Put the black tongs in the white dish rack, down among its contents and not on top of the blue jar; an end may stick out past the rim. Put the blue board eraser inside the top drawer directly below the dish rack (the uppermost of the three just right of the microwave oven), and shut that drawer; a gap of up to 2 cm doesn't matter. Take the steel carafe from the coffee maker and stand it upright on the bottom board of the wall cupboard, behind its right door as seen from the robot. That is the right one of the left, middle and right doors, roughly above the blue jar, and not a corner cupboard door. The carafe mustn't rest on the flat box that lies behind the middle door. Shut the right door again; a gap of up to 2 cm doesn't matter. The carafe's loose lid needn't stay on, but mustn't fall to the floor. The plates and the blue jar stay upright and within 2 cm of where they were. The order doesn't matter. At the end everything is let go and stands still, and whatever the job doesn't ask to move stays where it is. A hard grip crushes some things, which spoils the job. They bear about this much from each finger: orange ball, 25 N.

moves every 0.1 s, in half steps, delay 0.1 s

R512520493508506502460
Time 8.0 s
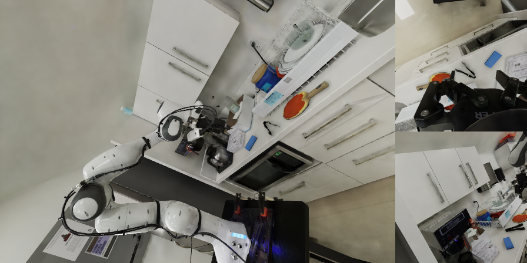C509 R456561443505598520435488575088e358459368

R523540486513512504460
R535562479521518506460
R544576475527522506466
R549582474529524506475
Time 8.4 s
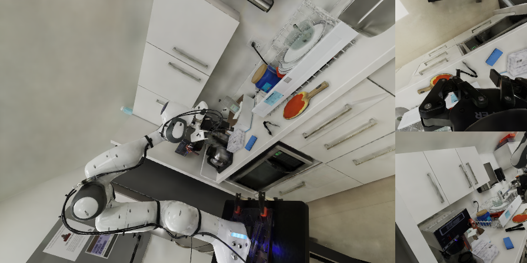C509 R460568440504596528442479579058e361459369

R551584475529524506485
R551582475529524506494
R553582475530526504500
R555582474528526504500
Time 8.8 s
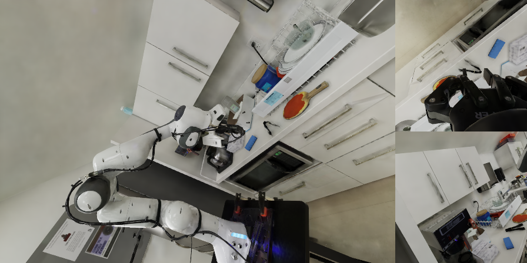C509 R466580436504590544454463581042e370459373

R558582473526526503500
R562582472526526503500
R568580474526526503500
R569580476526524505500
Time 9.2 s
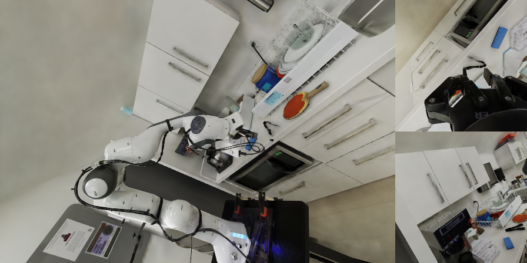C509 R472594431509581558470447579042e382461384

R571580477527524506500
R572582473528524504500
R573584469530524504500
R572586466530526504500
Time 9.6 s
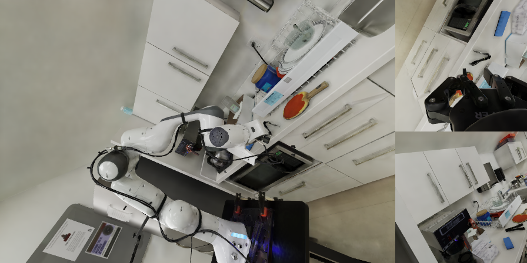C509 R478603428514573567482436574042e393467395

R571586468530526504500
R570588472530526504500
R570588474530524504500
R567590475532524505500
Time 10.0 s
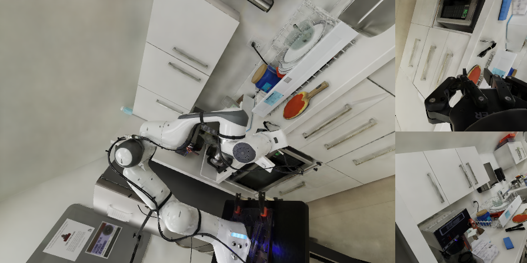C509 R486615423522563574495425565042e408477402

R568588474532524505500
R568588474532526505500
R568588474532526505500
R567586477532524505500
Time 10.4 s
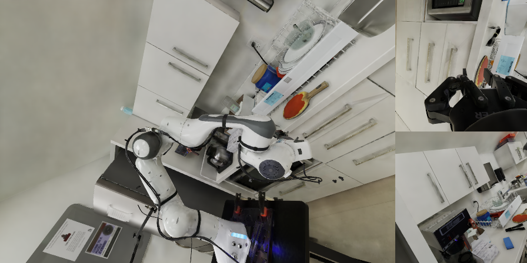C509 R493627419530553580506416553042e422491402

R568586480530524504500
R571584491528522504500
R575582500526520505500
R576578517522516504500
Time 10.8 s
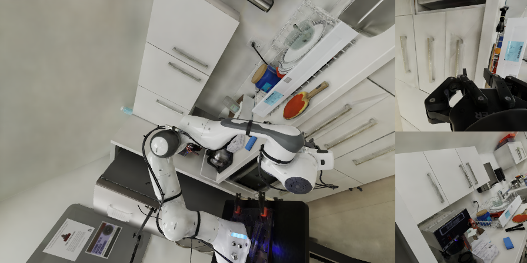C509 R502641417538543582514410541042e433507399

R577574528518512503500
R576568540514508502500
R576564547512506501500
R575564550508504500500
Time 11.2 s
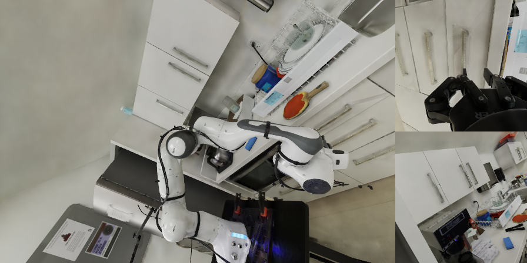C509 R509650422540539583516408536042e437518399

R574562546504504501500
R560550532
R554542528
R549536524502506501500
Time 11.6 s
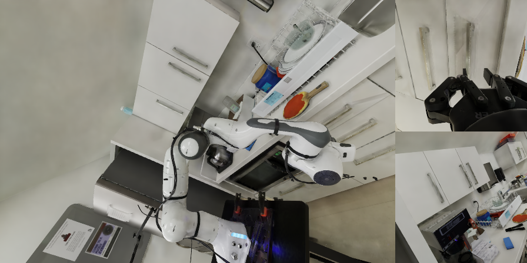C509 R516657429540538583516408535042e439527400

R547532526502506501500
R540528522502506501500
R534524518
R531518515
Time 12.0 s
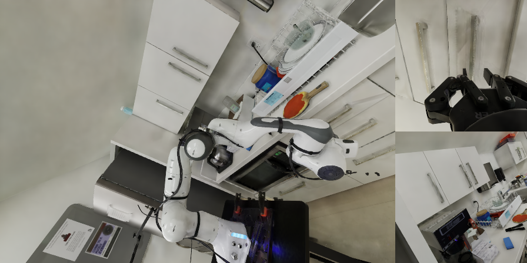C509 R520661433540538584516407535042e439532401

R529516515
R527512514
R525512515
R525512515
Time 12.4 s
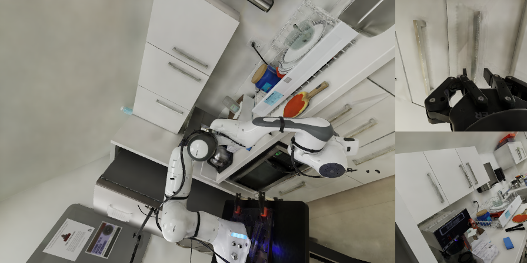C509 R522663435540538584515407534042e439534402

R523512513
R521510508
R517508505
R514506502
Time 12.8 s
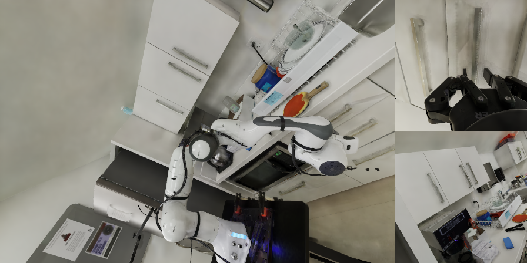C509 R523663437540537584515407534042e439535402

R515506500
R510504501
R506502500
hold
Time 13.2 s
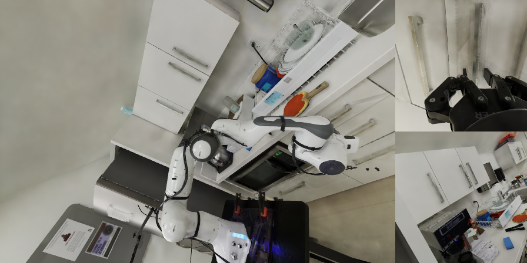C509 R524664437542538583517407534042e439536402

hold
hold
hold
R501500498500500500460
R501500498500500500460
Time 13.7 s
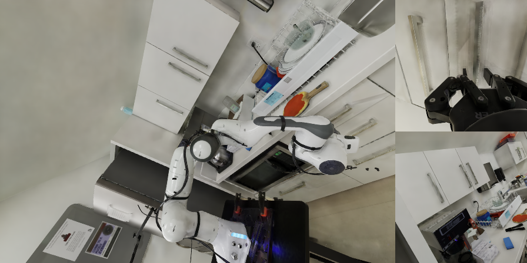C509 R524664437542538583517407534036e439536402

R501500498500500500460
R500498500500500500470
R500498500500500500479
R498502499500500500485
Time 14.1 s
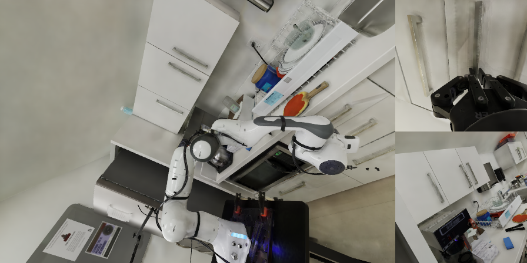C509 R525664437542538583517407534016e440536401

R498502499500500500485
R498502499500500500485
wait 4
R489502480
R480502461
R468502437
R456502415
R446502397
R441502386
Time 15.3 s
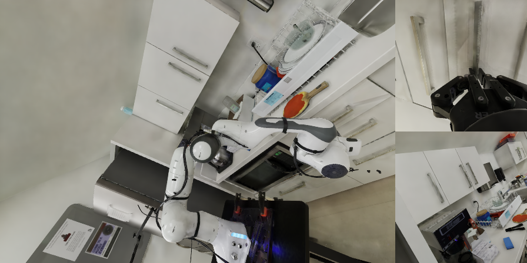C509 R522664432542536583517407531016e440536399

R440502383
R441502386
R442502388494498500490
R444502390494500500490
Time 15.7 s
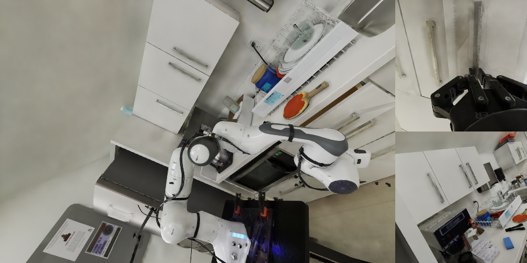C509 R516664419542535584517406531016e441534393

R444502390494500500490
R443502392494500500490
R454502414493498502490
R458502420493498502490
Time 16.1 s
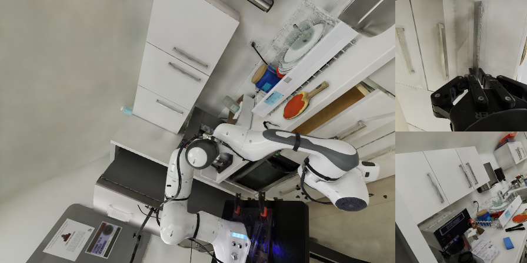C509 R510664408542535584517406531016e442533388

R463502427493498502490
R463502431493498502490
R467502439494498500490
R469502441494500500490
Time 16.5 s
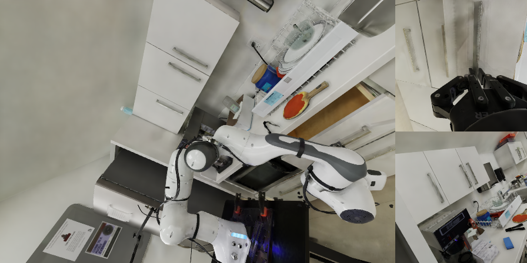C509 R507664402542535584517406531016e442533384

R472502446494500500490
R473502449494498500490
R472502451493498502490
R474502451493498502490
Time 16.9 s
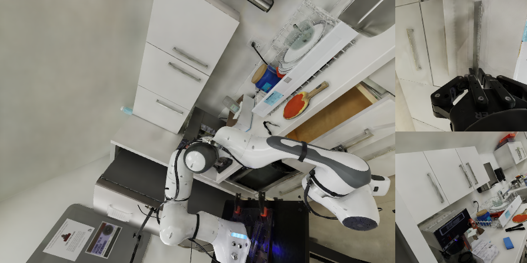C509 R505664398542535584517406531016e442533383

R474502451493498502490
R474502453494498500490
R477502458494498500490
R479502463494498500490
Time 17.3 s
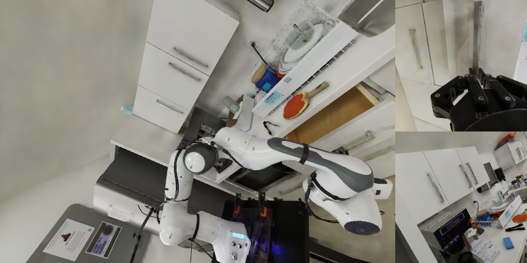C509 R504664396542535584517406531016e442533382

R481502465494498500490
R482502470494498500490
R483502470494498500490
R483502470494498500490
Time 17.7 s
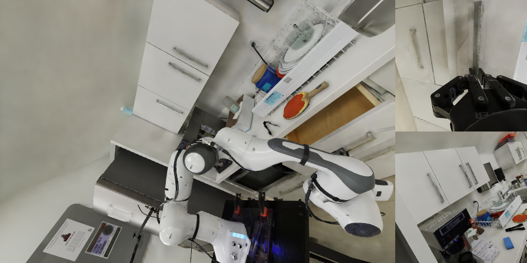C509 R504664396542535583517406531016e442533381

R485502473494498500490
R486502477494498500490
R487502480
R489502480
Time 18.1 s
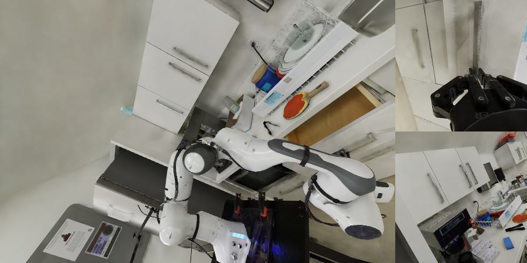C509 R503664395543535583517406531016e442533381

R489502480
R488502482
R488502482
R488502482
R488502482
R489502480
R488502482
R488502482
R486500477496498501540
R485498473496498501540
R474486453494498500540
R465472446496496501540
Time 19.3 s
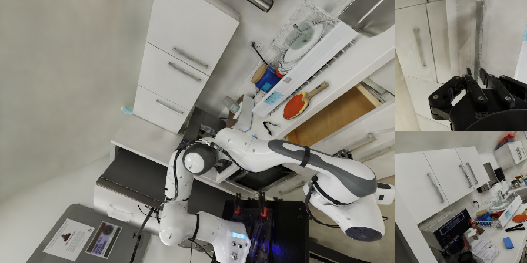C509 R503665391543538582518407533034e442532380

R464438459487492501540
R465402476479490500538
R472366503468486501529
R476346524457484504520
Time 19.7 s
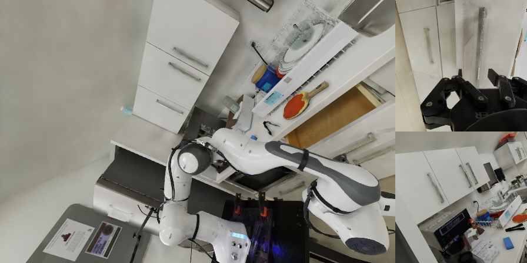C509 R499659381540546579518411542069e440524382

R473334542451484505512
R472370548463488504500
R464372548465490505500
R455386548467490507500
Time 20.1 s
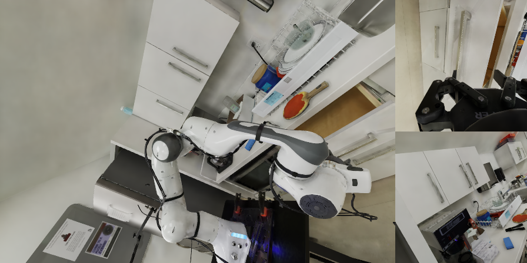C509 R500641385534564569515424563081e432503393

R450388550464490509500
R449400571469490508500
R444414588473490507500
R437438598479490507500
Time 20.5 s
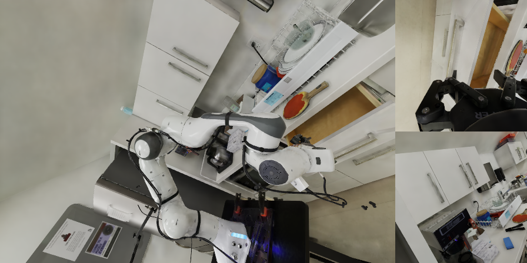C509 R496629391529577556513438578081e420488402

R432456599484490506500
R433470597486490506500
R433476595488490507500
R437480597488490507500
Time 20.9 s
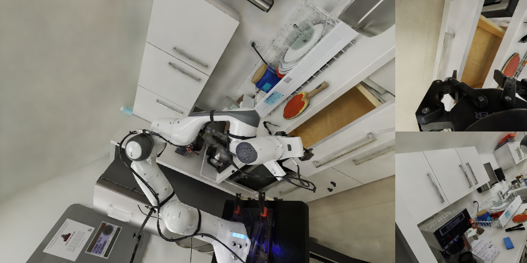C509 R489626404524584549511447584081e410480407

R439480599490492506500
R439480599490492506500
R439480599490492506500
R441480600488490507500
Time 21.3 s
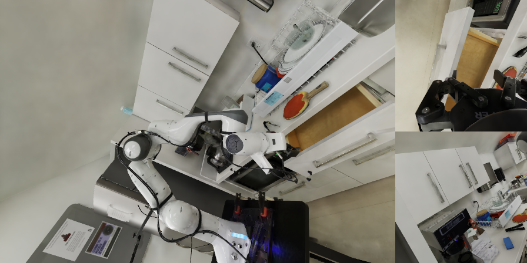C509 R482626419520588543508455589081e402477412

R441482598488490507500
R441482598488490507500
R440484595488492507500
R440486595488492507500
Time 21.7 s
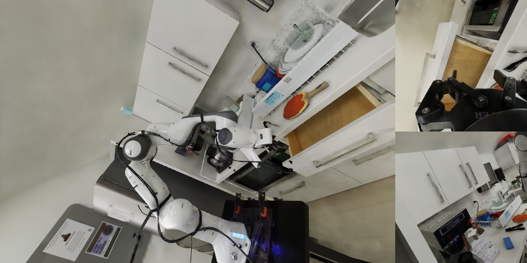C509 R477625431517591537506462592081e397476416

R440486593488492507500
R440486593488490507500
R443486592488490505500
R443486592488492505500
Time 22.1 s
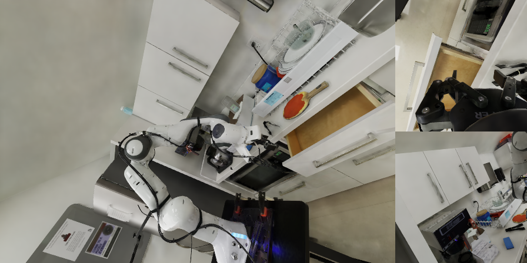C509 R470625444513594531502469595081e392475420

R445486592488492505500
R447488593488492507500
R448488593488492507500
R451492592486492504500
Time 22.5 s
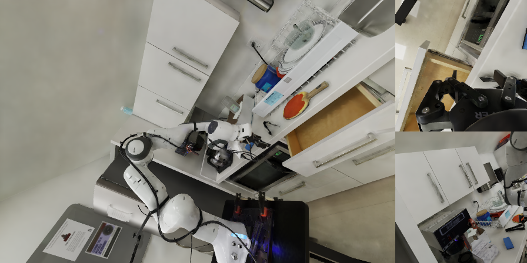C509 R463624458509597524499476597081e386475423

R451494590486492504500
R455498587484492504500
R455502585482494505500
R456504583481494507500
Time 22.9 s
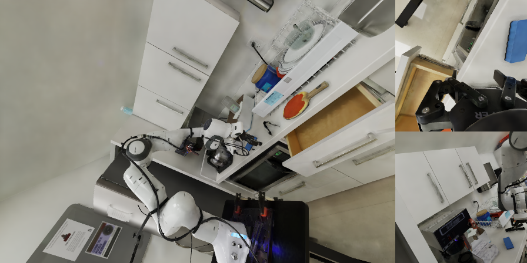C509 R457622472508598519494482598081e381476427

R453506584481492509500
R454506582481492509500
R456506581481492509500
R468506555485496508500
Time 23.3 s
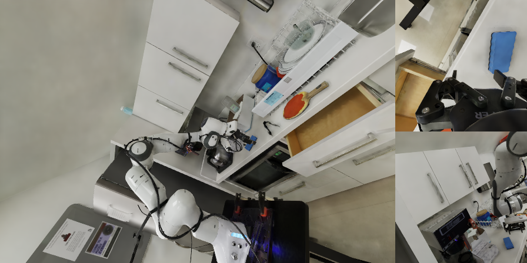C509 R450622485505599512491489599081e375479433

R472504548486496506500
R474504540486496506500
R472502540486496506500
R474500534488496507500
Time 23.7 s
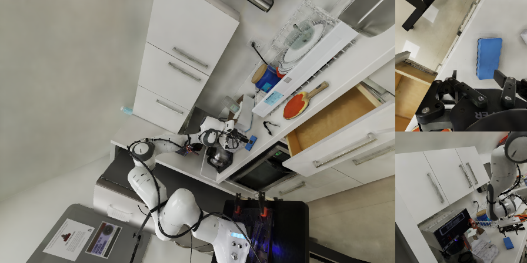C509 R447623493504600508489493599081e372482437

R475500528488498507500
R477500523488498507500
R478500519488498505500
R479500517490498506500
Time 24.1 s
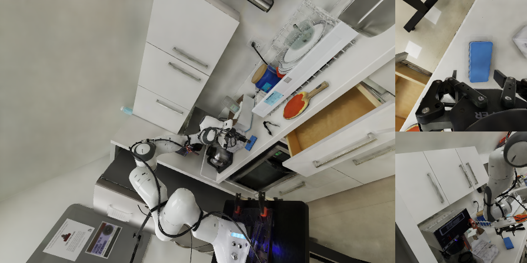C509 R445623498503600505488495599081e371484439

R479500515490498506500
R478500512490498506500
R478498512490498506500
R479498509490498506500
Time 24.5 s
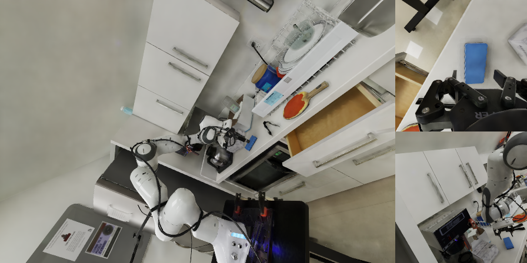C509 R444623500502600504487496599081e370485440

R482498505491498504500
R484498499491500504500
R485498496493500504500
R485498494493500504500
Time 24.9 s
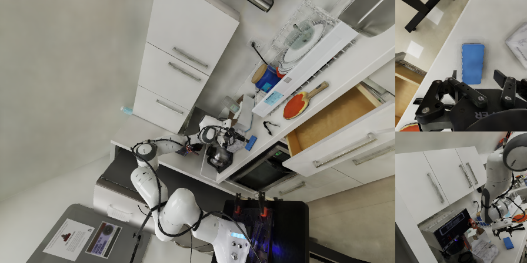C509 R444623502502600503486497599081e370486441

R485498494493500504500
R488498497495500505500
R492498500
R496500499
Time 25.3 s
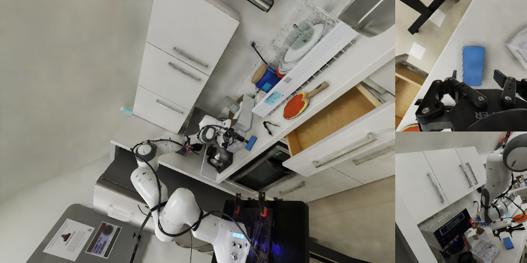C509 R442623501500600500486500599081e369486441

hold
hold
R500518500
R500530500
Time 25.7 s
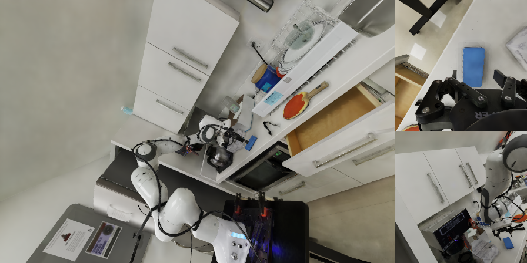C509 R442623501500600500486500599081e369487442

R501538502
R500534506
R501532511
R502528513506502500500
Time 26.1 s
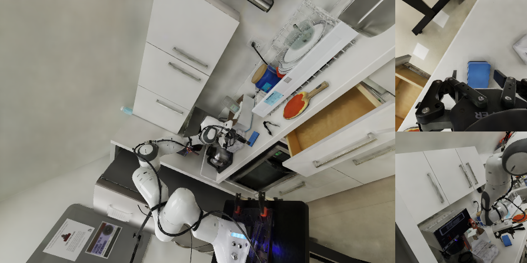C509 R442627499500600497485503599081e369489444

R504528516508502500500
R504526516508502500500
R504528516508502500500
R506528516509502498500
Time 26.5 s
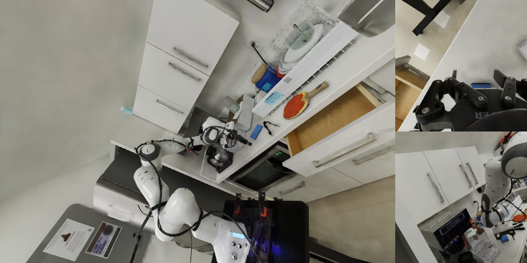C509 R442630499500600496486504599081e369491445

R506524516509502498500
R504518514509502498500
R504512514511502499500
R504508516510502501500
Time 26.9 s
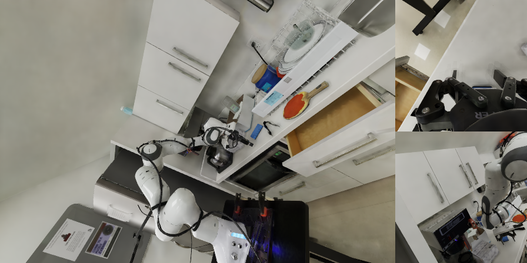C509 R442632499500600495486505599081e370492446

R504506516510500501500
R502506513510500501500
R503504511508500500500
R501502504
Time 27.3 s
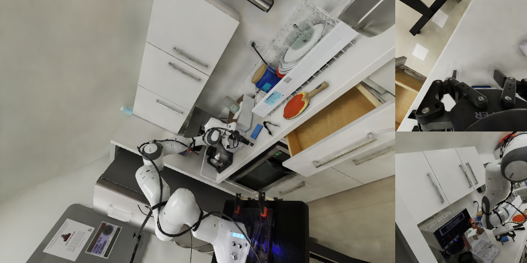C509 R442633501500600499487501599081e371493446

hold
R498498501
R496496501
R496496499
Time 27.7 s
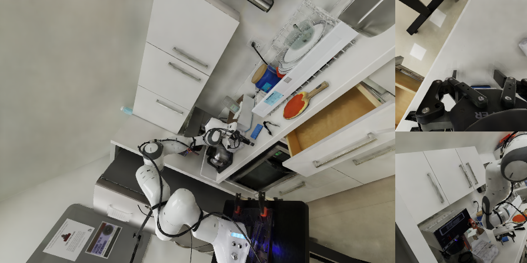C509 R443634501500600500487500599081e371493446

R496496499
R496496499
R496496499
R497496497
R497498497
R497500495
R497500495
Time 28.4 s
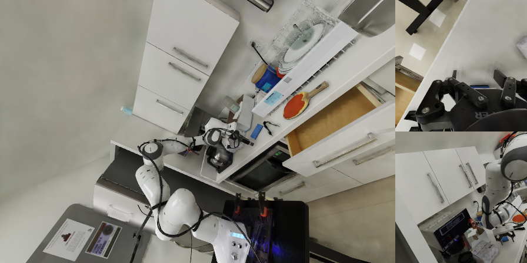C509 R443633501500600500487500599081e371492446

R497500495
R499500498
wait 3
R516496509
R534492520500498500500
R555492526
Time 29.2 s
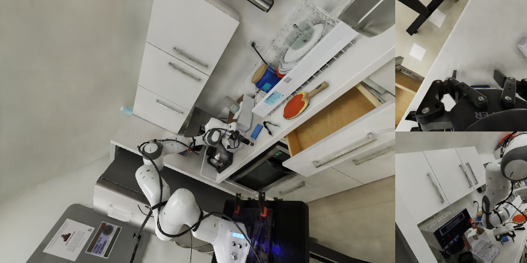C509 R443633502500600501487499599081e372492446

R573496527
R563504518
R563514514494496500500
R557520512494496500500
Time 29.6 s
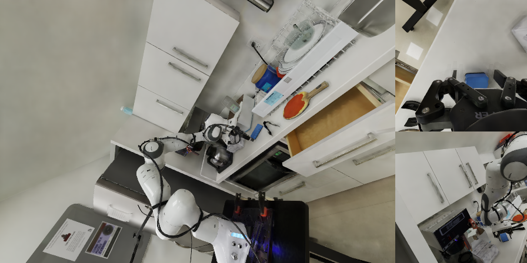C509 R451630504500600503487497599081e376494446

R552522513494496500500
R544522513493496502500
R539520509493496502500
R535520510493498502500
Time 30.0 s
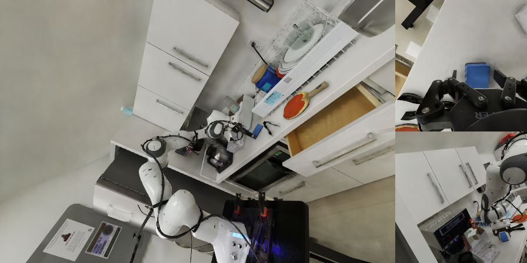C509 R457631505500600503487497599081e379496447

R533518509494498500500
R531518509494498500500
R529518506494496500500
R529518506493496502500
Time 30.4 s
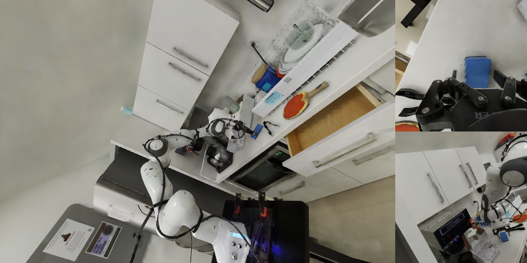C509 R460631506501600503487497599081e381498448

R526518505493496502500
R521516506493498502500
R515516504494498500500
R512516503494498500500
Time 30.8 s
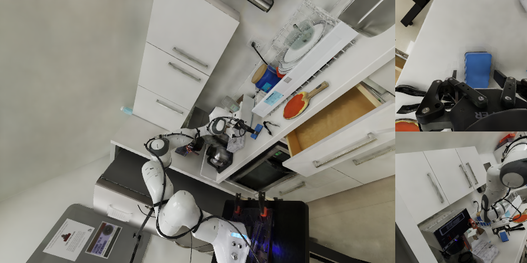C509 R462631506501600503487497599081e382499448

R508516502494498500500
R510516503494498500500
R508514502494498500500
R508510502
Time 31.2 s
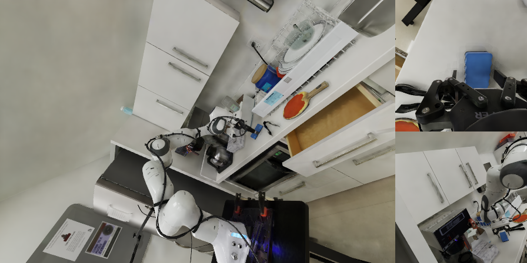C509 R463632506500600501485499599081e382500449

R506506502
hold
hold
R498496501
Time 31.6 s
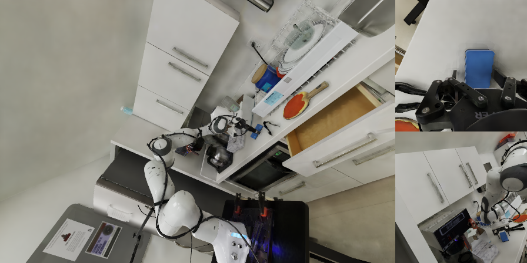C509 R464634507501600500485500599081e383502449

R496496499
R496496499
R496498499
R496498499
R496498499
R497498497
R497498497
R497498497499500502460
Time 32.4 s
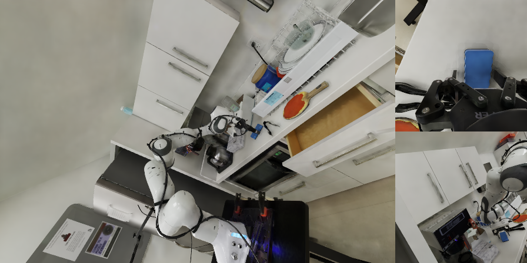C509 R464633507501600500486500599081e383502449

R497498497499500502460
R496498499500500500460
R498496499502500501460
R498496499502500501460
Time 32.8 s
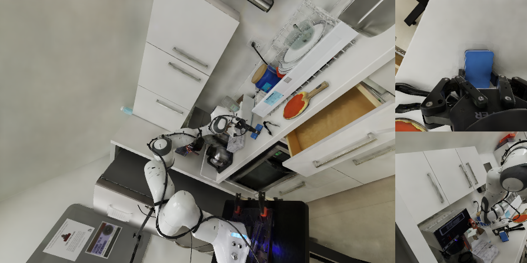C509 R463634507500600499486501599051e383502449

R498496499502500501460
R499498498500500500460
R499500498500500500460
R499500498500500500460
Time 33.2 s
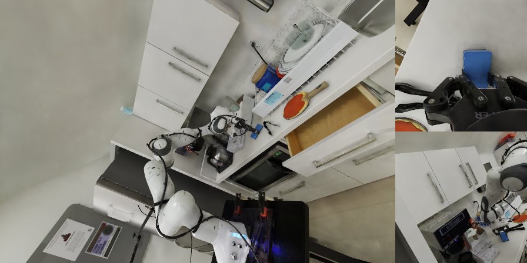C509 R463633507500600500486500599047e383502449

hold
hold
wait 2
R502474501
R502448501
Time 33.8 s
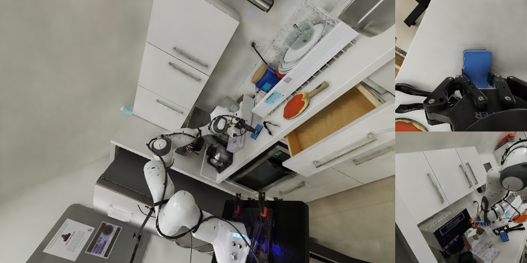C509 R463633507500600500486500599047e383501448

R502422501
R499406496
R496428493
R492456491
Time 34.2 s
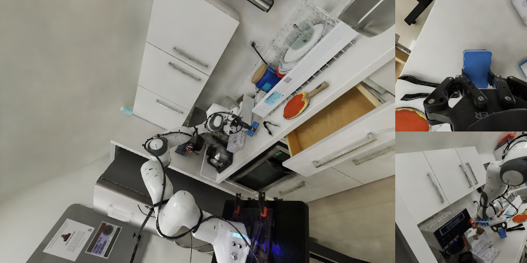C509 R464622508500600501485499599047e382496446

R493484490
R494500490
R498506493
R502504499
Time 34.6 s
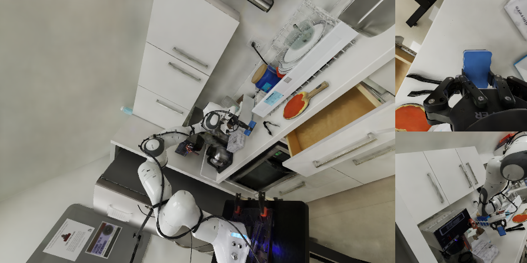C509 R462619506499600500485500599047e381493444

R506502502
R510502503
R508502502
R507502504
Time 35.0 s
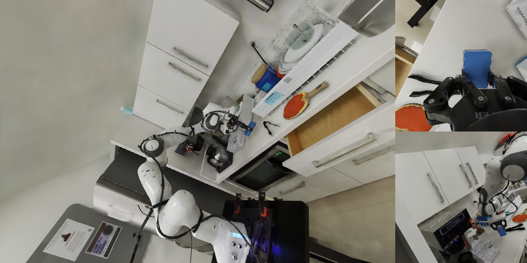C509 R463619506500600500486500599047e380493445

R505502505
R504502507
R504500507
R503500505
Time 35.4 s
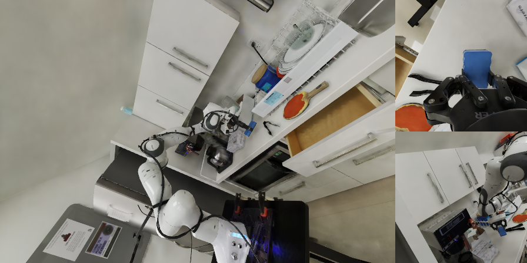C509 R463620506500600499486501599047e380494445

hold
hold
hold
hold
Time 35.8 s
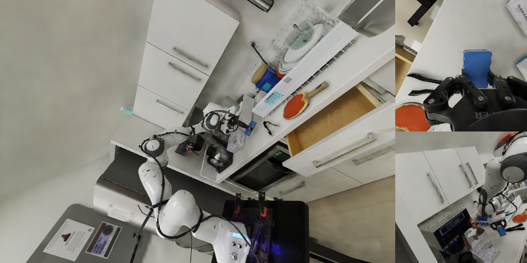C509 R463620507500600499485501599047e381494445

R508500477502496501490
R519502455502490501490
R528502431502484501490
R532502416502480501490
R532498409502476501490
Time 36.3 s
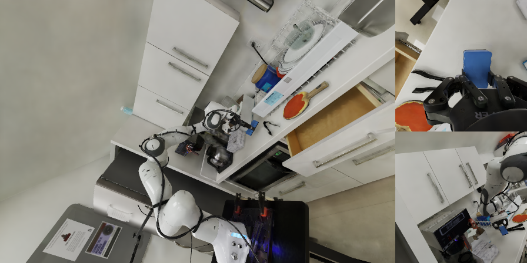C509 R468621500500600498482502598047e383494444

R528492408504474499490
R526490410506474500490
R521490410507474498490
R521490412507474498490
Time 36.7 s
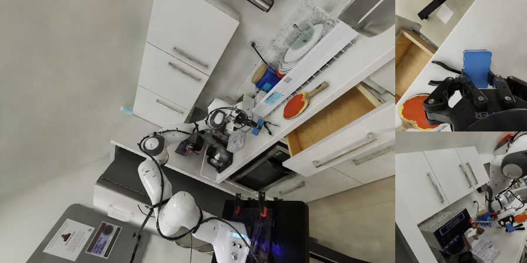C509 R475622486499600497472502596047e387492441

R518490414507472498490
R518492416507472498490
R517492418507472498490
R517492419507472498490
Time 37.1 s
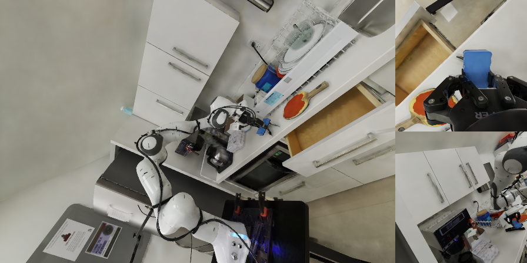C509 R480622472499600497462502592047e391489436

R519492420507472498490
R519492420507472498490
R519494420507472498490
R520494421507474498490
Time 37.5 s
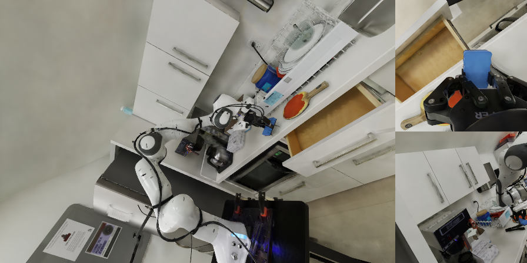C509 R486622457498600497451502587047e396487431

R520494423507474498490
R522492423507472498490
R522492423507472496490
R522492423505472495490
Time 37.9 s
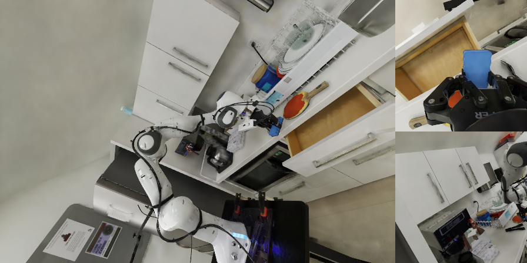C509 R491623446498600498443501582047e400486427

R522494423505472495490
R521498425505472495490
R523502426505470495490
R523520434505466495490
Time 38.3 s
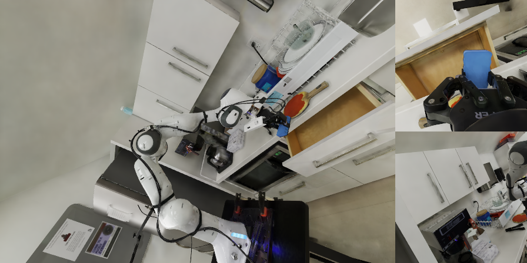C509 R496623433498600498434500575047e405486422

R520536443505462495490
R516560465505460495490
R514580481504458495490
R512594495502460494490
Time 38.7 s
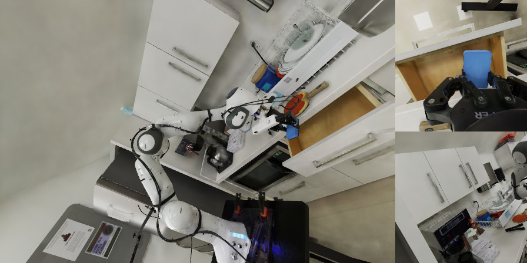C509 R498629425497600499422498563047e411488419

R516600502502460492490
R519600507504466493490
R519600507504474493490
R519598507504482493490
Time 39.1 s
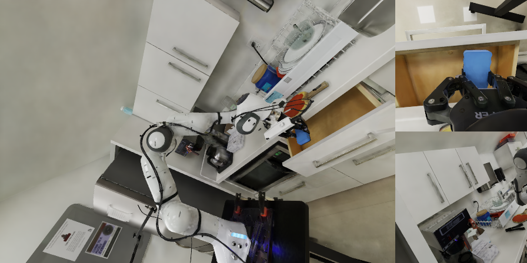C509 R498644424497600498413498549047e418496419

R518596509504488493490
R518598511506492493490
R516594511506496493490
R516570511506496493490
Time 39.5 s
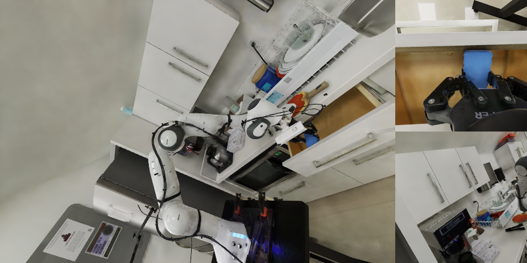C509 R499657424497600498411498546047e423505420

R513566506504496493490
R513560506504496493490
R511556505504498493490
R510548503504498493490
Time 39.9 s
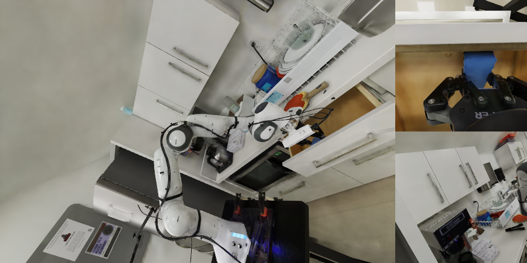C509 R499666424497600498411498546047e427512420

R510540503504498493490
R509532505504498493490
R509528505504498493490
R509528507504498493490
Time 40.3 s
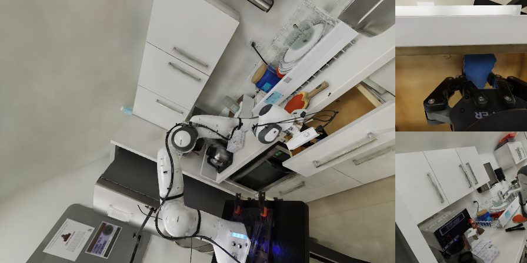C509 R499670424497600498411498546047e428516420

R509534507504498493490
R509538507504496493490
R507538506504496493490
R505534505504496493490
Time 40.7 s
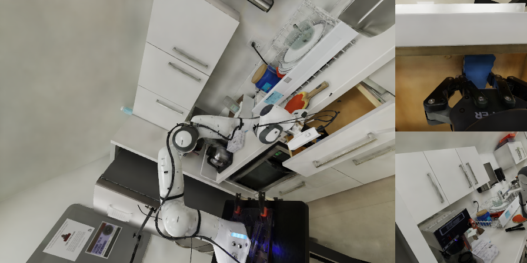C509 R500671424497600498411498546047e429517420

R504528507504498493490
R504522507504498493490
R504518507504498495490
R504516509504498495490
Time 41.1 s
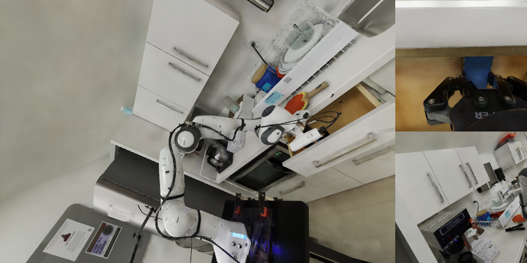C509 R500674424498600499411499546047e429519420

R502512507504498495490
R502508507
R501502504
R501496504
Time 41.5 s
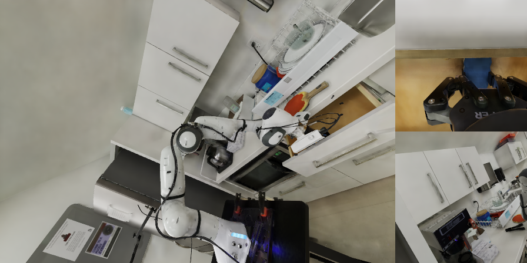C509 R500675425500600500411500545047e430520420

R499496502
R500496500
R501496498
R501496498
R501496498
R501496498
R501496498
R501496498
R501492498500500500518
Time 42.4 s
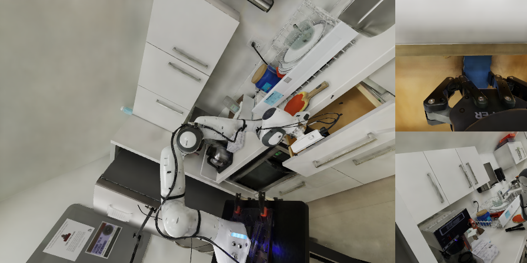C509 R500675425500600500411500545047e430520419

R501490498500500500518
R501462498500500500518
R499432498500500500511
R497388497
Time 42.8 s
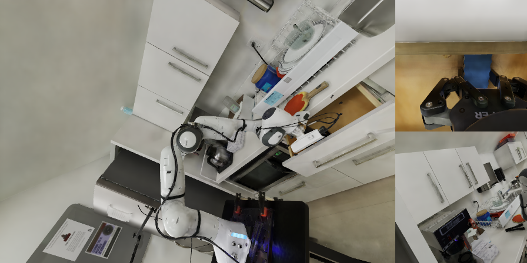C509 R502674426501600501411501545065e429518419

R490352493
R477328492498498506500
R467318491496498507500
R460364489495500509500
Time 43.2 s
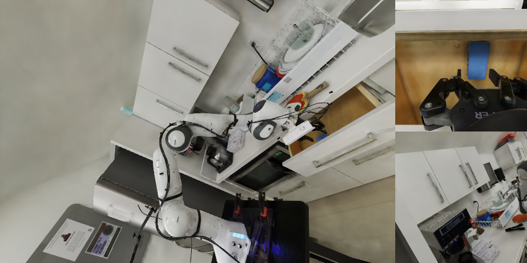C509 R506654426504600502410502544064e425506418

R452388472498502508500
R450406455500502506500
R450430428503502503500
R452444412506500502500
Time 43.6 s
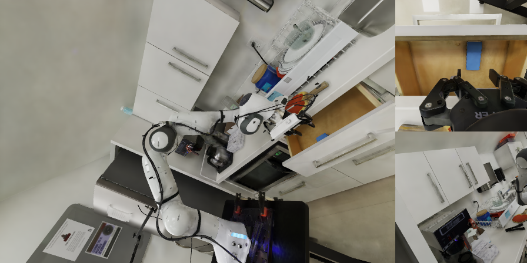C509 R504639421504600504411502545064e419493412

R454462400510500501500
R458474401513500498500
R460484406516500494500
R463486412516498494500
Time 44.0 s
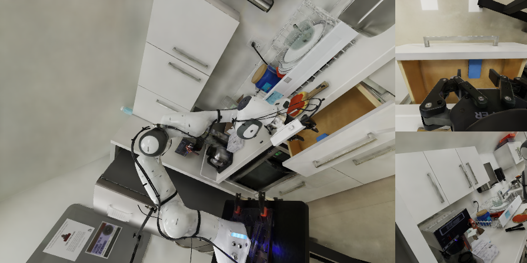C509 R501636407505600509411500545064e419488404

R464486415516498494500
R467484418516498494500
R469492420517500492500
R470500423517500490500
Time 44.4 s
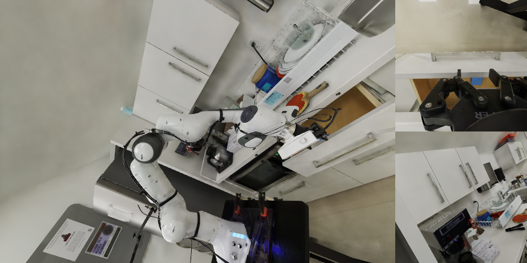C509 R498637393508598517411500545064e421486392

R472524436519500491500
R477546450519498491500
R484568475517498490500
R491586493515498492500
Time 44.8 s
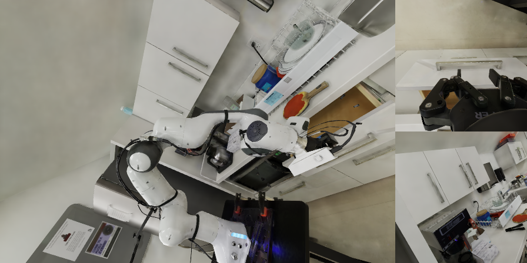C509 R495641383513595527411500545064e423487381

R500598508515498492500
R508604515515498492500
R513606514515500492500
R516608511515500492500
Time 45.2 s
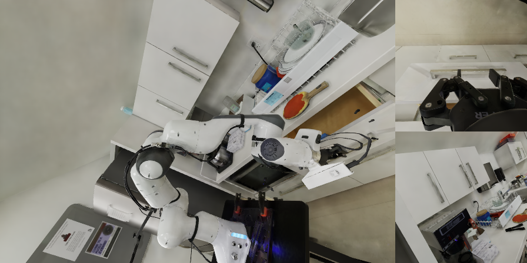C509 R494654384517592534410500545064e429496372

R523598521514500494500
R530590533512500493500
R540562557507502496500
R547538576
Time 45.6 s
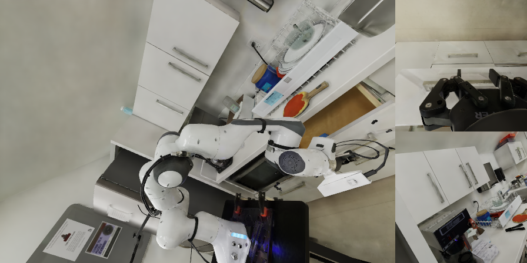C509 R496667387519589541411499545064e434507366

R550520587
R551510589
R553504600
R554502609
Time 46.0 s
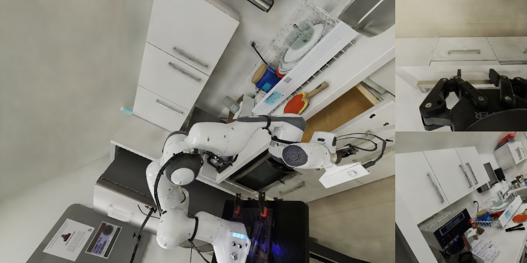C509 R503669399520589540411500545064e438513372

R556500611
R554500609
R553502607
R552502602
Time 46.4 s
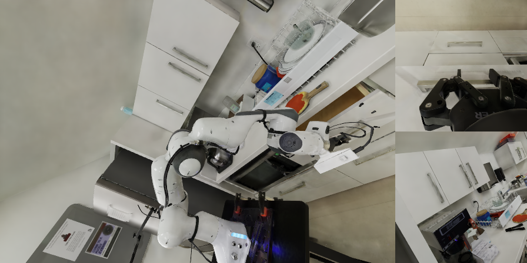C509 R509669411521589540411501545064e439516379

R539502575
R535502568
R531502561
R530502556
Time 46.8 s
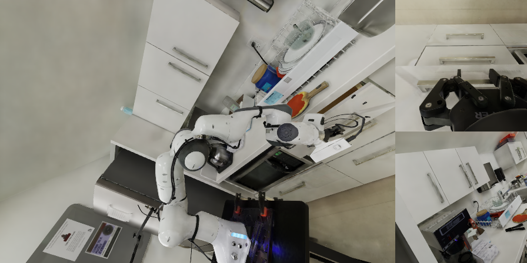C509 R514669421521589540411501545064e440519386

R525502544
R523502542
R522502540
R521502537
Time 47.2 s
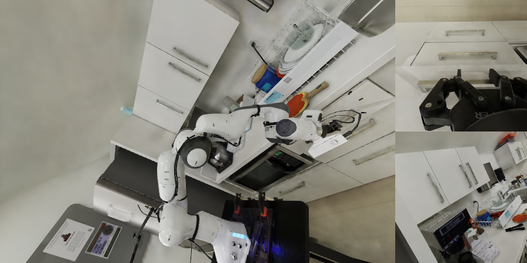C509 R516669425521589540411501546064e440520389

R516502532
R515502533
R514502533
R515502533
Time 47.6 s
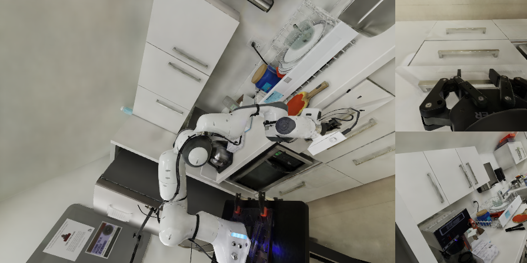C509 R518669428522589540411501546064e440521391

R515502535
R514502533
R510502530
R507500525
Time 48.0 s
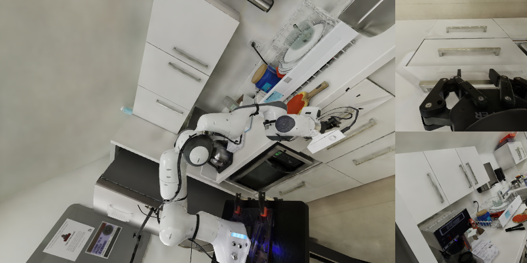C509 R519669430522589540411502546064e440522392

R505500520
R503500518
R503500518
R502500515
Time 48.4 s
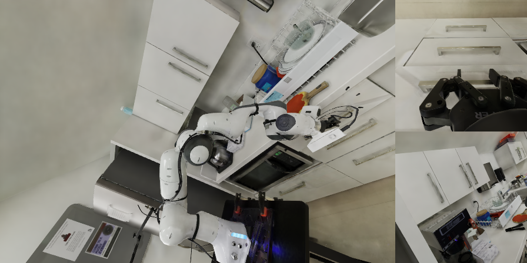C509 R520669431521589540411500545064e440523393

R499500510
R498500506
R496500501
R496500499
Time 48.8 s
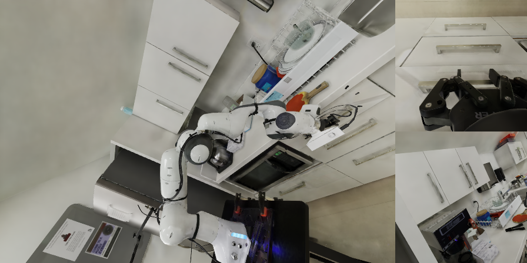C509 R520669432520589540411500545064e439523395

R496500499
R496500499
R497500497
R497500497
R497500497
R497500497
R497500497
R482484484500498500511
R467470470500498500511
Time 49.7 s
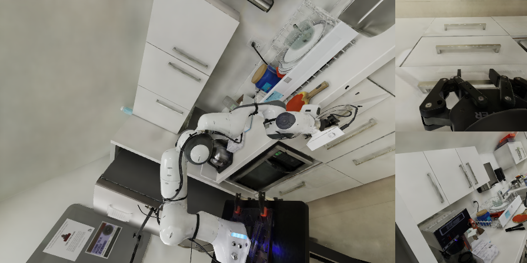C509 R520669432520589540411500545066e439522394

R450450457500498500509
R438430449
R426404460494496500500
R415384476487492501500
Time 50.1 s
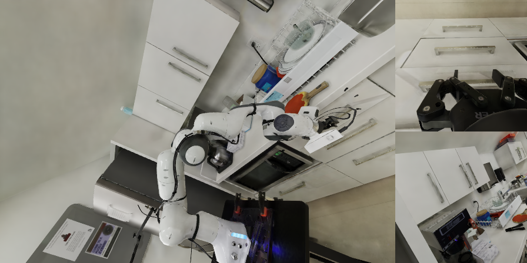C509 R515664428519589542411498545076e437515392

R404364500483488501500
R394352516478486504500
R413388506480490503500
R411386506480490505500
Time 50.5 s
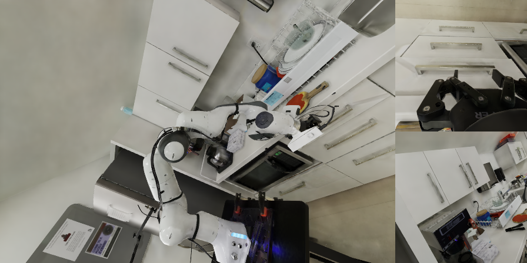C509 R505646433515591538408499539076e429498394

R410384503480490505500
R414388503479488507500
R418388510482490505500
R427400523484488504500
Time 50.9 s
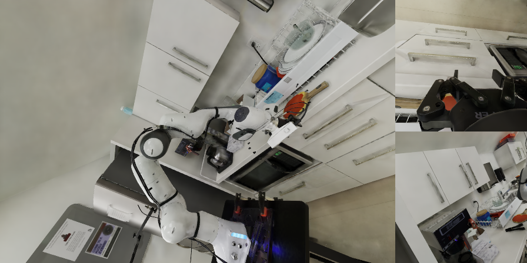C509 R495632437510595531406499533076e418485400

R434414533487488502500
R447434547491486502500
R458452559494484500500
R472470569494484498500
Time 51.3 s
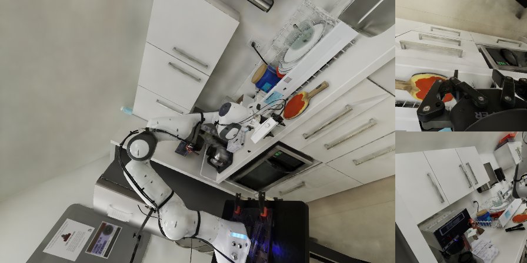C509 R487621446506596527403499525076e408477404

R483484574496484499500
R492494579497484497500
R503498584499484498500
R510504588499482498500
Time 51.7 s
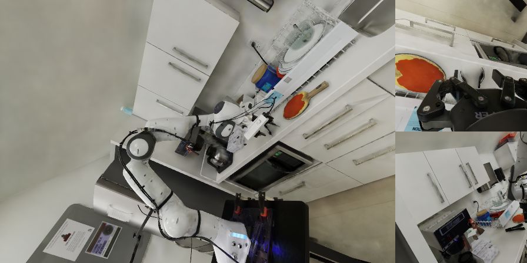C509 R482619458503596526401499517076e405477408

R514510591499482498500
R517510565499488498500
R518512561499490496500
R518510555499490496500
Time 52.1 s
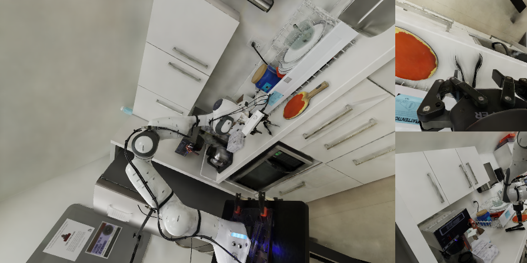C509 R481620470501597526400499509076e406479412

R516508554501490498500
R515506548501492498500
R515506542501494498500
R514506537
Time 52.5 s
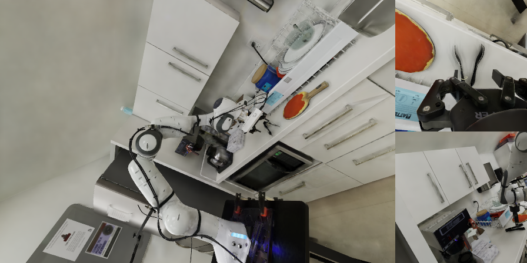C509 R482620476500597526400499504076e407482415

R513506535501496498500
R512504532
R512504530501496496500
R513504529
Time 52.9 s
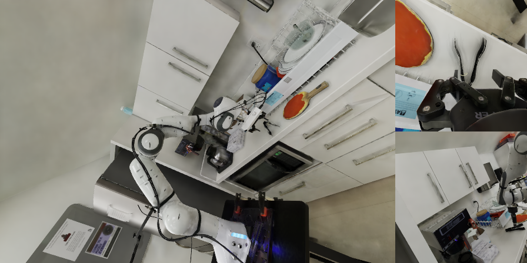C509 R482621480499597526400499502076e407483416

R513504529501496496500
R512504524
R512502518
R513502514
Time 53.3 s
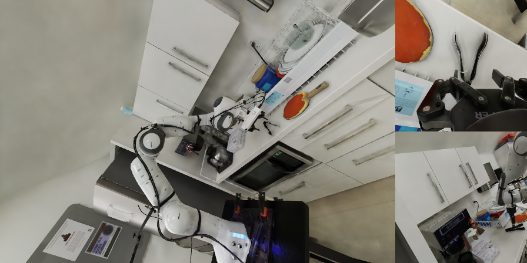C509 R482621482499597526400499501076e407483417

R511502512
R512502510
R510502509
R510502509
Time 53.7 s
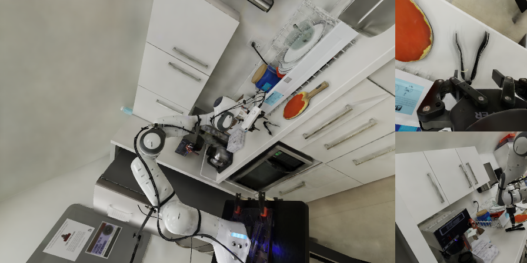C509 R482621483500597526400500501076e408484417

R507502506
R505500504
hold
hold
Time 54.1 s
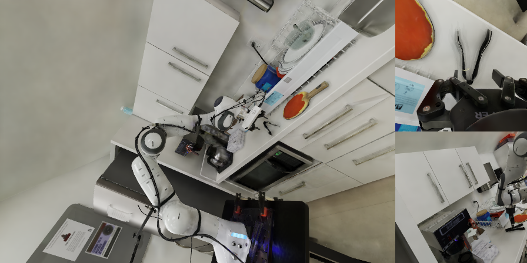C509 R483621484500597526400500501076e408485418

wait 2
R502516499
R502530499
R504540499
R508534500
R510530501
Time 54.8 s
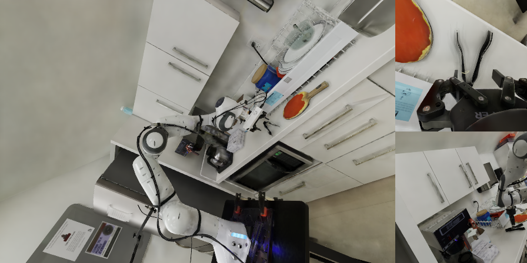C509 R482625483500597525400499501076e409486419

R512524501
R510520501
R510520501
R510520501
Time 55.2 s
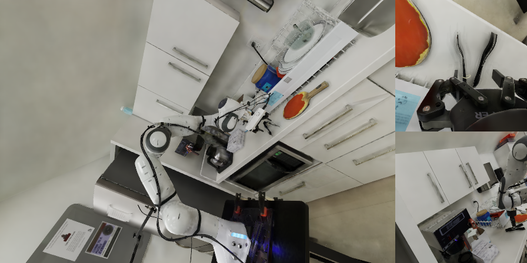C509 R483629483500597525400499501076e411489420

R510522503
R510518503
R508512502
R508506500
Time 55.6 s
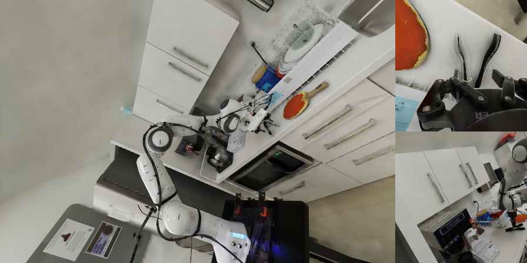C509 R483631483500597524400499502076e412490420

R506502500
R506500500
R506500500
R504502501
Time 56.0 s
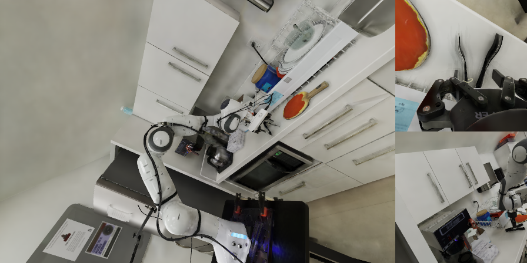C509 R484631483500597525400500501076e413491420

hold
hold
hold
hold
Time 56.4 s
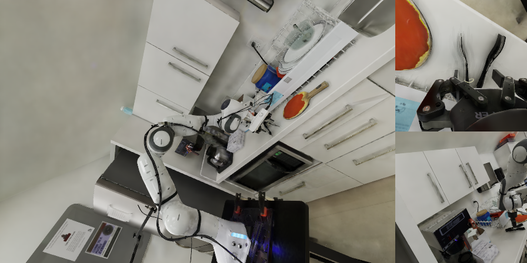C509 R484632483500597526400500501076e413491420

hold
hold
hold
R501498498499500502460
R500498500499500502460
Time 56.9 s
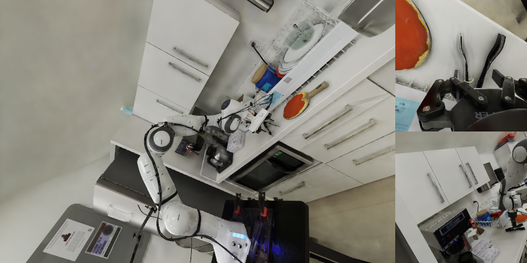C509 R484632484500597526400500501073e413491420

R500498500499500502460
R501500498499500502460
R499500498499500502460
R499500498499500502460
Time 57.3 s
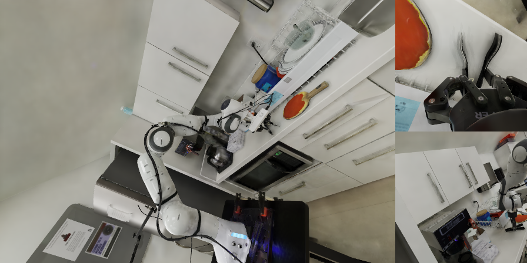C509 R484632484501596526400501501036e413491420

R499500498499500502465
R496500499499500502474
R496502499499500502481
R496502499499500502481
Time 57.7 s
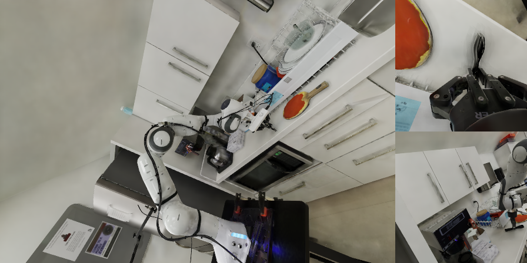C509 R485632484501596526400500501020e413491420

R496502499499500502481
hold
hold
hold
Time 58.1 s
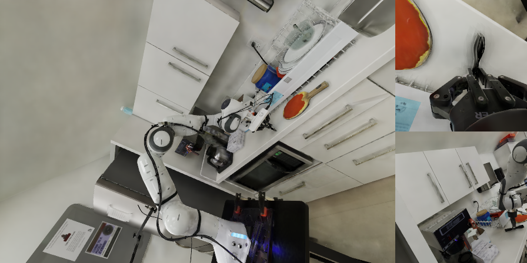C509 R484632484500596526400500501020e413491420

hold
R499482498
R499462498
R499432498
R501402498
R501392496
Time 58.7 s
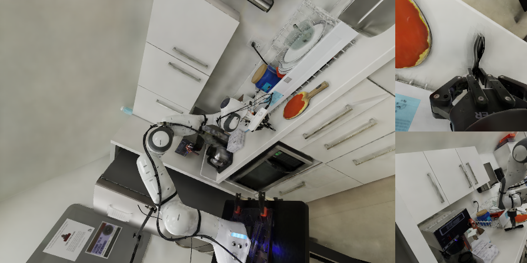C509 R485625485498596527400498500020e411488418

R498396493
R493426490
R489456487495502496490
R488478484495502496490
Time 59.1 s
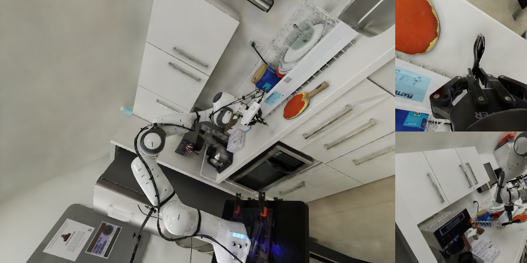C509 R485616485498596528400498500020e408484416

R490490485495502496490
R492490485495500496490
R495488488495500495490
R496486491
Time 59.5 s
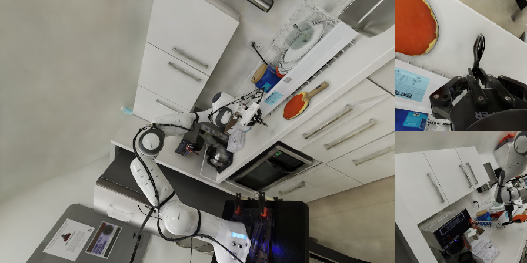C509 R484616484498596527400498500020e407482416

R497488495
R501492498
R502498499
R504502499
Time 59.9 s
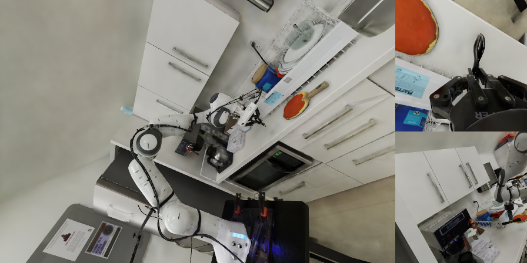C509 R484614483500597526400500500020e406481415

R504504499
R504504501
R503502503
R503502503
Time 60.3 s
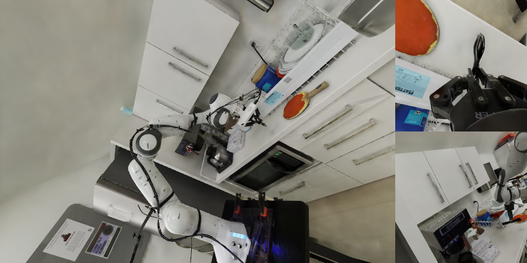C509 R484614483501597526400500501020e405481415

R503502503
R503502503
R503502503
R503502503
R511476499500504500490
R518448495500508500490
R530406490499516502490
R533370486501520502490
R535370500501524504490
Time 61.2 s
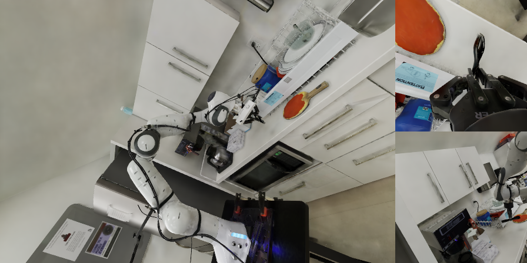C509 R489605482504597526400503507020e404479414

R537384515500526506490
R540426536498528508490
R544462556498530508490
R549490568498530508490
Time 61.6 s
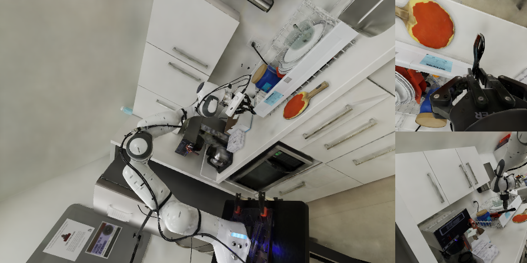C509 R496589486508596526402502522020e401476413

R555508576496530507490
R563516578496530505490
R567516579496530505490
R568514582496530505490
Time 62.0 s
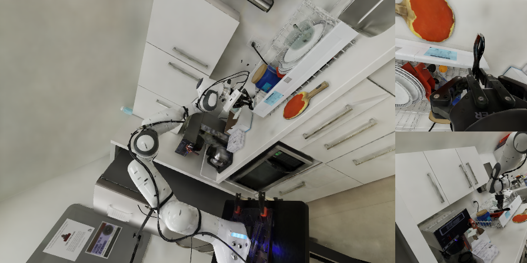C509 R503589496511596525407501537020e404482419

R568512582496530505490
R568512582496530505490
R568512582495530505490
R565528577495528505490
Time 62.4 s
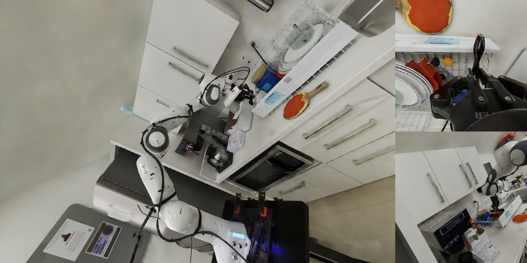C509 R511589507514596523414500551020e409493426

R564542574495526505490
R555568561497520503490
R546586549497514503490
R534598533497508503490
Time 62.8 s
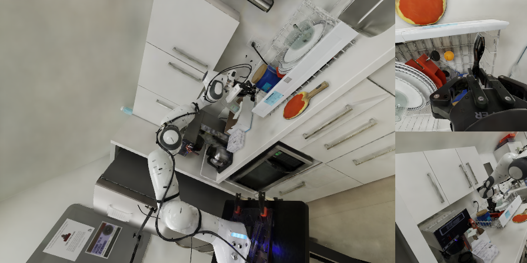C509 R519596516516597520421500561020e414507433

R527602522497504503490
R523600515
R521592512
R518566511
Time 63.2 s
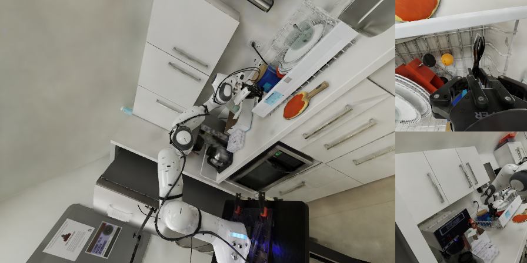C509 R521612519516597518422502562020e418521436

R516556511
R514548510
R510546509
R509540507
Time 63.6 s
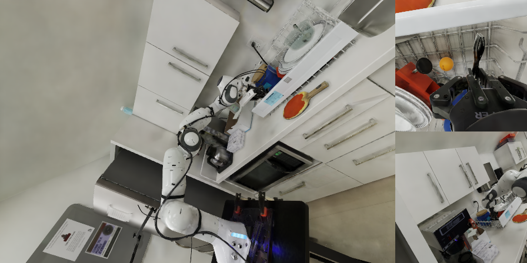C509 R522618519517597517422502562020e419528436

R507536506
R507530506
R505528505
R503526505503502505490
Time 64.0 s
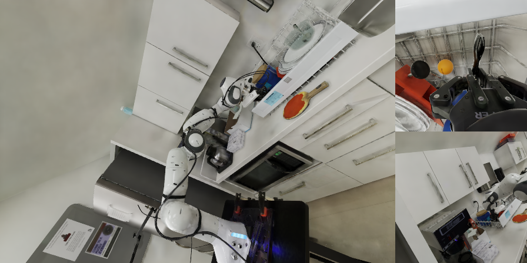C509 R523623520517597517422503562020e420534436

R503526505503502505490
R501526502503500505490
R500524500503500505490
R500518500503500505490
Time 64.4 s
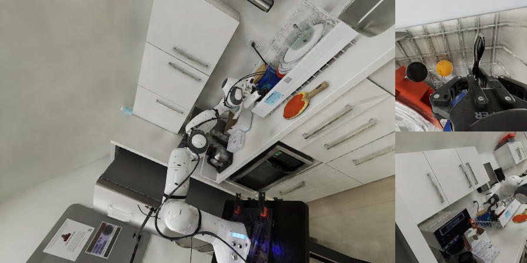C509 R523626520517597518422503562020e420536436

R500512500503500505490
R500506500503500505490
R500506500503500505490
R500506500503500505490
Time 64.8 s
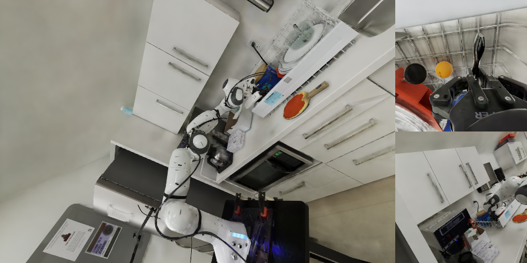C509 R524626521518597518422503562020e421538436

R498506499502500507490
R499508498502500507490
R499506498
hold
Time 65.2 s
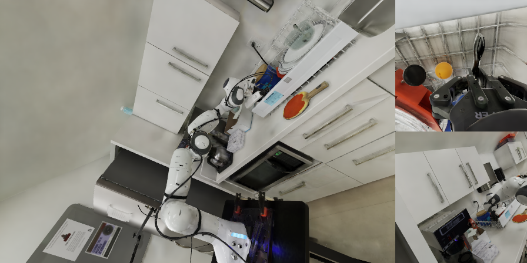C509 R524627520515597519422500563020e421540435

hold
R495498503
R495498503
hold
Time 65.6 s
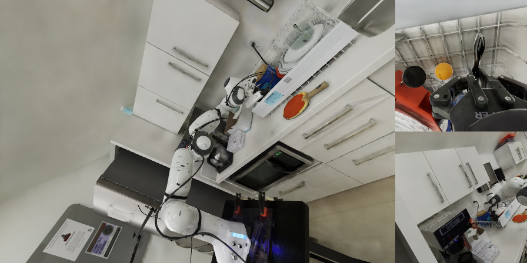C509 R524627521515597519422499563020e422541435

hold
R498498499498500499540
R498496499498500499540
R498492499498500499540
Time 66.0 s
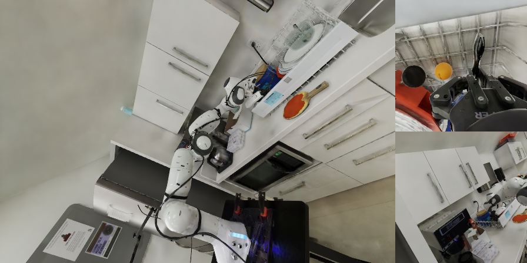C509 R524627521515597519422499563030e422541435

R499490498498500499531
R497460495498500499522
R494434492498500499514
R489390488498500499505
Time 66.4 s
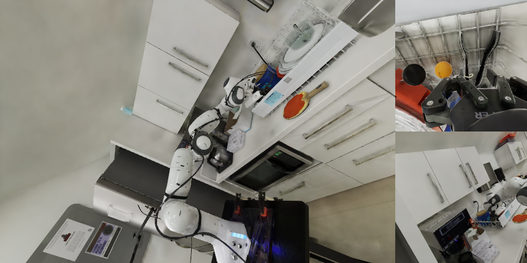C509 R524624521516597520422500562061e421538435

R480360484
R472342473499500502500
R465336461500500500500
R455342446508498494500
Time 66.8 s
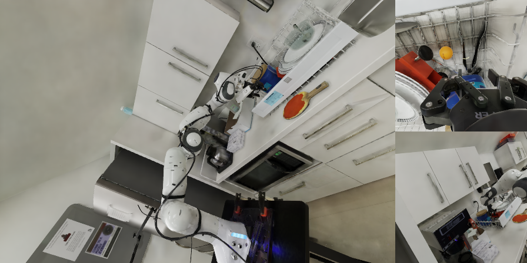C509 R524602523518596523422500562061e419523434

R446350433515496490500
R436360424526494482500
R419376412535492481500
R400404399536492483500
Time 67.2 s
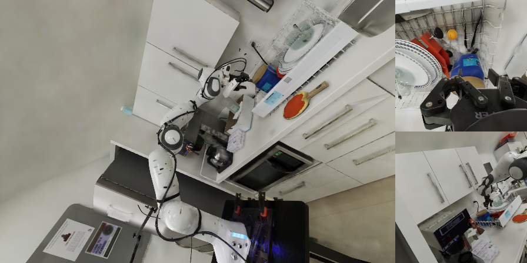C509 R526566522532586540419502559061e411496427

R395484395520496495500
R401550401505498505500
R415524411511498497500
R433452427528496483500
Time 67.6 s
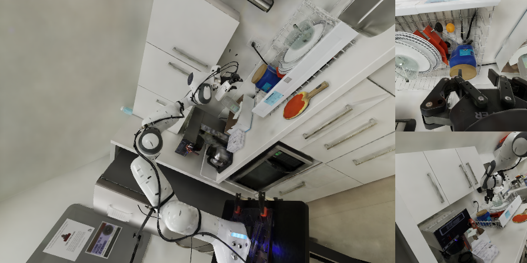C509 R516566513531583546418499557061e404481417

R438392424539496474500
R439358416540496470500
R447394423525498478500
R449396425524500476500
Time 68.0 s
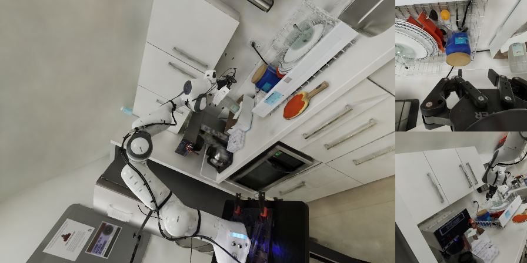C509 R511548508537566565415497553061e398472407

R456394436526502474500
R463378442531502471500
R473364449531504471500
R478356454532506474500
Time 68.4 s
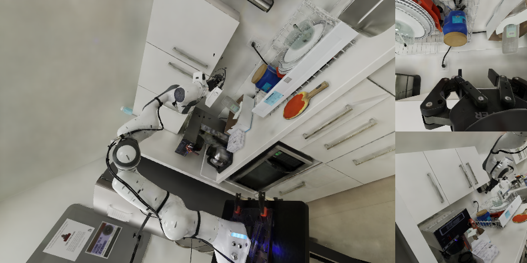C509 R507528505544549575414499551061e389465399

R480356467532504476500
R486358477533504478500
R500378494528504481500
R516398511523504486500
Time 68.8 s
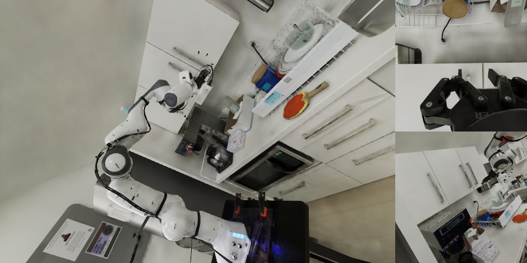C509 R504504504549528582414500551061e382462395

R533436530515504492500
R546466544509504496500
R543494537504504499500
R547510538501506502500
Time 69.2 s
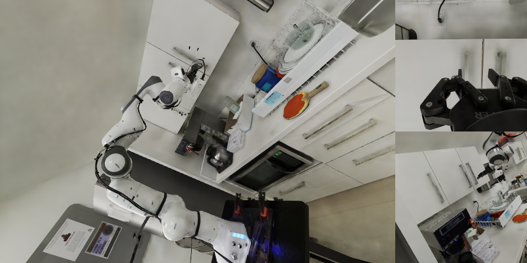C509 R506492511549519585413500550061e383463396

R549516533497508503500
R548514530495508503500
R543514525497510503500
R538516519497510503500
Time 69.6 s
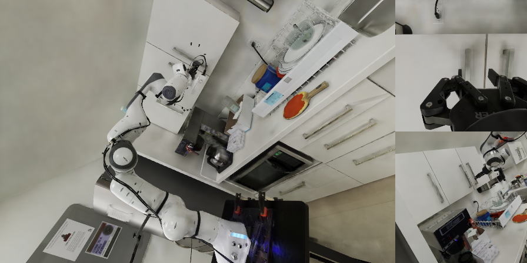C509 R510492517548519586413501549061e389465400

R535518514496510505500
R533520509496510505500
R529520506498510506500
R527520506498510506500
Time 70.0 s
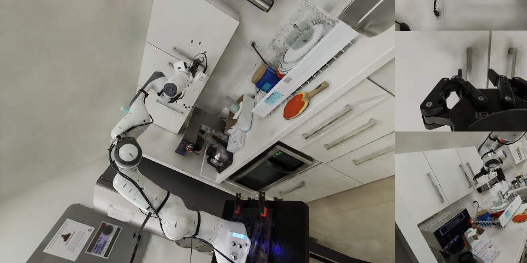C509 R513491520548519586413501548061e392467402

R527520506496510505500
R526520503496510505500
R523520498497512503500
R521520493497512503500
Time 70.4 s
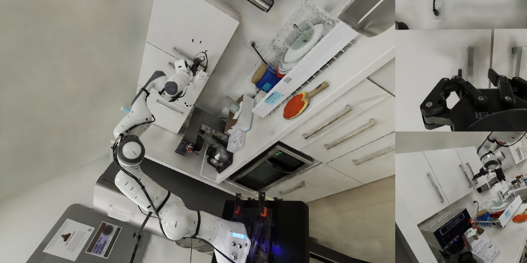C509 R514491523548519586413501549061e394469403

R517520490497510503500
R515520490497510503500
R514520487497510503500
R514520487497510503500
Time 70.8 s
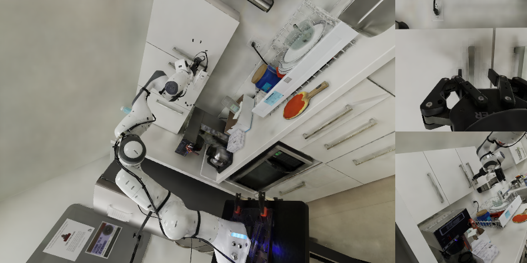C509 R515492523549519585413501550061e395469404

R509518490497508503500
R505512495
R503506497
hold
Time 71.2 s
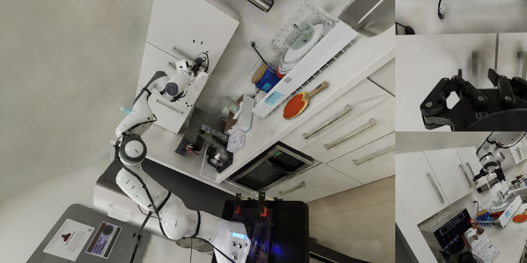C509 R517494522552521583415501553061e395470405

hold
hold
hold
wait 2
R500500500500500500460
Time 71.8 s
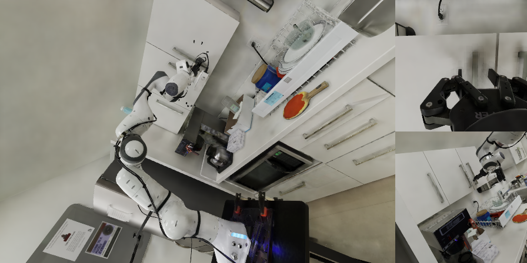C509 R517494522552521583415500553061e395470405

R500500500500500500460
R500500500500500500460
R500500500500500500460
R500500500500500500461
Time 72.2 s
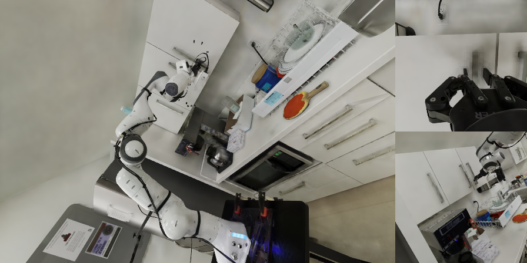C509 R517494522552521583415500553030e395470405

R500500500500500500471
R500500500500500500480
R498500501500498500488
R498500501500498500488
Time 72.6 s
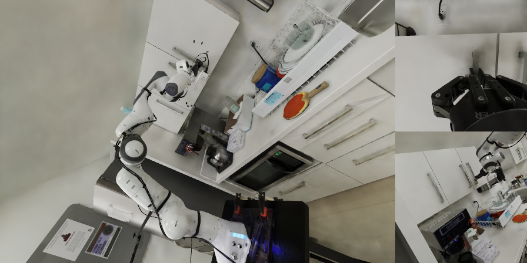C509 R517494521552521583415500553013e395469404

R498500501500498500488
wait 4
R490500476500494500490
R485500452500490500490
R478502423500486500490
R473502399500484500490
R474502380498484499490
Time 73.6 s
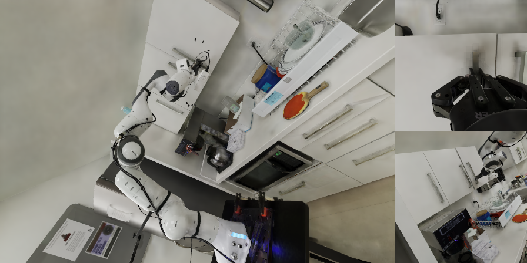C509 R515494518546520587412500547013e393468401

R477502369498486499490
R483502362496488499490
R489502362496490499490
R498500362496490499490
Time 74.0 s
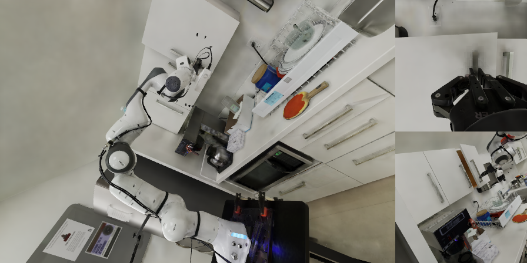C509 R513494504536520591407499537014e388464394

R503500364498490499490
R511500366498490499490
R519500368498492499490
R526500372498492499490
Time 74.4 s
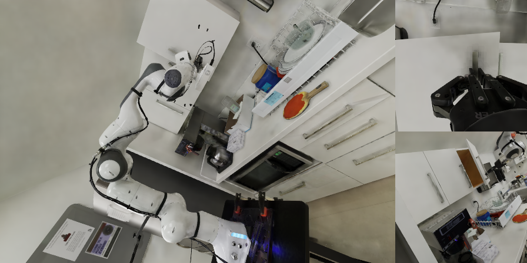C509 R513494488527520594404500528015e385462389

R531500378498492499490
R537500384500490500490
R542500389500488500490
R545500399500486500490
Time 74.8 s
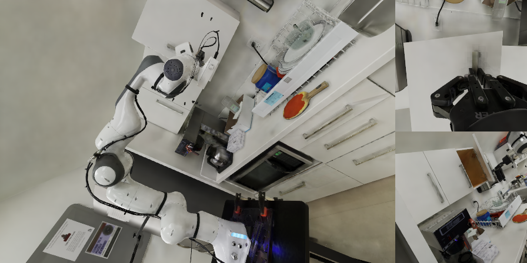C509 R517494471522520595402500522016e387463386

R550500406500484500490
R555500410500484500490
R559500411500482500490
R567500411498482499490
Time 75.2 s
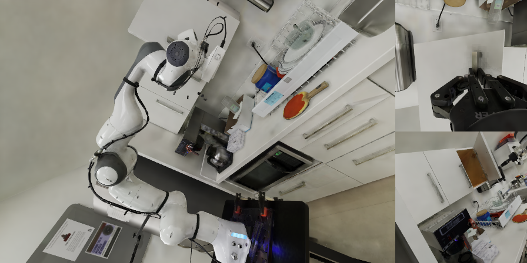C509 R522494459513520597401500514016e396466384

R573500413498484499490
R559500432498488499490
R559500440498490499490
R557500447498490499490
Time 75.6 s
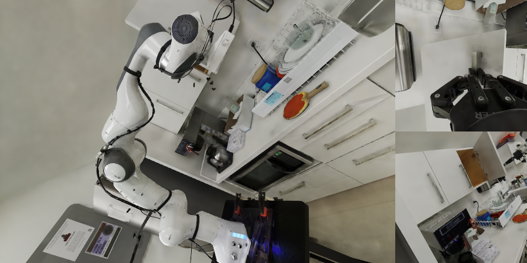C509 R529494450506520598400499506017e406472382

R556500449499490498490
R552500457501494498490
R551500460501496498490
R548500464
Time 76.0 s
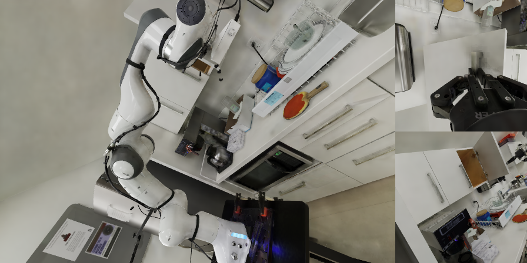C509 R534494445501521598400499501017e414477380

R544500469501498498490
R544498471499498498490
R541498474
R541498474501498498490
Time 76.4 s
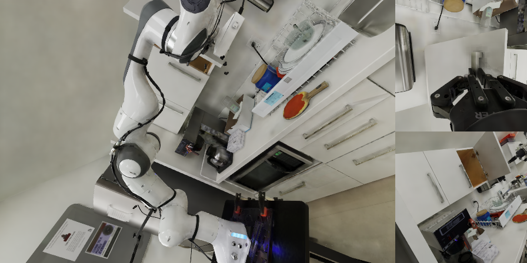C509 R537494442498521598400499498017e419482379

R541498474
R538498477
R532498482
R527498485
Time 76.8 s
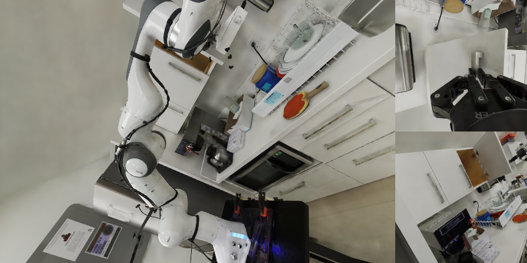C509 R539494441496521598400499497017e422486378

R524498488
R522498490
R522498490
R519498491
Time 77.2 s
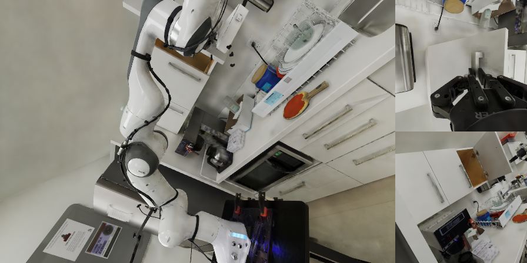C509 R540494440496521598400499497017e423487377

R516498494
R511498497
R508498500
R506498502
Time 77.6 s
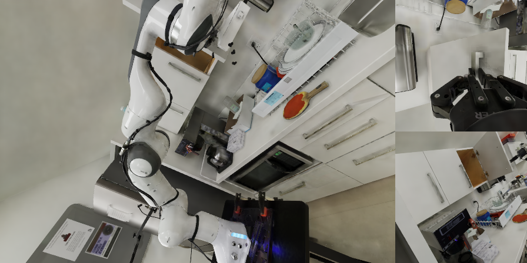C509 R541494439497521598400499497017e424489377

R503498503
R503498505
R501498504
R500498506
R500498506
R500498506
R500498506
R500498506
R501498504501500498520
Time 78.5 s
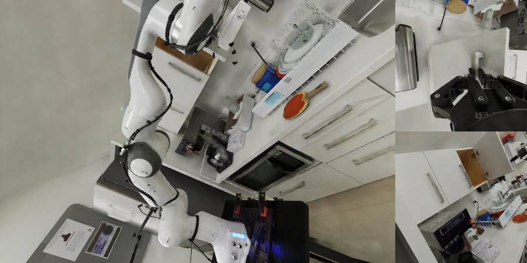C509 R542494438498521598400499498017e425489377

R500498500501500498520
R504498478501500498520
R500498454500496500512
R489502428498494506500
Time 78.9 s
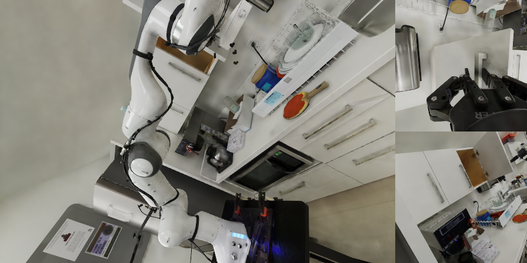C509 R544495437501521598400500501037e425489376

R480504409497494512500
R457516409493492523500
R437526414489490532500
R420538430484488541500
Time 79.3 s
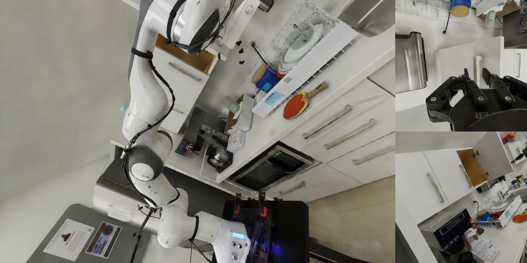C509 R545497425501521598400492503037e426491372

R407548438480490548500
R396552448479490552500
R386552453478492554500
R377548459478494554500
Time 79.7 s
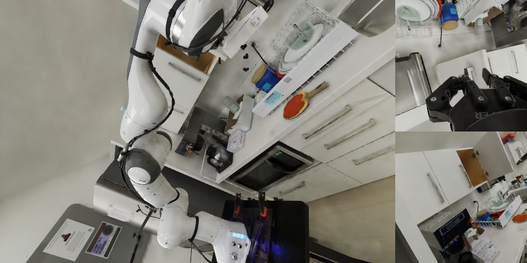C509 R538507418494529596405470503037e424489370

R372544461478494554500
R368544469476496554500
R365544476476496554500
R365544485478498554500
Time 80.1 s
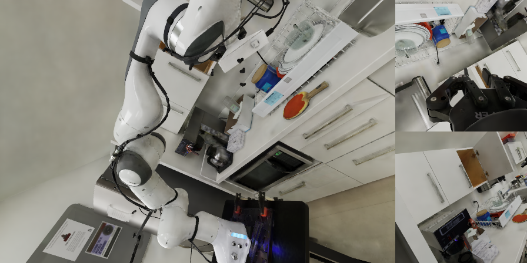C509 R527516414487536592415449508037e420484370

R363542490478498554500
R362540496479498552500
R361538498479498552500
R362536504479498550500
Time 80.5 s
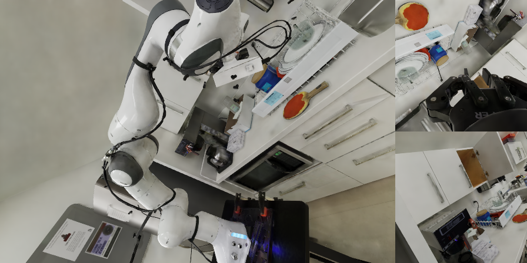C509 R515525415479542589429431516037e414478373

R365536507480500548500
R367534514481500546500
R370534517481500545500
R376532521482500543500
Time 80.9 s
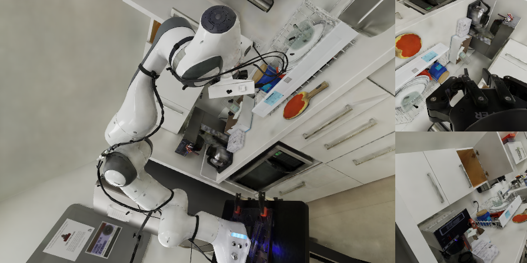C509 R502533419470544585446419522037e409474375

R379532524480502540500
R382532527481502538500
R384530527481502538500
R385528530481502536500
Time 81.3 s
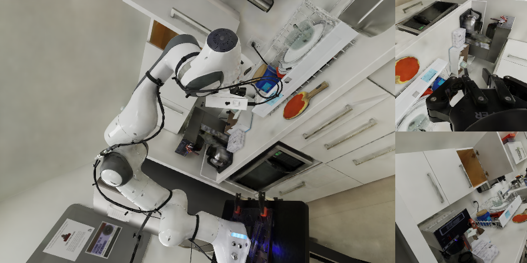C509 R490540425462545581461413530037e405471378

R387526532481500536500
R386526534482500534500
R388526537482500534500
R390524537480500534500
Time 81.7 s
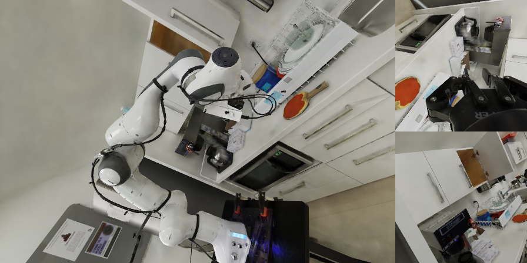C509 R479547433456544578476410537037e401469381

R390524537480500534500
R392522538481500532500
R392520538482500532500
R394520536482500532500
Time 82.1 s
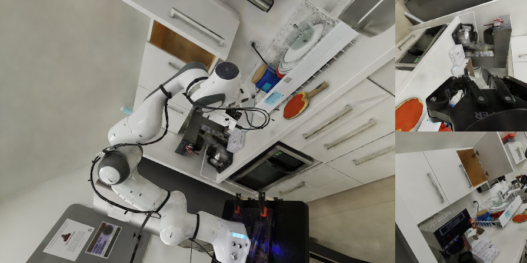C509 R468553442450543575490411545037e398467383

R396520537482500532500
R398518538482500532500
R399516540482500532500
R401514542483502531500
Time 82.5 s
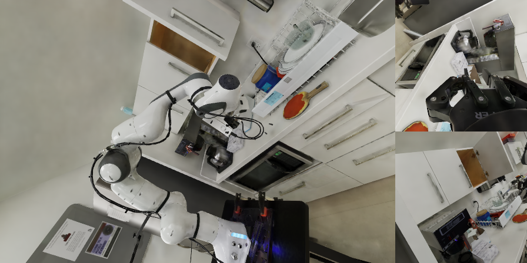C509 R457560450443542571502415552037e397467386

R404512545483502531500
R406510546485504531500
R406510546484504533500
R408510545484504533500
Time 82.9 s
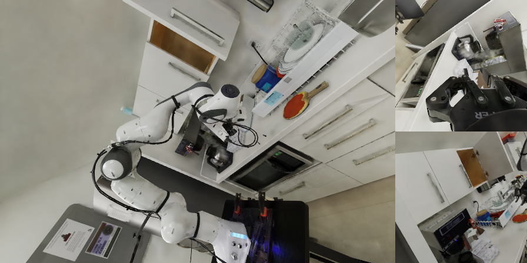C509 R445566460437540567515422560037e396466389

R408510545484504533500
R412512546484504533500
R412514548484504533500
R414516548484504533500
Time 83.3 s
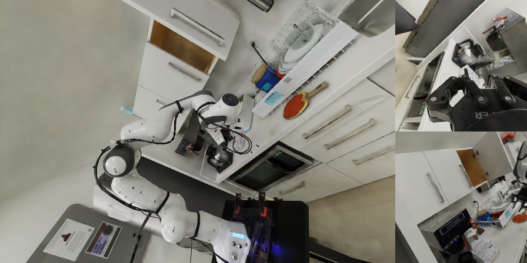C509 R434571469433537565525430566037e396467392

R414516548484504535500
R416516547484504535500
R418516547484504535500
R418516545482504534500
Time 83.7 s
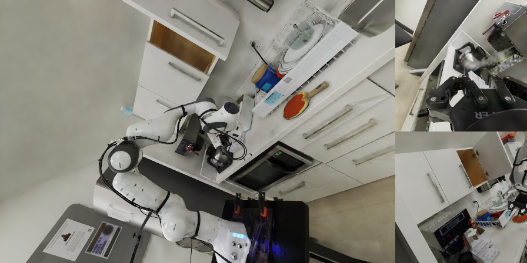C509 R424576477430533563535438571037e397468396

R418516545482504534500
R418516547482504534500
R420516548482504534500
R420516548481504536500
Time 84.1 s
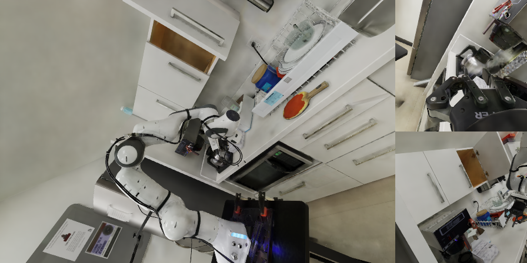C509 R413581485427529562544451575037e399470400

R422516547481504536500
R422516547481504536500
R424516547482504534500
R424514547482504534500
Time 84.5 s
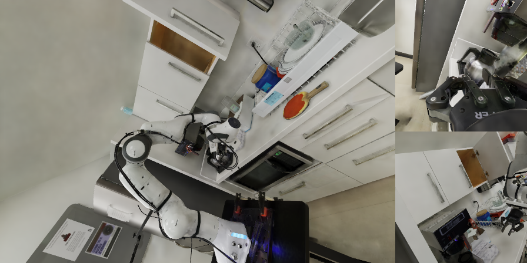C509 R402586494424523561552465578037e401473406

R426514548482504534500
R426514550482504534500
R429514551482502534500
R431514553482502534500
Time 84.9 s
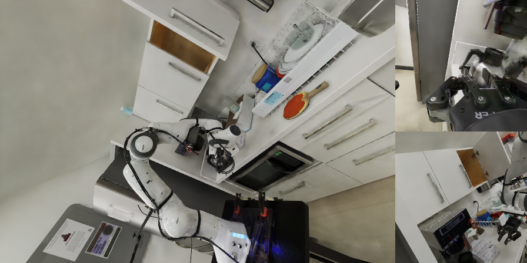C509 R389592503422517560558482580037e403478413

R434514556479502536500
R436514559479502536500
R436514557482502534500
R457506542488502526500
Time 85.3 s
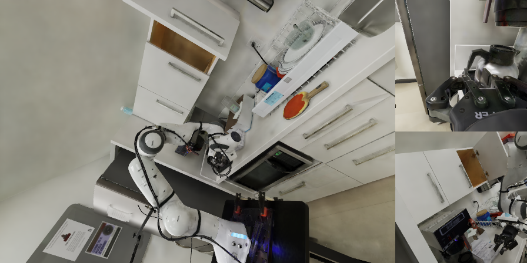C509 R380596511421513560560497580037e405482418

R462504537489500524500
R470500533490502522500
R472498534490502522500
R476494526491500518500
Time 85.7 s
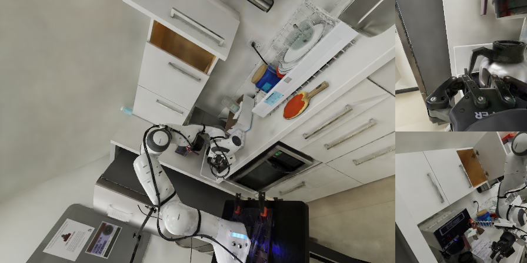C509 R374599516420509560561507579037e406487423

R477492523493500517500
R482490520494500515500
R485490517494500515500
R487490515494500513500
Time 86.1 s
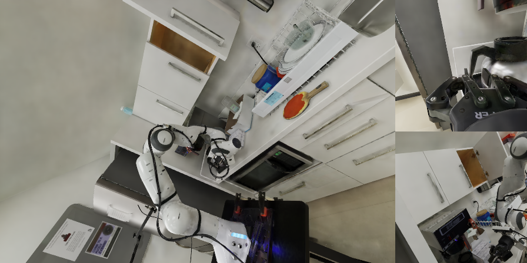C509 R370601520420507560560513579037e407489426

R488490513496500513500
R488488513497500512500
R488488513497500512500
R490486512497500510500
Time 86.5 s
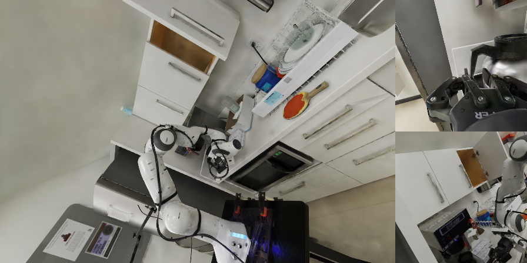C509 R368602522420506560560516578037e407491427

R494484507497500510500
R499484504498500508500
R502482501500500506500
R502482501500500506500
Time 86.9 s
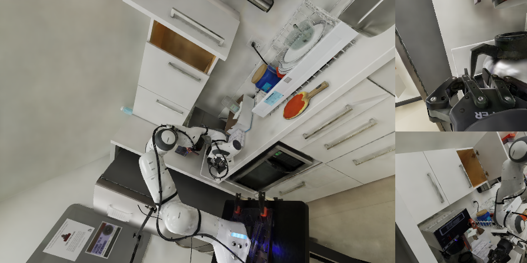C509 R368602522420506560560518578037e407492428

R502480501500500506500
R501482498500500506500
R499482498
R499484496
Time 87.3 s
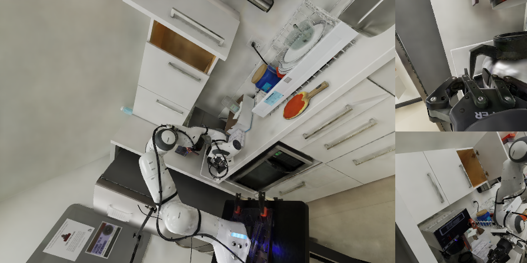C509 R368601523420504560560519578037e407492428

R501488496
R502492494
R504496495
R501498496
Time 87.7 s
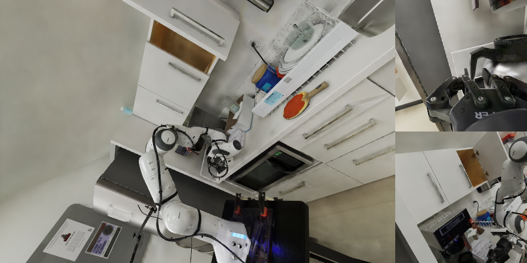C509 R368600523420503560559519578037e407492428

R499498496
R497500497
R497500497
R497500495
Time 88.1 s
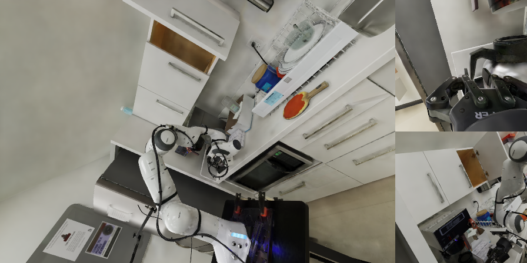C509 R368600523420503560559519578037e407491428

R499502496
hold
hold
hold
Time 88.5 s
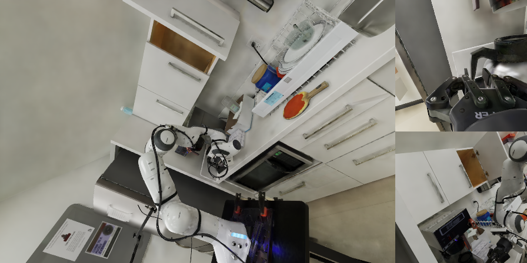C509 R368600522420504560559520578037e406491428

hold
R487498515
R475496528
R475498528
R468498532
R471502535
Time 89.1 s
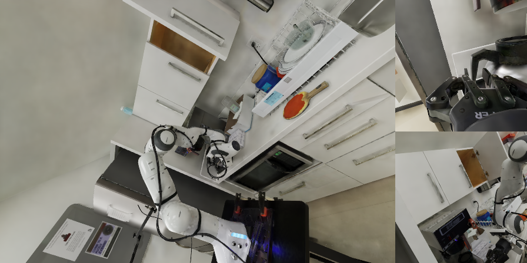C509 R364599524420502560559520578037e405491429

R473504538499502498500
R479508536
R482510532
R485512529
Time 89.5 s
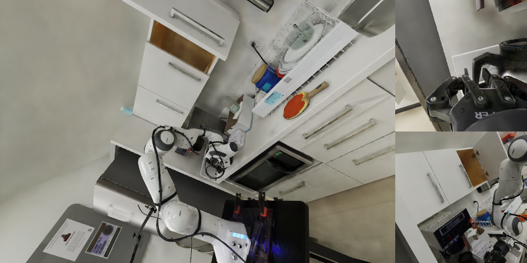C509 R361598528420502560559520578037e403491430

R486512527
R486514527
R484512529
R482512528
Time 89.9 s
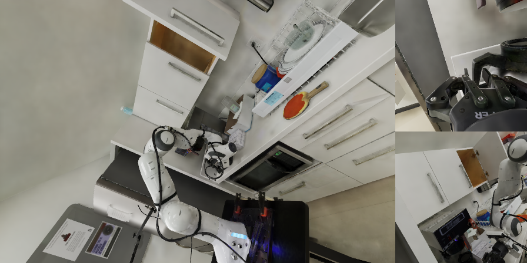C509 R359598529421503561560520578037e402491431

R484512527
R489512524
R494510521
R496510520
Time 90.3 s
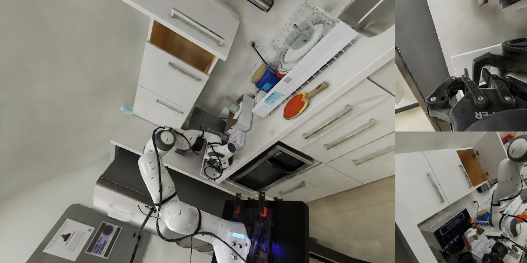C509 R358598530420503560560520578037e402491432

R496510520
R497510518
R501510513
R505510505
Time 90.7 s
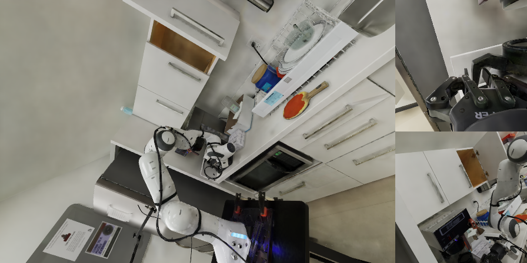C509 R357599532420504560560519578037e402492432

R506506502
R505502497
R503498497
R501496496
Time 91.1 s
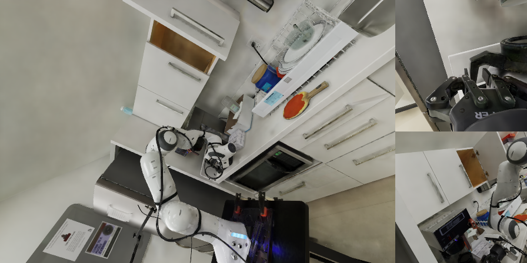C509 R357600533421503561560520577037e403493433

R499496496
R497498495
R497498495
R497498495
R499498496
R499498496
R499498496
R499498496501500498464
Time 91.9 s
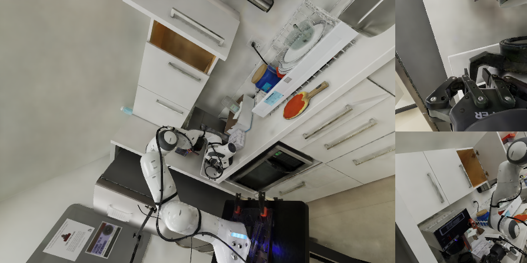C509 R357600533421503561560520577037e403493432

R499498496501500498464
R499498496501500498466
R499498496501500498476
R502500499501500498483
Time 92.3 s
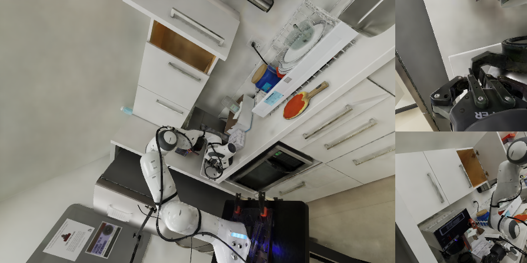C509 R357599532421503561560520577018e403493432

R502500499501500498483
R502500499501500498483
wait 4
R500484500
R500470500
R500454500
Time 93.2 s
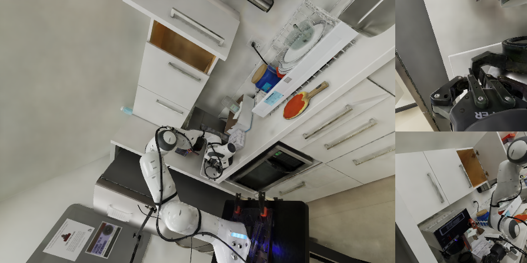C509 R357599532421505561560519577018e403492432

R500440500
R498444501
R496450505
R494456507505500505490
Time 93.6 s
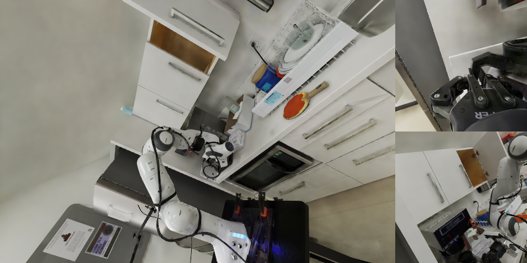C509 R358597531421508561561520577018e401489430

R493460509507500506490
R493462510509500507490
R495462511509500507490
R495462511509500507490
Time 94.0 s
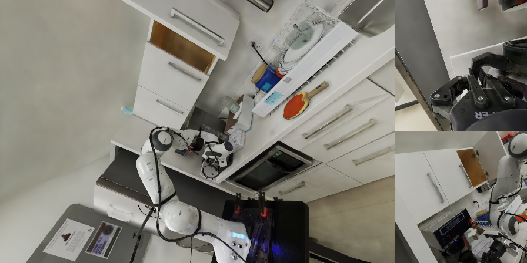C509 R358596531421508561561520577018e401488430

R495466511507500506490
R498474508505500505490
R501486504
R501496502
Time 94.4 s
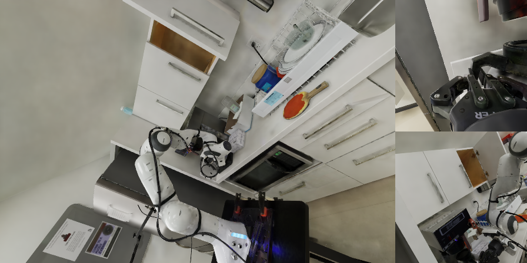C509 R357592532420504560560519578018e400487429

hold
R500504500
R500504500
R498504499
R500504500
R500504500
R499504502
R499504502
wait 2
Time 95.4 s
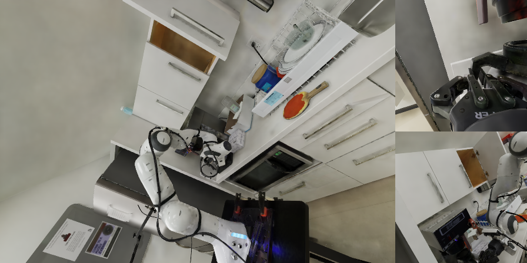C509 R357592532421504561560520577018e400487429

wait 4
R488502476
R475502449504500499490
R467504432
R465500411505502497490
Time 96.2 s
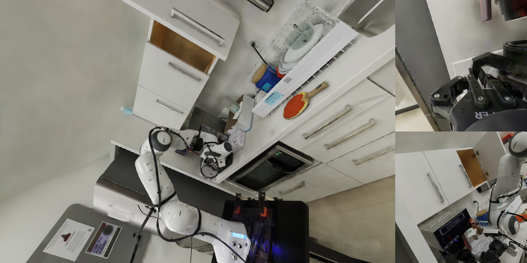C509 R355593529420502560560520578018e400487428

R466494399505504495490
R467486395505504495490
R475476389504504493490
R480470386504504493490
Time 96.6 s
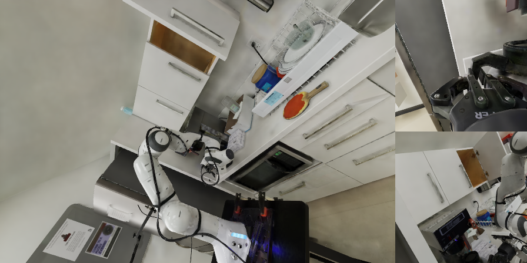C509 R351594516421500562561519577018e400484425

R486468388504504493490
R496460389504504493490
R505456389504506493490
R510454391504504493490
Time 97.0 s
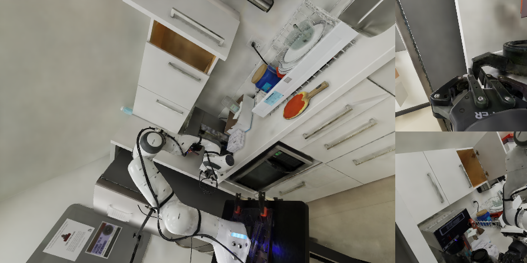C509 R350591503423499564563517576018e398478419

R522448392504504493490
R530444394502504492490
R533442397502502492490
R548430395502504492490
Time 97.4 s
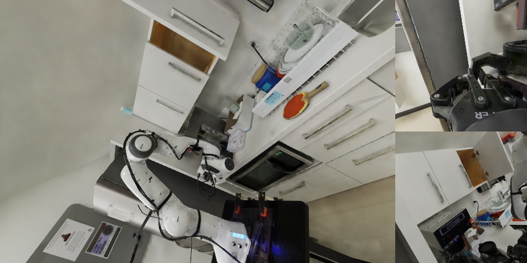C509 R355585492426499567567516573018e394471410

R560418392502506494490
R575408397499508496490
R586402404499508496490
R591398416497510495490
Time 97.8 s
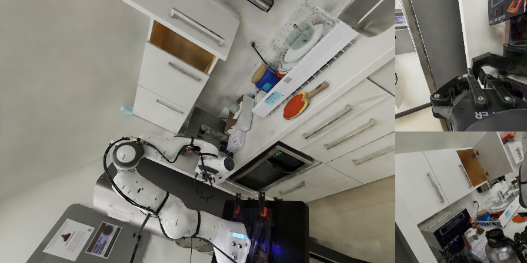C509 R367575479430498571570514570018e386465398

R590396424497510495490
R591396434497510495490
R591396443497510495490
R595398452497512497490
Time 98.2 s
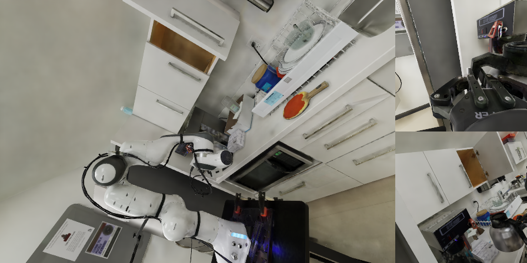C509 R382561471435498576575513565018e375460388

R600398462497514497490
R606396470497514497490
R609396475497514497490
R611394482496514499490
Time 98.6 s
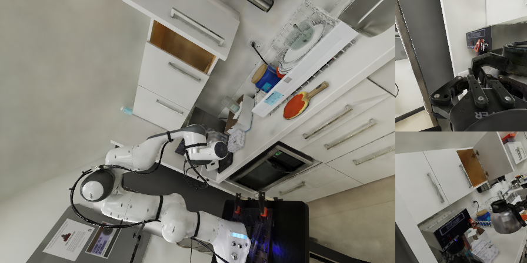C509 R398547468442499581580513558018e366458382

R612396486496516499490
R603406490498514499490
R595414494498514499490
R589418500500516500490
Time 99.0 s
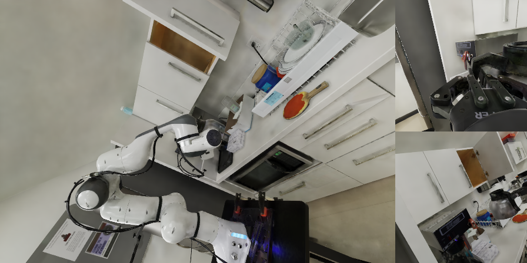C509 R414534467448500585585512552018e362458379

R588420504499516502490
R589420509499518502490
R591420509500518500490
R592422512500520500490
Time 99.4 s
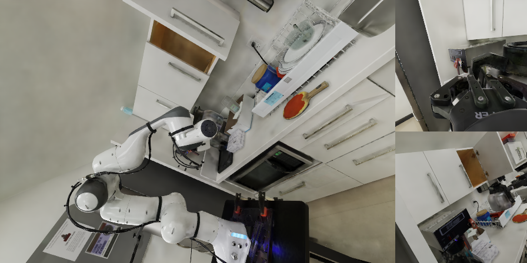C509 R423525468452500588587513548018e362458379

R596424513500522500490
R599426516498522499490
R601428516498524499490
R603428519498524499490
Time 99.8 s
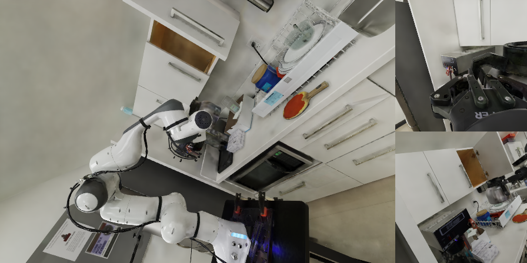C509 R433516470458499591590512542018e362458379

R604430521498524501490
R603430525498524501490
R604432528498524501490
R605432532498524501490
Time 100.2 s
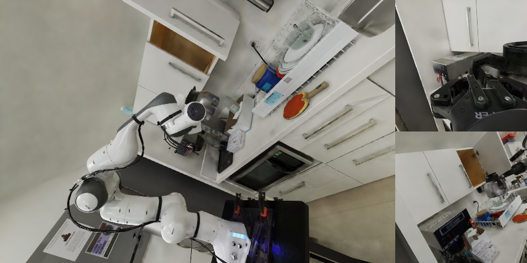C509 R444506472466499594593512534018e362458379

R606434538498524501490
R607436541498524501490
R608436543498524501490
R608436543498524501490
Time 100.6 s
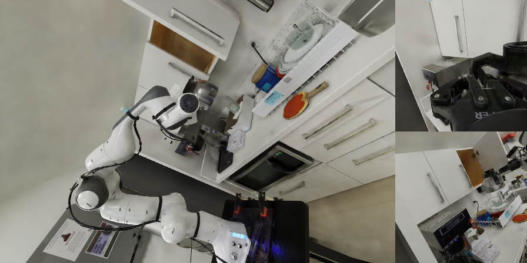C509 R455498476474500597596512526018e364458380

R610436544498524501490
R610436544500524500490
R612436544500526500490
R614436547499526502490
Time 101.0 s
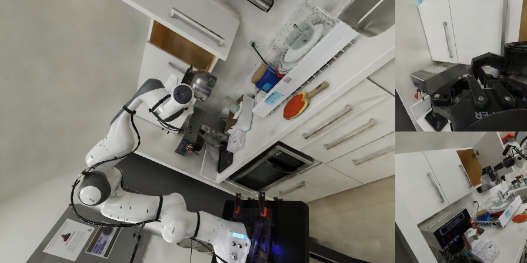C509 R467489482483500599598512517018e368458381

R614436547499526502490
R613436549499528502490
R615438549500528500490
R617440550500528500490
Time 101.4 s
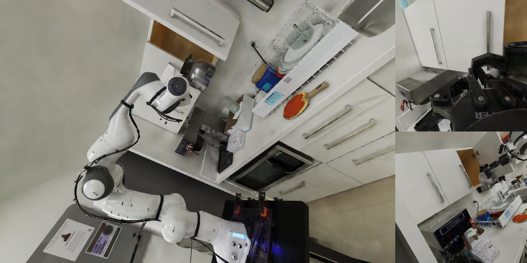C509 R477483488491500600599512509018e372459383

R617442550499528502490
R618444552501528502490
R618446554502528501490
R619448557502528501490
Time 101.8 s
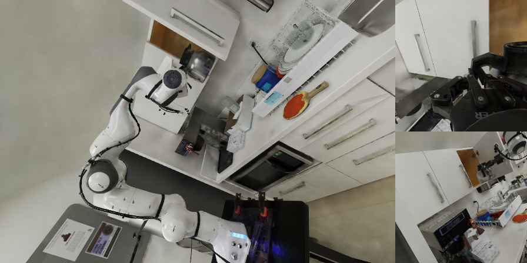C509 R488477494500501600599513500018e377460386

R618450559502528501490
R620454561502528501490
R619458565502528501490
R616464568502526501490
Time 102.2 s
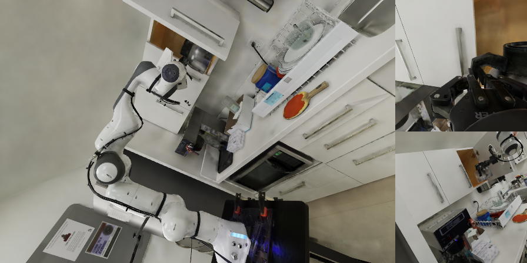C509 R501472504510501599599513490018e385463391

R615468570502524501490
R612474575502522501490
R611480577502522499490
R606488580501520498490
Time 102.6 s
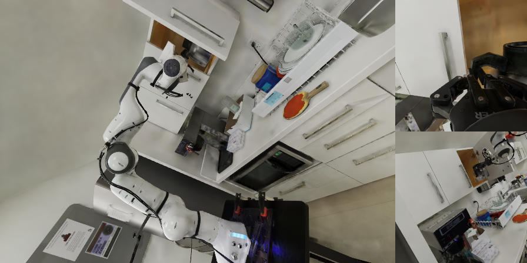C509 R510470513515500599598514485018e393467397

R601492583501518498490
R596498586499516498490
R594500587499514498490
R589504588499512496490
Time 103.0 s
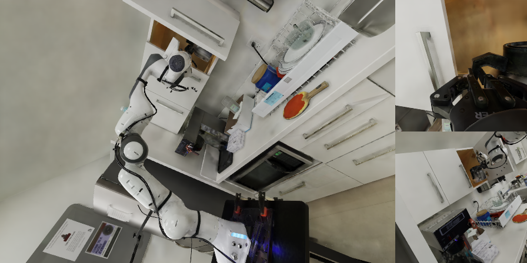C509 R519472524518500598597515482018e403475405

R584504584499512496490
R573500564499512496490
R565498556499512496490
R559496548502510494490
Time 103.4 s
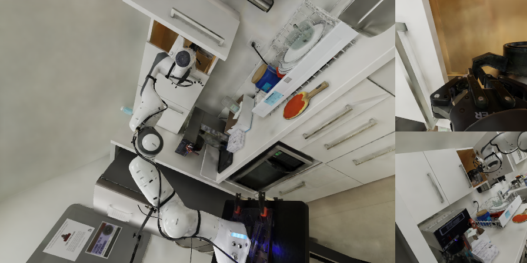C509 R525476535517501599597515483018e411485413

R554494543502510494490
R549494539500510494490
R543494533500512494490
R534496526500512494490
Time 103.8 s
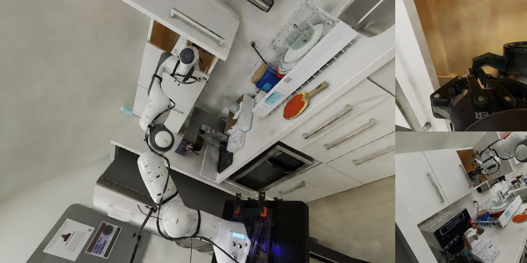C509 R529477540516500599597516484018e417493418

R528498518500512494490
R527500514500512494490
R526502512497512495490
R526508510497512495490
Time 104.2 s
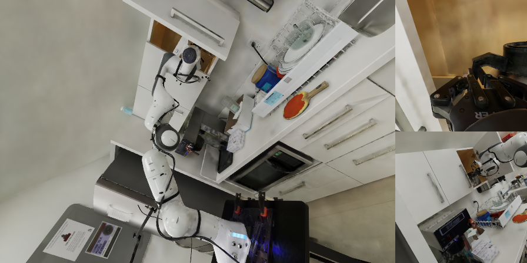C509 R530478542516499599598515484018e418497420

R524508509497512495490
R523506508497512495490
R521506506497512497490
R521506506497512497490
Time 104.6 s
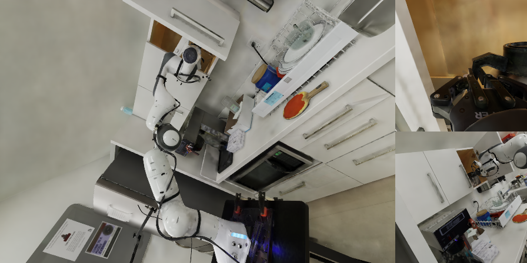C509 R530478542516499599598515485018e419498420

R521506506497512497490
R521506506497512497490
R520506504497512497490
R516502501499510498490
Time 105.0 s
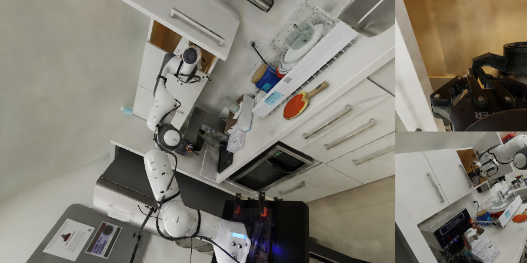C509 R531479543518500598597513482018e419499421

R513500498
R507498496
R505498495
hold
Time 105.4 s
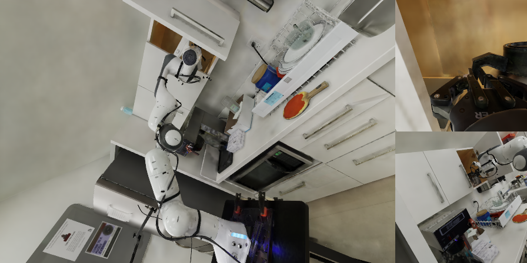C509 R533479543521500598597513479018e419500422

hold
hold
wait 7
R498498499500498500521
R498498499500498500521
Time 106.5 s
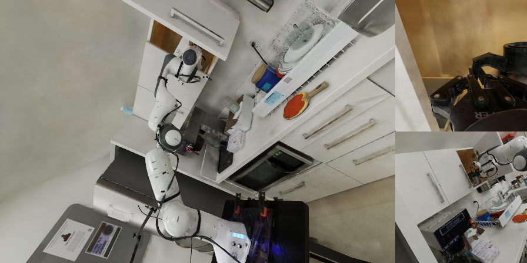C509 R533479543522500598597513479018e419500422

R498498499500498500521
R498510501499498502512
R499518504
R499520504
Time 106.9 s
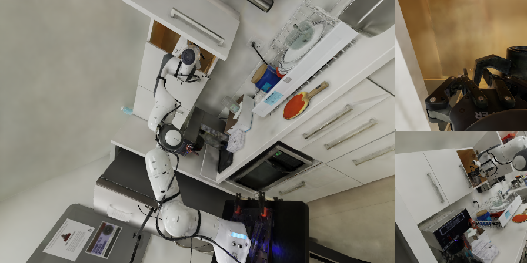C509 R533477543522499598597511479038e419501422

R497518503
R498514501
R498508499
R501506498
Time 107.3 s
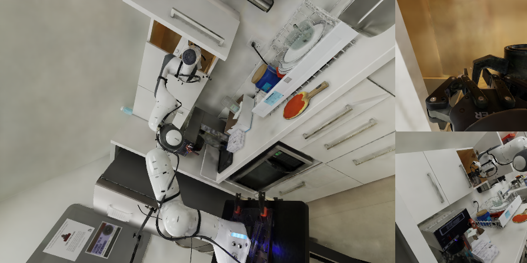C509 R533478543521500598597512479038e419501422

R501506498
R501506498
R499506498
R496506486
R493504473
R488500461
R485496452
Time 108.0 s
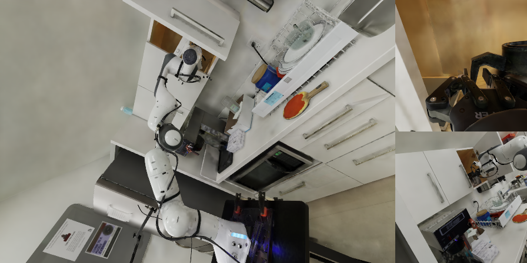C509 R533480541521500598597514479038e419498420

R484496462
R483498466
R482502470
R483504470
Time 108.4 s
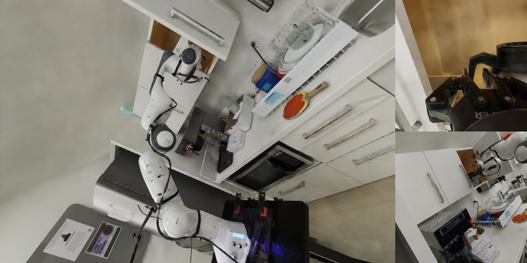C509 R532479536521501598597514480038e417492416

R488502476
R490500476
R490500476
R490500476
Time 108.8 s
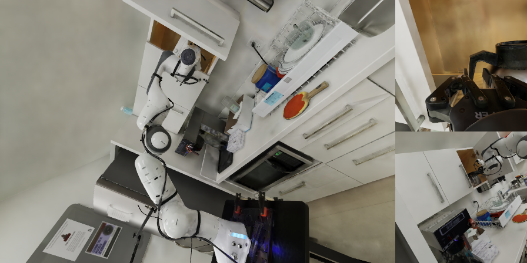C509 R531479533520501598597514480038e415488413

R491498474
R492498477
R495496482
R496498486
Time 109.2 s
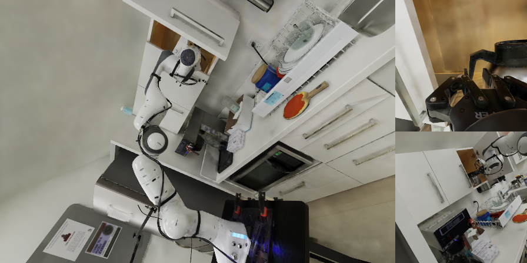C509 R530479531520501598597514480038e413486412

R498498491
R498498493
R500496494
R500496494
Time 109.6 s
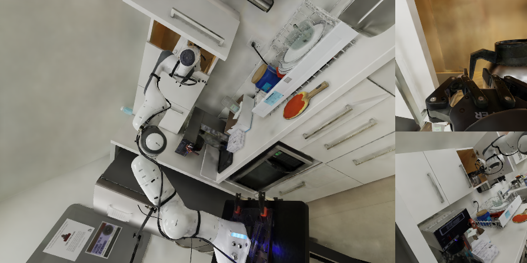C509 R530480530520501598597514480038e413485411

R502496494
R502498494
hold
hold
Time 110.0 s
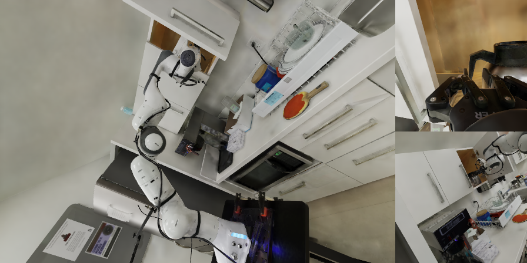C509 R530479529521500598597513479038e412484411

hold
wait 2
R484504477498502501500
R468506451496504501500
R457508438494504500500
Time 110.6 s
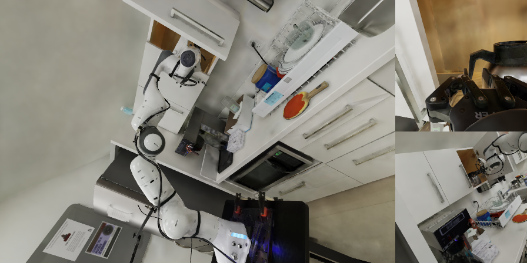C509 R529480528521500598597513479038e410482409

R447508423492504500500
R439512416492504500500
R436516411491504502500
R434520409491504502500
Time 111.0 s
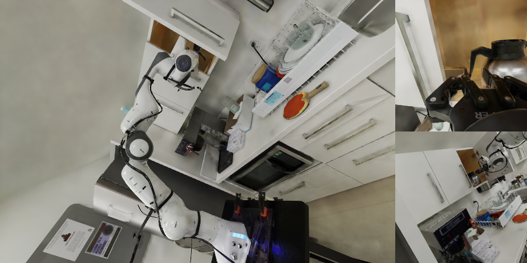C509 R523480517524503597596511476038e402473402

R438522405492502500500
R439522406492502500500
R444522403492502500500
R447522402494502500500
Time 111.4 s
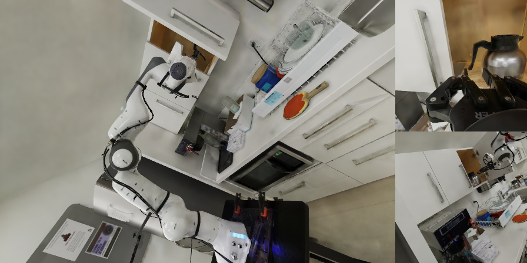C509 R515483505525507597596510475038e392466395

R450518405
R453518403496502499500
R457518403496500499500
R459516403
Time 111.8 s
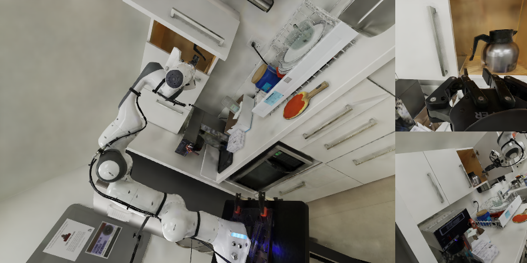C509 R508487492525509596596509474038e382461389

R463516404496500499500
R465518403494498498500
R467518405494498498500
R469520404494496498500
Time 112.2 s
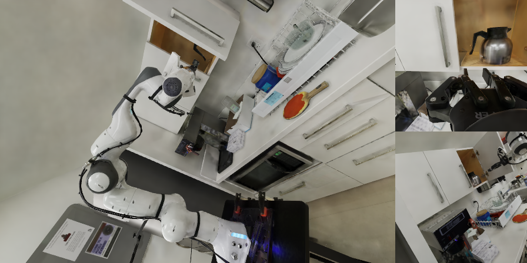C509 R502490476525510596596508474038e373459384

R471522404494496498500
R477524404494494498500
R482524403495494496500
R488526403495494496500
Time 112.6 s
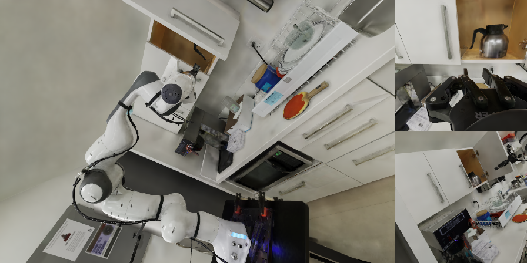C509 R498493464523510597597507476038e369458380

R492526402495494496500
R501528402492492498500
R505528404492492498500
R515528404494492498500
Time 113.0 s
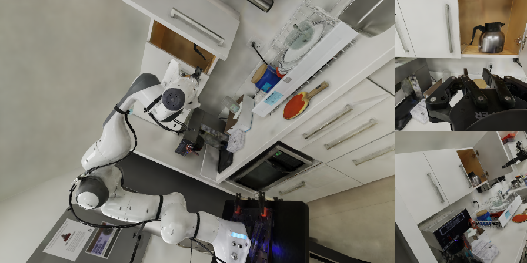C509 R497498450520510597598505479038e368458378

R522530407494492498500
R536534408494492498500
R548538412494490498500
R564536414494490498500
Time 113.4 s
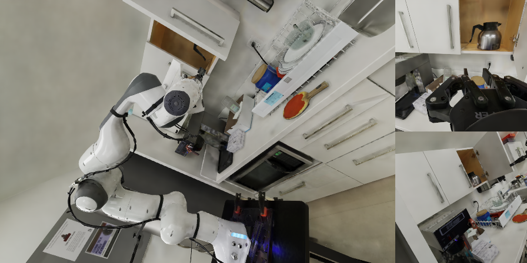C509 R497501436518508598598503482038e371459376

R575538417492488498500
R588538425492488498500
R596540432490486499500
R606540441490486499500
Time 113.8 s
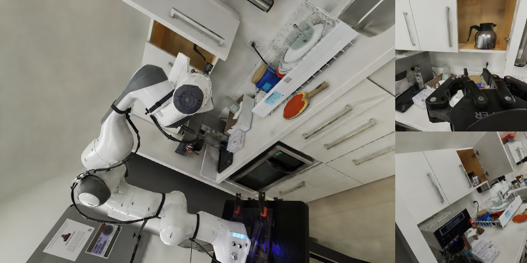C509 R504504425515506599599501485038e382461376

R610542448490486499500
R618542459490486499500
R622540466491486502500
R626534480493486502500
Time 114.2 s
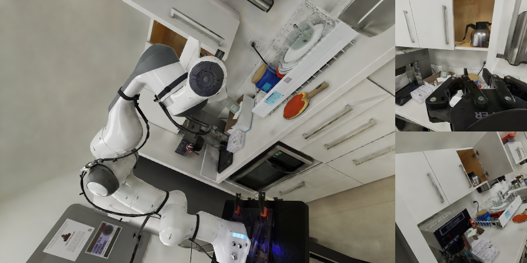C509 R516507418511506599599500489038e397467376

R629532491493486502500
R627528505493488504500
R624526517493488504500
R617524533494488507500
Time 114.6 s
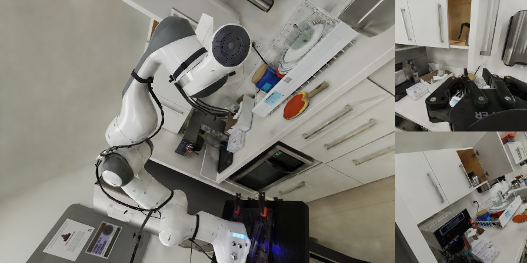C509 R531509417507506600600498493038e412477376

R610522544494488507500
R591522561494490507500
R575520573492490506500
R543518583492492506500
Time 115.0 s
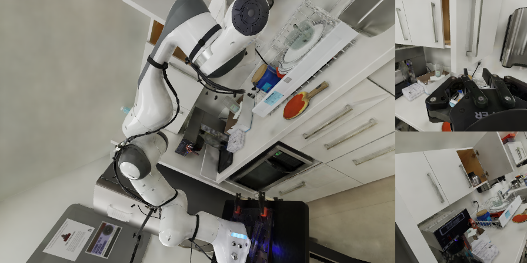C509 R542510424503505600600498497038e422486377

R519516588492496506500
R496514588492502506500
R477514587492506506500
R458512582492512506500
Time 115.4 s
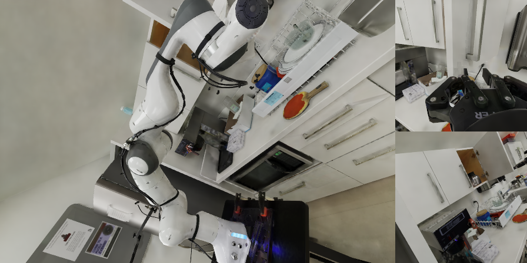C509 R541511436500505600600498500038e423487380

R441510575493516504500
R431510574493518504500
R425512574493520504500
R426514579493520504500
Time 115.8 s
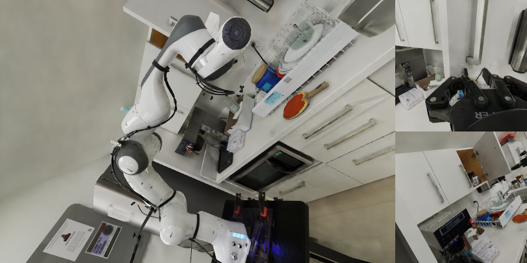C509 R534511446506506600600499495038e413478384

R428514579493520502500
R433512581493520502500
R440512581495522503500
R446510580495522503500
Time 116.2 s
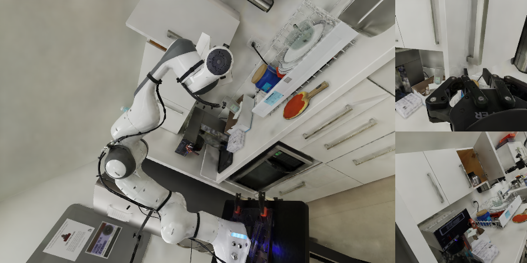C509 R524511459513506599599499487038e401469386

R452510582495520503500
R458508584493520502500
R466506584493520502500
R473504586496520501500
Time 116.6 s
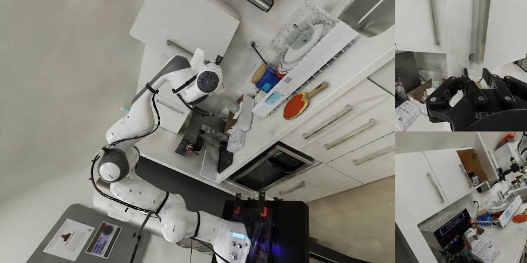C509 R516512472521507597598500479038e392465388

R479504588496518501500
R487504590496518501500
R493504591496518501500
R500502594496518501500
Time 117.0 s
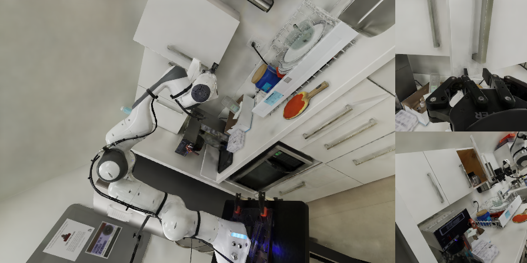C509 R511512487530507595595501470038e387463391

R504502595496518501500
R514498596496518501500
R524496598496518499500
R536496602496518499500
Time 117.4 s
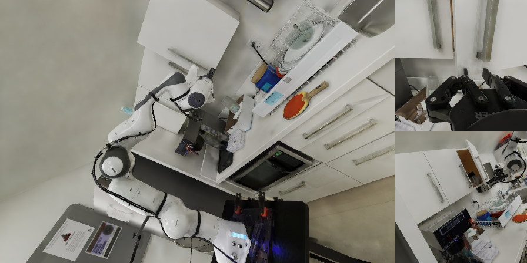C509 R508512499536508593593501464038e387464394

R544498602496518499500
R545500582496514499500
R548502574498512499500
R550500566498512499500
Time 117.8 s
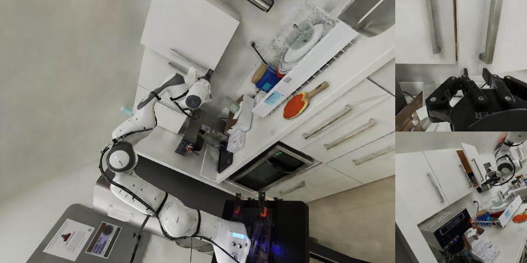C509 R509512510541508591591500459038e389465399

R551500562498512499500
R545500552498512499500
R541500547498510499500
R540500543498510499500
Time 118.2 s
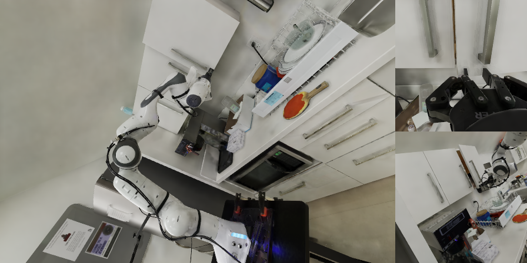C509 R512512516544508590590501456038e392468402

R539498540498508499500
R534498533496508499500
R532500532496508501500
R532500532498508501500
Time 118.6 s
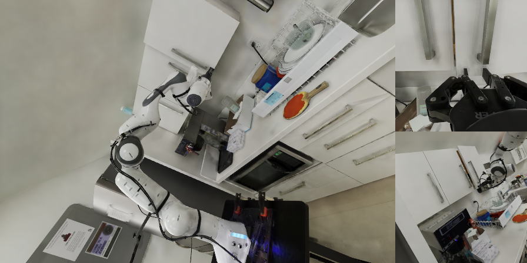C509 R513513519545508589589500454038e394469405

R532498534498508499500
R531500536498508499500
R531500532498506499500
R528500527498506499500
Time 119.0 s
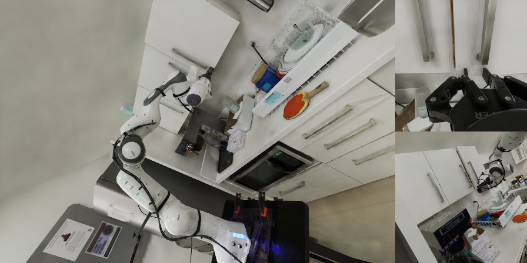C509 R514512521547508588588500453038e395470406

R526500520498506499500
R524500517498506501500
R522500517
R522498517
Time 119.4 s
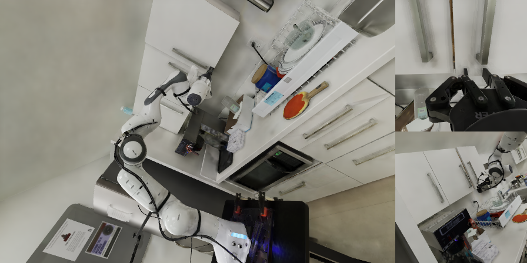C509 R515513521547508588588500452038e396471407

R518496518
R515492513
R512492508
R508492502
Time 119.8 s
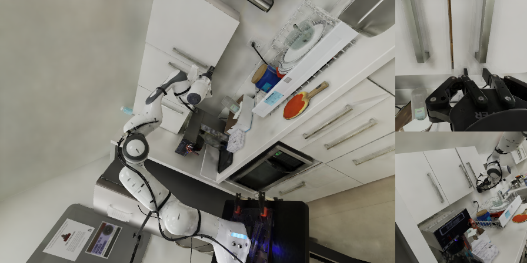C509 R517513524549509587587500451038e397472409

R503494497
R499496496
R497498495
R497500495
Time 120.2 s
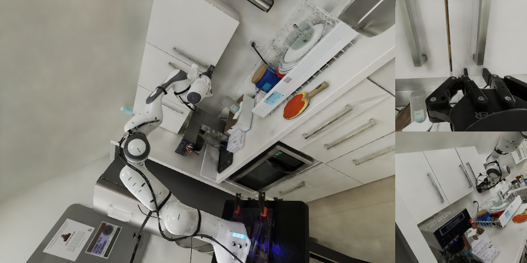C509 R518512524549509587587501451038e397473409

R497500497
R495500496
R494500498
R494500498
R494500498
R494500498
R486500477
R475500457
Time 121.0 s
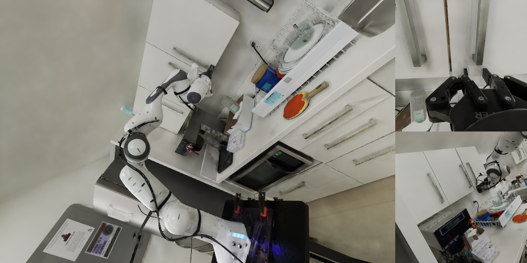C509 R518513524549509587587501451038e397472409

R466498443
R463496440
R462494443
R467494455503496497500
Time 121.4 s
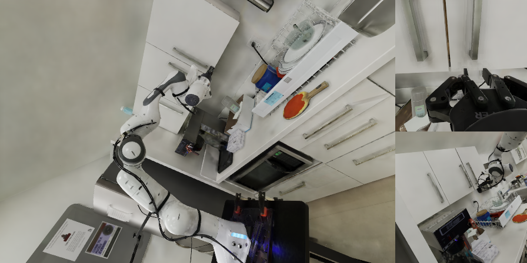C509 R515513516550511586586501450038e393469405

R471496463503496497500
R475498470504496495500
R479498473502496494500
R480496476502496494500
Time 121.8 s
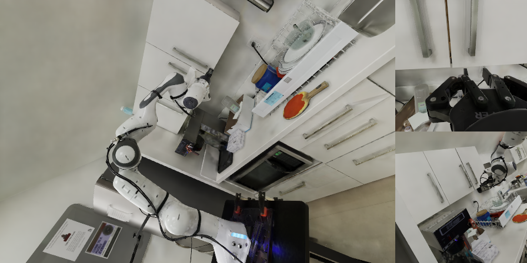C509 R512513512550511586587501450038e390467402

R482494476502496494500
R484494477504496495500
R485494479502496494500
R488496484502496494500
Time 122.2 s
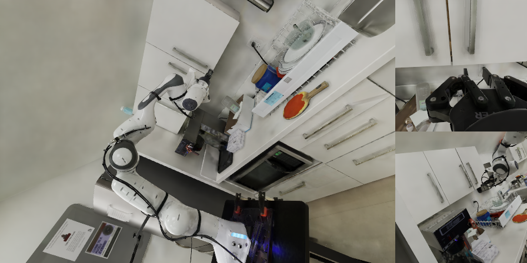C509 R511513509550511586587502450038e388465400

R491496489502496494500
R491496493502496494500
R493496496502496494500
R495494496502496494500
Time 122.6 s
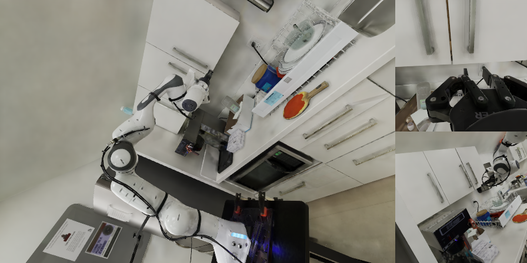C509 R510513508550511586587502450038e388465399

R495494496502496492500
R497496495502498494500
R497498497
hold
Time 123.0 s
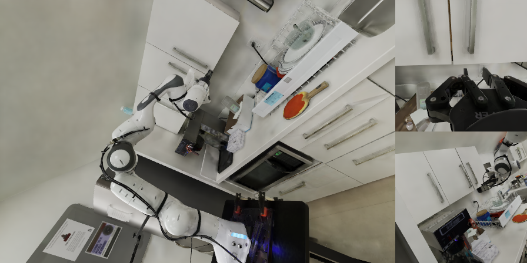C509 R510513508549510587587500451038e387465399

R497498503
R499498504
hold
hold
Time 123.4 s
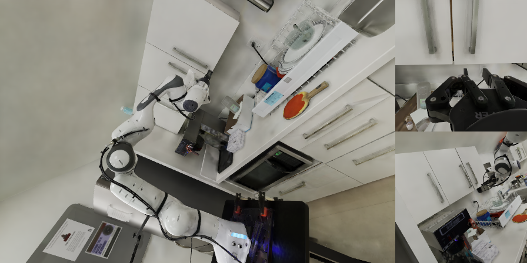C509 R509512508548509587588500452038e387465398

hold
hold
hold
hold
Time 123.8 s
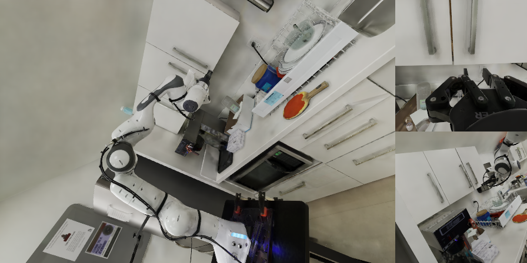C509 R509512508549509587587500451038e387465398

hold
hold
hold
hold
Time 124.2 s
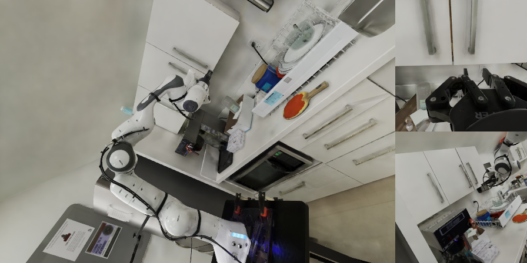C509 R509512508549509587587500451038e387465398

hold
hold
hold
hold
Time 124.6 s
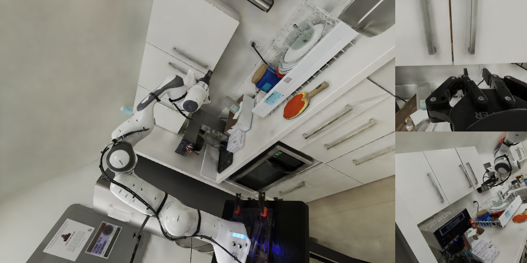C509 R509512508549509587587500451038e387465398

hold
hold
hold
hold
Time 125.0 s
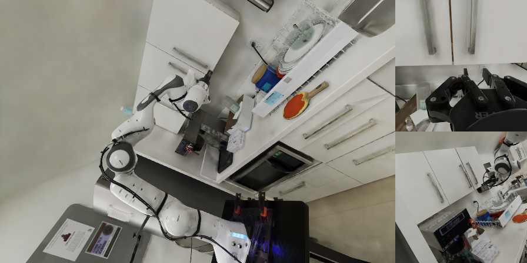C509 R509512508549509587587500451038e387465398

done
